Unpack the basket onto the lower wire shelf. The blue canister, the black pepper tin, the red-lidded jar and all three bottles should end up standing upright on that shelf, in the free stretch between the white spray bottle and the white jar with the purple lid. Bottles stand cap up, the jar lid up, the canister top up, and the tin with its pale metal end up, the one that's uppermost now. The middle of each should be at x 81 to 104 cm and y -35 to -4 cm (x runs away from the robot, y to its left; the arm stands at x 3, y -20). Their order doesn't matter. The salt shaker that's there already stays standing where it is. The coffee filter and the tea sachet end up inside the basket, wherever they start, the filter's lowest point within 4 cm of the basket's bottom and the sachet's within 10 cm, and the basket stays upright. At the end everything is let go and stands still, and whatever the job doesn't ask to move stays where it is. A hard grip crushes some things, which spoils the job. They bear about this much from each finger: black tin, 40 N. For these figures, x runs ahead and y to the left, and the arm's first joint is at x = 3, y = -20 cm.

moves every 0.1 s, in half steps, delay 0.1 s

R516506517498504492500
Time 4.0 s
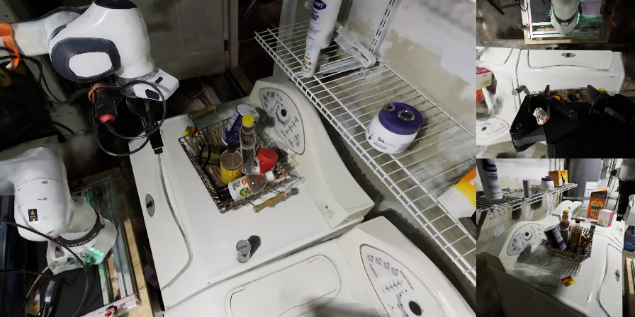C554 R446652367499599488461511591085e341588321

R531512532495508485500
R559522561492518473500
R579530580489524464500
R596536589485528458500
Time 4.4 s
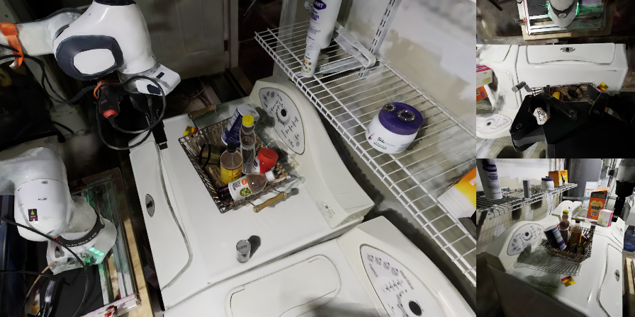C554 R452653375509599487467516593085e344586324

R602538591483530457500
R607538593483530457500
R609532596485530458500
R612528600487530458500
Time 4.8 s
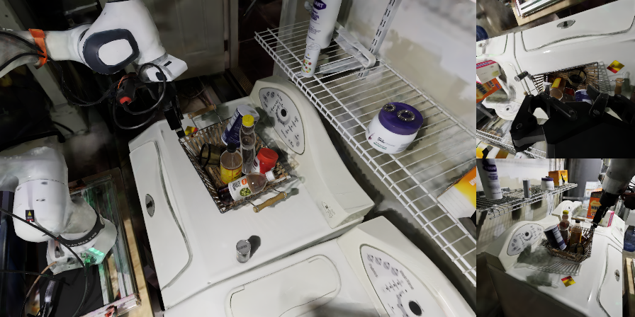C554 R465660389529593476486529595085e352582334

R613526604489530457500
R614528607489530457500
R615530611491530457500
R616530617492528459500
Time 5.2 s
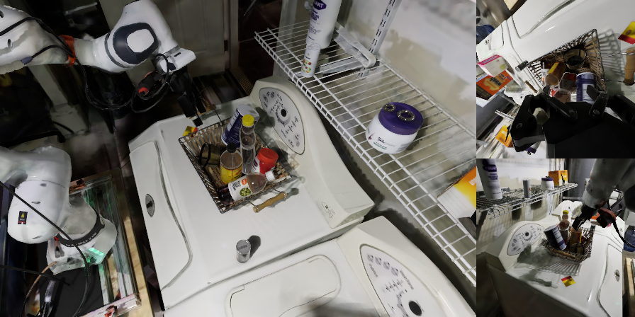C554 R479664402546581464507538592085e368579346

R616532617494530458500
R608530611497530464500
R601530604500528469500
R585530585501524477500
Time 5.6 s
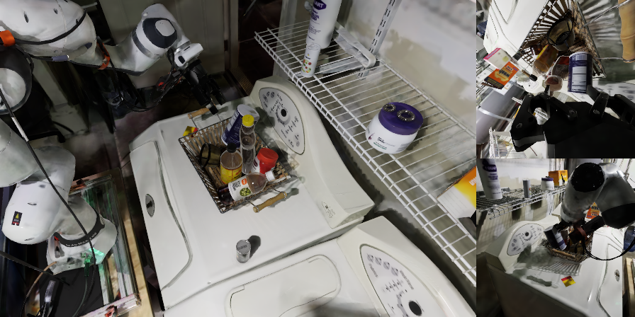C554 R493667416558567453526540588085e394580353

R567528570501520484500
R543518548502514489500
R524506530501510496500
R515496513499506496500
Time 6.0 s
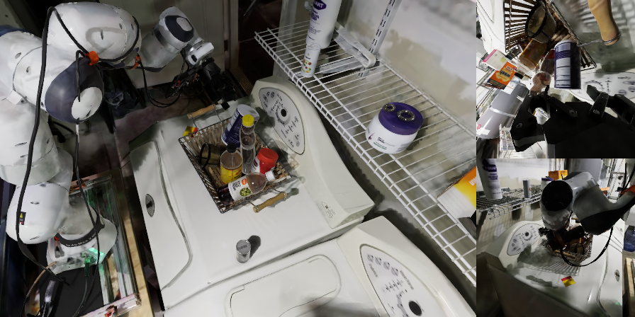C554 R499672424559564450534537586085e413586357

R511488506
R509488502
R506490501
R506494501
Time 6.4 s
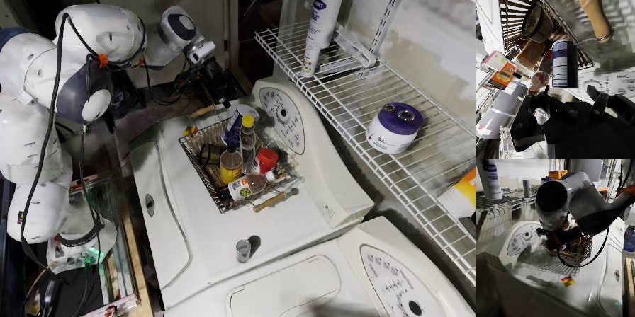C554 R501671425558563449535537586085e415588358

R504496499
hold
hold
hold
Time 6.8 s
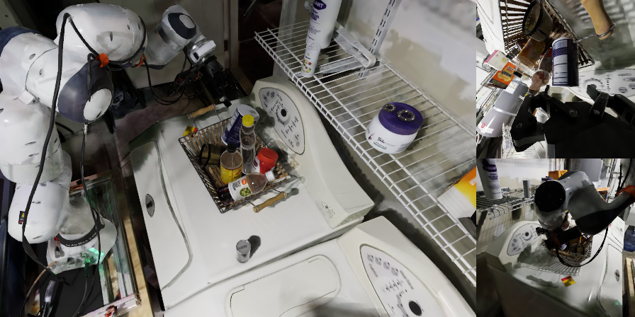C554 R501671425559562448536537585085e416588358

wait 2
R507508494
R516518487
R526528478
R531536473498500502500
R531538473
R528538478
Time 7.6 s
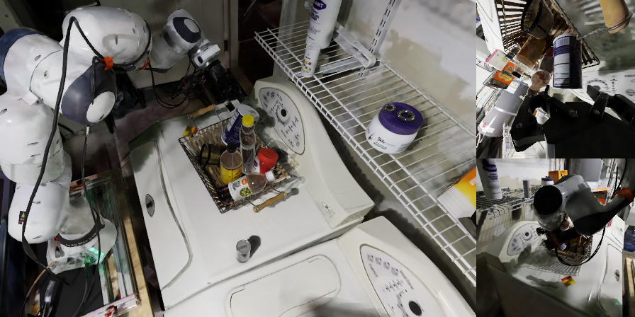C554 R504673422558561446538539584085e417589358

R526534478
R524532479
R524532477
R524532477
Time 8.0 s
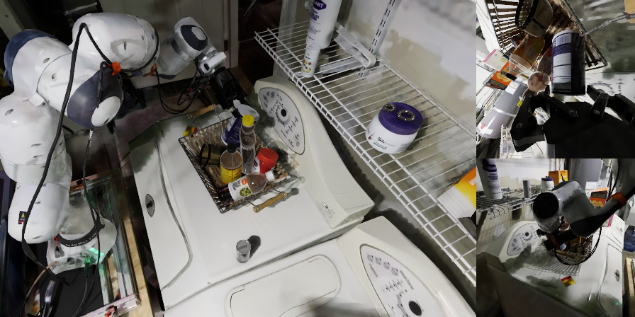C554 R508678419557561445538540584085e420590358

R517526482
R510518488
R503512495504496501500
R500508498504496499500
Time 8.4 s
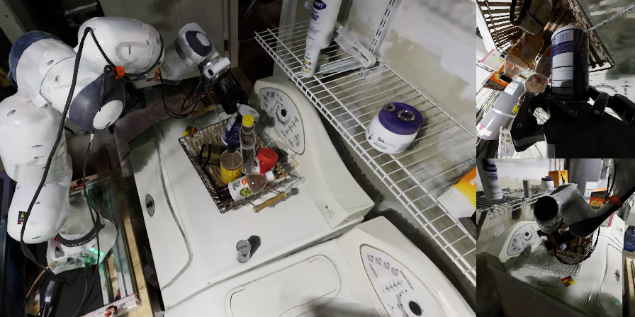C554 R511681417557561445538540584085e421591358

R500506498504496499500
R499506496
R499504496
R499500494
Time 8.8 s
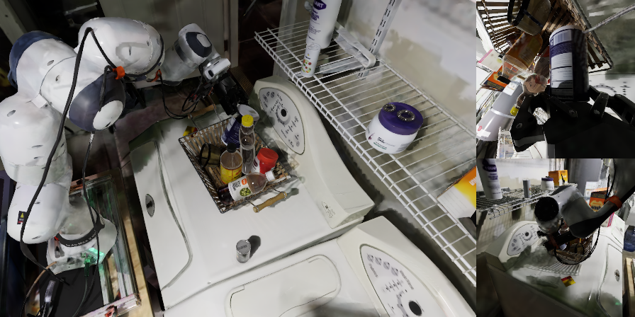C554 R511682417557562446537539584085e421591357

R497496496
R495492497
R496492499
R496494499
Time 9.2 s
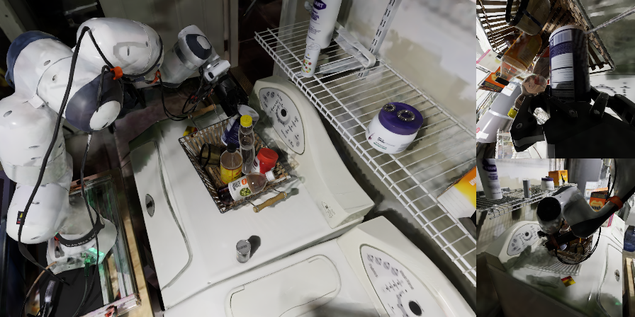C554 R511682416558562447536538585085e421590357

hold
hold
hold
hold
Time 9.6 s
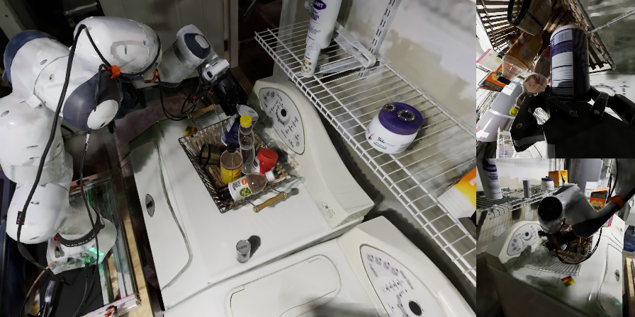C554 R511681416558562447536538585085e420590356

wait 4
R500500500500500502460
R500500500500500502460
R500500500500500502460
R500500500500500502460
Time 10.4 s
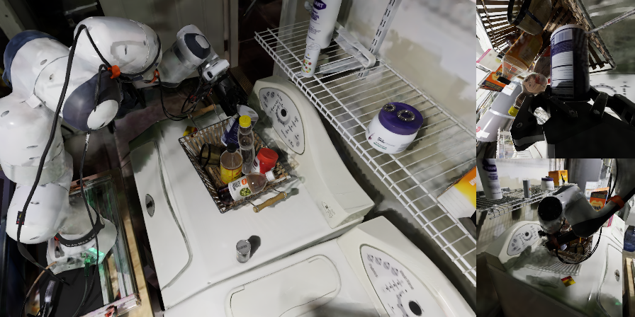C554 R511681416558562447536538585084e420590356

R500500502500500502460
hold
R496480503
R495458505
R490420510
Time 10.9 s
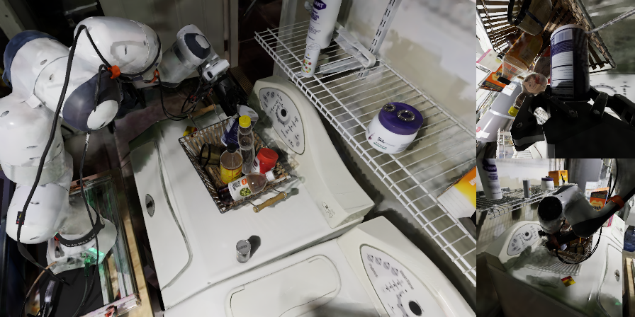C554 R511681416558562448536538585084e419589356

R484386513
R482374514
R480376510
R483400506
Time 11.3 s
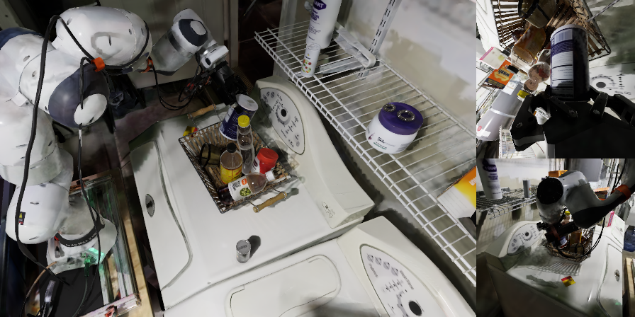C554 R510668418558563449536537586084e415587356

R486424503
R490452500
R494472499
R494484499
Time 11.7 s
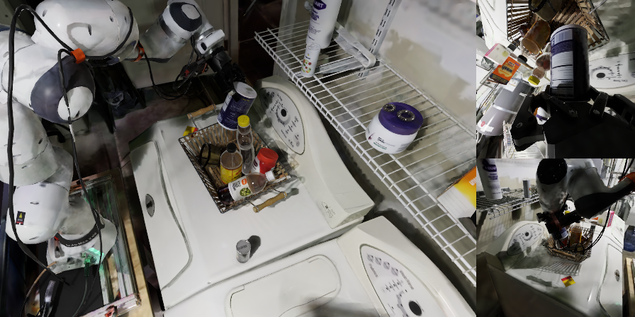C554 R508658419559563449536536586084e410585355

R496488499
R496488499
R496488499
R496488501
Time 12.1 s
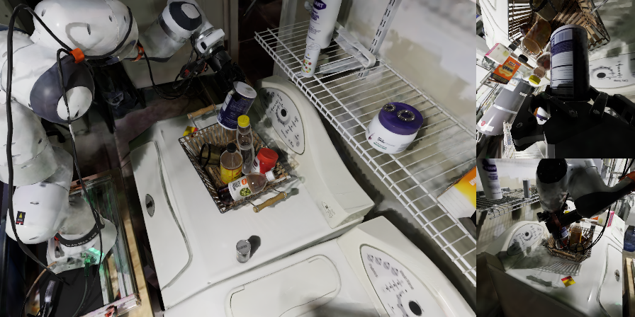C554 R508658419558563448536537586084e410584355

R496490503
R497494505
hold
hold
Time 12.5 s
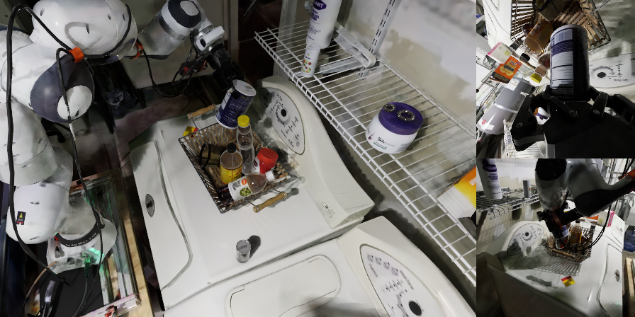C554 R507656419558562448536538585084e410584355

R502502498
R504504497
R504504497
hold
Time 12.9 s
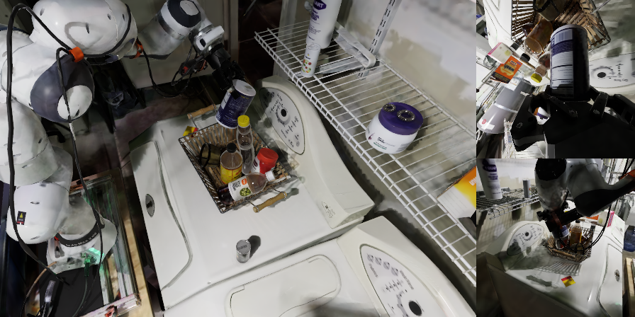C554 R507656419558562447536538585084e410584355

hold
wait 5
R514480499502498500490
R527458494506494499490
R551420490509488496490
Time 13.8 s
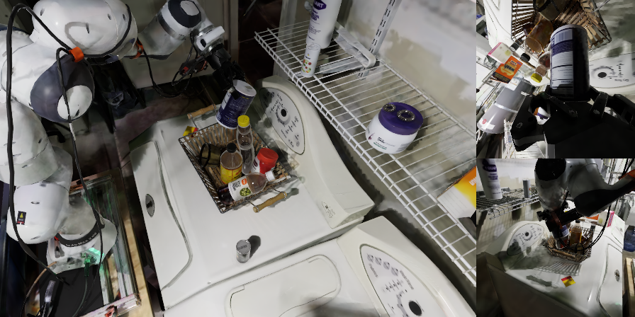C554 R508656419558562448536538585084e409584355

R569388480511484496490
R582368471513482493490
R585362466513480493490
R589368468513480493490
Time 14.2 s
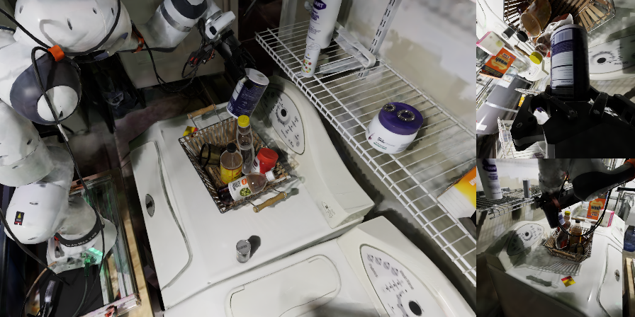C554 R518642417563564456530533590084e406582353

R592376469513478493490
R600388469513478493490
R606394468514476491490
R616406466514476489490
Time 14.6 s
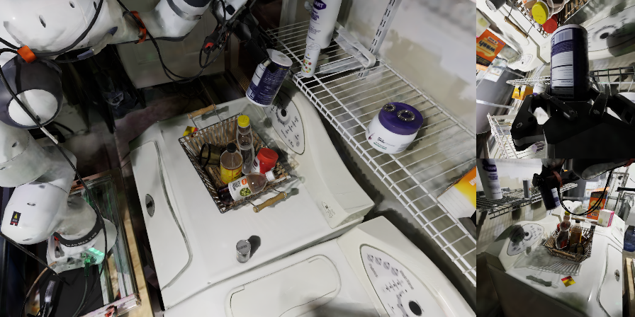C554 R534621412570564469520524595084e403581349

R622414467514476489490
R630430465514476487490
R641444469514474487490
R649462472516472487490
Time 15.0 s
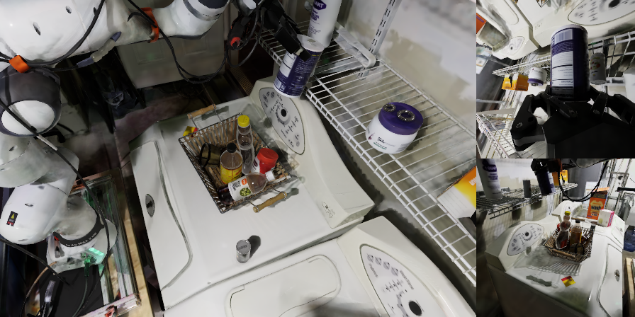C554 R549608406577560480511518598084e407582347

R654474473515472485490
R656484474517472484490
R654488475517472482490
R653496477517474482490
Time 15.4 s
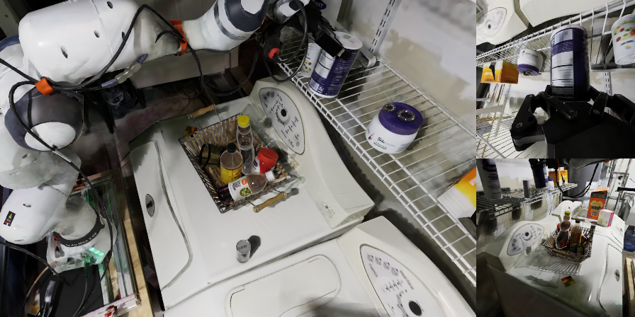C554 R572603400584554496498510599084e419587343

R651500478516474480490
R645512481516474480490
R642522483516474478490
R627528484516478480490
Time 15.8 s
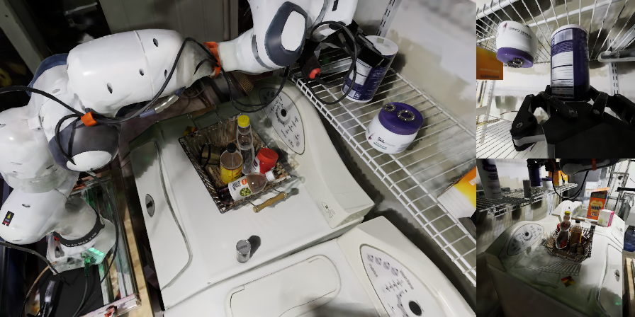C554 R589604397588547509487506599084e431595340

R616530487517480482490
R589528488513486485490
R568522494512490487490
R543516501511494492490
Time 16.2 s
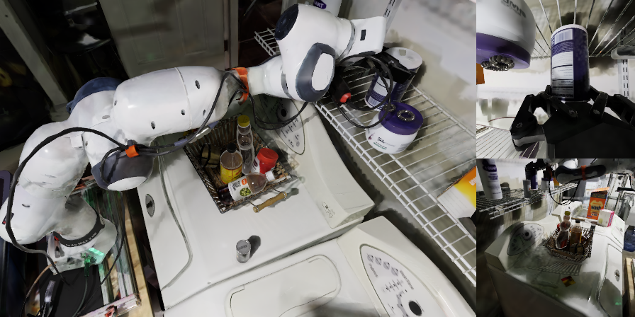C554 R603609394590539519479503598084e443606338

R526512505509496494490
R515512505507498496490
R511514502
R510514500
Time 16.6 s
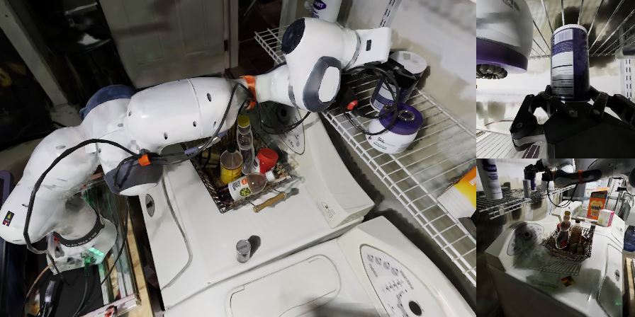C554 R607611395591537522477501597084e446610338

R510514498
R510514498
R510514498
R510514498
R510514498
R510514498
R507514496
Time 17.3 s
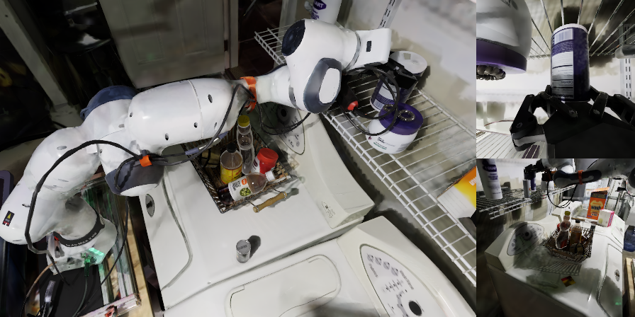C554 R607611395591535523476500597084e447611338

R505514497
R504514497
R502514498
R500514498
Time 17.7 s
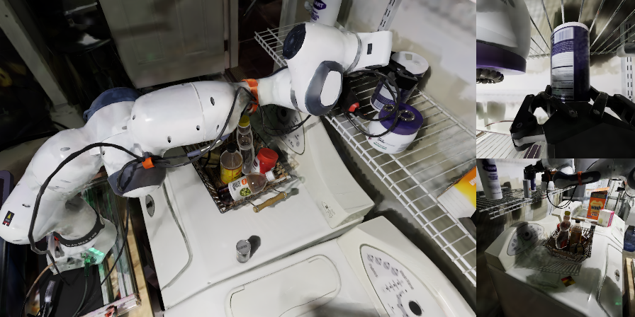C554 R608611395591534523476499597084e447612338

R500514498
R500512498
R500506500498500502514
R500500500500500500500
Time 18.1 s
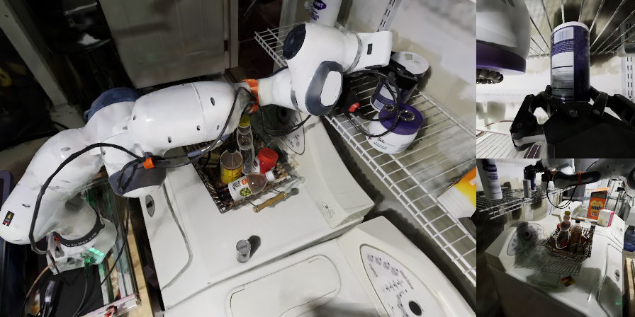C554 R608612395591534523476499597084e448612338

hold
hold
R498490498
R497482496
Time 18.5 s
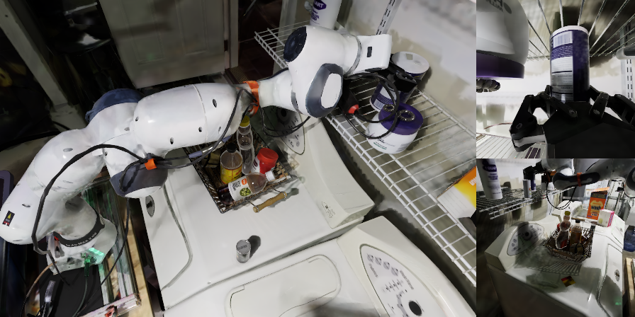C554 R608614395591535523476499597085e448612338

R478474492
R461472490
R444472485
R430478477
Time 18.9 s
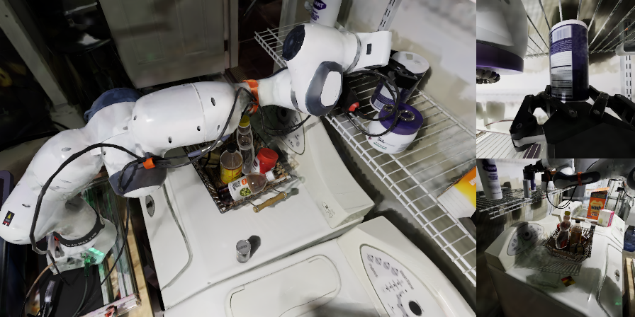C554 R607610396591533524475498597085e447611338

R412494469495500505500
R398508462495498507500
R377534449494494509500
R359554439492492512500
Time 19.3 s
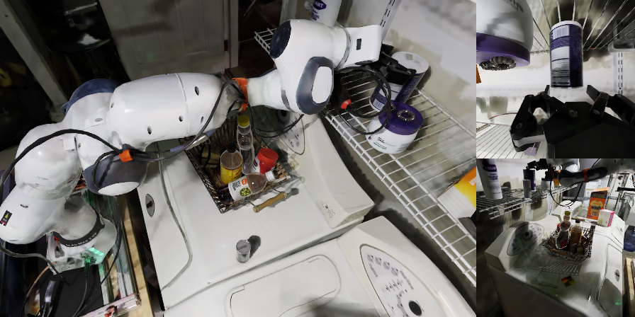C554 R600606393592531526474498596085e440602334

R341572432493488514500
R329584433491486514500
R339588439489486515500
R362584453484490513500
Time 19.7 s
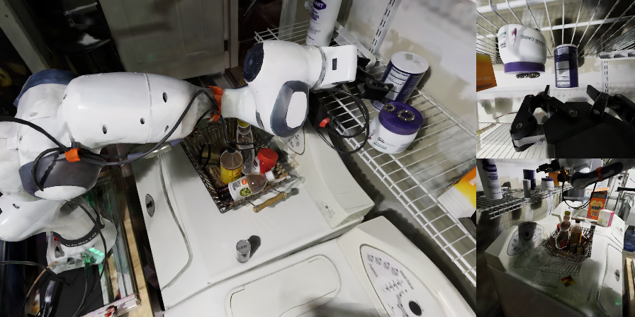C554 R584610385589532533467496594085e426591326

R374588460484490511500
R397576474486490509500
R388580470487486509500
R376586462487480509500
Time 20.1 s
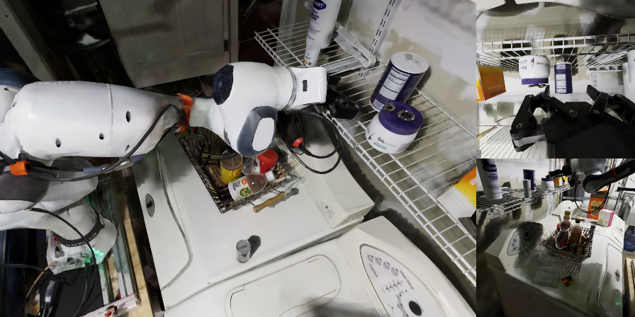C554 R567619377585538537461498592085e411586315

R361590459489474508500
R355592458491468508500
R351586461493464507500
R347582468495460507500
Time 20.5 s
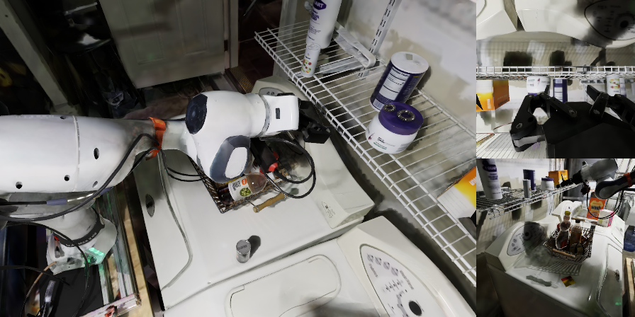C554 R552631370580543541454500589085e402587303

R344578477495456507500
R341576481497454507500
R339574490497454507500
R338574496497452505500
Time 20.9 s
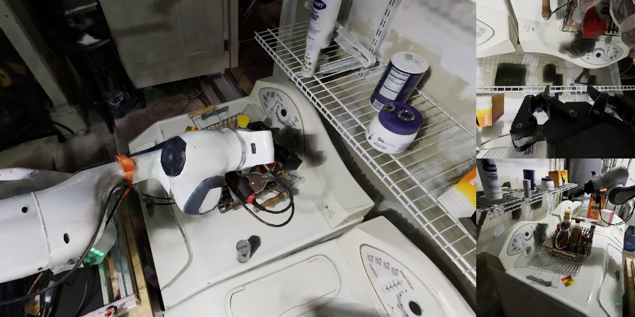C554 R532647362568551553439498580085e391604277

R340576508496452503500
R344578513496452501500
R350584524494454499500
R355592531494456499500
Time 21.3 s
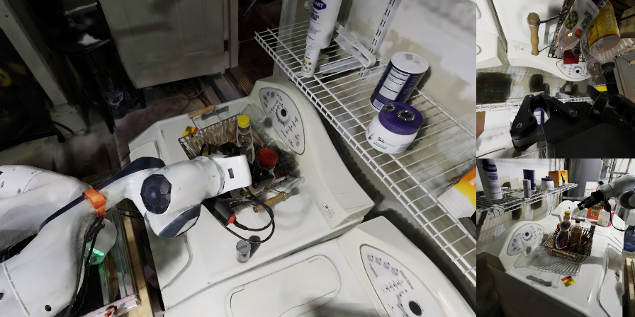C554 R514659361556554563427497568085e381622263

R371588538494460499500
R386580542492464500500
R410564537491470498500
R429552531491476496500
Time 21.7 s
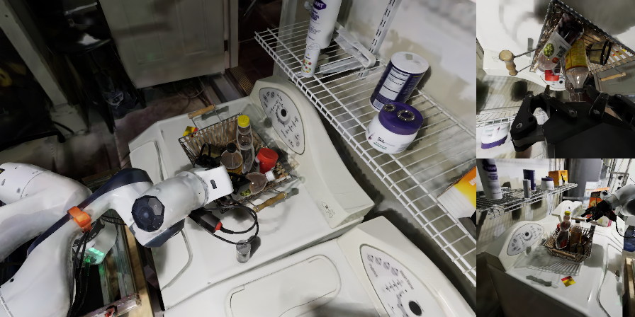C554 R497673366542557571415496553085e374635258

R453532520493484495500
R467520511493490495500
R476510503493492495500
R482508500493494495500
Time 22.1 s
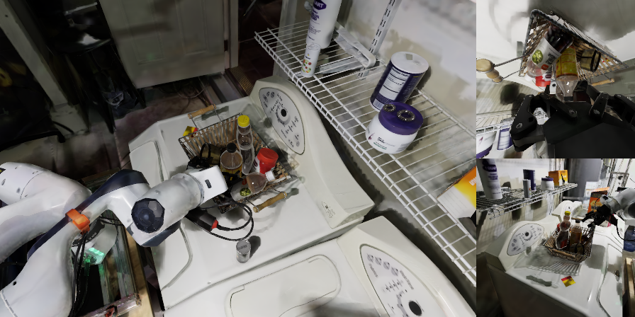C554 R493677368538557573413496549085e373638257

R482506500493494495500
R482506500493494495500
R484506499493496497500
R487502498
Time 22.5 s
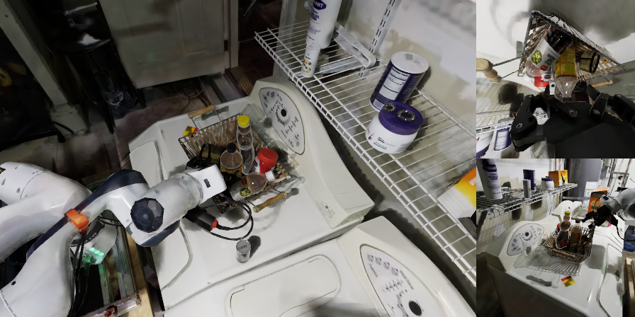C554 R492677368538558573412498548085e372638257

R494500499e492500502
Re498502500
hold
R502496502
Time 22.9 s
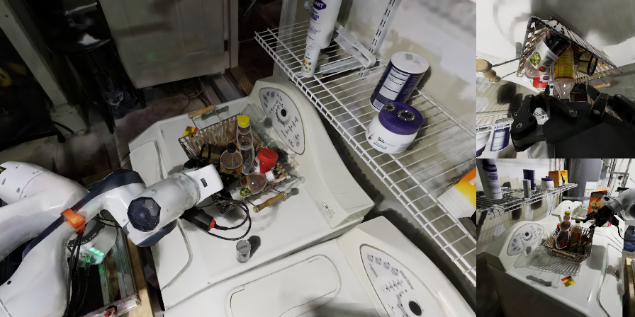C554 R491678368538559572412499547085e370638257

R502496502
R504498499
hold
hold
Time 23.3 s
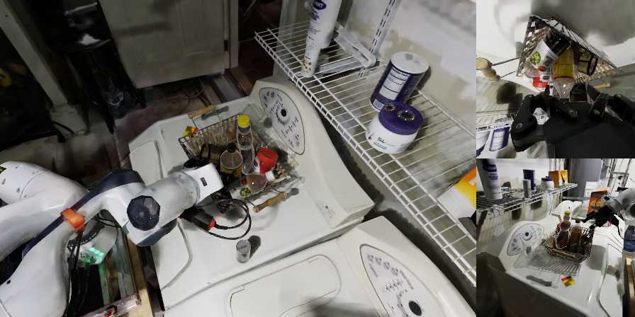C554 R490678368538559571412500547085e370638257

hold
hold
hold
hold
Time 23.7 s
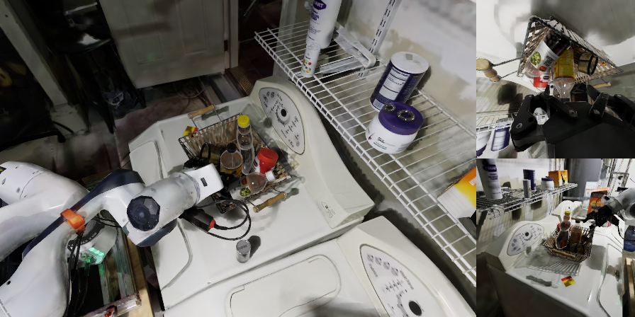C554 R491677368538559571412499547085e371638257

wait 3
R507508515
R513518526
R525530542
R535542552
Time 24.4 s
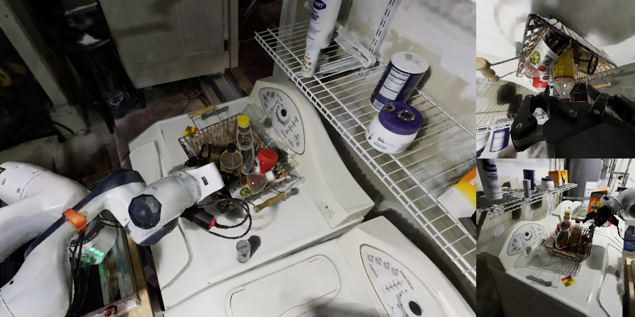C554 R491678370537559572412499547085e373638257

R539548553
R539550549
R534544538
R530540529
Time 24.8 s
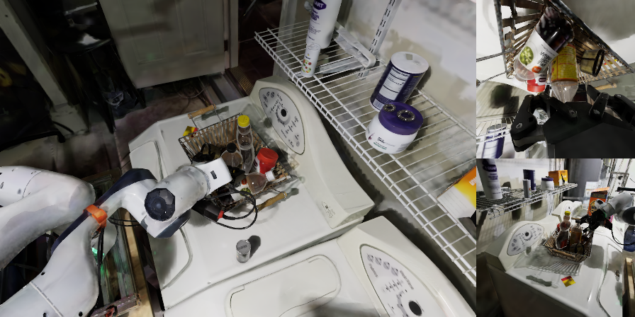C554 R495683378536558573411497546085e385635258

R526532517495504497500
R520528510495504497500
R515520501
R509514496
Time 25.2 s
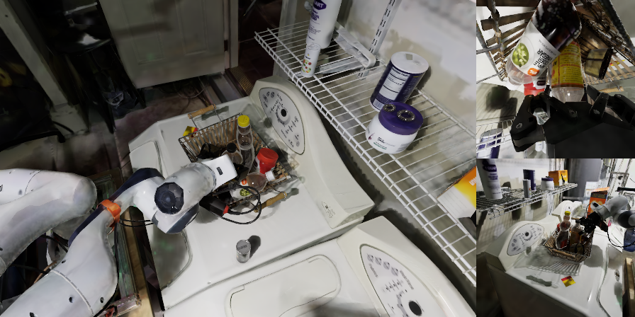C554 R498687383536558573411498546085e394630260

R507510493
R507508493
R505508493
R503508495
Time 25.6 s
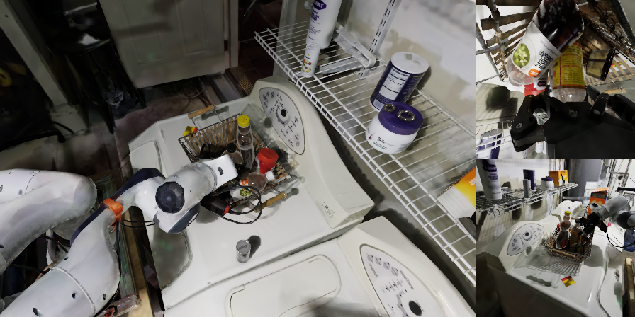C554 R499688382537558572411499546085e395628261

R502506498
R500504500e502496502
hold
hold
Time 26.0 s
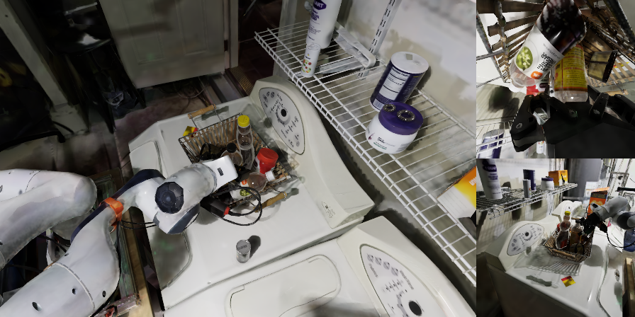C554 R499689382538559571412500547085e395626262

hold
hold
R500498502502500502460
R500498502502500502460
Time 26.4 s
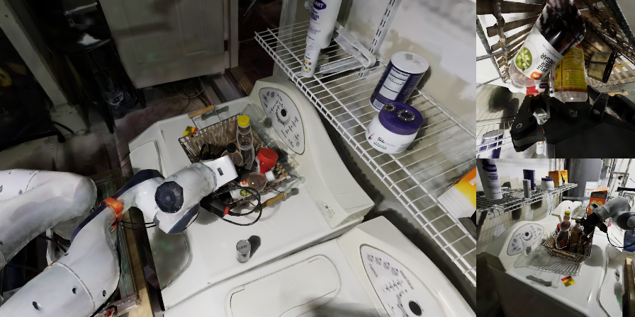C554 R499689382538559571412500547083e396625262

R500496502502500500460
R500496502502500500460
R500496502502500500460
R500496502502500500460
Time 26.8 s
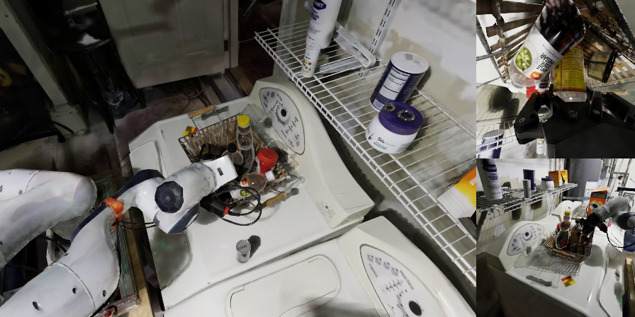C554 R499689382538559571412500547069e396626262

R492476502502500500460
R484458503
R473422506
R460388504
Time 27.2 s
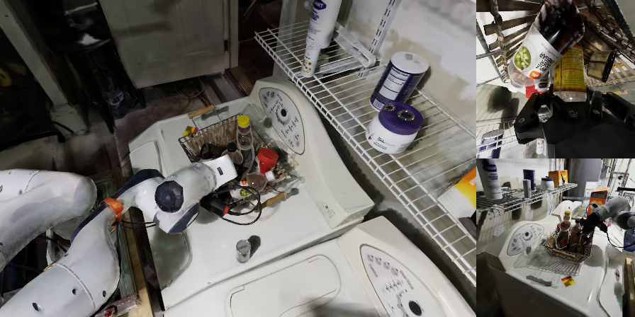C554 R498687383538559571412499547069e394626262

R455378501
R453382497
R458406496
R463424497
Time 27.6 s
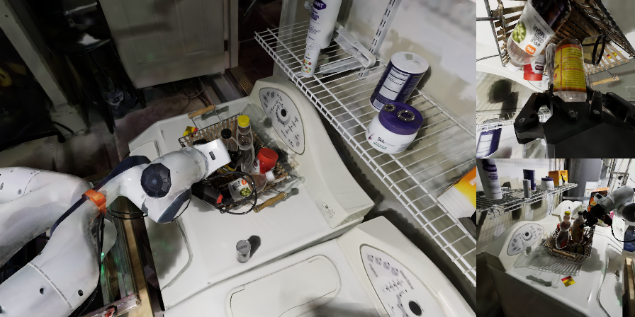C554 R494673383538559571412500547069e387627260

R473448499
R479464498
R485476497
R487480497
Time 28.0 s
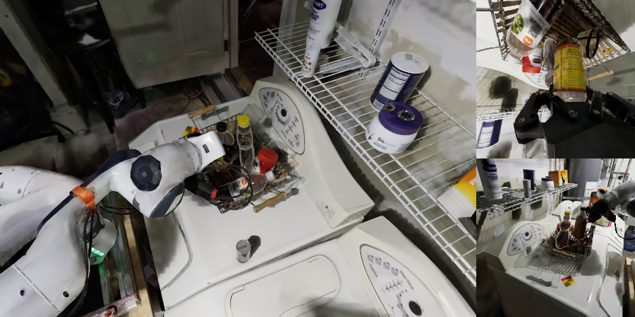C554 R492668384538559571412500547069e384629260

R489480496
R489480496
R491484496
R493490495
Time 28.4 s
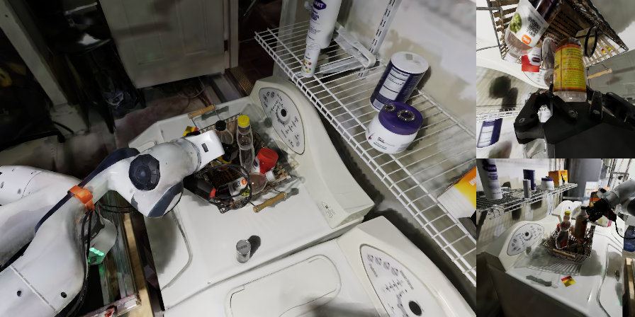C554 R491666384538559572412499548069e383629259

R495496497
hold
hold
hold
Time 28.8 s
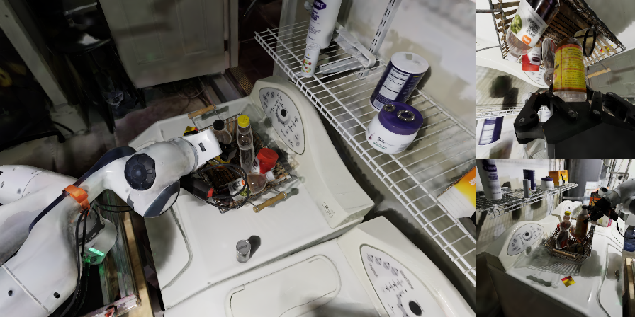C554 R490665383538559571412499548069e381629259

hold
hold
hold
hold
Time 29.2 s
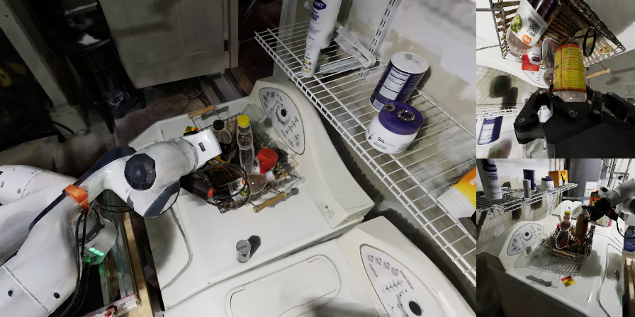C554 R490665383538559571412500547069e381629259

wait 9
R511476494498500502490
R518452488498502502490
R537410480495506503490
R550376476493510504490
R565360479491512504490
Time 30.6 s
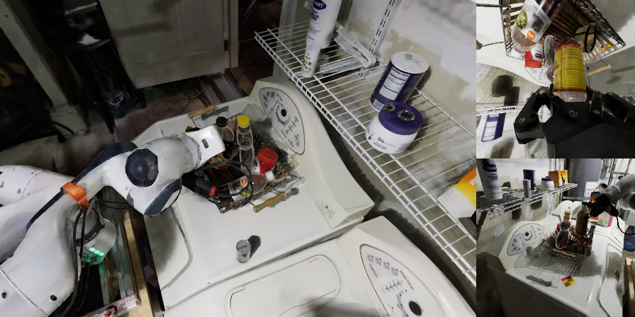C554 R494656380538560570413499549069e382628260

R578356484491514504490
R593364497491516504490
R607374507490516502490
R622386520488518502490
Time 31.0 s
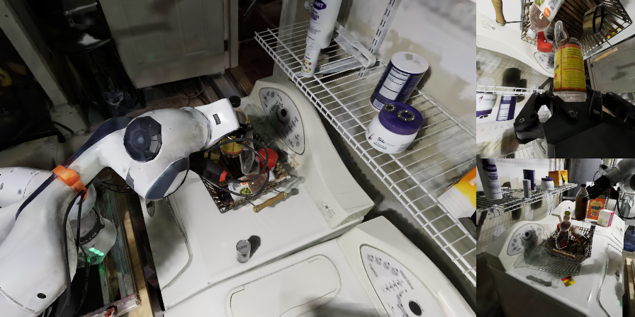C554 R502637378541560568414499552069e387625262

R632394528488520500490
R643404538487520498490
R650412545489522496490
R657426550489522496490
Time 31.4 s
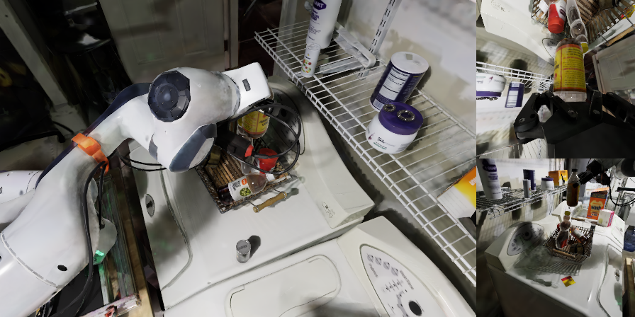C554 R518622383544561566417500556069e401615270

R661434551491522494490
R664438554492524491490
R663436557494524491490
R659438561496526491490
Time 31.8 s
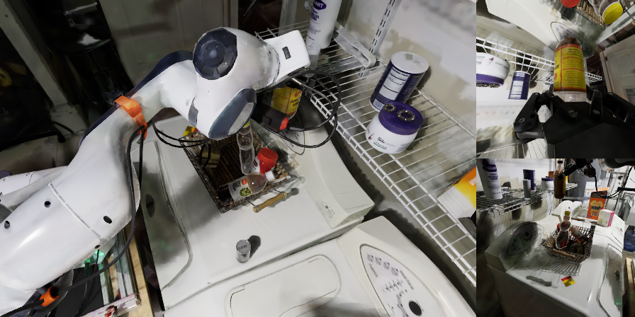C554 R540614393549561563420503560069e417607285

R654436563496526491490e573442650
R647438568496528491490e568452655
R639438570496530491490
R626442576496530491490
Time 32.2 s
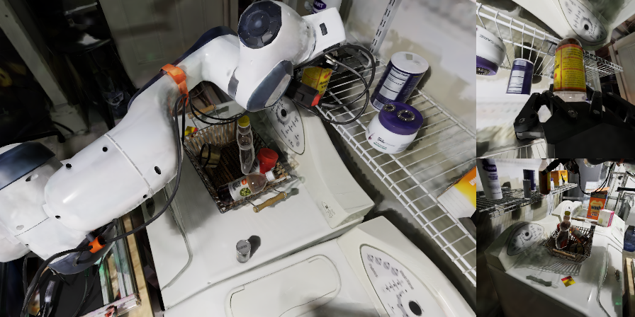C554 R559610406554559560424503565069e431604303

R614446581498530492490
R597458584499530494490
R585470585499532496490
R572484583500532500490
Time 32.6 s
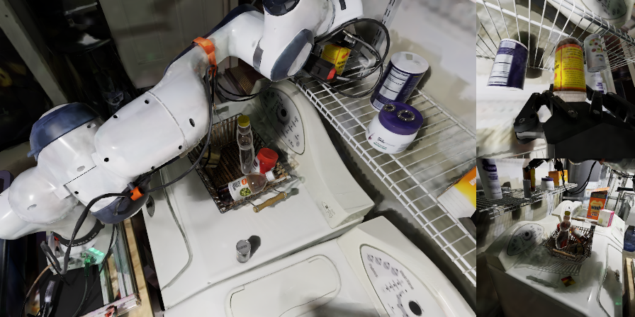C554 R571608422558558557429502570069e440604322

R562492583500532502490
R556498574500530502490
R552504565500528502490
R547508541500524502490
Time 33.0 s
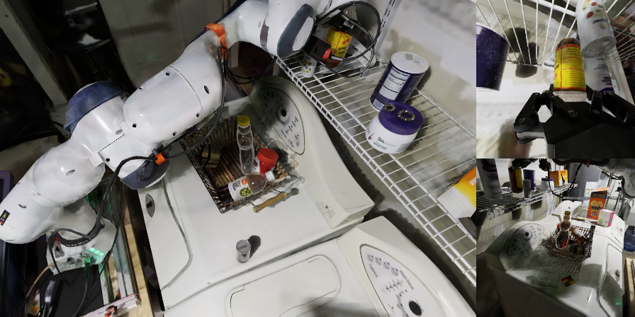C554 R576610439562559552436500577069e445609340

R545510521500520500490
R540508496500516498490
R534506477500516498490
R528506468497514496490
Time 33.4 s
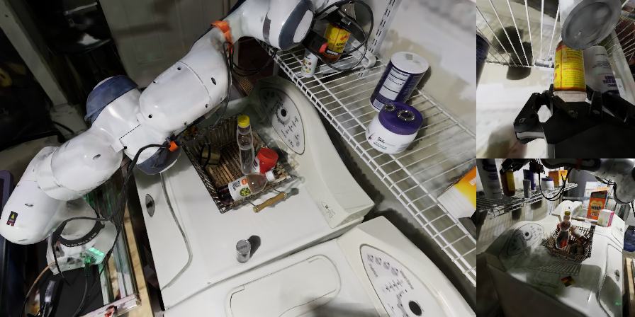C554 R579613448563560550439497579069e448615351

R524504467497514496490
R520504469495512497490
R518504470495512497490
R518504470495510497490
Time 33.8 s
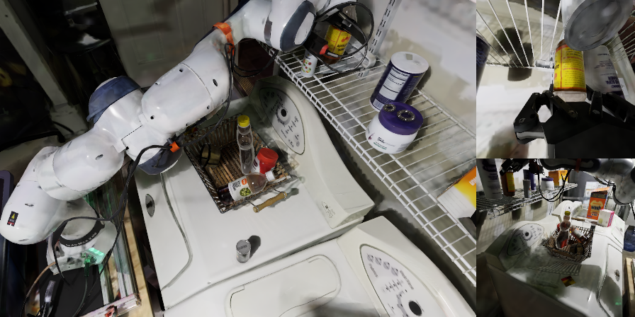C554 R580614447563560550440497580069e448616351

R518504470495510497490
R518504470495510497490
R518504470495510497490
R517504472495510497490
R512504477495508497490
R505504485
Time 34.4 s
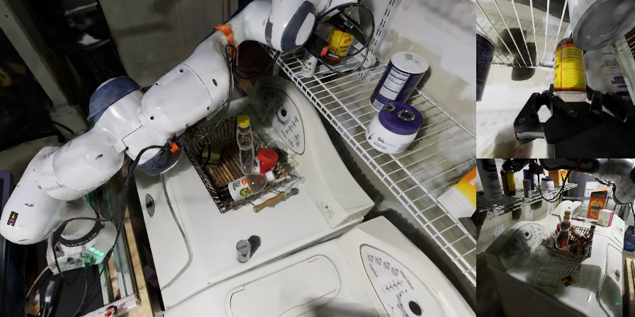C554 R582614445565559547443498582069e448616351

R502504489
R498504492
R497504495
R495504497
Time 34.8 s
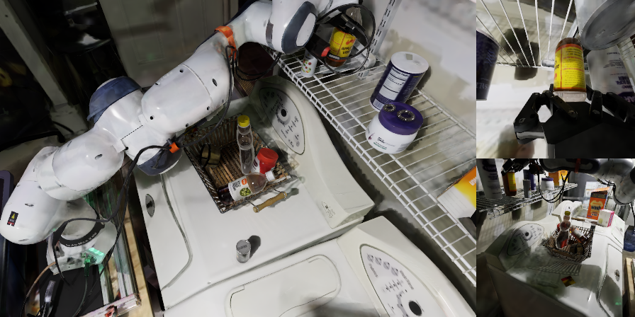C554 R583614444567559546444499583069e448616351

R494504499
R496504499
R496504499
R496504501
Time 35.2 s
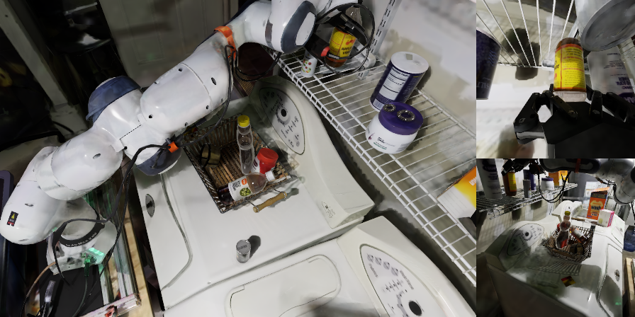C554 R582614444567559545444500583069e448615351

R496504501
R498504502
hold
hold
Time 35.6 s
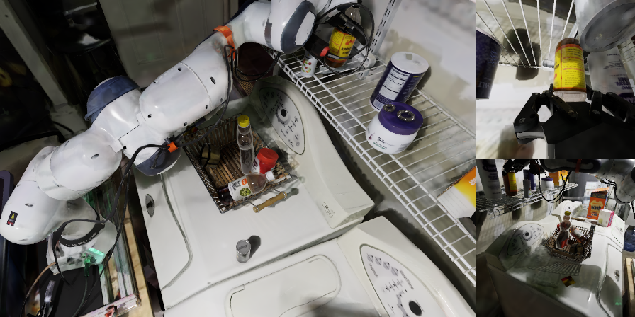C554 R582614443567559545444500583069e448615350

hold
R501500504502500502517
R503498504502500500517
R503498504502500500517
R505496503502498500511
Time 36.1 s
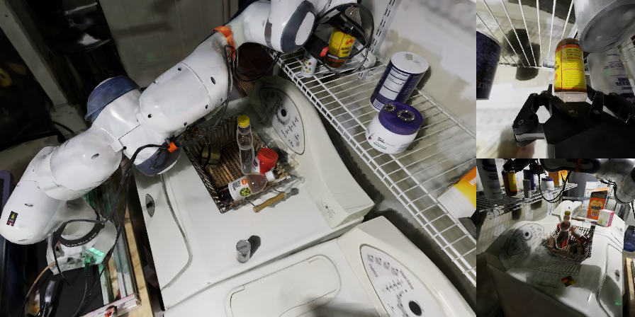C554 R582615444567559545445500583083e448614350

R491484494
R479472486
R449462468
R423452452502500498500
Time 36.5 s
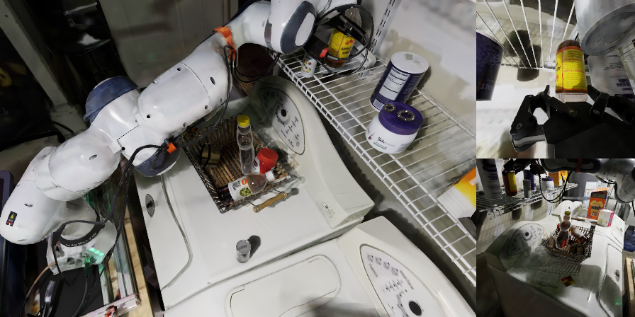C554 R581614442567560544445500584085e447613348

R395466436502502498500
R374488424501504496500
R362520416499506496500
R355546411497508496500
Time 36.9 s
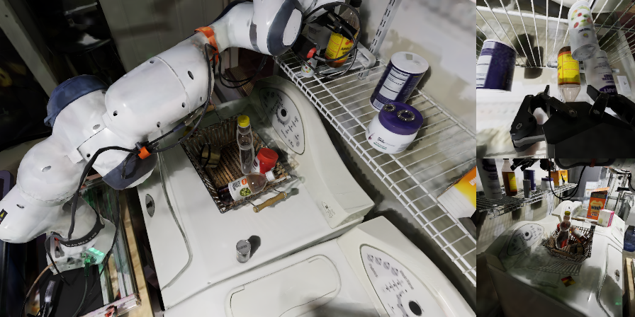C554 R568608431569557545447498585085e435599332

R358566413497510496500e314382468
R370564422497512496500e322400497
R403552442495512495500
R419546453494514493500
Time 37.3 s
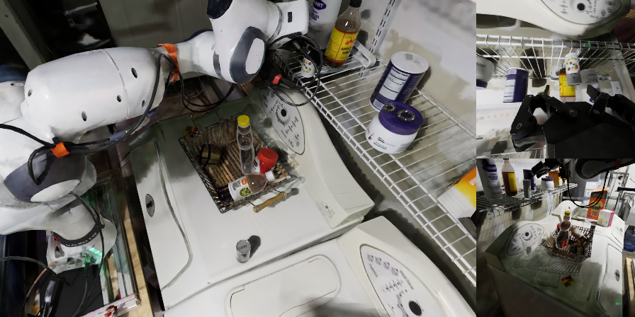C554 R552618419569558543450497586085e417587323

R440522477498510490500
R436512478502508487500
R454488493503504485500
R440492488507504482500
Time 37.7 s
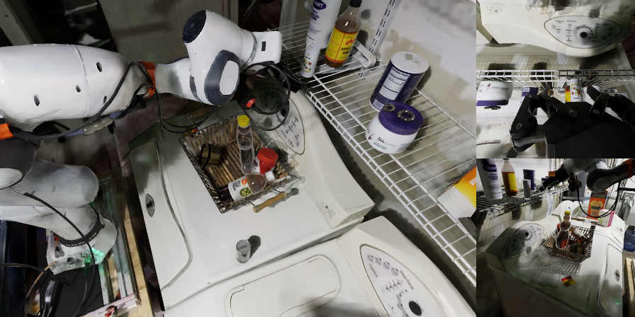C554 R541632409571562533458500591085e403581323

R429496482509504482500
R413506475509506482500
R405514472511506482500
R400510478512506481500
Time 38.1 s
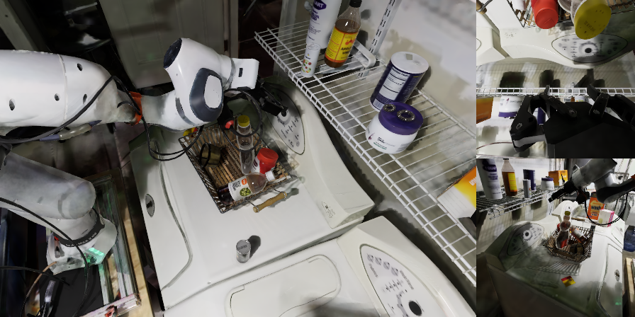C554 R529648398576561524468503595085e394579321

R396508482512506481500
R398508490512508481500
R401508494512510481500
R403510503512512479500e447524411
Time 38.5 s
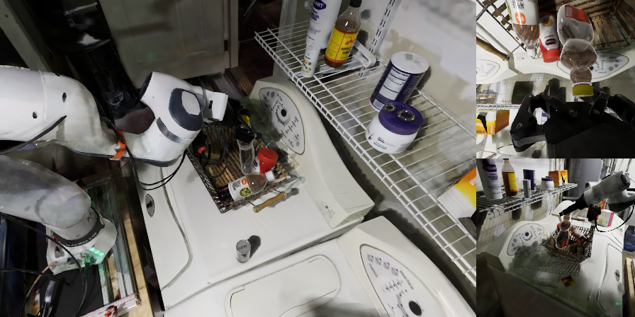C554 R513665390578560518477501597085e387579316

R406512509512514477500e458526415
R417506523510512478500
R427508531510510480500
R449488541510506480500
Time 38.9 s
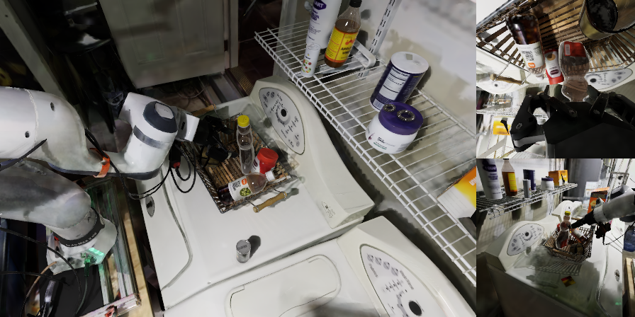C554 R500678386581558510487501599085e383581309

R469470547508504480500
R494446550508498480500
R511430553507494482500e500508482
R521422551507490482500
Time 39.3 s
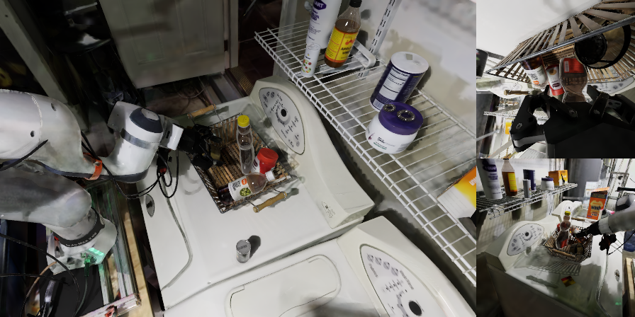C554 R491686385582556505494500600085e382581308

R524418550507490482500
R524420548507490484500
R524422548507490484500
R521432543505492487500
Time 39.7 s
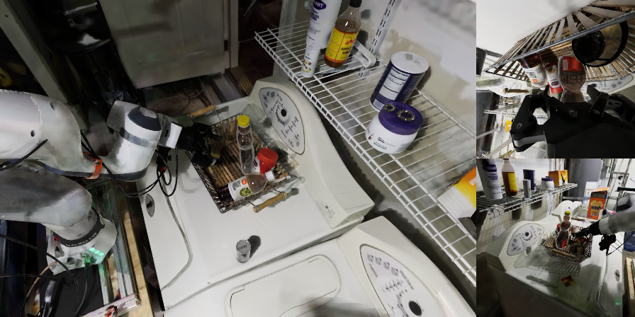C554 R492683387584554506493499600085e382581308

R516450529504494491500
R509474516501496496500
R505492505
hold
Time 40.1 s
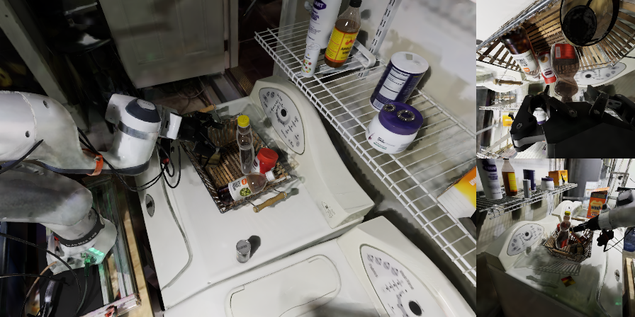C554 R494675392586549510490496599085e382582305

R498506500
R498506500
R498506500
R498506498
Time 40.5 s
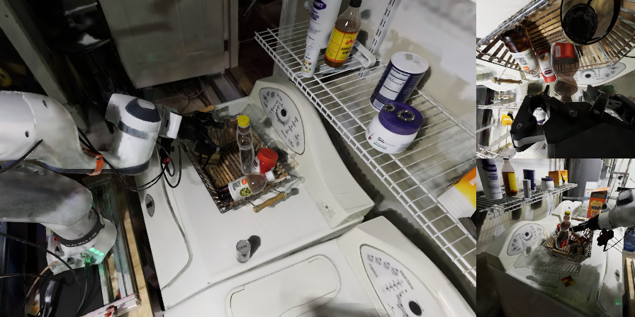C554 R494675392586549511490497599085e382582305

R500506498
R500506498
R500504498
hold
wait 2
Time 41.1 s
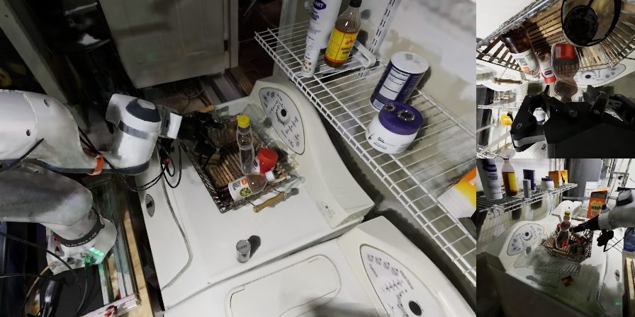C554 R494676392586549510489498599085e382582306

hold
R513508502
R526516505498500502500
R543528510499500504500
R560536512
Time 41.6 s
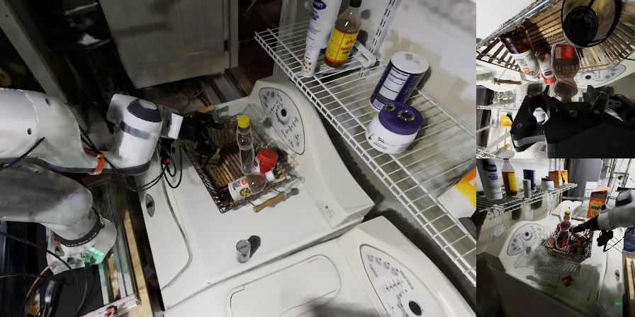C554 R496677392586551510489498599085e384581309

R568540515
R569540519500500502500
R561536520
R557530519
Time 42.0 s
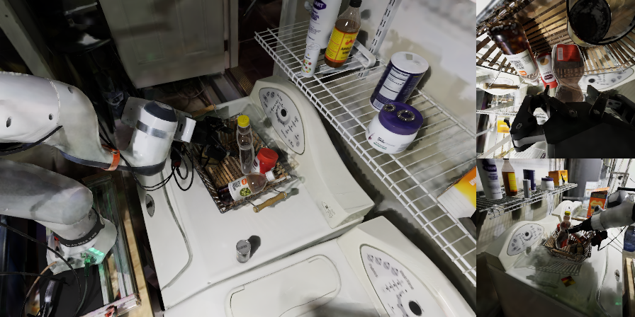C554 R502682392585553510490498599085e389579317

R546522517
R538516515
R527510513
R518504511
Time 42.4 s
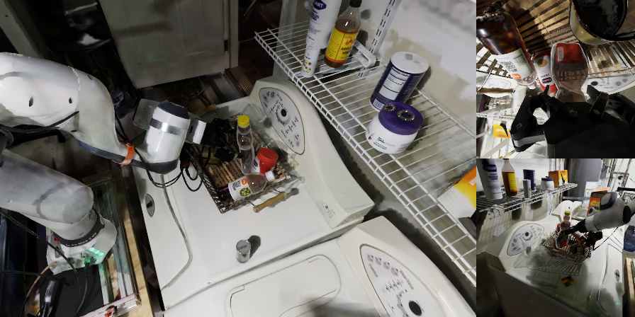C554 R508686393584553509490499599085e393578326

R512500510
R508496509
R508496509
R507496507
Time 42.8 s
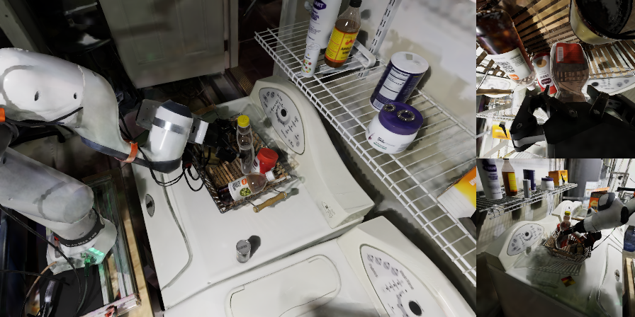C554 R509686393584553509490499599085e394578328

R506496507e509502492
R503498505
hold
hold
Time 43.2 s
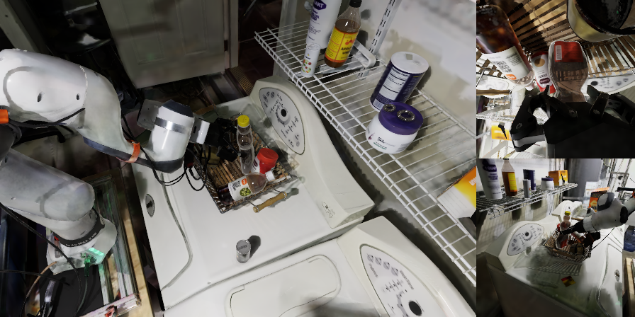C554 R510686394584553510489498599085e395578328

hold
R499498496
R499498496
R499498496
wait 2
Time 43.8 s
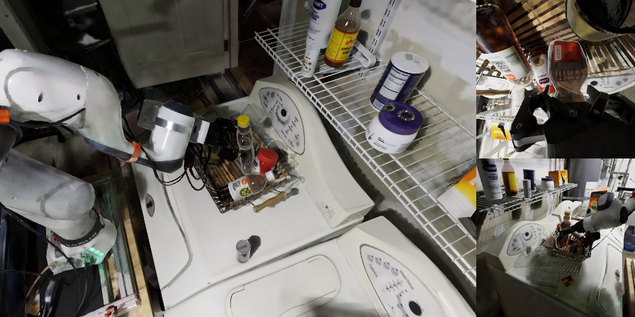C554 R510686394584552510489498599085e395578328

hold
hold
hold
R496502499
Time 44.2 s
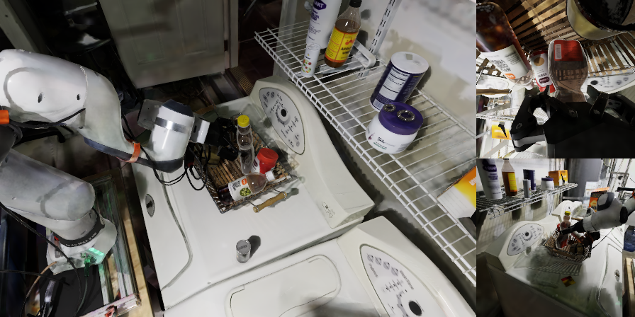C554 R510685394585552510490498599085e395578327

R498502498
hold
hold
hold
R500500500500500500460
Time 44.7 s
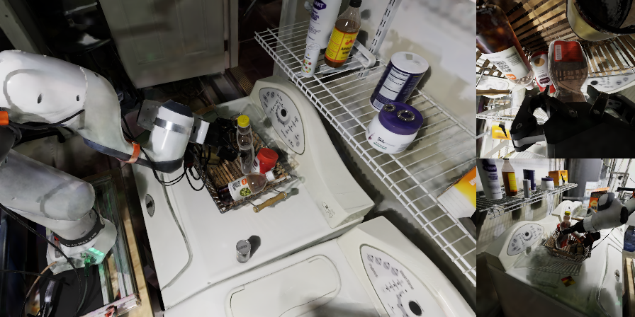C554 R510686394585552510490498599085e395578327

R500500500500500500460
R500498500500500500460
R500498500500500500460
R500502498498500500460
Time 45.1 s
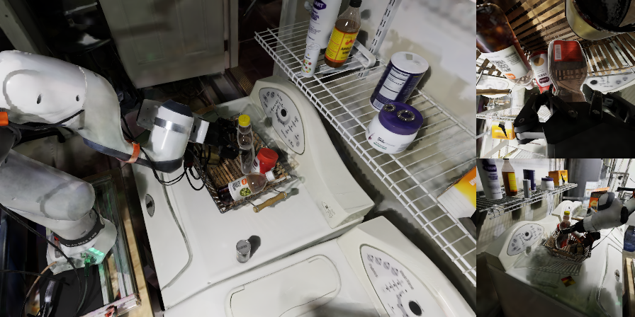C554 R510685395585552510490497599068e395578327

R500504498498500500460
R496484501498500500460
R492464502498500500460
R487428507
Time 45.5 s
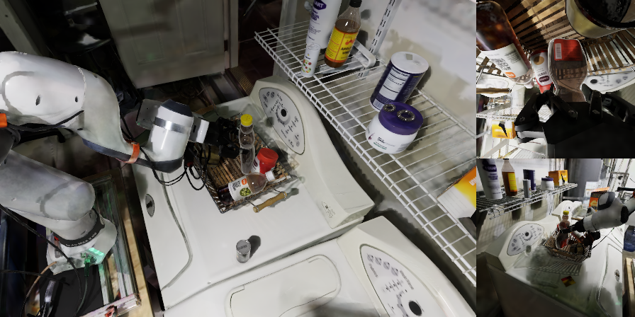C554 R510684394585552510489498599065e394578324

R484392511
R486372513
R487366509e458522392
R490386500e465522407
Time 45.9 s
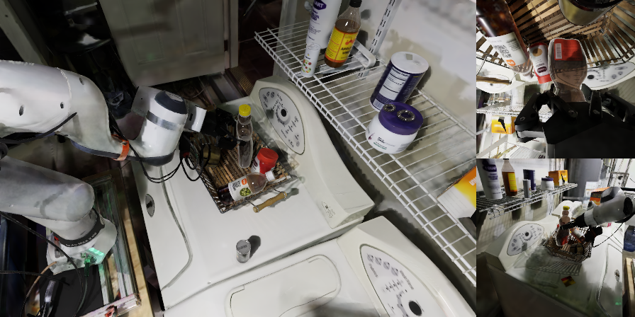C554 R508675397584553510490499599065e392579318

R489406498
R490434500
R493454504
R497466505
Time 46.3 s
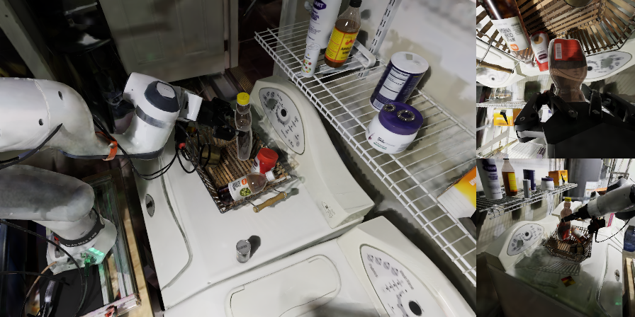C554 R507665396584553510489498599065e388581309

R501470506
R503470505
R504470507
R505472505
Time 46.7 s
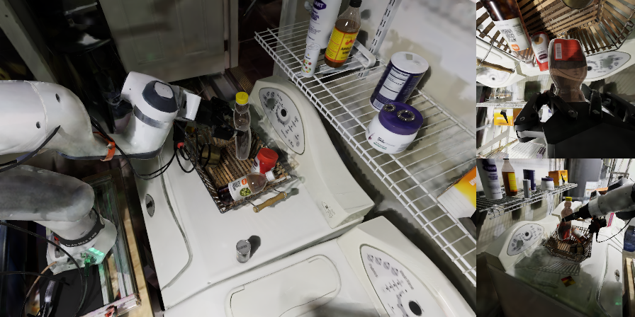C554 R506664397584553510489498599065e388582307

R507478503
R508486498
R507494496
R504500497
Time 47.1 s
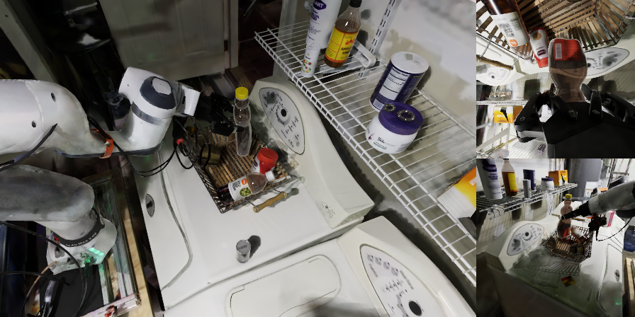C554 R506661397585552510490497599065e387582306

hold
hold
R500504502
R500504502
R500504502
R500504502
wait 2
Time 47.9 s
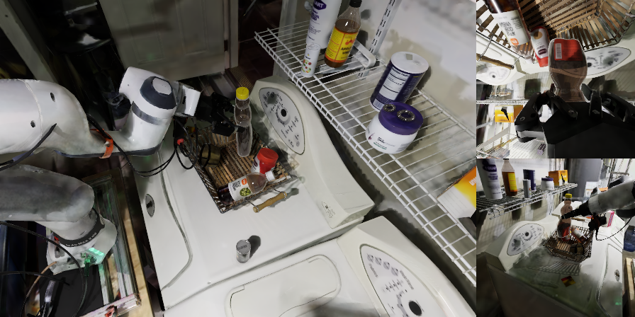C554 R506661397585552510490498599065e387582307

hold
hold
hold
hold
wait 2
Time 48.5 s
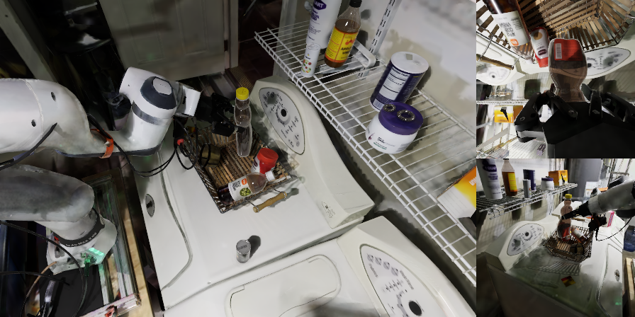C554 R506661397585552510490498599065e387582307

hold
R506474499500498502490
R512448500500496502490
R526406497498492502490
R534372495498488502490
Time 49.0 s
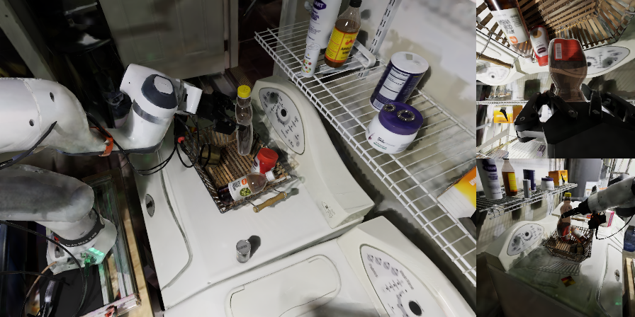C554 R508657397584553511489497599065e387582306

R544352493498484502490e502526440
R551346492498482500490e515528442
R560354496498482500490
R569366500498482502490
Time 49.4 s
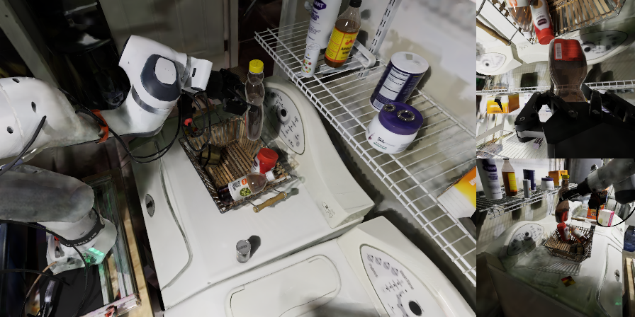C554 R516633396583553516483498598065e387584302

R583380506498484502490
R596388511496484501490
R611402516496486499490
R627412521495486497490
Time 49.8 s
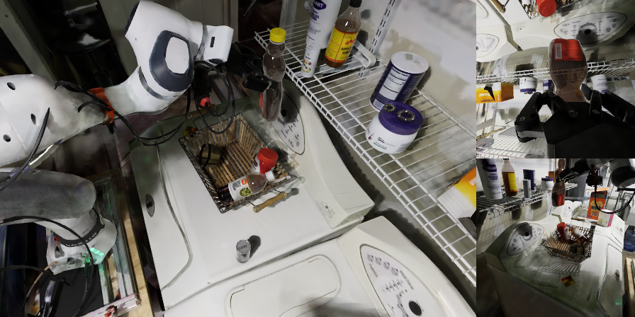C554 R526616396582553522476497597065e392585300

R637424529495488497490e596494570
R643432532493488495490e600498582
R647444540493490495490
R645452542493490495490
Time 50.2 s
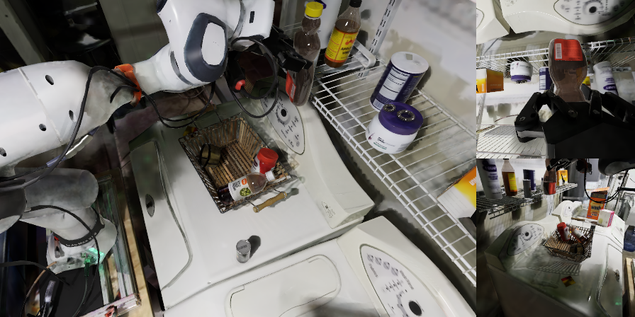C554 R547603399580552528469496595065e406586309

R644468546493492495490
R639480551493494497490
R634504556496494501490
R628528560495492505490
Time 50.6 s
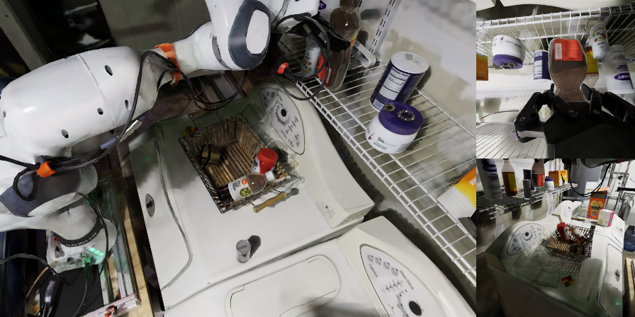C554 R566594405582548531466498594065e422590319

R627556564496490509490
R630576567496490511490
R622590569494490511490
R614596569494492511490
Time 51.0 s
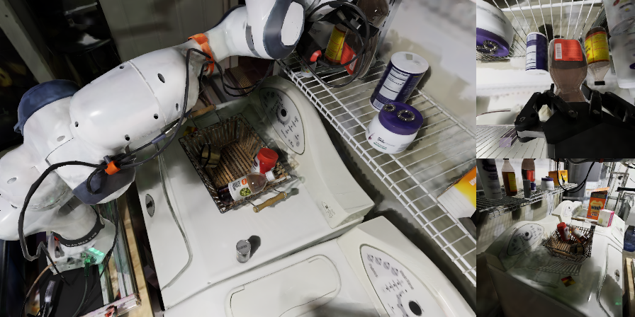C554 R579592411581548534463497593065e435599327

R590598561492494512490
R570596555492494510490
R544592544489496508490
R526588536489498508490
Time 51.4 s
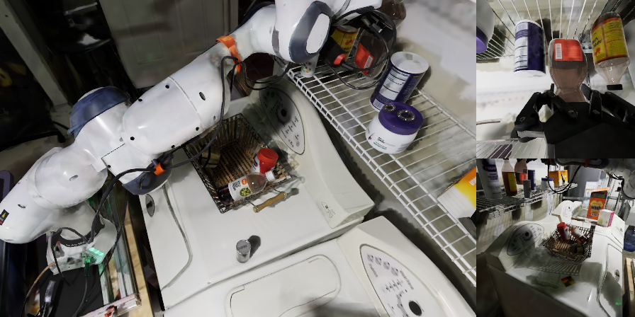C554 R592597416579548538460494591065e447611337

R515588532487498507490
R506588531485498507490
R502582532485498507490e504510520
R501580535487498507490
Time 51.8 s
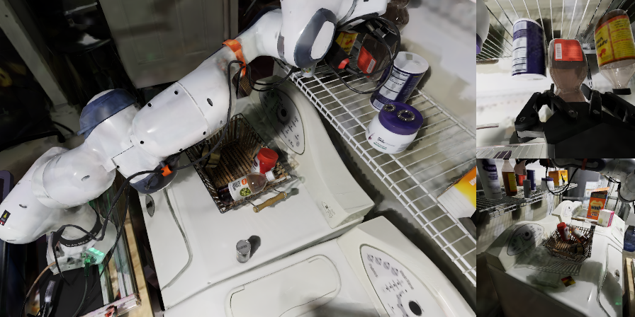C554 R594600416579549538460493592065e448613339

R499574535487498507490
R497568535487496507490
R495564534489496506490
R495562534489496506490
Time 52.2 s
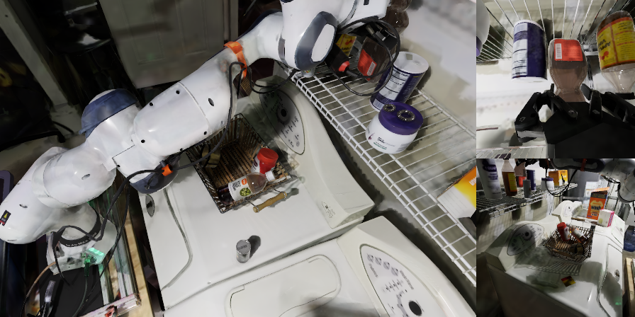C554 R595602416579549537461494592065e449614339

R494558530489498506490
R496544519493498506490
R497528507495500503490
R499512496
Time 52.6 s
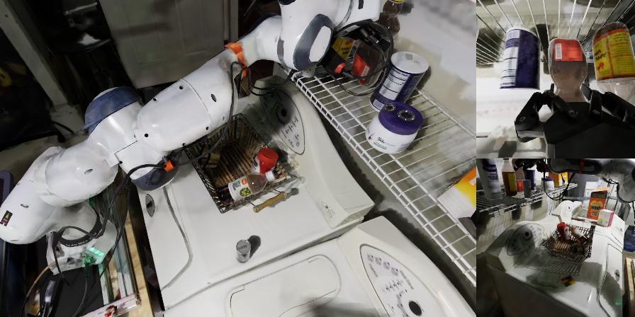C554 R594608421577552536459497591065e449614342

R500504492
R499500494
R499498494
R499498494
R497498496
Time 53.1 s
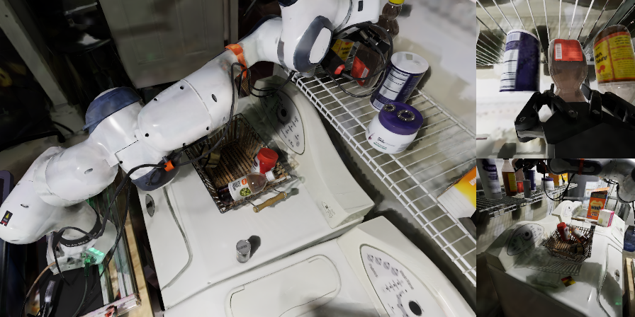C554 R594609420577553536459498591065e449615342

hold
hold
hold
hold
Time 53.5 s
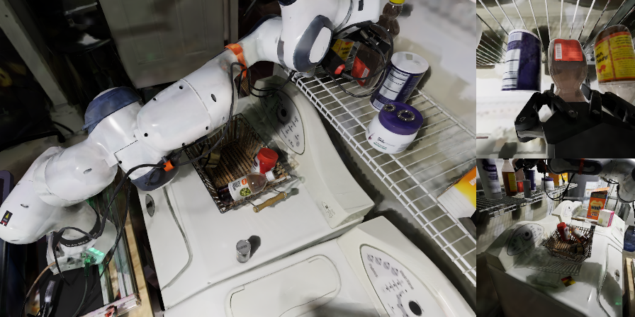C554 R594609420577553535460498591065e449614341

hold
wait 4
R500504500
R500510500
R502516500
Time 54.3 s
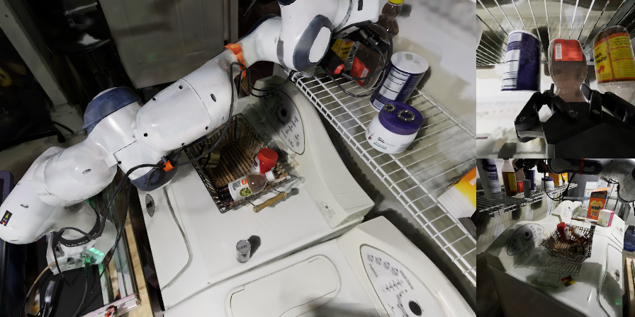C554 R594609420577553535459498591065e449614341

R502518500
R502524502
R502528502
R502528502
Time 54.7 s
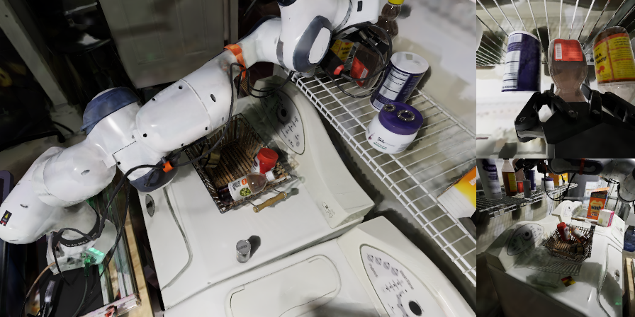C554 R593609420577553535460498591065e449614340

R502528502
R504528501
R504528501
R505528503
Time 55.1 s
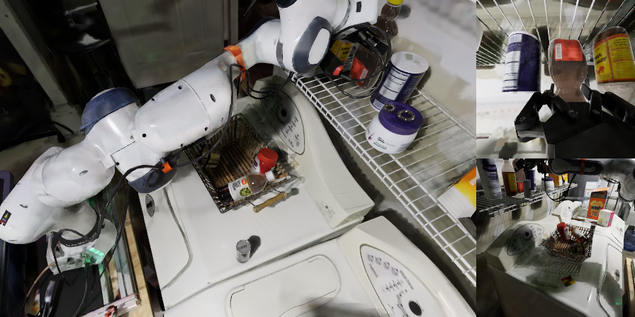C554 R593609420577552536460498591065e448613340

R505528503
R500500500
hold
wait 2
R500500500500500500521
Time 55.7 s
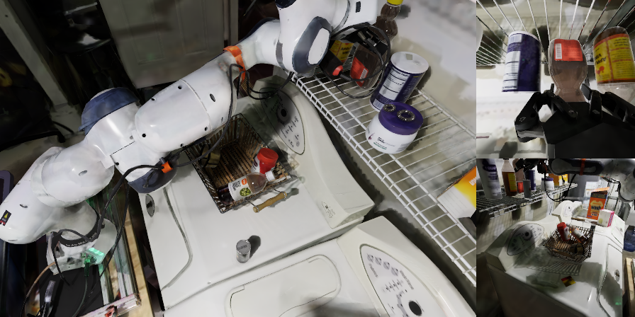C554 R593609420578552535460498591065e448613340

R500500500500500500521
R500500500500500500521
R500500500500500500514
R484490493500500500506
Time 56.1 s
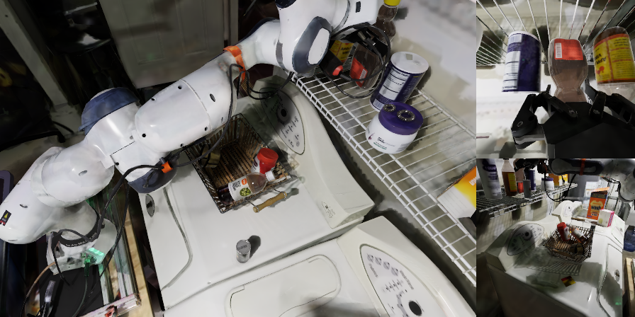C554 R593610420578552535460498591082e448613339

R471480486
R437476470498502502500
R409476455
R380502443493506506500
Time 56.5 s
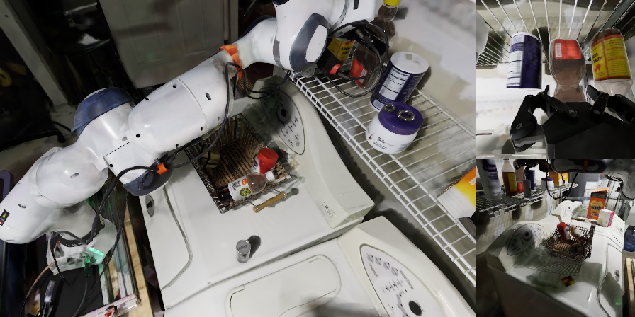C554 R590607418577552536460497591085e445609335

R362532432490508510500
R355570428485514515500
R354594424483518518500e334382475
R362610424480522520500e335394511
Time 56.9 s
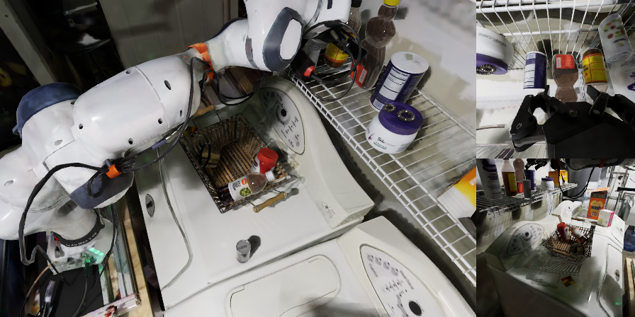C554 R570609408575559531463498593085e429594323

R368616423476524521500
R379618425472528522500
R388616429472530522500
R397618433470532522500
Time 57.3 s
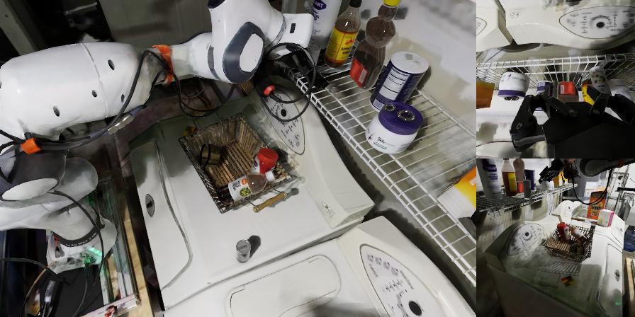C554 R553625399569570518471504596085e412584322

R402614440470532524500
R410604447472530524500
R415592452474528522500
R418584458476526521500
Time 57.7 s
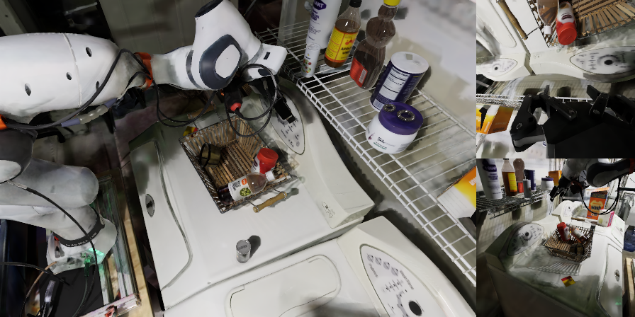C554 R536647388556582494486517598085e403580326

R420582459476526521500
R423582461476526523500
R425584464474526524500
R424588468475526526500
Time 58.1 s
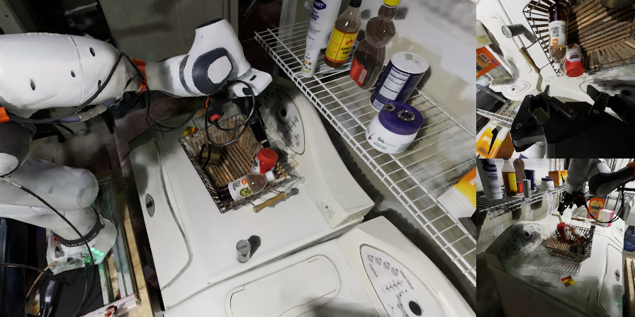C554 R519667377537588471498532595085e401579329

R427590470475526526500
R438582476476524523500
R449572482477522519500
R468548494482516514500
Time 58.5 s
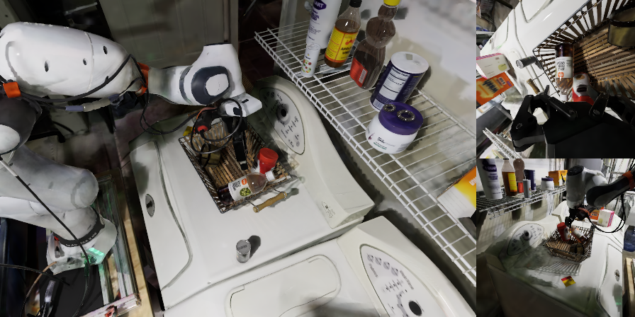C554 R506682370519588457504543590085e400579339

R482532504484510509500
R501508514491502504500e484514591
R514492520
R522482526502494498500
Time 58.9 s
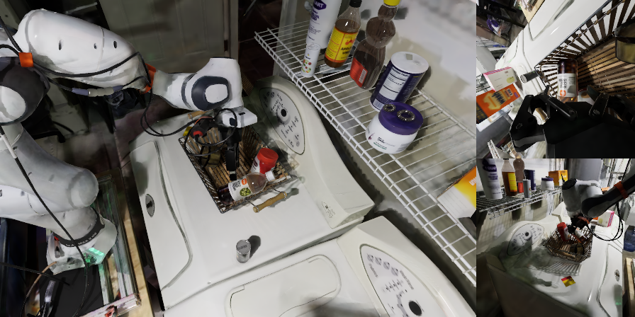C554 R499691365509585448509551585085e398580352

R525478532505492497500
R524476536507492496500
R524476538507492496500
R521480534505492497500
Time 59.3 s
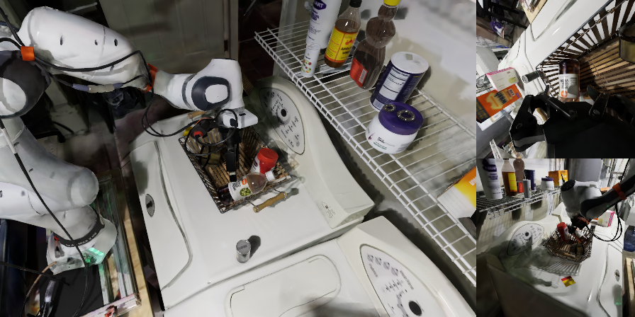C554 R500690365508584447509552585085e398581355

R515486525504494497500
R510494510
R504500501
R501504496
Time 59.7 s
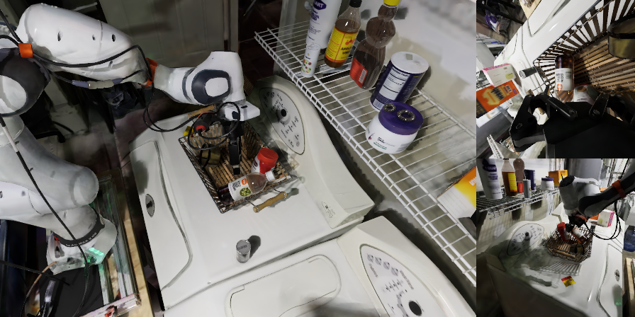C554 R502688369511585449507550586085e397581356

R499504496
R498504498
R498504498
R498504498
R498504498
R498504498
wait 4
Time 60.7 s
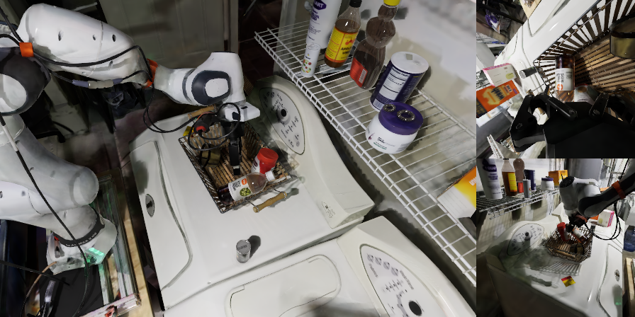C554 R502688369511585449507551586085e397581357

hold
R503512493500500500495
R503526485498500498495
R505546473
R507560464493500497500
R507562464493500497500
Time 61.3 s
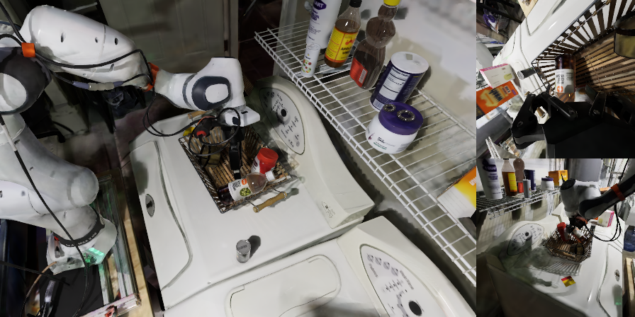C554 R502692367512586450508550586080e397581358

R507560466494500499500
R509552472
R509544476
R509534482
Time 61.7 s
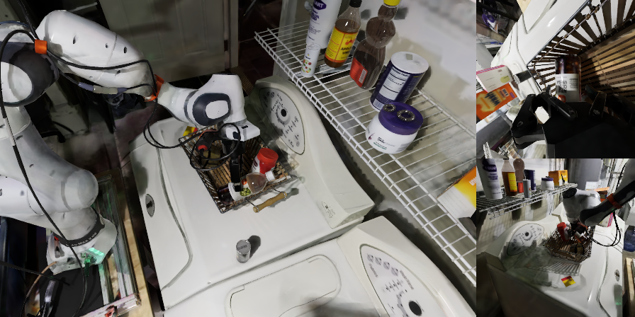C554 R503700361512585448509551586080e398583364

R505528487
R503518495
R502510502e500508520
R501506506e499506516
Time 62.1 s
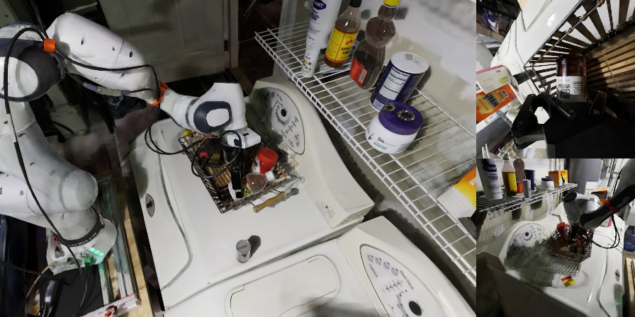C554 R504704358512584448509552585080e399585367

R501502506
R503500504
R501500506
R501500506
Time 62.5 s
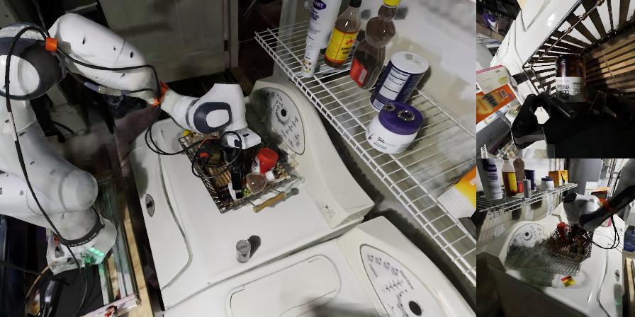C554 R504705359512584448509552585080e399586368

R501498504
R501498504
R501498506
R501498504
hold
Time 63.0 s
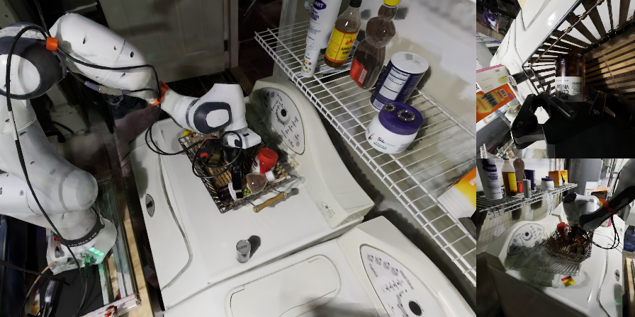C554 R504705359512584447508552585080e399586369

hold
hold
hold
R498498500500500500460
R498498500500500500460
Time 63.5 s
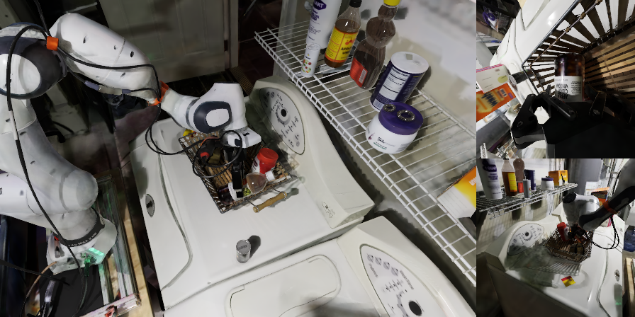C554 R504705359512584447508552585078e399586369

R498498500500500500460
R500498500500500500460
R498500500500500500460
R498500500500500500460
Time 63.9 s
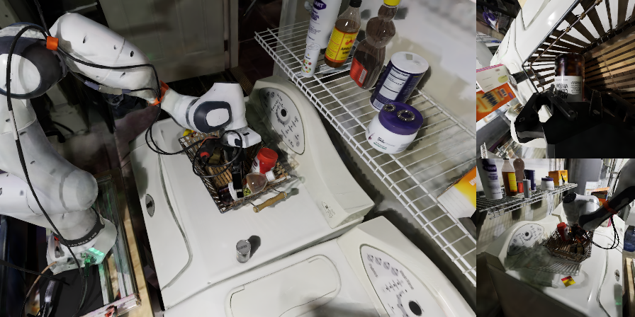C554 R504704359512584447508552585066e399586369

R502478500500500500460
R506458499
R512420498
R520388496
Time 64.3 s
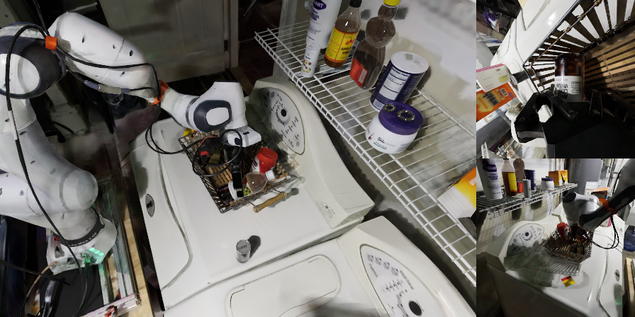C554 R504703359512584447508552585066e398585368

R521378494e488468421
R519384492e493470416
R514408489
R510428488
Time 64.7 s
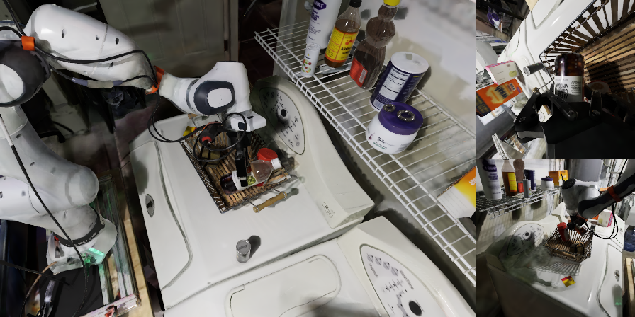C554 R507687360513584447509552585066e396582362

R505454487
R503472487
R503484487
R503488487
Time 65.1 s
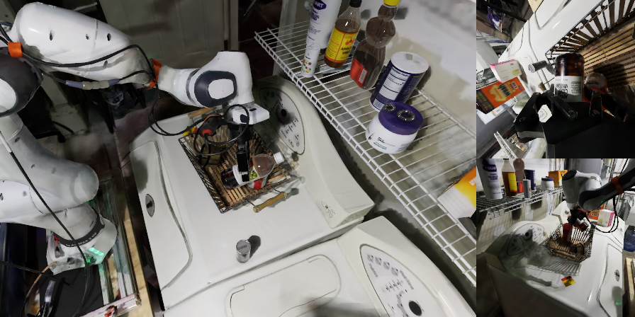C554 R508681360512585448509551586066e396581356

R505488487
R505488487
R504488489
R503492493
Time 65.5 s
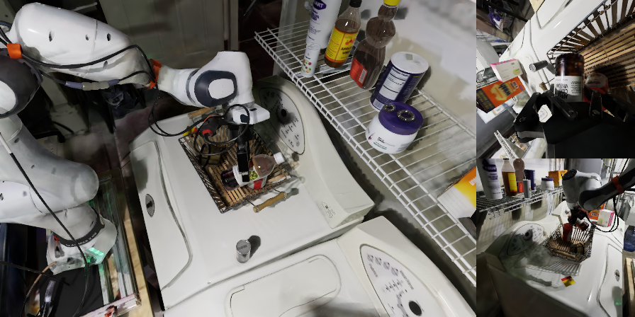C554 R508681359512584447508552585066e396580355

R502496498
hold
hold
hold
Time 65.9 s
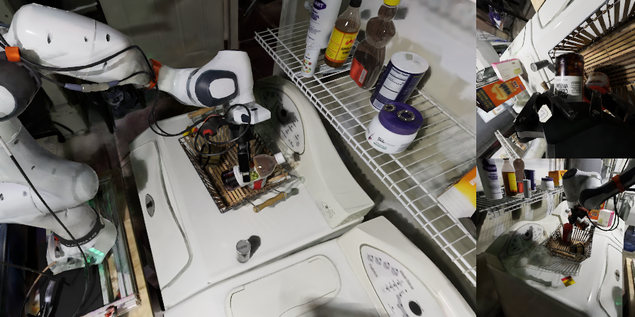C554 R508680359512584448508552585066e397580353

hold
R513478505503498493490
R527456511507494486490
R548422525518488478490
R564398534525484471490
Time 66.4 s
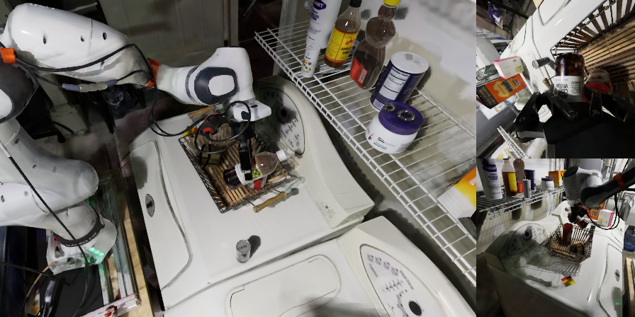C554 R510676359516584448508551586066e395580352

R577378539527480464490
R581360539527478460490
R581358539524478458490
R583362536524478458490
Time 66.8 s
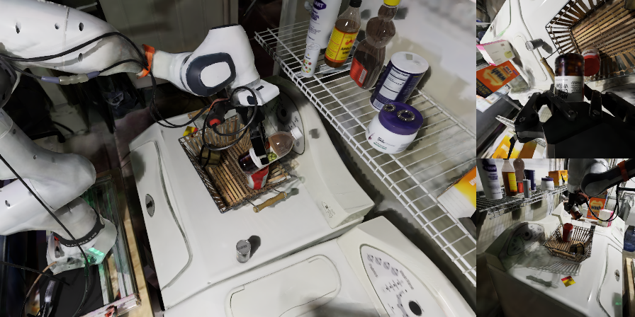C554 R522660365534587463507536593066e389579354

R587370535524478458490
R591376537526478458490
R595382538526476458490
R600384541527476460490
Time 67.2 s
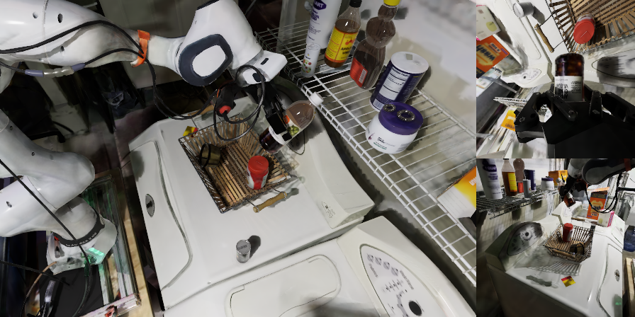C554 R535640370555581477503525597066e386579355

R607394544528476460490e549496449
R615400546528476460490
R624414546528474458490
R632426547528476458490
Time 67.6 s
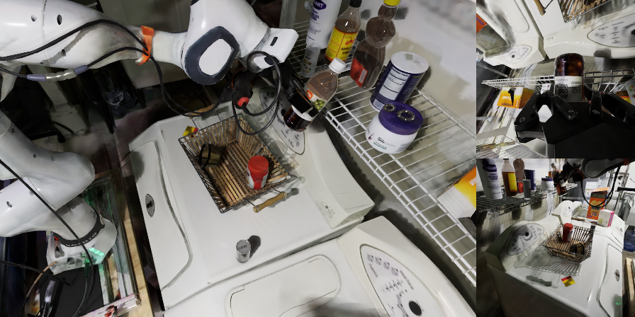C554 R551621377574567494495515599066e393579348

R637450550530476457490
R639466551532474459490
R629488551533474463490
R619508551532476467490
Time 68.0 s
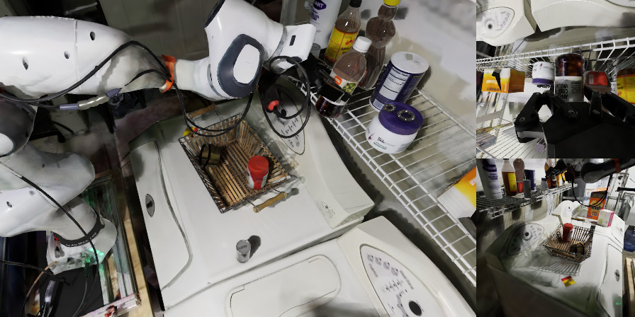C554 R569615381587549506488509599066e408582335

R591522547526480476490
R566524544521484483490
R538516537516488489490
R520506531513492491490
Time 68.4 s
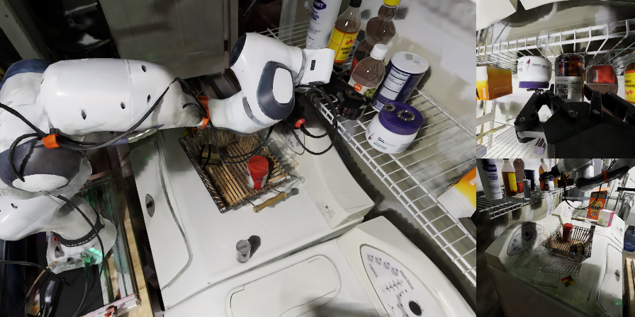C554 R580621384590541515483503598066e422588328

R507502523509494494490
R500504520509494494490
R497504517507494496490
R495504517508494498490
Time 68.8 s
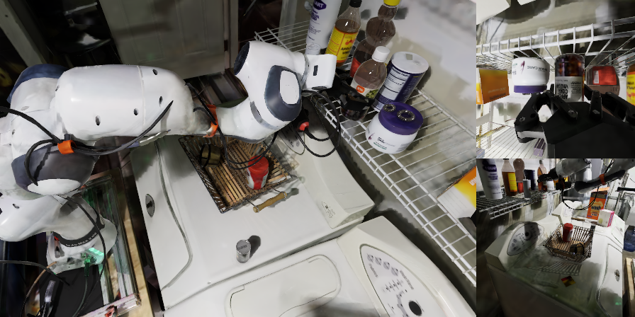C554 R582623385591539516482503598066e425590328

R495504515508494500490
R495504515508494500490
R495504515508494500490
R495502515508494500490
R495504515506496501490
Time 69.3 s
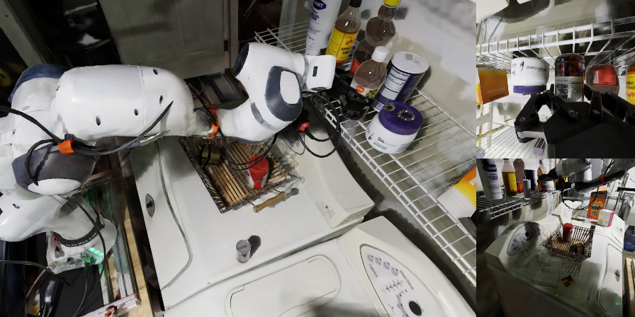C554 R582623386591538517481502598066e425590328

R496504511506496501490
R496504509
R497504505
R498504502
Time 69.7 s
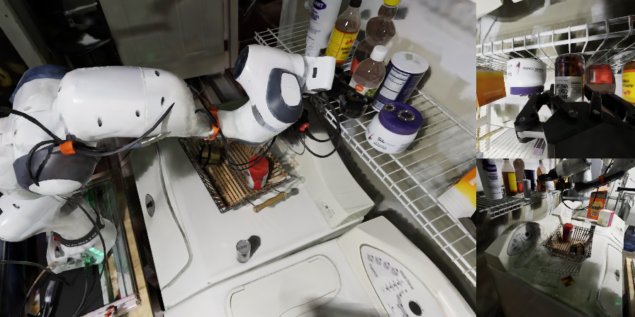C554 R582622387591537520479499598066e426591328

hold
hold
hold
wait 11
R500502500500500500515
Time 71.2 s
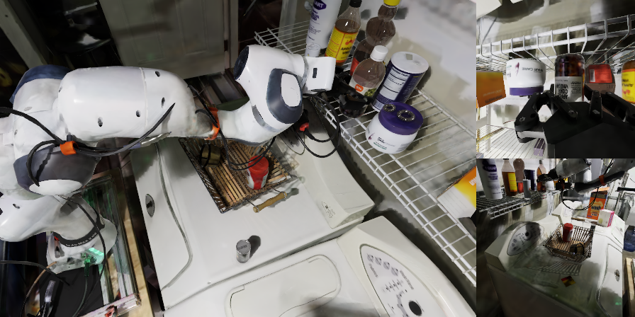C554 R582623387591537520479498598066e426591328

R500500500500500500515
R500500500500500500515
R502496498500500500509
R485482489
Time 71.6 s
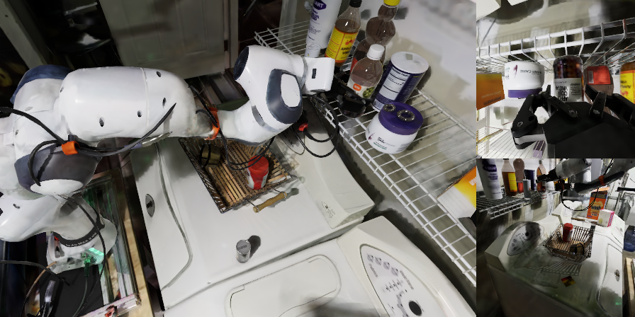C554 R581624389590538520479498598080e426591328

R468472482
R431472473
R397474464
R364498454494504501500
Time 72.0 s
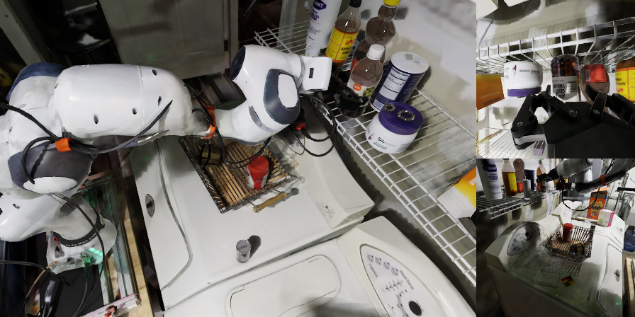C554 R578622389590537523477496597081e423589329

R343524450493508506500
R334556448491512508500
R334578446490514510500
R342592444490514512500
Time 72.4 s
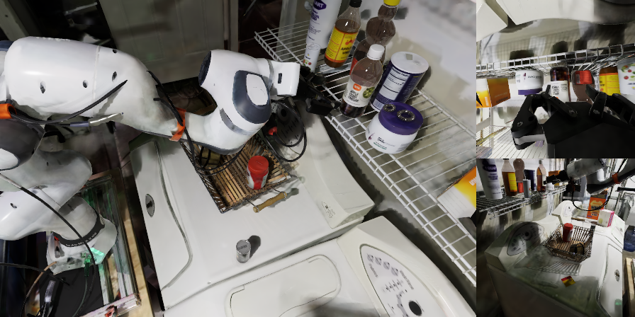C554 R557628386588541523476495597081e405581336

R352598444491514514500
R363604450491514514500
R371606459491512514500
R377608468493510516500
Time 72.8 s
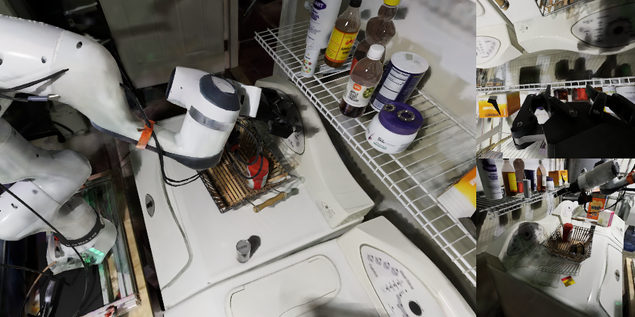C554 R539643381585549519481496598081e393578342

R384608471491510516500
R390610469491512516500
R391614467489512517500
R402604469489512515500
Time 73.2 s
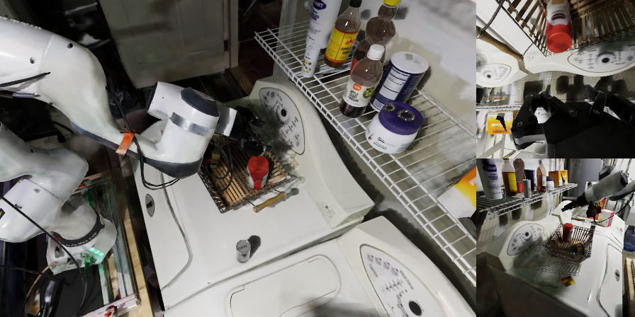C554 R523661380579559516484495599081e385577344

R414592470490510512500
R434568475491508508500e463500508
R449550480493508506500
R470524484492506502500
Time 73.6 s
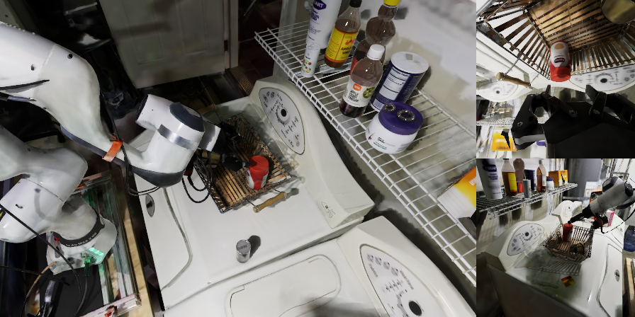C554 R510677377574567512488496599081e381577346

R487506486493504497500
R497494486491502496500e482500502
R503490487491500494500
R504490489493500493500
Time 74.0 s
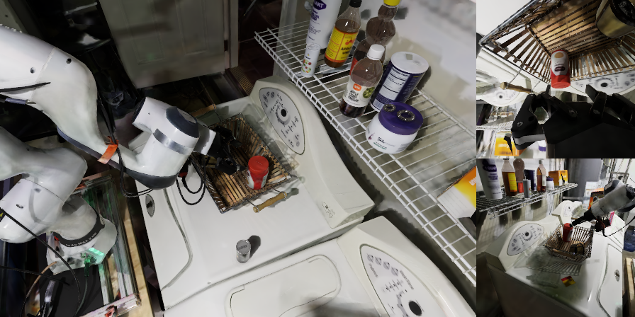C554 R507680376572568511490495599081e380577346

R502492489493500493500
R502492491493498495500e489502506
R501494494495498497500
R501496494
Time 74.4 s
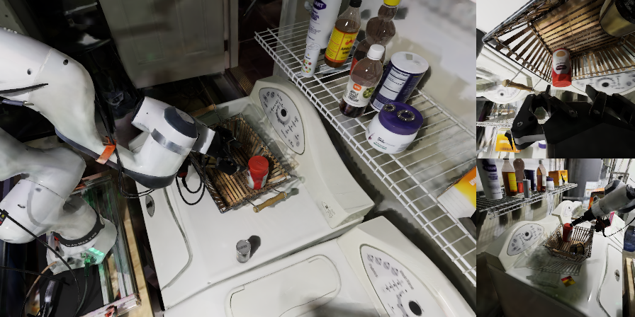C554 R507679376574567509490498599081e379577345

hold
hold
hold
hold
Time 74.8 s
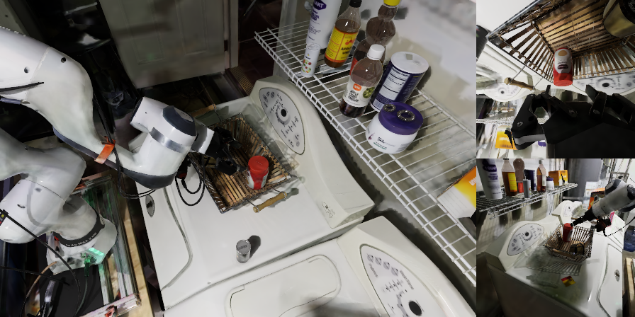C554 R507679375574567508489500599081e378577346

R503500504
R503498504
R503498504
R503498504
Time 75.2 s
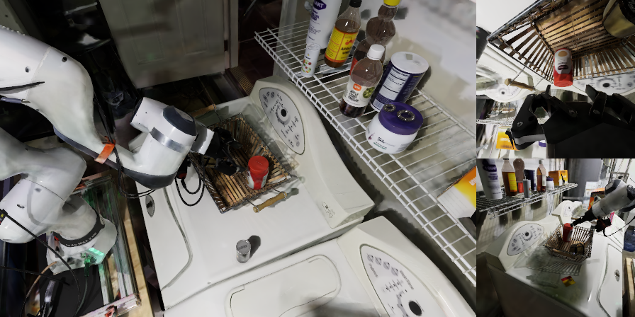C554 R507679375574567508490499599081e378577346

hold
hold
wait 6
R510510500
R522520500
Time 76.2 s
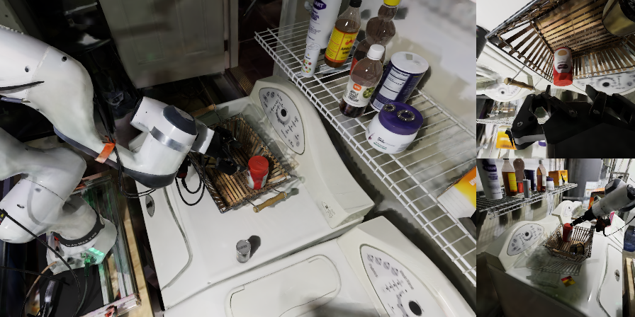C554 R507678375574566508489499599081e379577346

R538532498
R555542497
R559548500
R560550504
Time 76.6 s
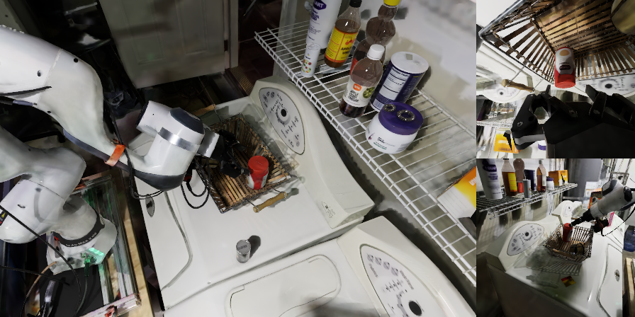C554 R511682374574567508489500599081e385577344

R555546507
R549542508
R538532509
R530526508
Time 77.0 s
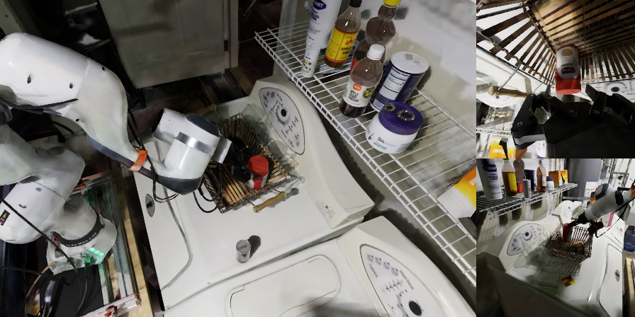C554 R518688374573567509489499599081e396578340

R522516506
R513508503
R508504500
R506502499
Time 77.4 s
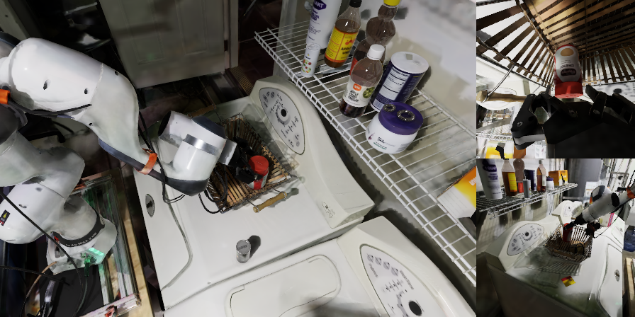C554 R520690375573568510489498599081e399579339

R506502499
R504502499
R504502499
hold
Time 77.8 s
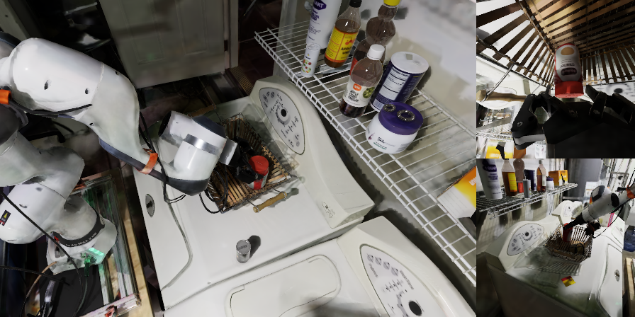C554 R521690375574567509489499599081e400579339

hold
hold
hold
hold
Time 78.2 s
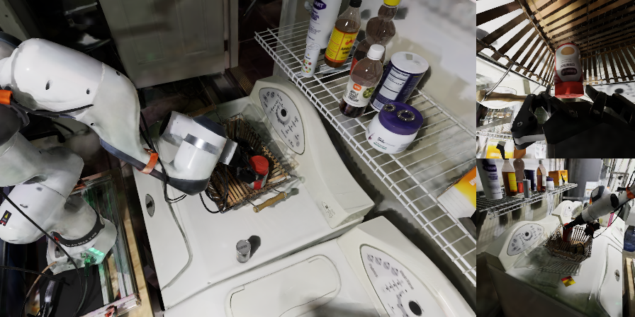C554 R521690375574567509489499599081e400579339

hold
R498500500500502500460
R498500500500502500460
R498500500500500500460
R496500501500500500460
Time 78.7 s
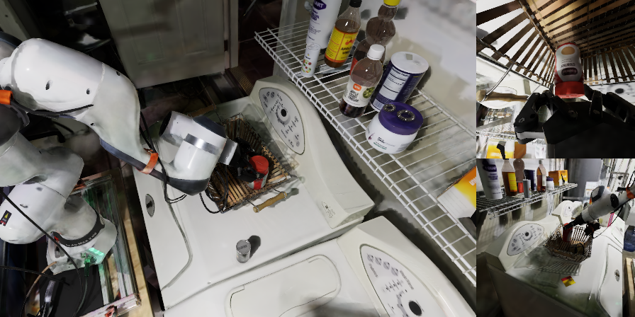C554 R521690375574567509489499599065e400579339

R496500501500500500460
R496500501500500500460
R496480501500500500460
R496458501
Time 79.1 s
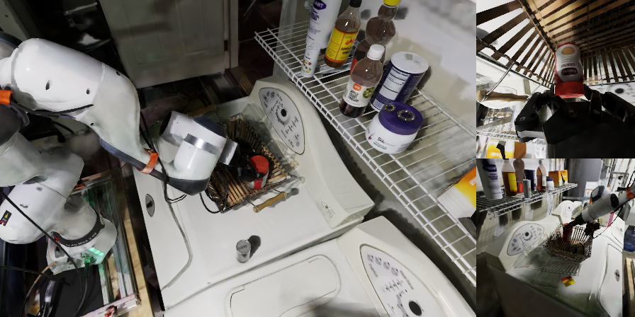C554 R521690375574567509490499599065e399579339

R496420501
R495392497
R496396489
R492400483495498497490
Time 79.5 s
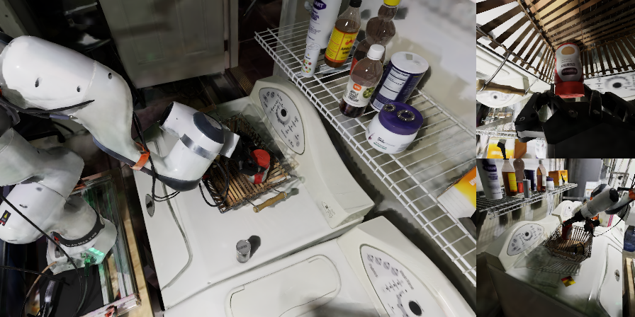C554 R522683377573568509491497600065e396578340

R489430486495498497490
R488430490495496497490
R488442492495496497490
R490440492495496497490
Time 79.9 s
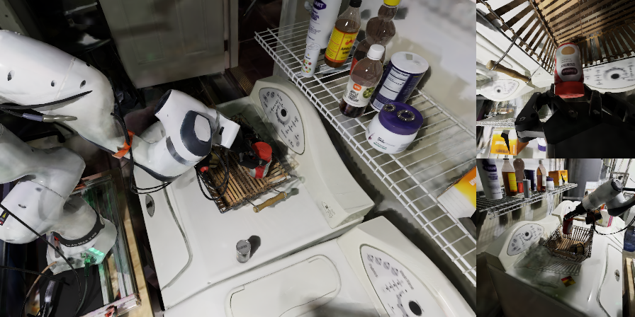C554 R522673376573568508492498600065e387577341

R491440494497496495490
R493452493497496495490
R494464491497498495490
R496474491
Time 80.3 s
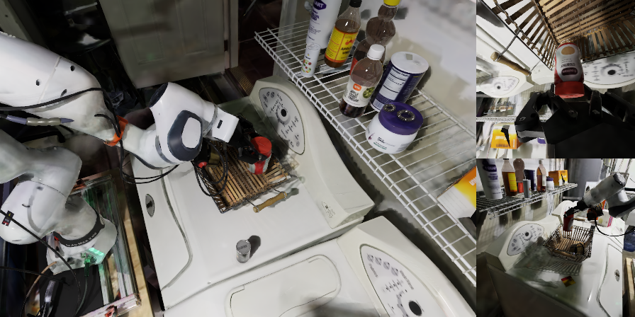C554 R521668376573568509490497599065e383577341

R500480490
R500480492
R503480493
R501482496
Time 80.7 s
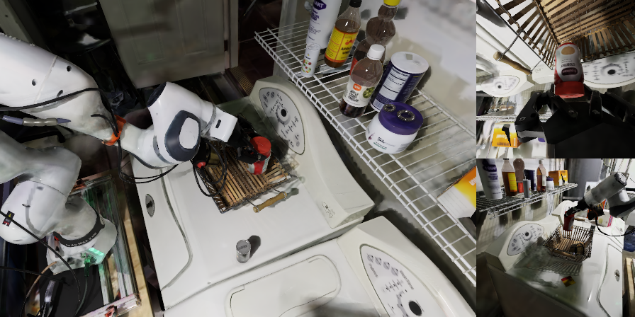C554 R521667375573567509490498599065e382577341

R500486498
R500494498
hold
hold
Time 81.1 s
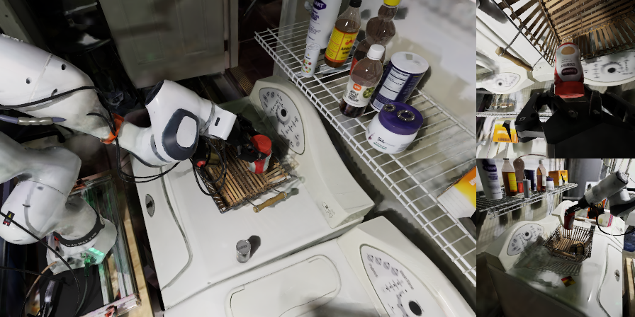C554 R521665375574566508490499599065e380577341

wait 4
R510478508500498502490
R518454517
R529414533498496502490
R540384545498494500490
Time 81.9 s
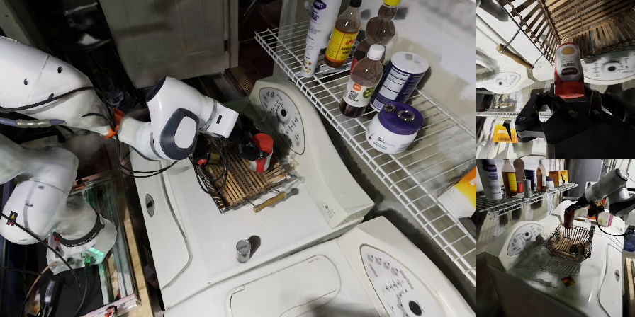C554 R522662375574567508490499599065e379576339

R547360552498492498490
R554352554498492498490
R560356555498492500490
R566360556498492500490
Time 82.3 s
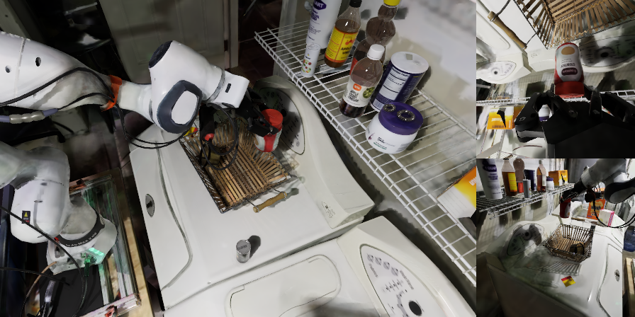C554 R527642382573567510487499599065e378576335

R577366560498492500490
R589372566498492500490
R605386573496492501490
R618396580496494501490
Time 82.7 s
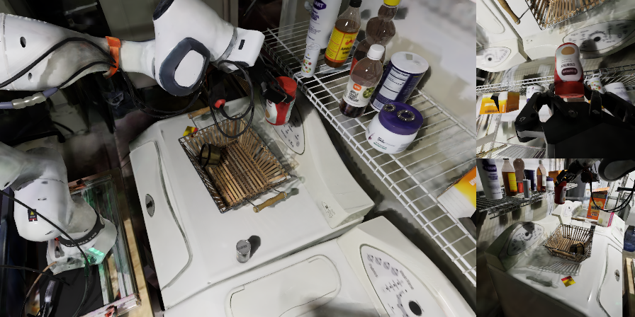C554 R535619390573567513483499599065e383577335

R634418585498494500490
R645434589498494500490
R651464588
R652486587500494498490
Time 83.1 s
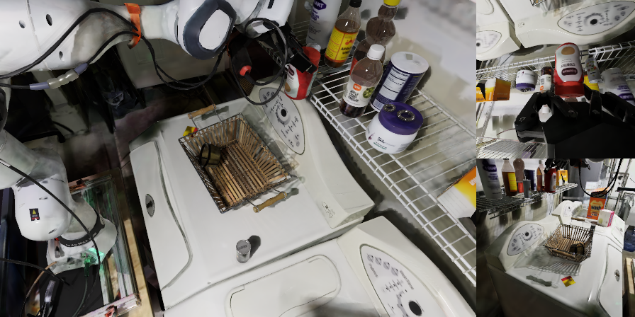C554 R550607400572568515480499598065e397579342

R643508579
R629520572
R605526554
R582526542
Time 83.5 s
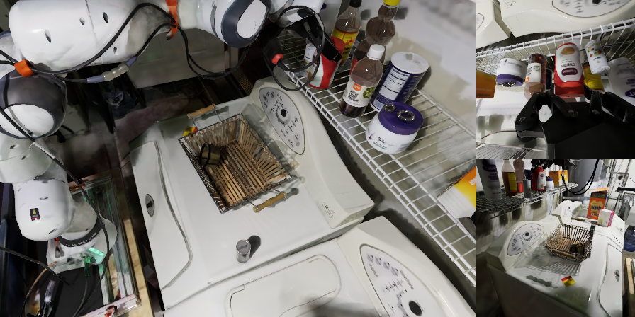C554 R563609409572567516478499598065e411584349

R559526527
R540524516
R528524509
R522524506
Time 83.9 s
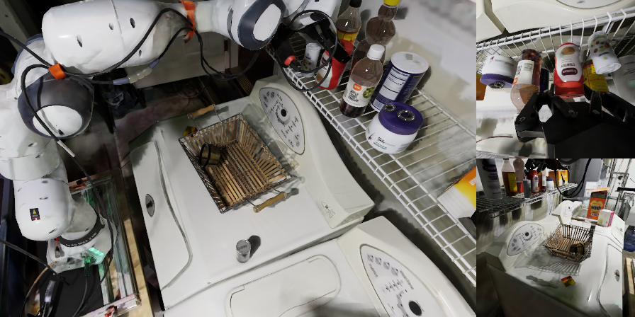C554 R570613413572568516478500598065e418588352

R521518504
R519514504
R519510504
R519508502
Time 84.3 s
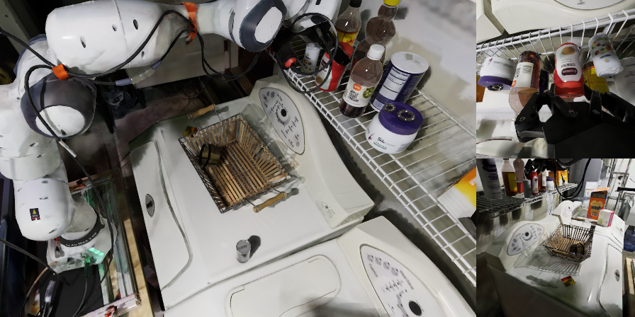C554 R570615413571568516478500598065e419588353

R519508502
R519508502
R517506503
R515506501
R511506502
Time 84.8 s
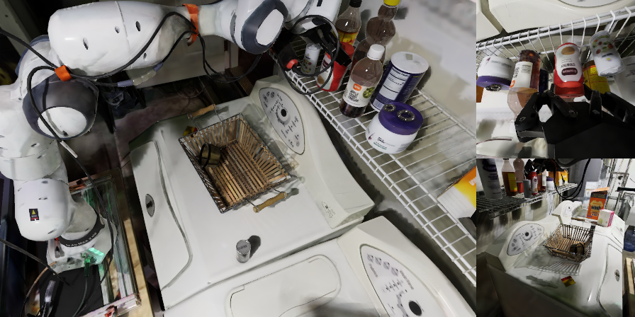C554 R571615413572567517478499597065e420589352

R506506501
R504506501
R502506500
R500506500
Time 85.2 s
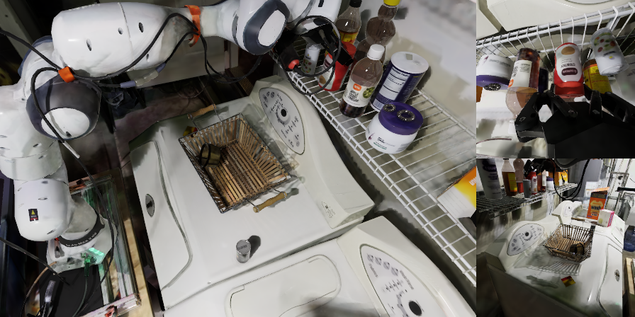C554 R572615413573567517478499597065e420589353

R500506498
R500506498
R498506498
R498502498500498500515
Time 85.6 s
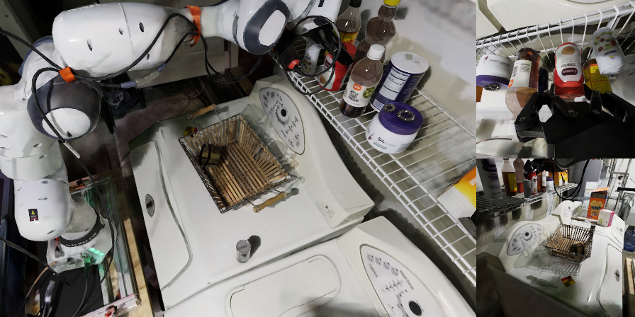C554 R573615413573566517478499598065e421589353

R498500498500498500515
R498500498500498500515
R498496500500498500509
R481476498
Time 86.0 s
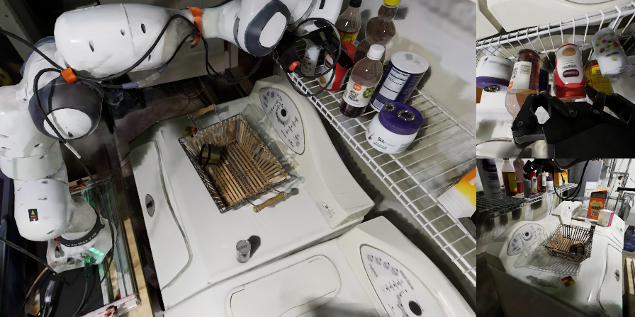C554 R573616413572567517478499598079e421589353

R464460495
R431448481
R399442467
R366462444
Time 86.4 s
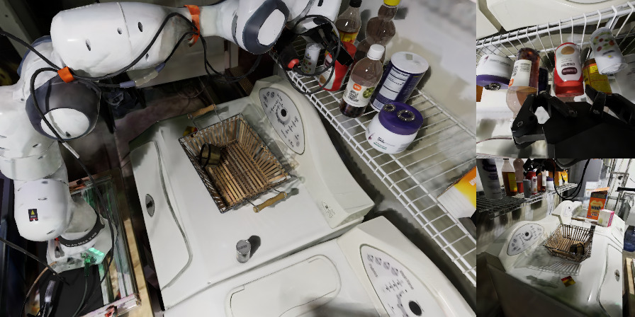C554 R571613413573566517478499598079e418588352

R342486424
R332520408
R330546396499500504500
R338570386
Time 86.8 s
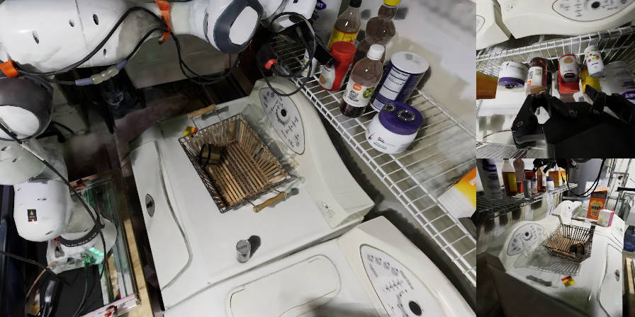C554 R554611403573567517478499598079e402580344

R347582382
R359592380498498502500
R369596378
R377598378499496504500
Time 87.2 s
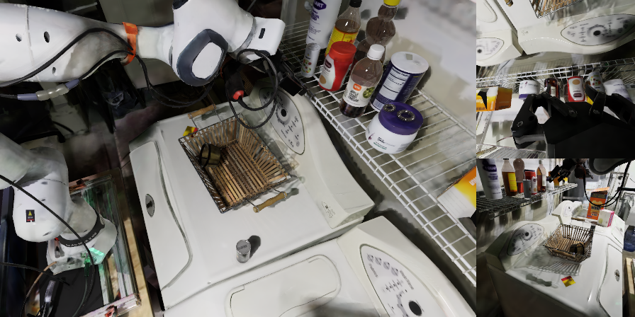C554 R540622390572568516479500598079e386577337

R383598379
R388596382
R393596385502494502500
R397596386503494504500
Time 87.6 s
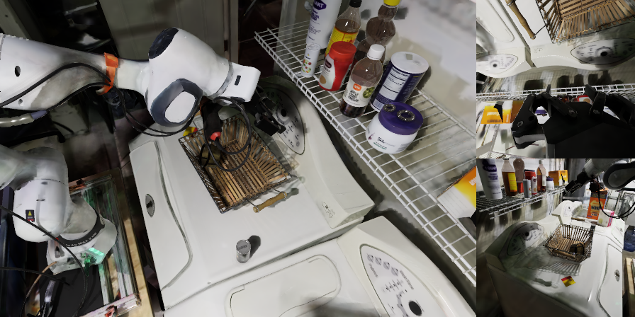C554 R527638373570570514479501598079e375577331

R400596388503494504500
R406594389505494503500
R409592394504494501500
R413592395504494501500
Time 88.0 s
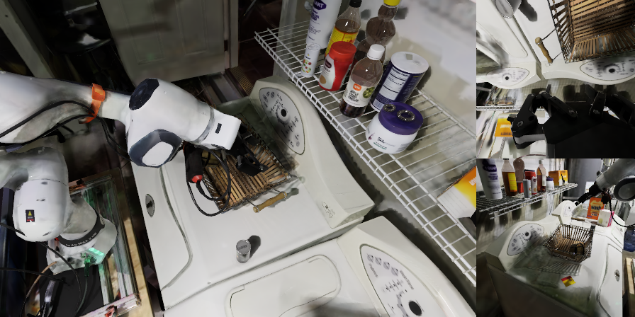C554 R517653354568572513480501598079e367578325

R418590396504492501500
R424590395504492501500
R428588396504492501500
R433586399504492501500
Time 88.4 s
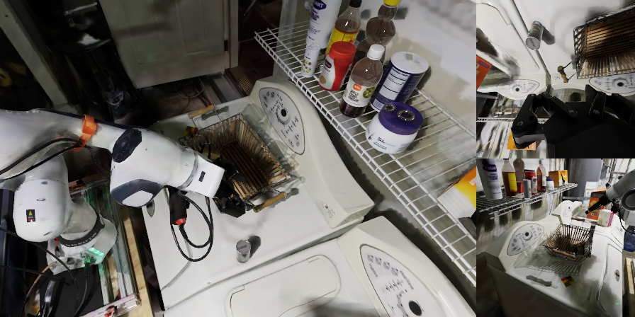C554 R508668335566574512480501598079e362580318

R437586401504490501500
R446578413504490501500
R454568426504490499500
R465552450506492499500
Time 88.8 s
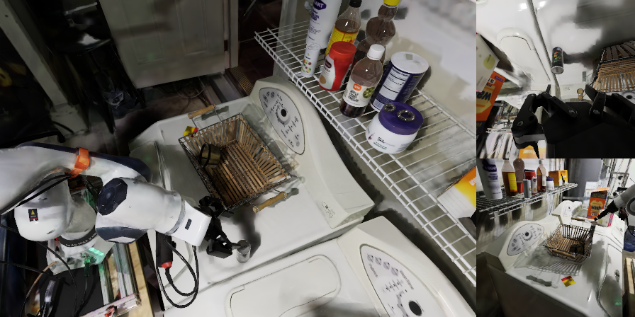C554 R499683315564576512480501598079e361583310

R473540467505492497500
R484522491505492497500
R489510506505492497500
R493502518505492495500
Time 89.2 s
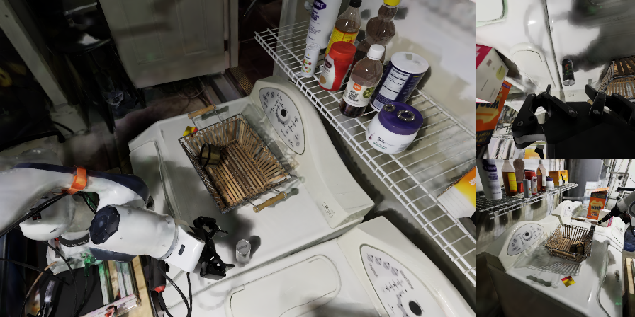C554 R497688308563577512479501598079e361584306

R494500520505492495500
R494498520505492495500
R494498520507494496500
R493498518505494497500
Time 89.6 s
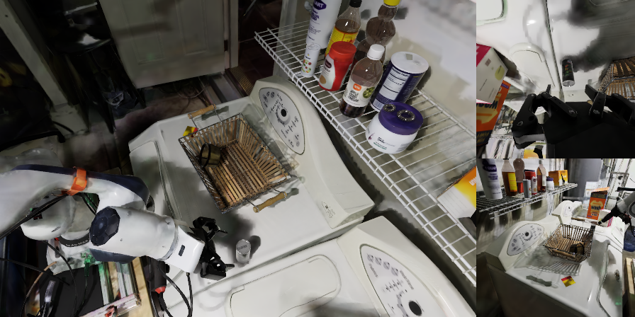C554 R497688308563577513478501598079e361585305

R495498513505496497500
R495498507
hold
hold
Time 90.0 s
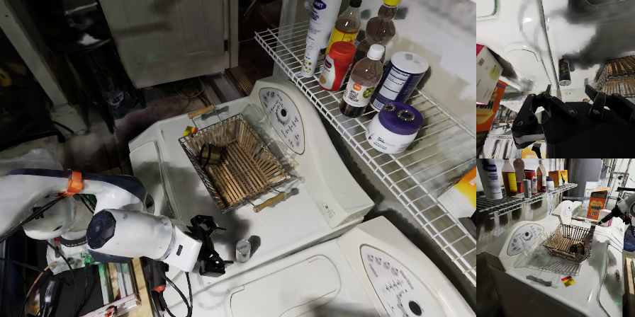C554 R496688311564575517476499597079e359587302

hold
R502504498
R502504498
R502504498
R501504496
R501504496
R501504496
R502502498
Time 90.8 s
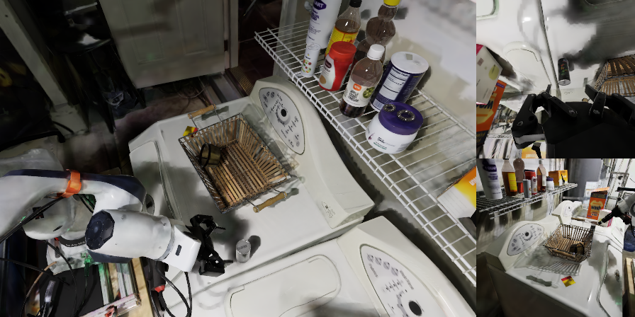C554 R496688311564575517476499597079e358587302

R504500497
R504498497
R504498497
R504498499
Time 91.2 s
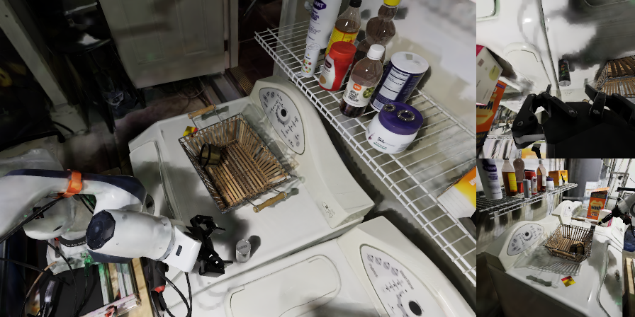C554 R496688310564575517476499597079e359587302

hold
hold
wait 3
R509510502500502500481
R517522505500502500481
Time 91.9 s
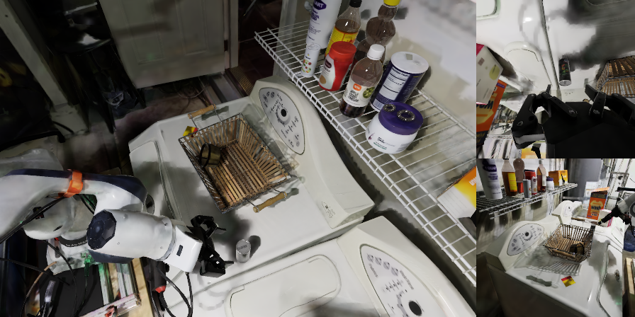C554 R496688310564575517476499597078e360586302

R532540508500502500483
R543554510500502500493
R549558508
R548556505
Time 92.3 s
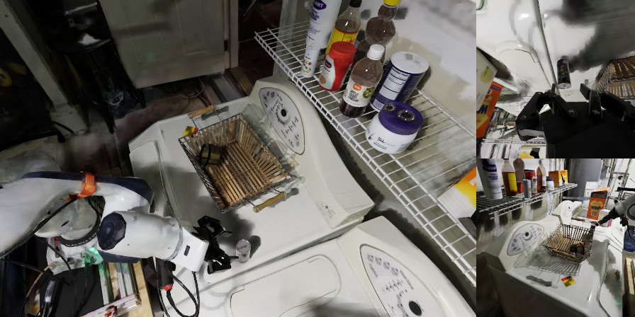C554 R500693313564575518475498597060e368586300

R543546499
R538538496
R529528492
R523522491
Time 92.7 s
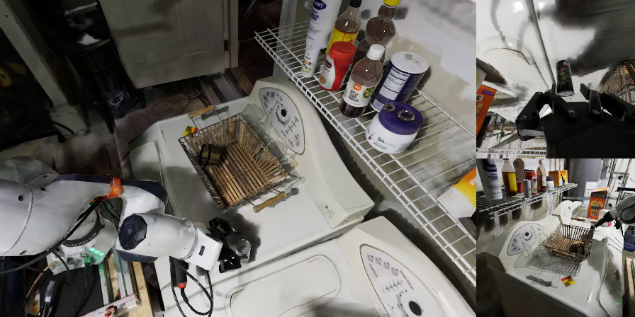C554 R506701315563576517476498597060e383585300

R514514491
R507508493
R502502491
R500500492
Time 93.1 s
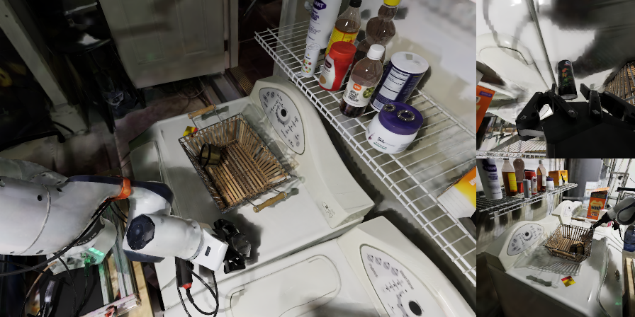C554 R508703315563576517476498597060e387585300

R498500492
R498502492
R499502494
hold
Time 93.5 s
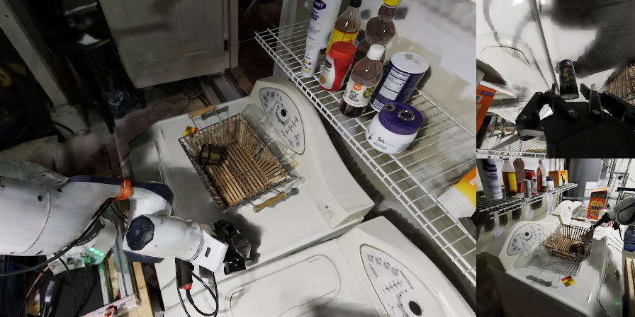C554 R508702314563576516477499597060e388585300

hold
R496502503
R496502503
R496502503
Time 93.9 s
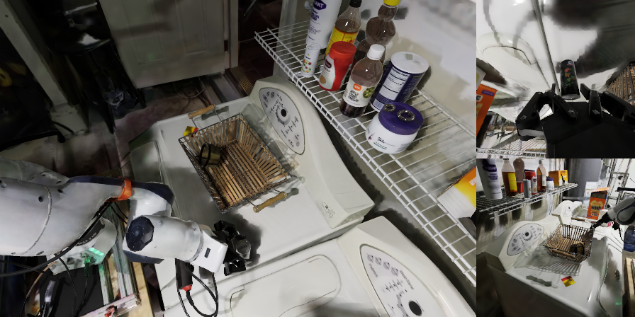C554 R508703313564575516476500597060e388585300

hold
hold
hold
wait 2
R500498500500500500460
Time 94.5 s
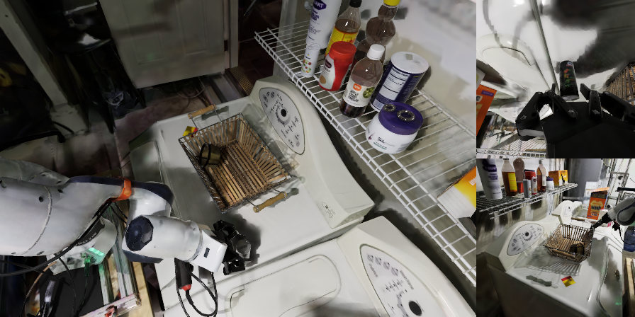C554 R508703314564575516476499597060e388585300

R500498500500500500460
R500498500500500500460
R500498500500500500460
R500498500500500500460
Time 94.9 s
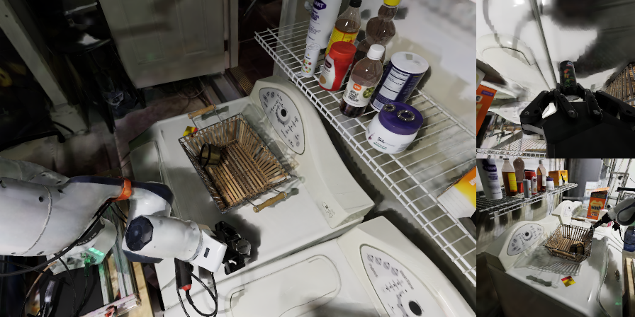C554 R508703314564575516476499597040e388585300

R500498500500500500460
R500476500500500500460
R500456500
R498422500
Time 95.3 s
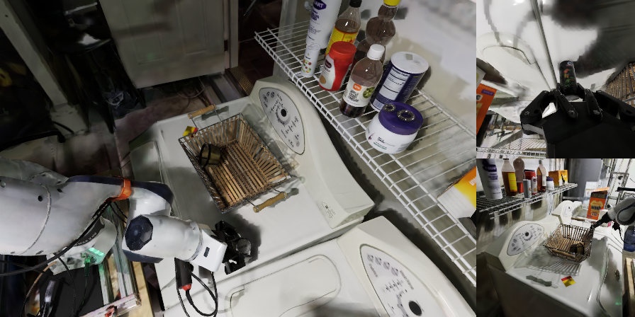C554 R508700314564575516476500597040e385585301

R496398499
R496390499
R497390495
R495410495
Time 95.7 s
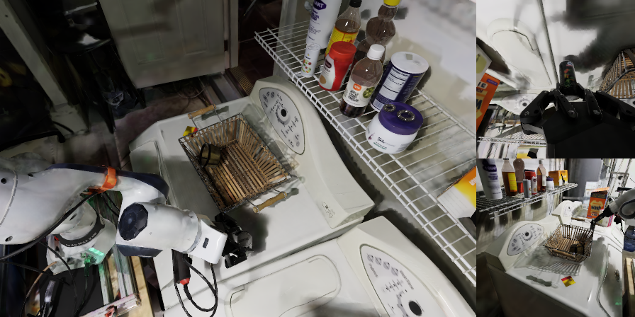C554 R509689314564575515476501597040e376583303

R493426497
R492456500
R492476500
R492490500
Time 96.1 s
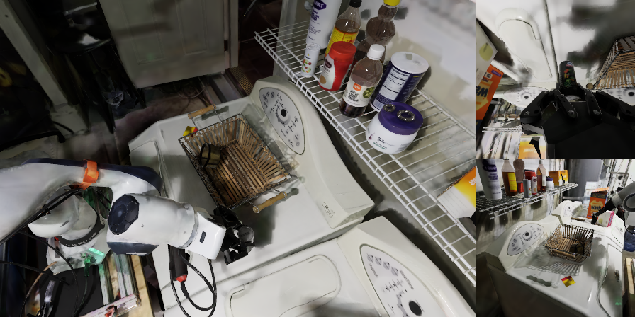C554 R509678314565574516476500597040e367585302

R494496499
R494498499
R493498497
R495498497
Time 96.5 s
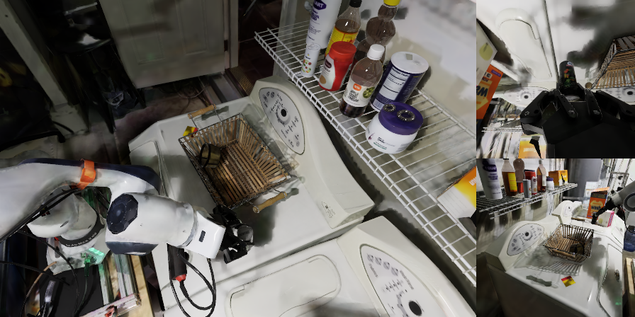C554 R508678314565574517476500597040e365585302

R497496496
hold
hold
hold
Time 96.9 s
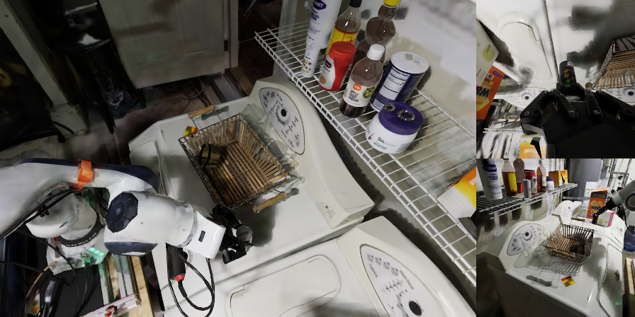C554 R508677313564575516476499597040e364585302

hold
hold
R500482518499502504490
R499464537499506506490
R497430566496512511490
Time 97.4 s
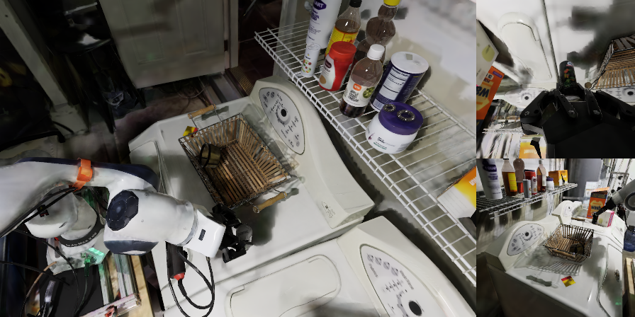C554 R508676316563576516477499597040e363585304

R497408586495516515490
R498398600495518517490
R501394606495518517490
R504400609497518515490
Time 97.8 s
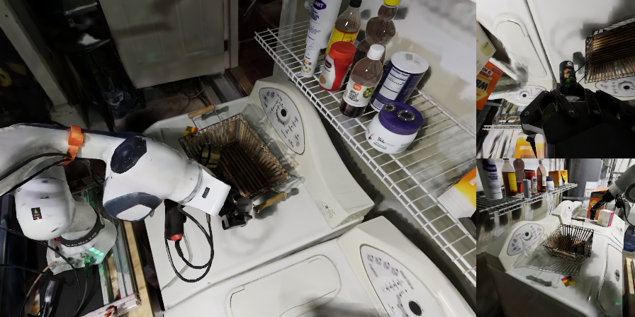C554 R507663328558581510483500599040e359583311

R509404613497518515490
R514412620498516513490
R520418629500516512490
R529428641502514512490e563472561
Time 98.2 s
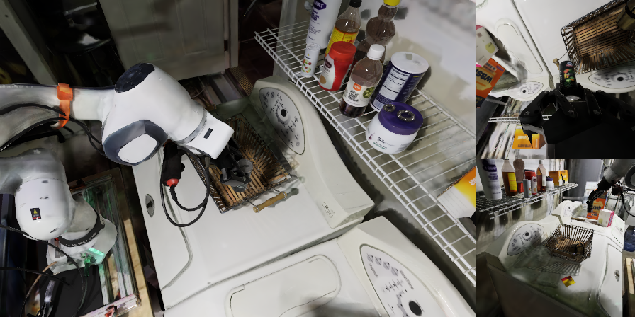C554 R507647345554584502492503600040e358582316

R537436650502512512490e579470566
R544444656502510512490
R550450657502510510490
R555456660504508509490
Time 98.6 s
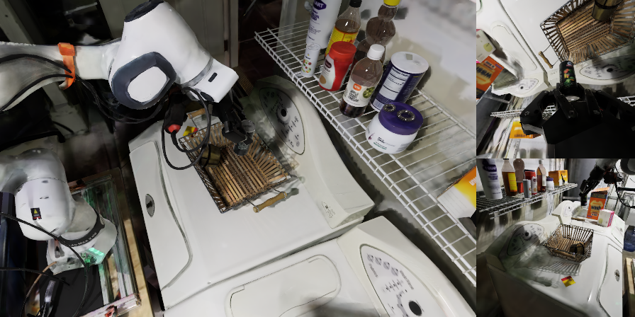C554 R509634364552585497499504600040e364579323

R556460664504506507490
R559468670505504505490
R561472671505504505490
R563478671505504503490
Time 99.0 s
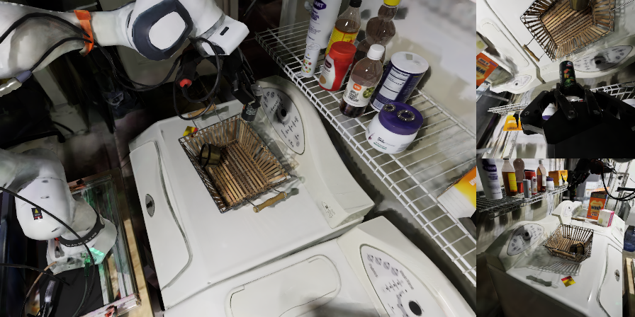C554 R514625385552585495504503600040e376577332

R567480670504502501490
R571482667502502500490
R573484667502502498490
R576486664502502498490
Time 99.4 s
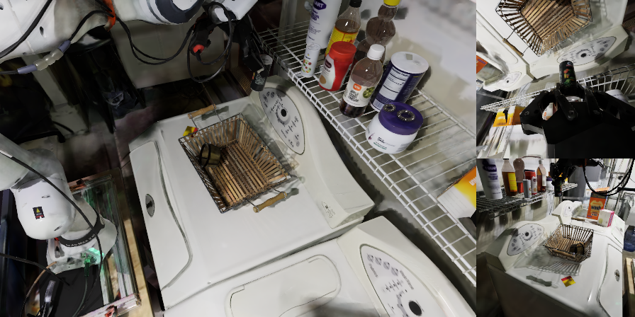C554 R521620407553584496506501600040e389577342

R578488664502502498490
R582492661501502496490
R588494660501502496490
R596500652501502494490
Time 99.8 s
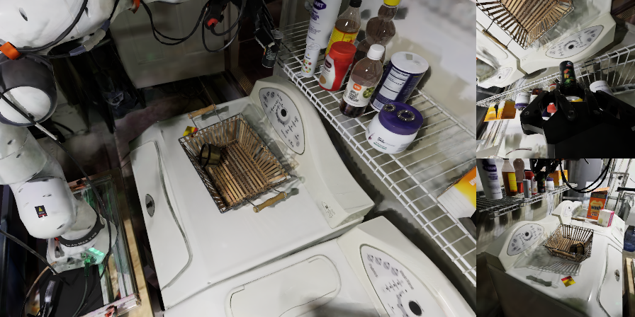C554 R530614429557582495509500600040e406584355

R605506644500502492490
R618522611500502490490
R628536578500502488490
R620548547500500490490
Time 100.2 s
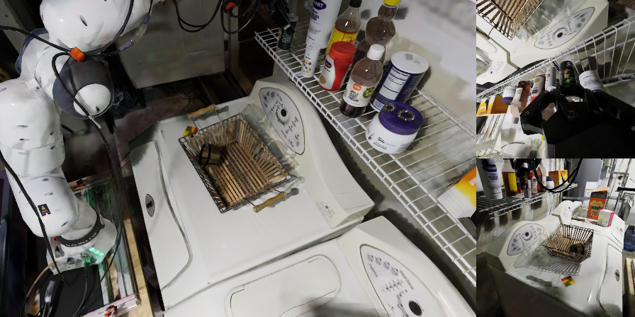C554 R544613443561579493512499599040e420595368

R608552529498498490490
R577550525498496492490
R555546528499492494490
R533544530497490496490
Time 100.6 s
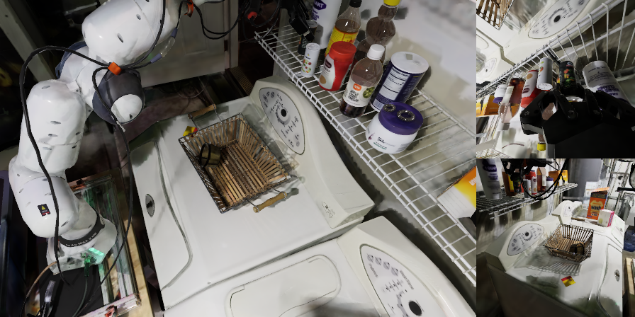C554 R556618442564577491515499599040e428604374

R519544531497490496490
R512544530497490496490
R508548527498490498490
R505546524498492498490
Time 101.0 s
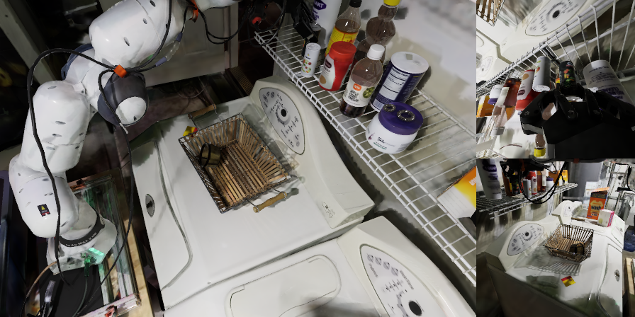C554 R559621443565576492514499599040e430606374

R502540522498492500490
R500532520498494500490
R500528518498494500490
R500526518500494500490
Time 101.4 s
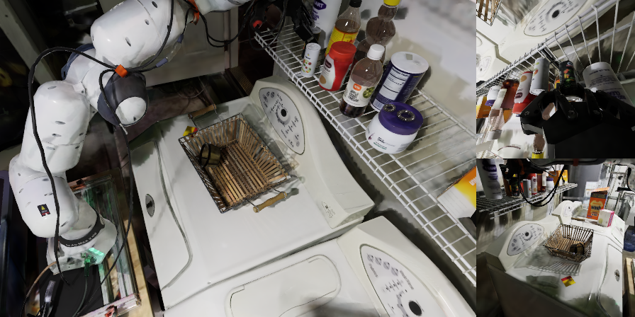C554 R559623444565576492514499599040e430606374

R500526518500494500490
R499524516
R497518513
R494508509
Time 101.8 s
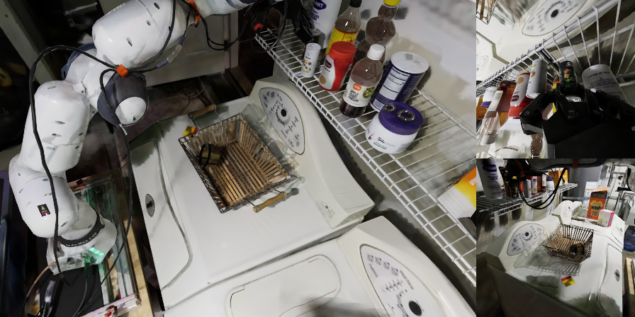C554 R560625445565575493512499599040e430606374

R493502506
R495500503
R496500501
hold
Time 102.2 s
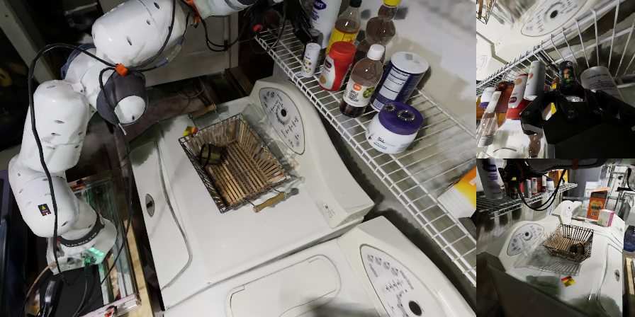C554 R560626446566575493511499599040e429605374

hold
hold
hold
R500500500498500500514
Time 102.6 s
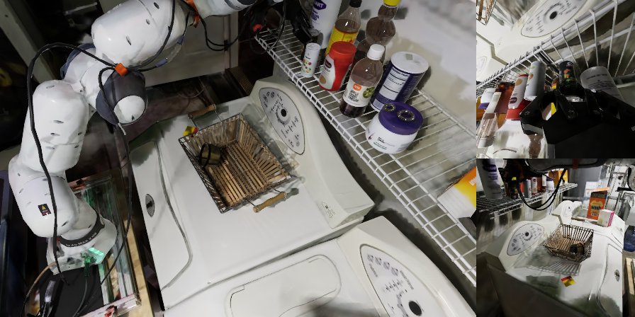C554 R559626446565575493511499599040e429605374

R502500500500500500513
R502500500500500500513
R502500500500500500507
R488486500
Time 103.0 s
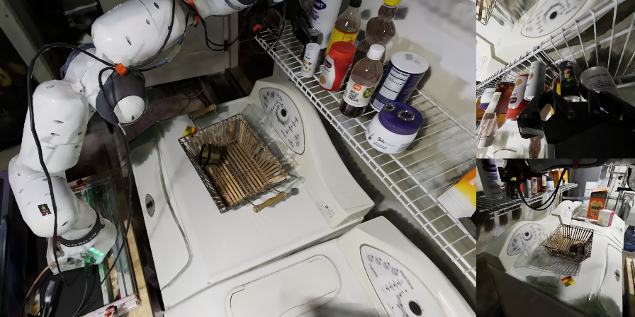C554 R559626446565575493511499599053e429605374

R476470503
R442458506
R411454506
R376474505499502504500
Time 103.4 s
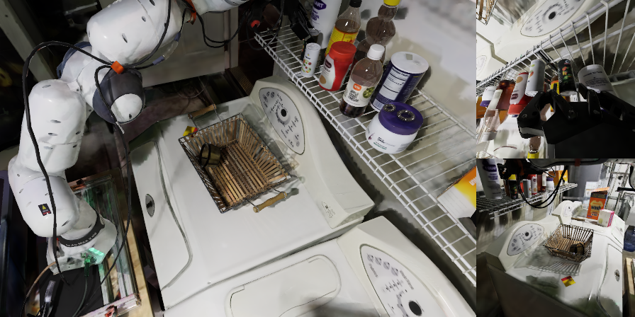C554 R556622447566575495510498599053e427603373

R351494502497504507500
R338522496497506507500
R333542493495506507500
R336562488495506507500
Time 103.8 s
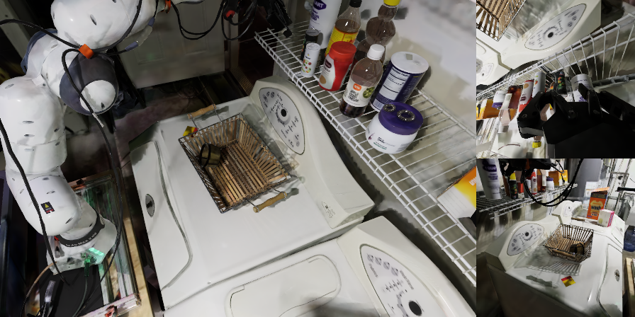C554 R535621451563578495511497599053e414592368

R340574488496506509500
R349584488498506509500
R355588491498506509500
R360592494500506508500
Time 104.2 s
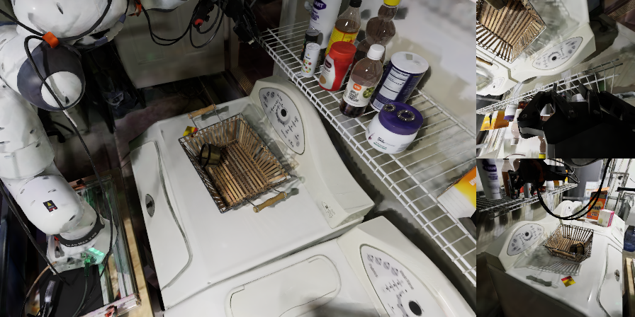C554 R513633451557582492515499599053e403584361

R365592499502506510500
R368594502504506509500
R371596506504506511500
R373598506505504513500
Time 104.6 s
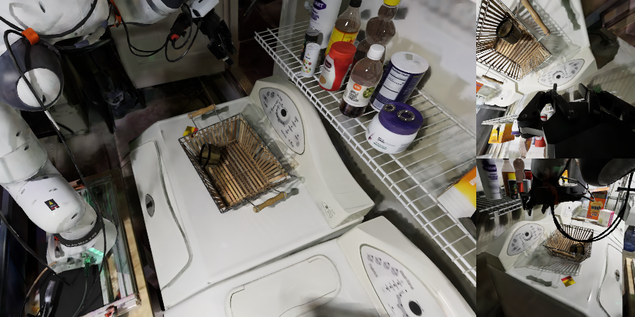C554 R496646450551585490518500598053e397581357

R375600507507504513500
R380602504507504515500
R386604501507504515500
R391608496508504519500
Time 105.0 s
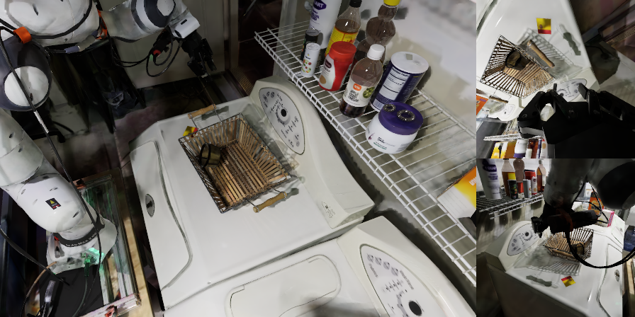C554 R476665450542590490522501598053e393580355

R394610493508504521500
R403614487509504523500
R409616482509502523500
R418620476511502526500
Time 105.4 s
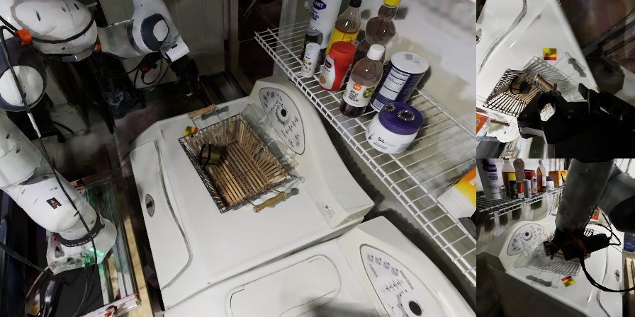C554 R463682448531595491524501597053e392579354

R425624470512500528500
R442612467511500526500
R461602467511498524500
R479578476508496521500
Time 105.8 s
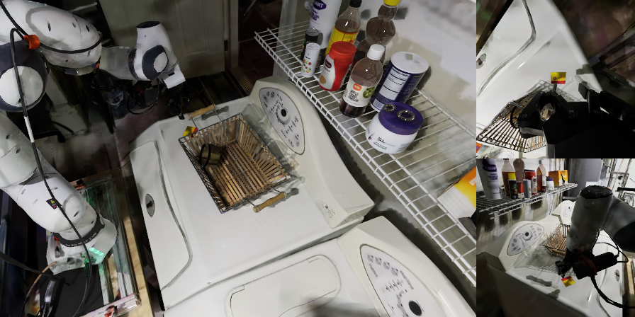C554 R451701442516599495527501596053e392579354

R489562486508494517500
R498536500506494511500
R502516512505494505500
R504504518504494501500
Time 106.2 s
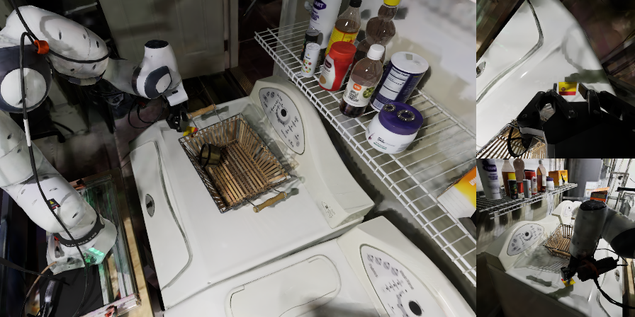C554 R448711436507600497527501596053e393580354

R504498522504494499500
R504498522502494500500
R504498520502494500500
R504498518
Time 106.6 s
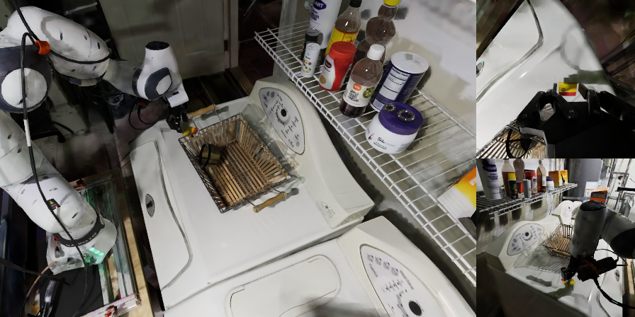C554 R448711437507600498527500596053e394580354

R504498518
R503500514
R504502509
R503502504
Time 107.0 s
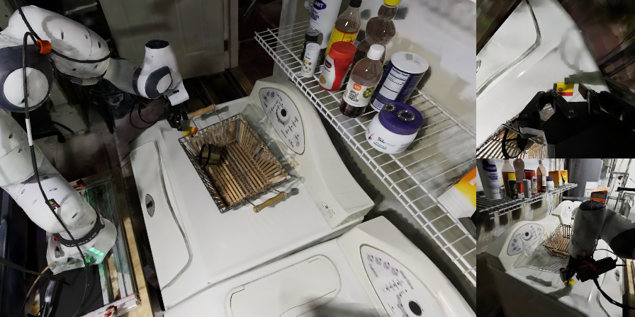C554 R448711439507600499525499597053e394580355

hold
hold
hold
R497498496
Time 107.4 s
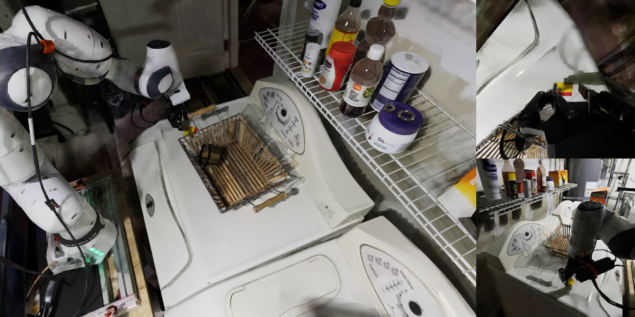C554 R448711439507600499525499597053e395580356

R497498496
R499498496
R499498496
R499498496
R499498496
R499498496
R499498496
R499498496
R499498496
R499498496
R499504496500500500512
R501510496500500500512
R501514494500500500510
R501518494
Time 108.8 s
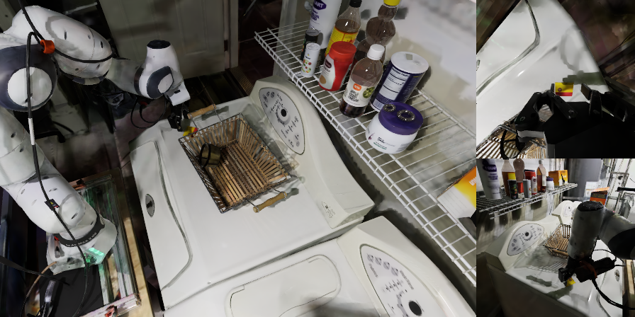C554 R448711439507600498525500597065e395580356

R501522496
R504526497500502500500
R506528499
R507530503
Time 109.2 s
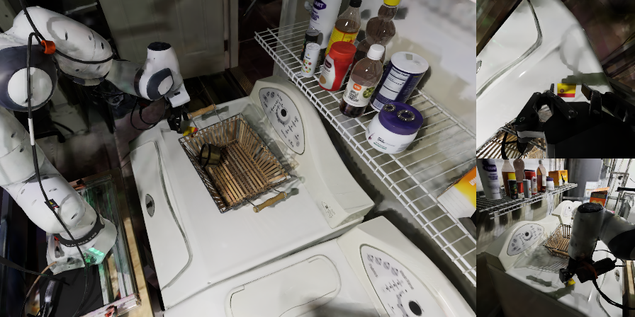C554 R448713437506600497525501597065e395580356

R507532505
R507530507
R507528507
R507528507
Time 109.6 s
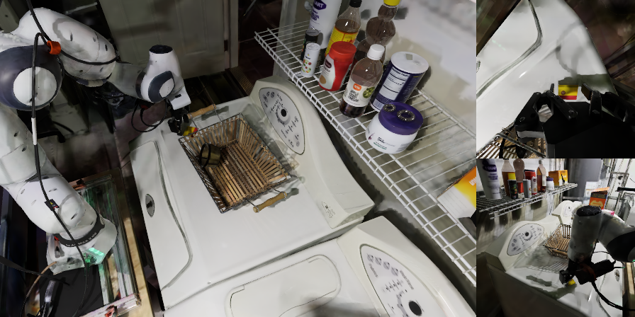C554 R448715437505600497526502597065e396581357

R507526507
R509526504
R509526504
R509526504
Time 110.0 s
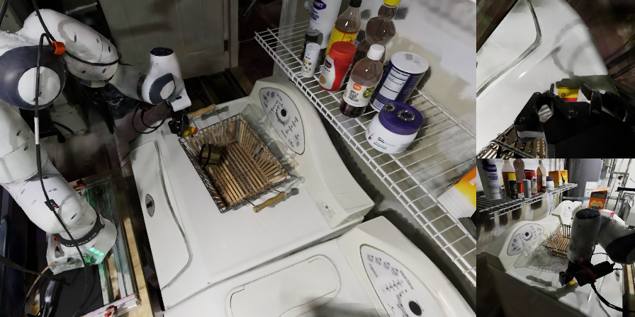C554 R448717437505600497526502597065e397581358

R509526504
R509526504
R511526504503502493500
R511522504503502493500
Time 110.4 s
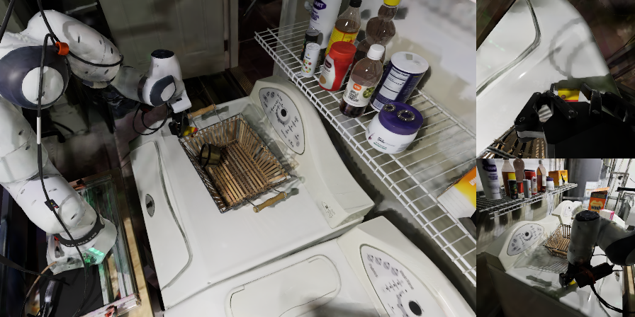C554 R448719437504600497525501597065e398582359

R511522502
R508522500
R508522500
R508522500
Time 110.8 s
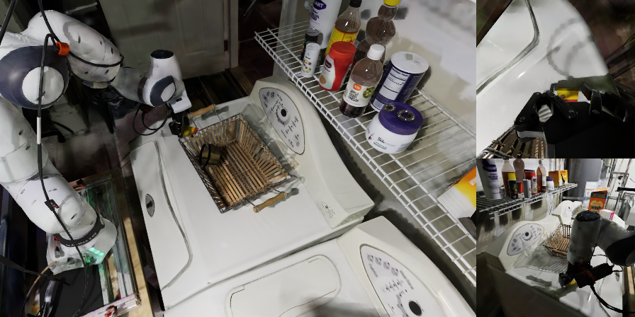C554 R448719438505600498526501597065e398582359

R508522500
R500500500500500500500
hold
hold
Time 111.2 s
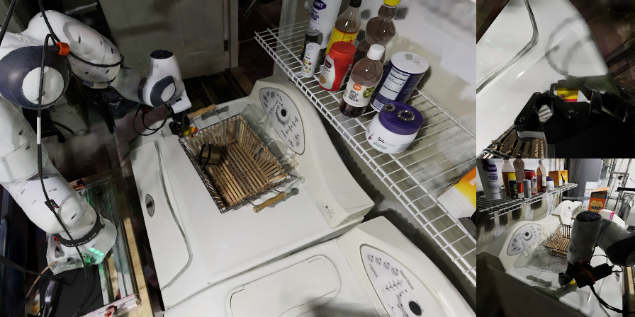C554 R448719438506600498526500597065e398582359

hold
R500502500
hold
R500504500
R500504500
R500504500
R500504500
R500504500
R500504500
R500504500
R500504500
R500504500
R500504500
R500506500500500500487
R500506500500500500487
R498504500500500500490
R496510501
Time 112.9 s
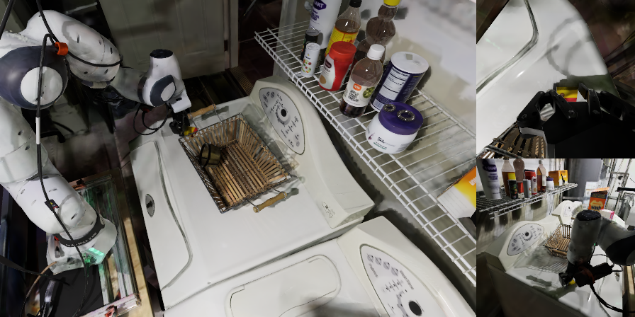C554 R449718438506600499526500597053e398582358

R496510501
R496510501
R496510501
R496510501
R496510501
R496510501
R496494501498500500513
R494478501498500500513
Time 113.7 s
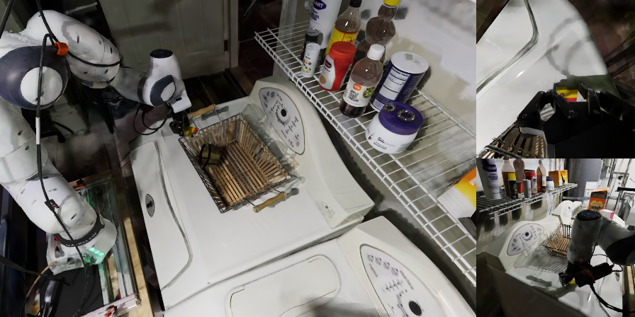C554 R449718438506600499526500597054e398582358

R494462501498500500510
R494444501
R495446503
R493452504
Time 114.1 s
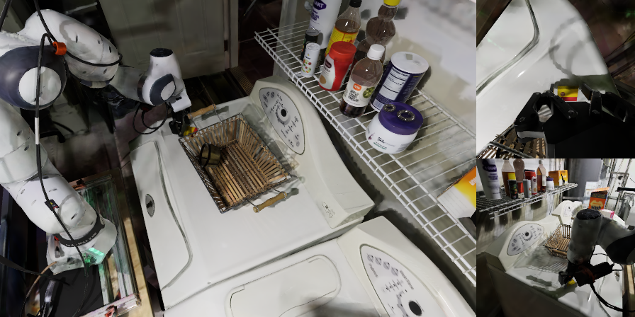C554 R449717437507600498526500596066e397581358

R491464504
R489474504
R489478504
R489478504
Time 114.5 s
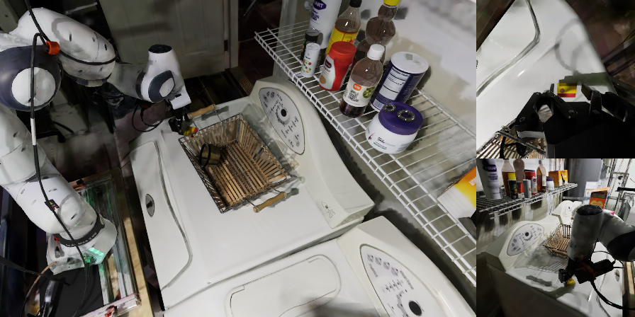C554 R449714437507600498527500596065e396581356

R491478506
R495482505
R496490503
hold
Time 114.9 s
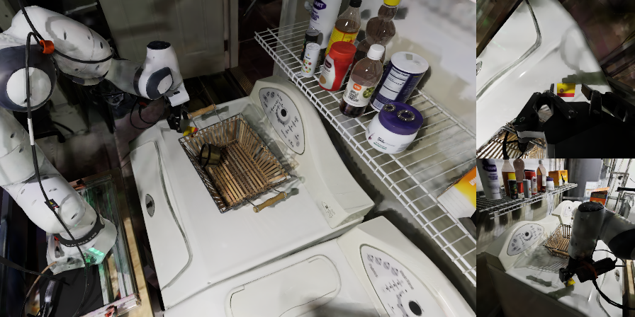C554 R448711438506600498526500596065e395580355

hold
R502504500
R502504500
R502504500
R502504500
R502504500
R502504500
R502504500
R502504500
R502504500
hold
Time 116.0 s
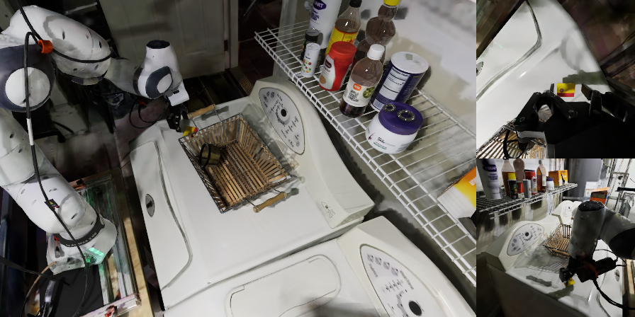C554 R448711438506600498526501597065e394580355

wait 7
R502506502
R502512502
R502518502
R502520500
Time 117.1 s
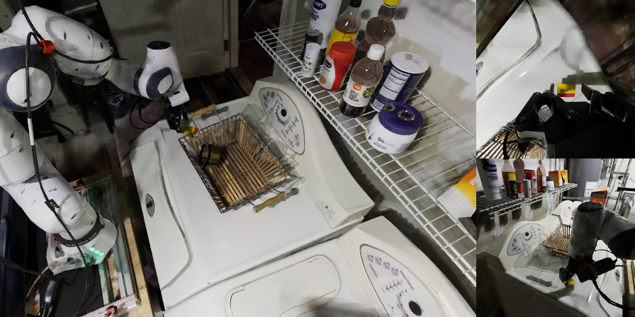C554 R448712438506600498526501596065e395580356

R504522499
R504522497
R504522497
R504516497
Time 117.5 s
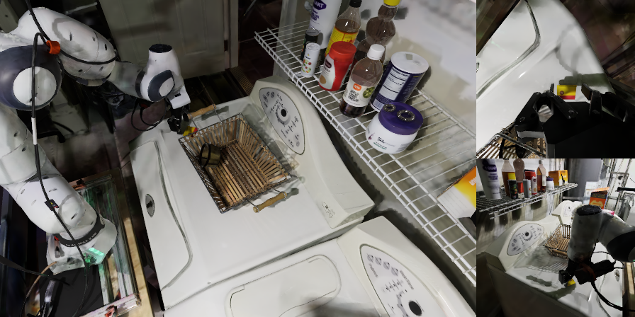C554 R448715438505600498527501596065e396581357

R503516495
R505516495498498498500
R505516495
R505518495
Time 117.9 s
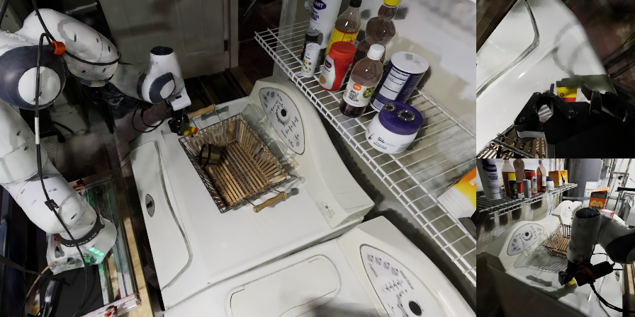C554 R448717438505600498527501596065e397581358

R505516497
R506516499
R507516496
R507516496
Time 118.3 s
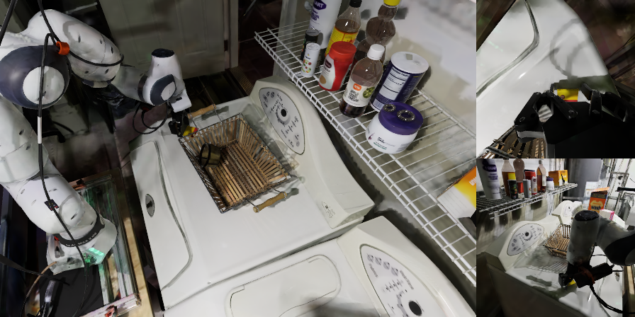C554 R447719438504600498526501596065e398582359

R507516496
R500500500500500500500
hold
hold
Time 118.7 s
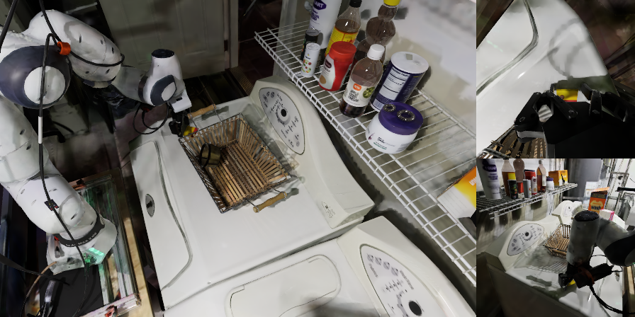C554 R448719438504600498526501596065e398582359

hold
R500502498
R499502496
R499504496
R499504496
R499504496
R499504496
R499504496
R499504496
R499504496
R499504496
R499504496
R499504496
R499504496
R499504496
R499504496
R499504496
R499504496500500500487
R499506496500500500487
R499506494500500500490
R496510493
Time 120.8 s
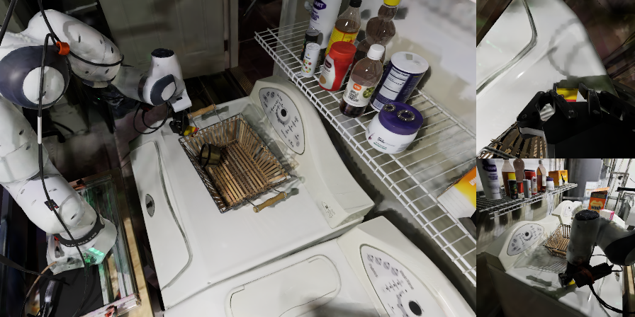C554 R448718439505600499526500596052e398582359

R494510493
R494510493
R496510493
R494510493
R494510493
R494510493
R494494493498500500513
R494478493498498498512
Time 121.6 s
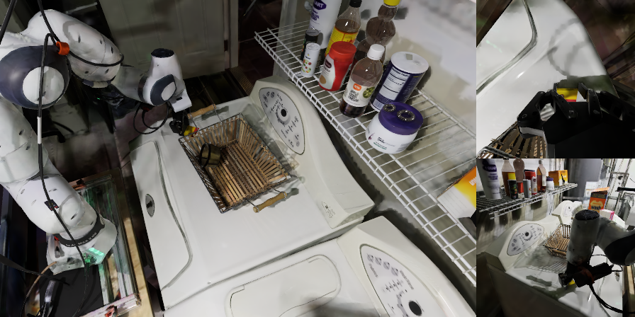C554 R448718438505600499526500596055e398582359

R495462495497498496510
R496442501
R496442503
R497448505
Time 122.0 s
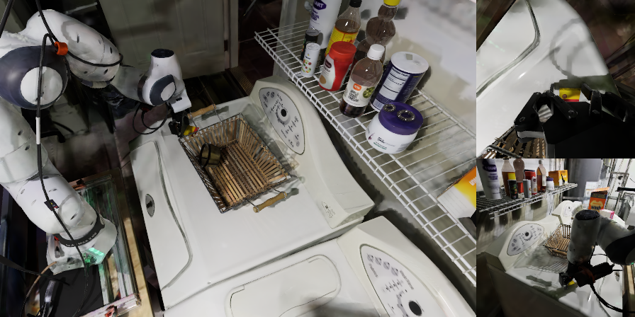C554 R448717437505600498526501596065e397581358

R495458507
R493466507
R493474507
R495482507
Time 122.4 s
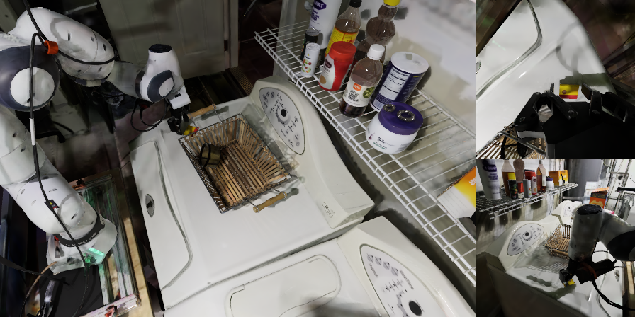C554 R448713437506600498526501597065e395580356

R497490505
hold
hold
R502504502
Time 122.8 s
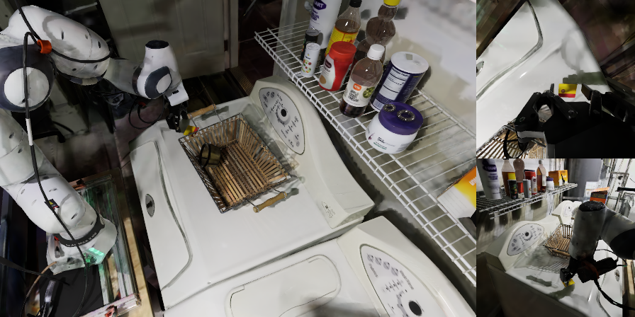C554 R447711438506600498525501597065e394580355

R502504502
R502504502
R502504502
R502504502
R502504502
R502504502
R502504502
R502502502
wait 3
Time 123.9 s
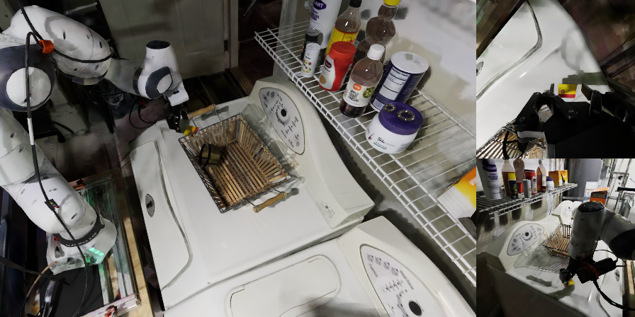C554 R447712438506600497526501597065e394580355

hold
R502506500
R504512499
R506518499
R508520498
R510520500
R513520502
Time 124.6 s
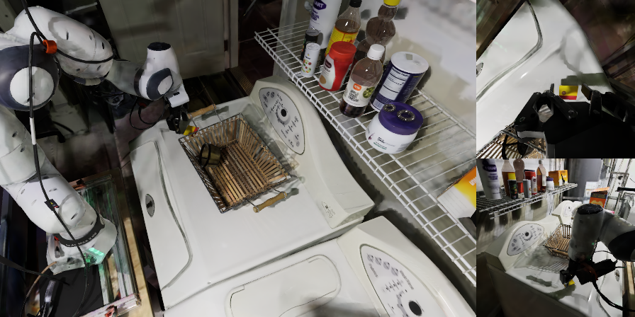C554 R447713437505600496526502597065e395580356

R515522503
R515518503
R515518501
R515518501
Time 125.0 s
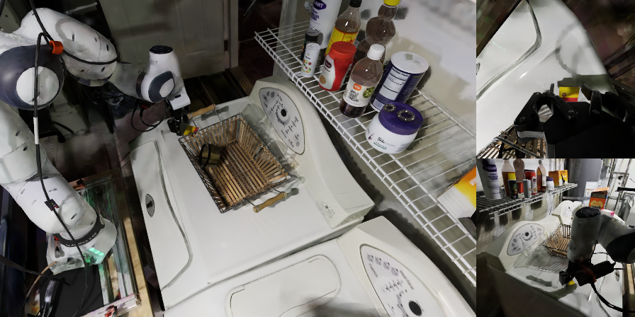C554 R447716437504600497526502596065e397581358

R515518501
R513518502
R511516502
R511516502
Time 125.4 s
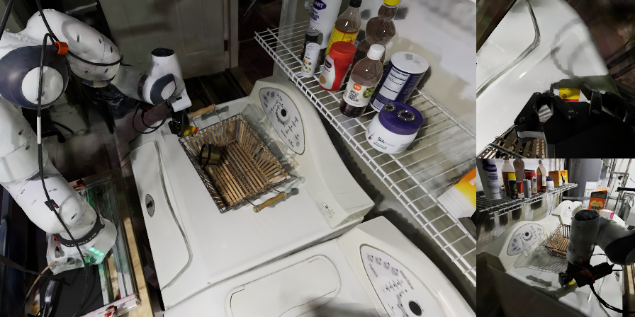C554 R448718437504600497526502596065e398582359

R511516502
R510518500
R510522500
R508526498
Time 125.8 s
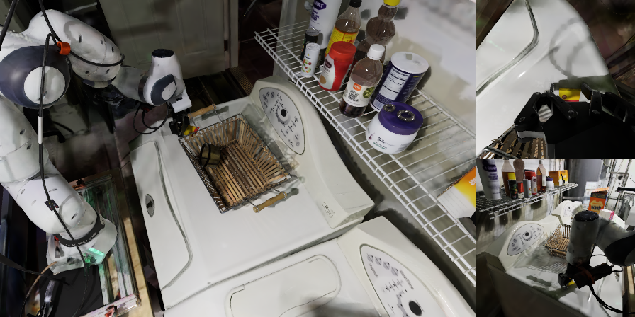C554 R448719438505600497526502596065e398582359

R500500500500500500500
R500500500
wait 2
R500502502
R501502504502500500500
R500504502
R500506502
R500506502
R500504502
R500504502
R500504502
R500504502
R500504502
R500504500
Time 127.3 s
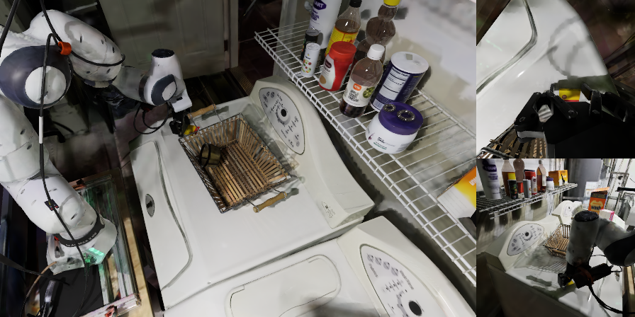C554 R448719439505600498526501596065e399582360

R500504500
R498504498
R497504496
R497504496500500500487
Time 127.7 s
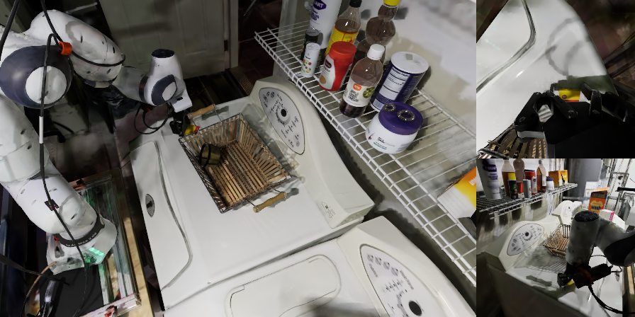C554 R449719439505600498526500596065e399582360

R497504496500500500487
R497506496498500500490
R494506493
R494508493
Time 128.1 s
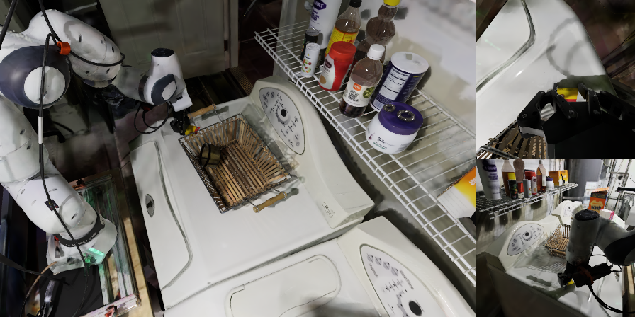C554 R449718439506600499526499596052e398582359

R494508493
R494508493
R494508493
R494508493
R494508493
R494492493498500500512
R493476493498500500513
R493458493498500498510
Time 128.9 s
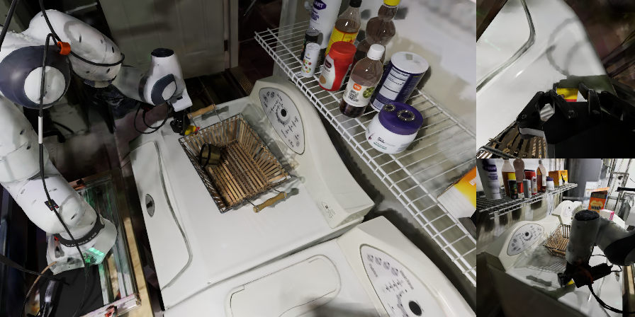C554 R449718439506600499526500596064e398582359

R493442495
R493444495
R491450496
R489462496
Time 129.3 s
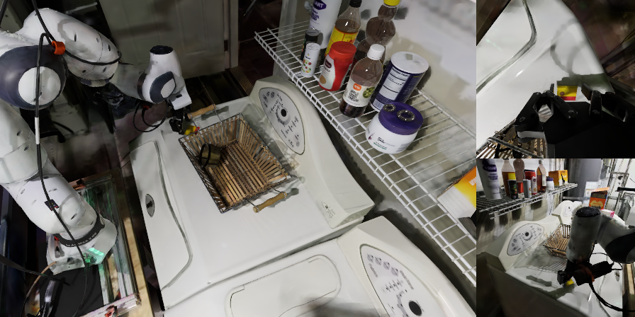C554 R449715439507600499527499596066e397581358

R489472496
R489476496
R489478496
R491478498
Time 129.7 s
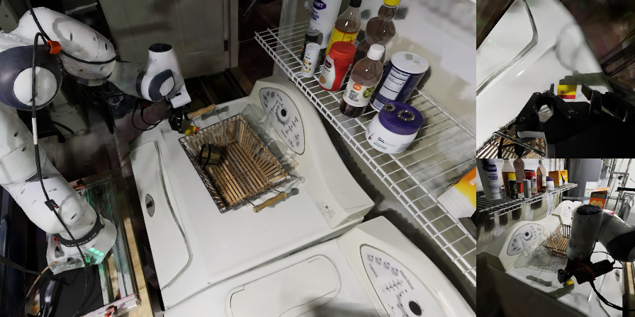C554 R449713439507600498527500596066e396581356

R494482499
R498490500
hold
hold
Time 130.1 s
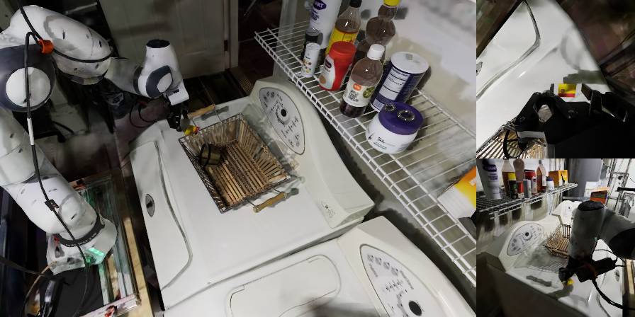C554 R448711438507600498527500596066e394580355

R500504500
R500504500
R500504500
R500504500
R500504500
R502504500
R502504500
R502504500
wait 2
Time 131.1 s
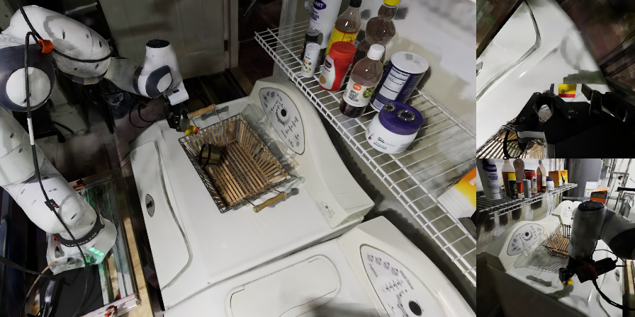C554 R448711438507600498526501596066e394580355

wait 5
R503506504
R504512501
R506516501
R507518503
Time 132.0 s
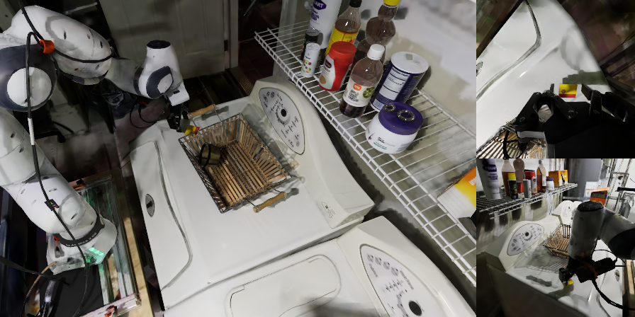C554 R448712438506600497527501596066e395580356

R507520503
R509522502500502500500
R508522500
R509518502
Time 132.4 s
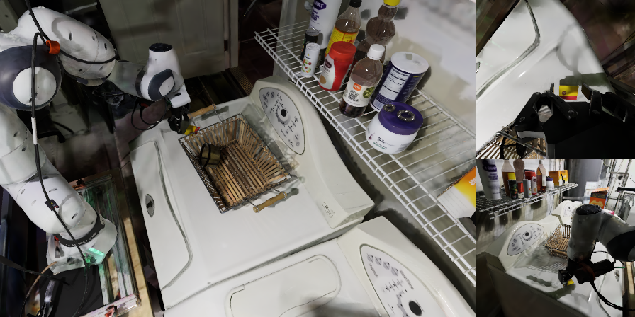C554 R448714438505600497527501596066e396581357

R509516504
R509516504
R509516504
R509516502
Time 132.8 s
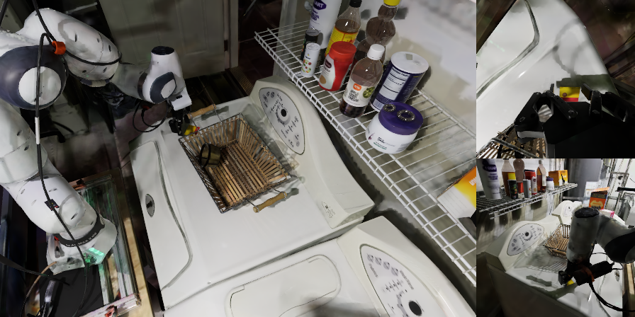C554 R449717438505600497527501596066e398582358

R507516503
R507514503
R507514503
R509514502
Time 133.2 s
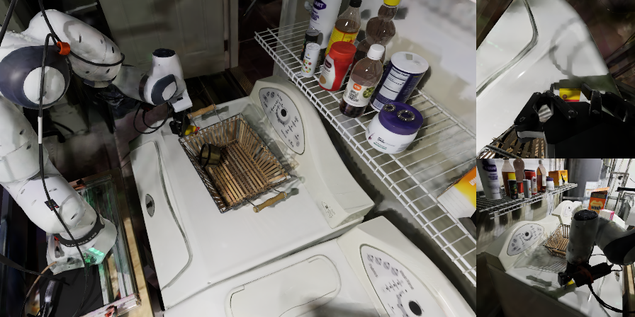C554 R449719438504600497527501596066e398582359

R509514502
R508518500
R506522501
R506526499
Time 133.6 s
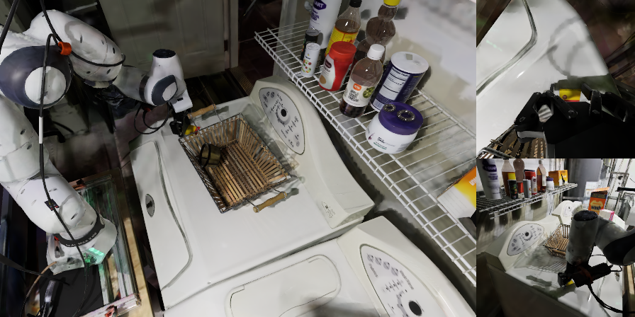C554 R449719438504600498527501596066e399582359

R506526499
R505526497
R500500500500500500500
hold
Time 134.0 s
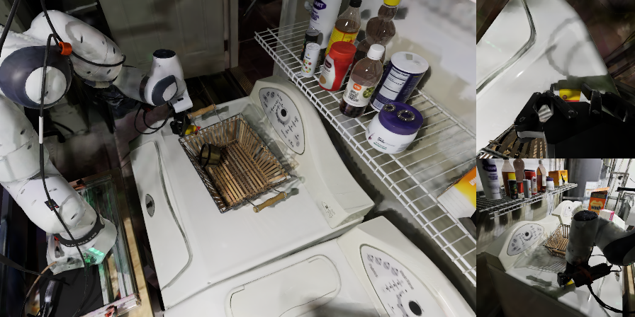C554 R449719439505600498527500596066e399582360

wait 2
R500502502
R501504504
R501504504
R501506504
R501506504
R501506504
R501506504
R501506504
R501506504
R500506502
R500506502
R498506500
R498506500500500500487
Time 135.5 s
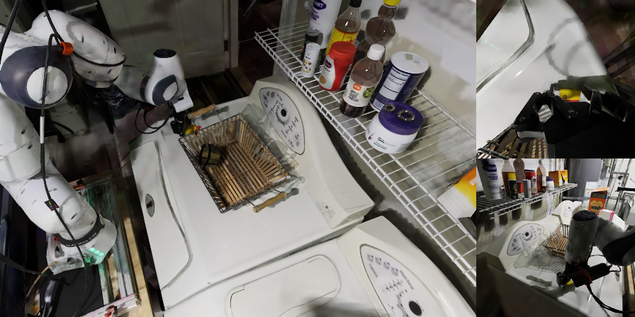C554 R449719439505600499527500596066e399582360

R498506498500500500487
R498506498500500500490
R494506489
R494506489
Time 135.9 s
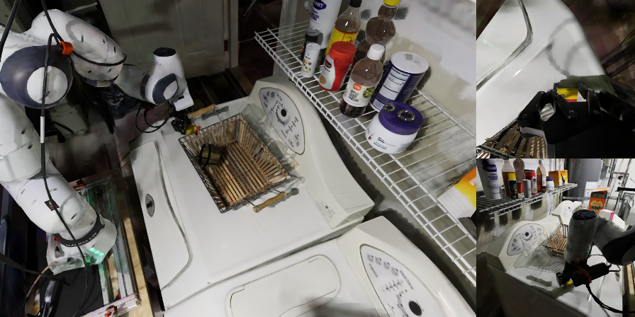C554 R450718440505600499527499596052e399582360

R494506489
R494506489
R494506489
R494506489
R494506489
R494490489498500500513
R492474489498500498513
R492458489498500498510
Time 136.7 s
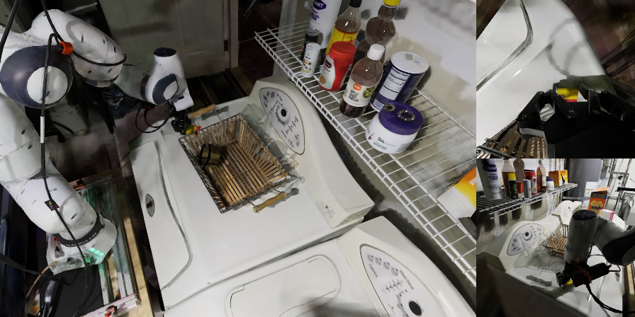C554 R450718440505600499527500596060e399582360

R493440493497502496500
R495440495
R495448497
R497462496
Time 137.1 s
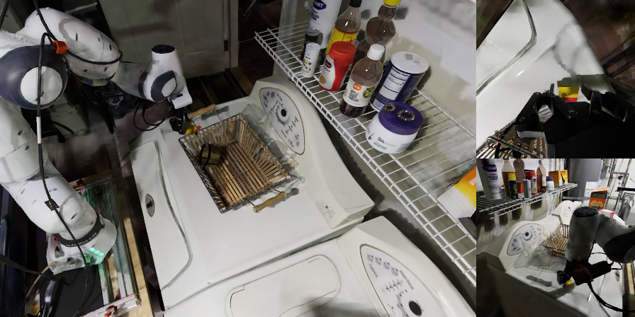C554 R449714439506600498527501596065e397581358

R497472496
R496476499
R496478499
R496484501
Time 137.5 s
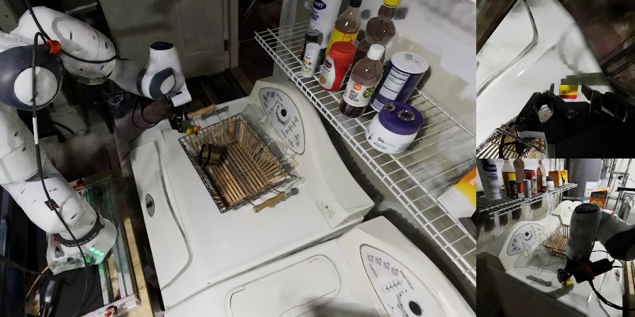C554 R449713439506600497527501596065e396581357

R498490500
hold
hold
R500504498
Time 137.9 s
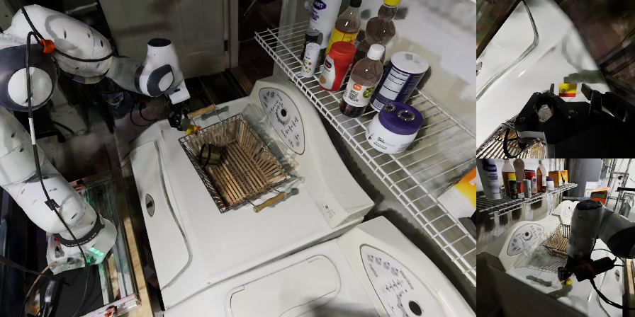C554 R449710439507600498528500596065e395580356

R500504498
R500504500
R500504500
R500504500
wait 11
R504506501
R506512501502500502500
R508516500503500504500
R508518500
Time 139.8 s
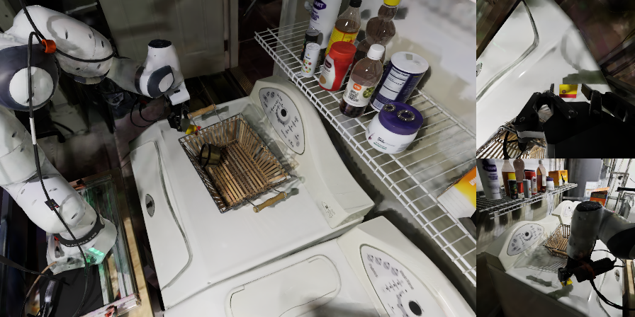C554 R448712439506600498529501596065e395581356

R512520498501498506500
R512520498501496506500
R514520497501496506500
R516514499
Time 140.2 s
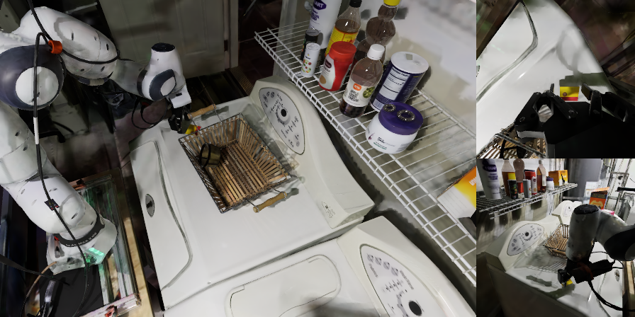C554 R448715439503600498530501595065e397581358

R515514501
R515514501
R513514502
R513514502
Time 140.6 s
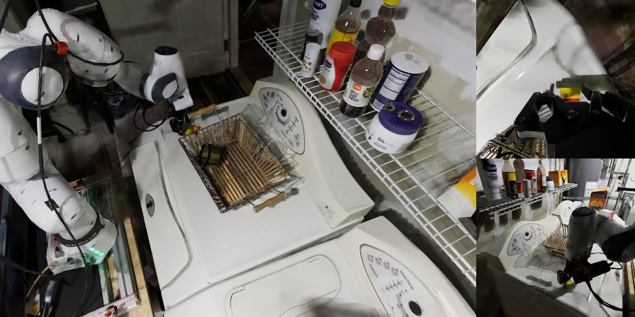C554 R449717438502600498530501595065e398582359

R513512502
R513512502
R512512500
R512512500
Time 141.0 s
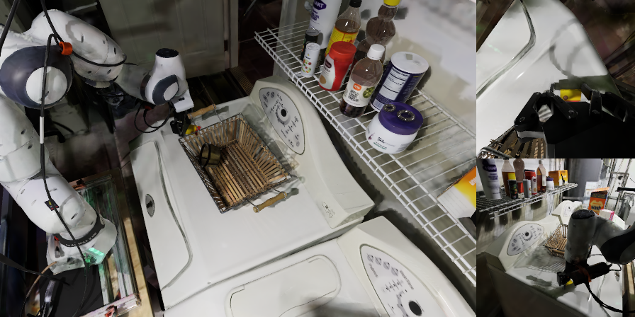C554 R449719439502600498530501595065e399582360

R512514500
R512518498
R500500500500500500500
hold
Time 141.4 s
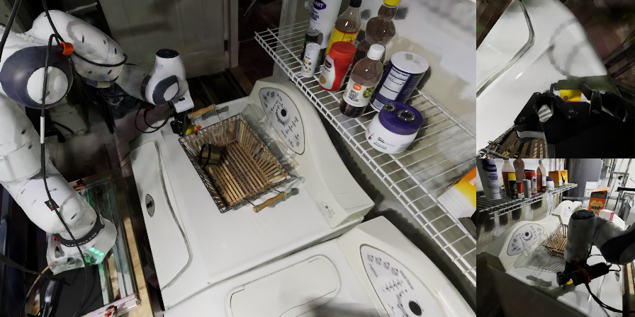C554 R449719439502600499530501595065e399582360

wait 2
R501502506
R502502510
R502504510
R502506510
R502506508
R502506508
R502506508
R501506506
R501506506
R499504504
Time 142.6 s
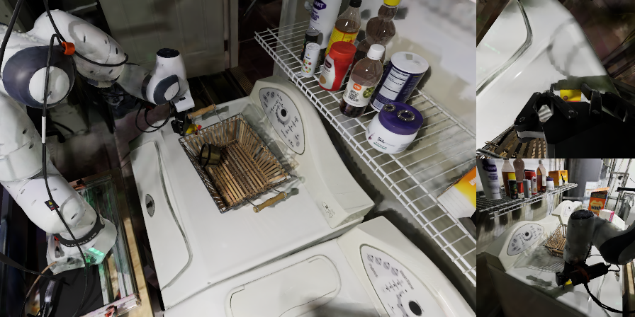C554 R450719440502600499530500595065e400583361

R498504502
R498504498
R497504496
R497504496
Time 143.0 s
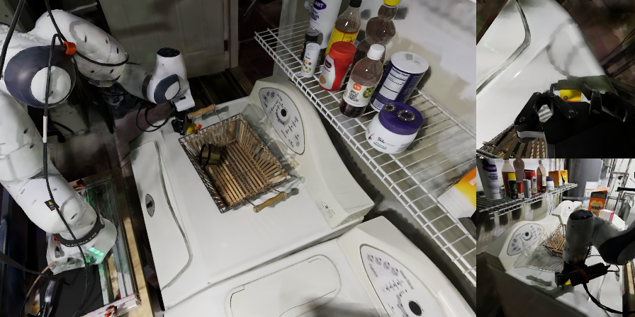C554 R450719441502600499530500595065e400583361

R497504496500500500487
R497504496500500500487
R497506495498500500490
R496510489
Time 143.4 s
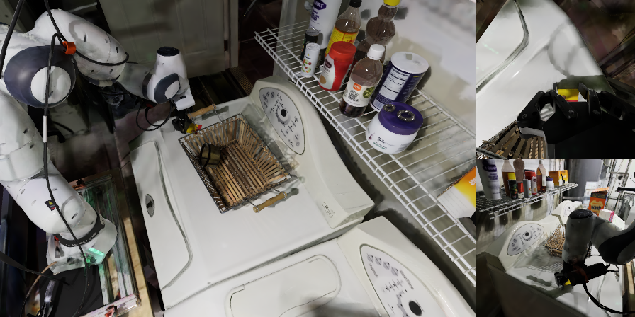C554 R450718442503600500530499595052e400583361

R496512489
R496510489
R496510489
R496510489
R496510489
R496510489
R497512486498500502500
R501512485499500504500
R501512485
R501512485
R501512485
R499512486
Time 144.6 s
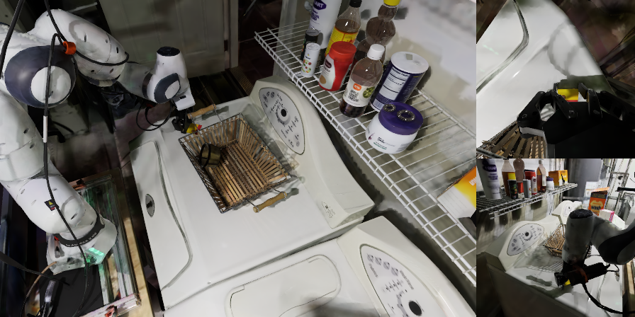C554 R450718442502600500531499595053e400583361

R499512486
R499512486
R499512486
R499512486
R499512486497498505496
R499512486497498505495
R499512486
R500512488
R500512488
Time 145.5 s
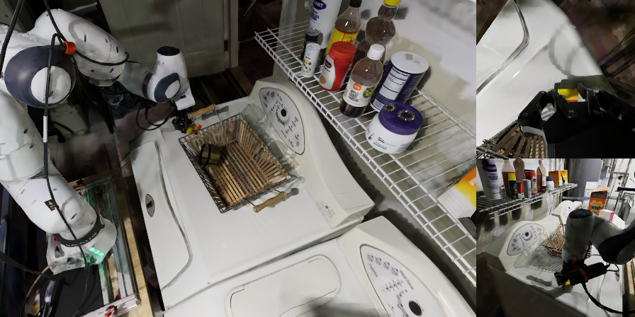C554 R450718442502600500531500595048e400583361

R500512488
R500514488
R500514488
R500512488
R500514488
R498488492
R497464495
R496440499
R495416505
R496422503
R498436498
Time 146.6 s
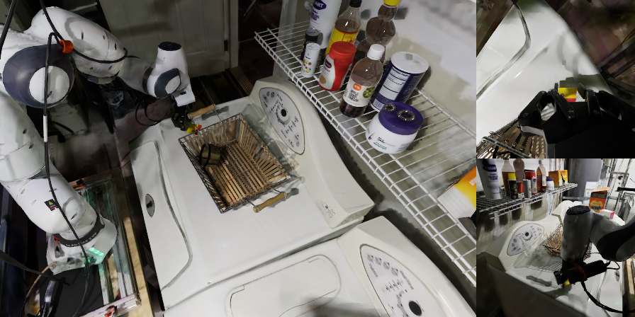C554 R450714443501600498532502595048e399583360

R496456493
R496470489
R496476491
R498476490
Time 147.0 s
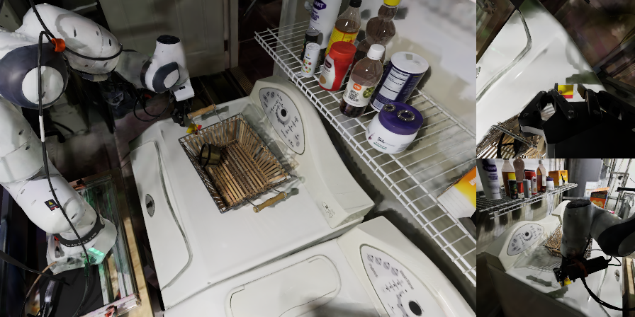C554 R450710443501600498531501595048e398582359

R498476490
R500480492
R500488492
R500498492
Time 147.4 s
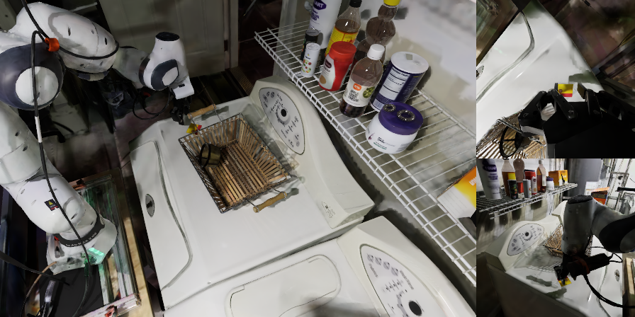C554 R449707443500600499530501595048e396581357

R501506494
R501508496
R500506500
R503502504
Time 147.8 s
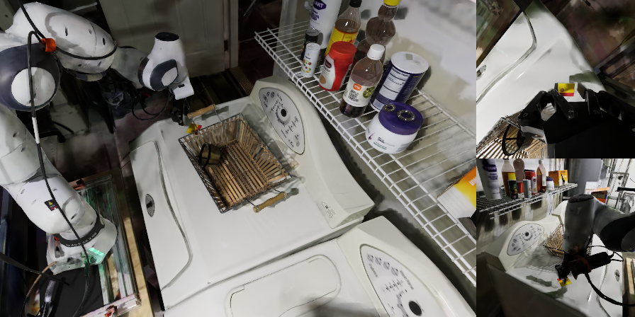C554 R449707441500600498530502595048e396581356

R501502506
R503502505
R503502505
R503502505
R501502506
R501502504
hold
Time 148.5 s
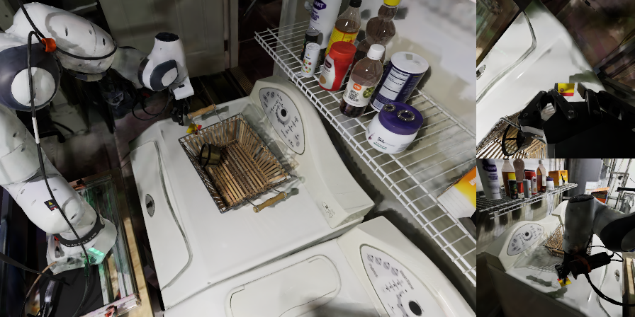C554 R449707442500600499530501595048e396581356

hold
hold
R504514501500500500515
R508524500502500500515
R510534500502500500513
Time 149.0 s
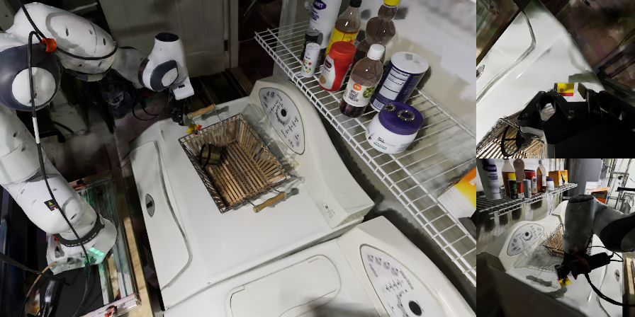C554 R449708442500600499530501595055e396581357

R513538495
R515540495
R517538494
R519538494
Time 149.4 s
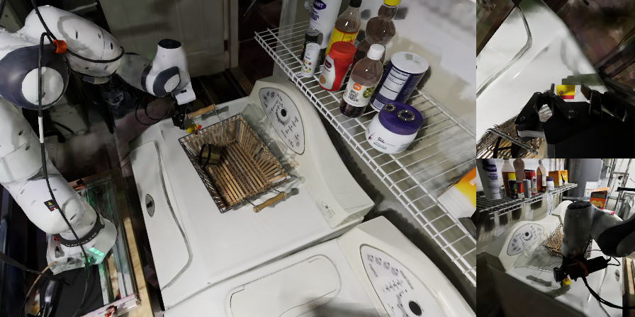C554 R450713442500600500530500595063e399582359

R519538494
R517526492
R515516493
R513506493
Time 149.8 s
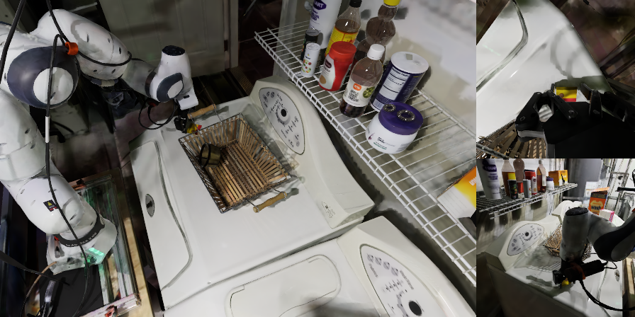C554 R452718442499600501531500595063e401583361

R511500496
R511498496
R511498496
R509498496
R507498496
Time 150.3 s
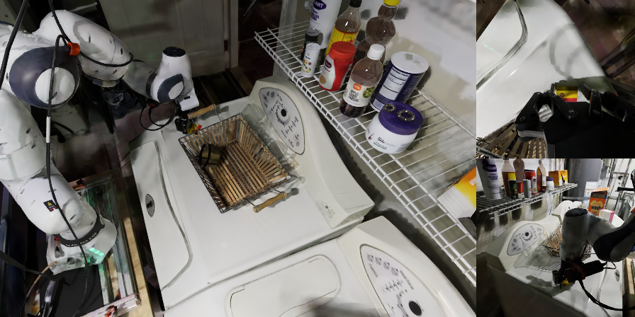C554 R452718442500600500530500595063e402584361

R504498499
hold
hold
hold
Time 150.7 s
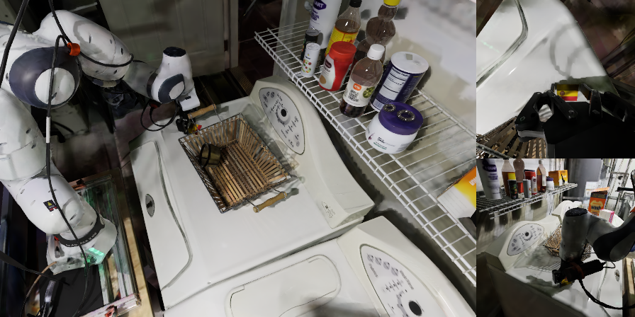C554 R453718441501600500530500595063e402584361

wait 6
R500502500
R498506500
R498508500
R498510500
R500512500
R500514500
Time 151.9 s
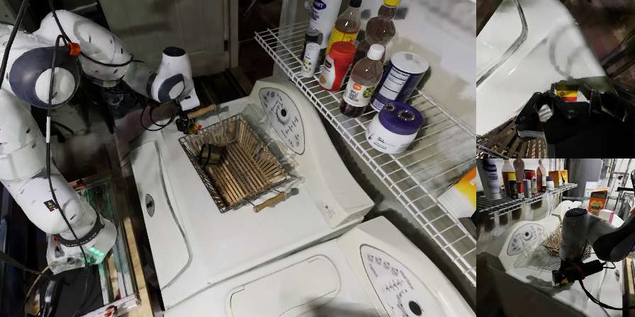C554 R453718442501600500529500596063e402584362

R500514500
R500500500
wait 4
R500502500
R500504500
R500504500
R500504500
R500504500
R500504500
R500504500
R500504500
R500504500
R500504498
R500504498
R500504498500500500489
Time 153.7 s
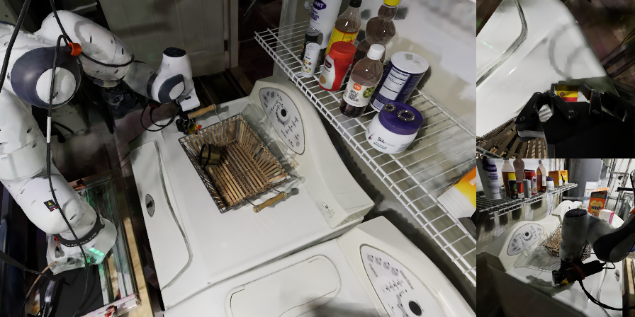C554 R453719441500600500529500596063e402584362

R500506498500500500490
R500506498500500500492
R498510498
R497510496
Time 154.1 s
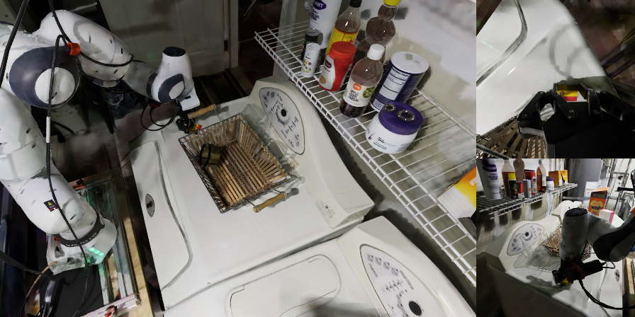C554 R453718442501600500529499596053e401583361

R497510496
R497510496
R497510496
R497510496
R497510496
R497510496
R497510496
R497510496
R497510496
R497510496
R497510496
R497510496
R497512496
R497510496
R497510496
R495492503
R492474510
R489454517
R488436521
R487440515
R487452509
R488468502
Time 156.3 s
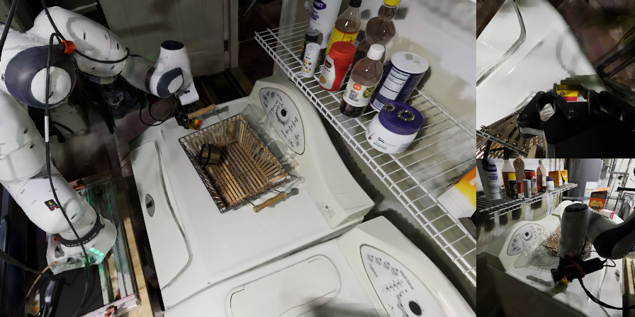C554 R453713444502600501529498596053e400583361

R487480498497502505500
R487484498497502505500
R487484498497502505500
R490484502
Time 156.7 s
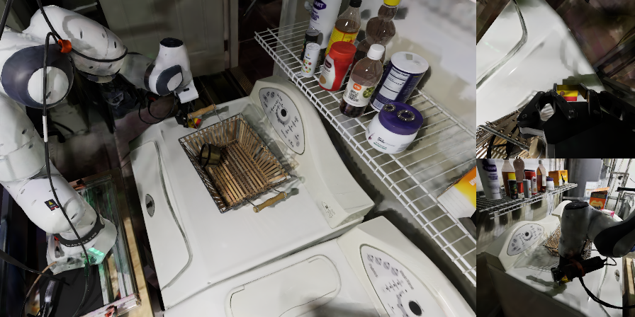C554 R453712444502600500529499596053e399583360

R492486502
R496492501
hold
hold
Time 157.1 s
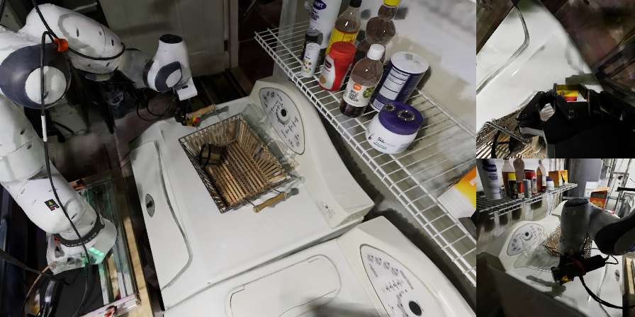C554 R452710445500600499530500596053e399582359

hold
hold
hold
hold
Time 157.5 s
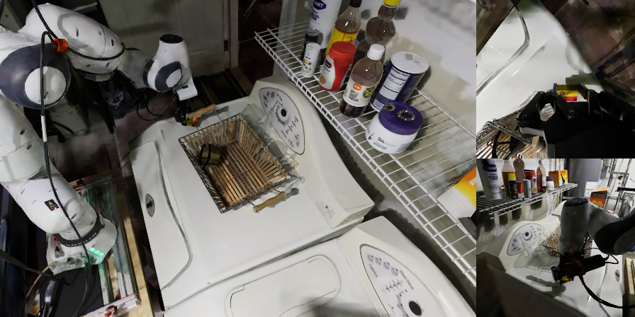C554 R452710445500600500530500595053e399582359

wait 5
R499478504
R498452511
R501406514
R504364518
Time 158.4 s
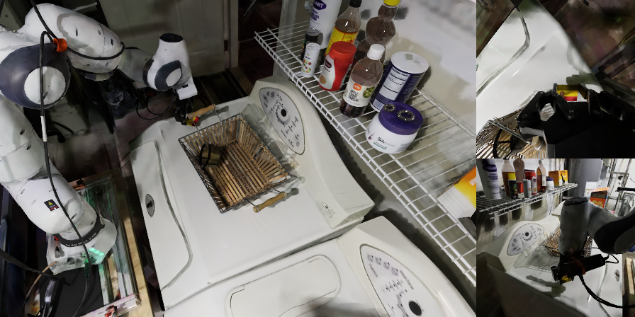C554 R452708445500600499530501595053e398582359

R517340505
R527332490
R550358457
R571386428
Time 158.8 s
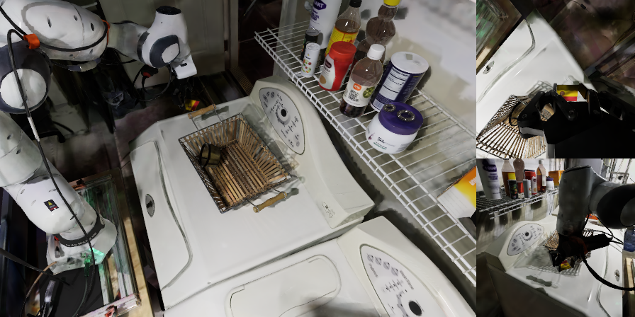C554 R454687446500600499530501596053e393579353

R590434402
R598472388
R597504384
R590522382
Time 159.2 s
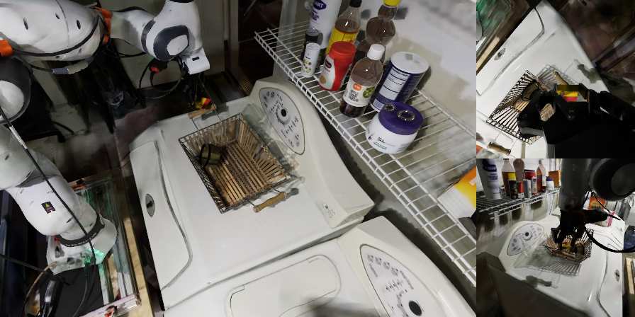C554 R467677433501600499530500596053e391578347

R585534385
R586538389
R585542395
R583548397
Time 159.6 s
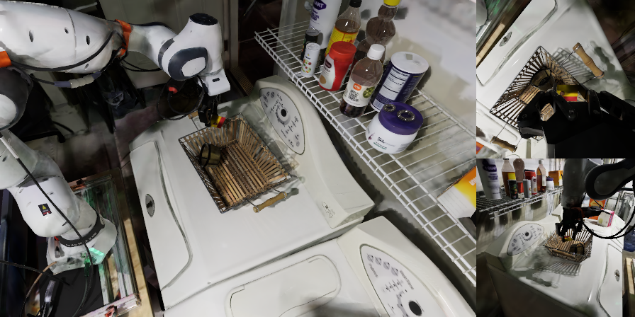C554 R480681415498600499530502595053e393578345

R580558404
R577566409
R570578421
R563588428
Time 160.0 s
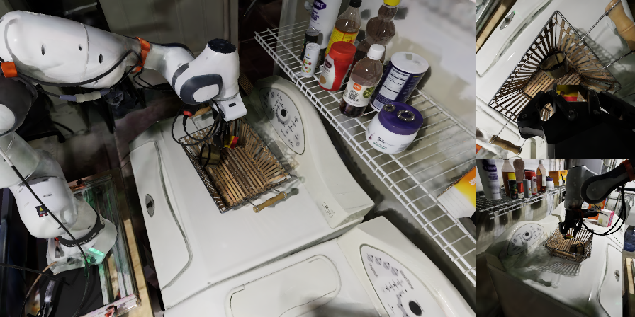C554 R491689399498600500530501595053e397579344

R552592443
R543590452
R534582467
R528576476
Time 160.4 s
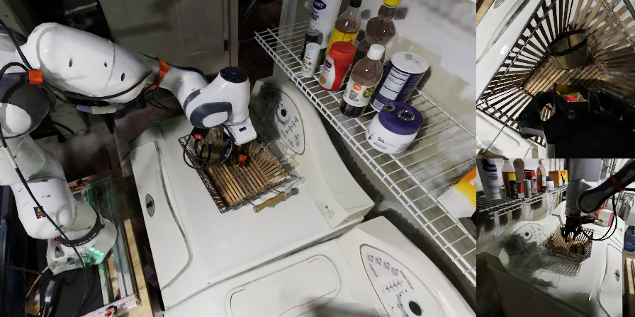C554 R498704389499600499530501595053e404581347

R520568488
R515562495
R514542497
R512522500
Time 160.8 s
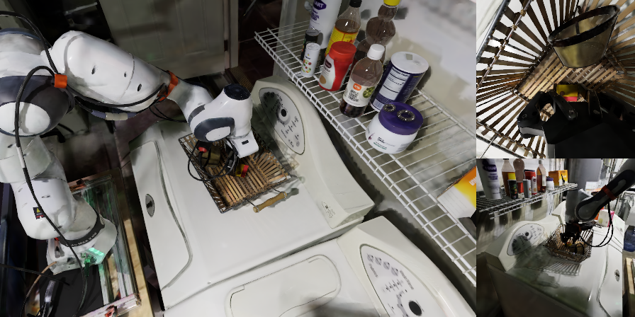C554 R499714388498600499530501595053e409583349

R512508500
R512500500
R512498500
R512498498
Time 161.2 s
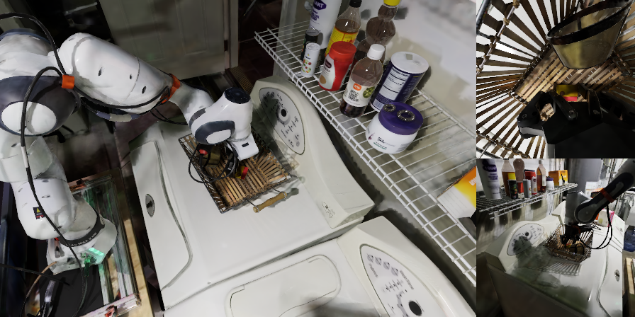C554 R499715388499600499530501595053e410583350

R510498498
R504500499
hold
R499502504
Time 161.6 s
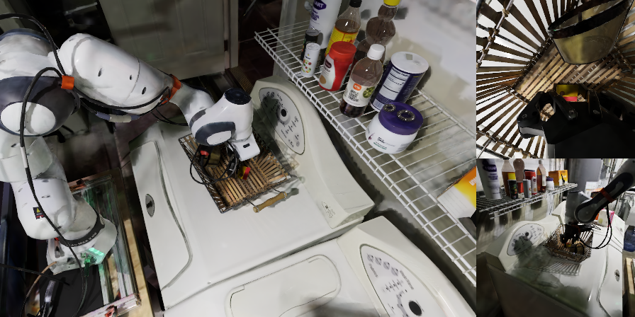C554 R501714387500600500530500595053e410583350

R497502505
hold
hold
hold
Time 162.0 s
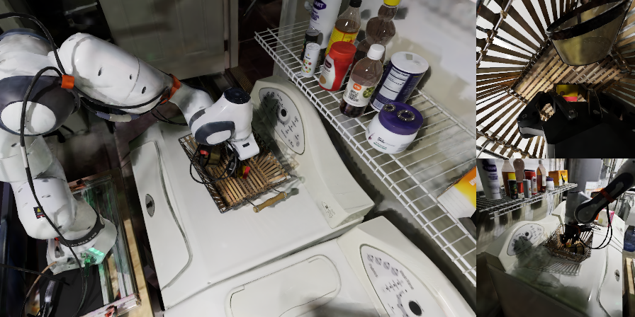C554 R500715388500600500529500596053e410583350

hold
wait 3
R500500500500500500514
R500502502500498500514
R500502502500498500512
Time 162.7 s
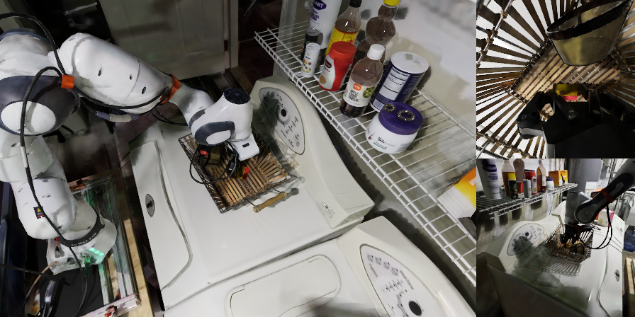C554 R500715388500600500529500596060e410583350

hold
R498480502
R498458500
R496412499
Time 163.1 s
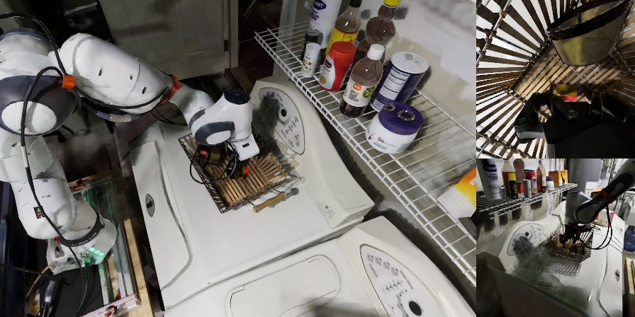C554 R500715388500600500529500596068e410583349

R491372496
R484336491
R477316488
R474326485
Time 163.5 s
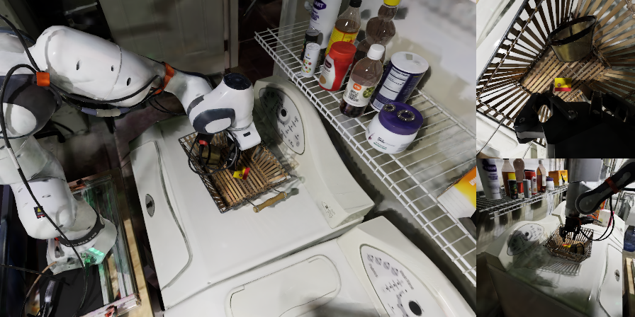C554 R501700389500600501529499596068e404581346

R476344482
R480380480494500501500
R484408481492500502500
R490444482492500502500
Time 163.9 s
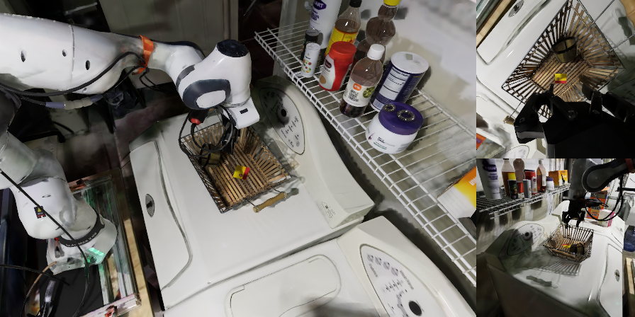C554 R498678389500600503529497596068e394578340

R495468485492500500500
R497484484492500500500
R497490484492500500500
R495490487492500502500
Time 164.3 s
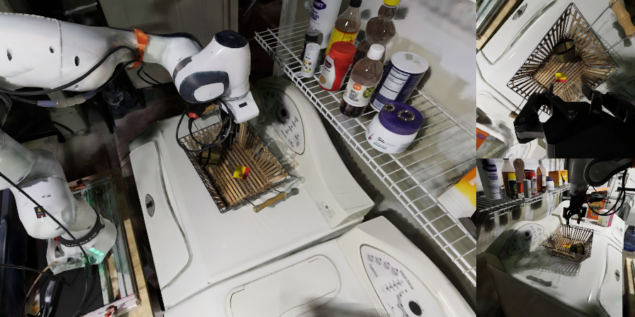C554 R497674388501600503529497596068e392577339

R495490487492500502500
R498490488492500500500
R499490494
R498492498
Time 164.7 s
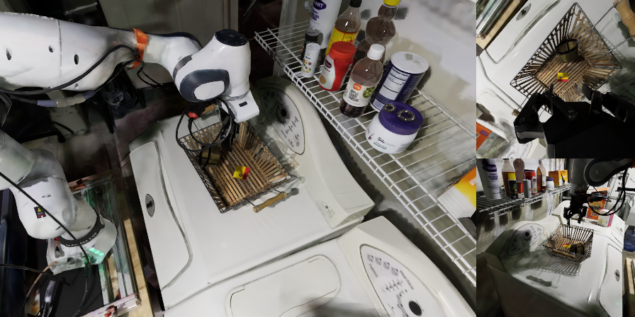C554 R497673386500600500528500596068e392577339

R498496500
hold
hold
hold
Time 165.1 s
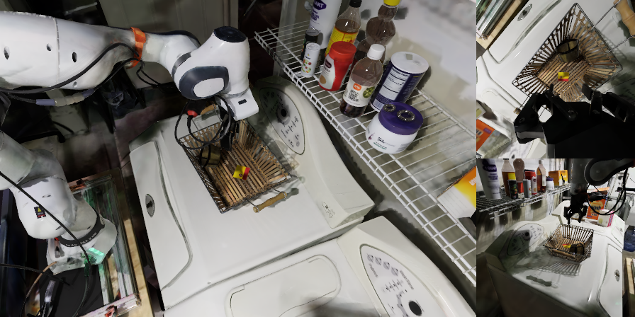C554 R497672386501600499528501596068e391577338

hold
hold
hold
hold
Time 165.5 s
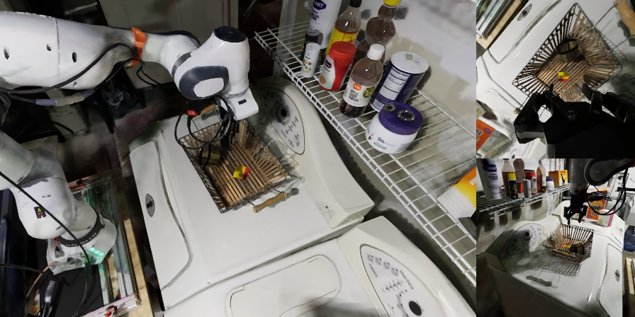C554 R497672386501600499528501596068e391577338

hold
hold
hold
hold
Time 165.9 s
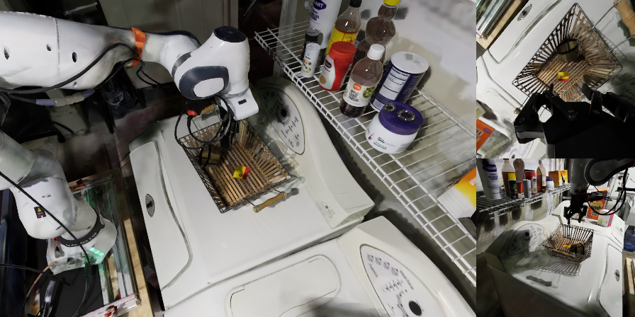C554 R497672386501600499528501596068e391577338

hold
hold
hold
hold
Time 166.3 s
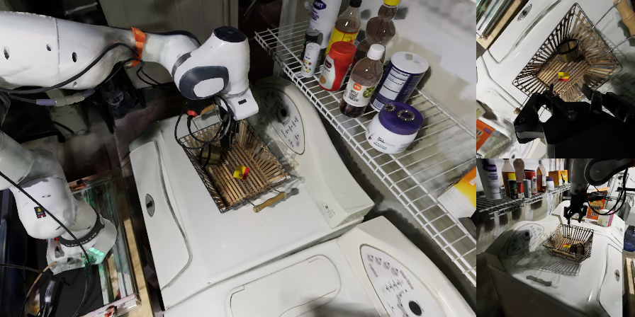C554 R497672386501600499528501596068e391577338

done
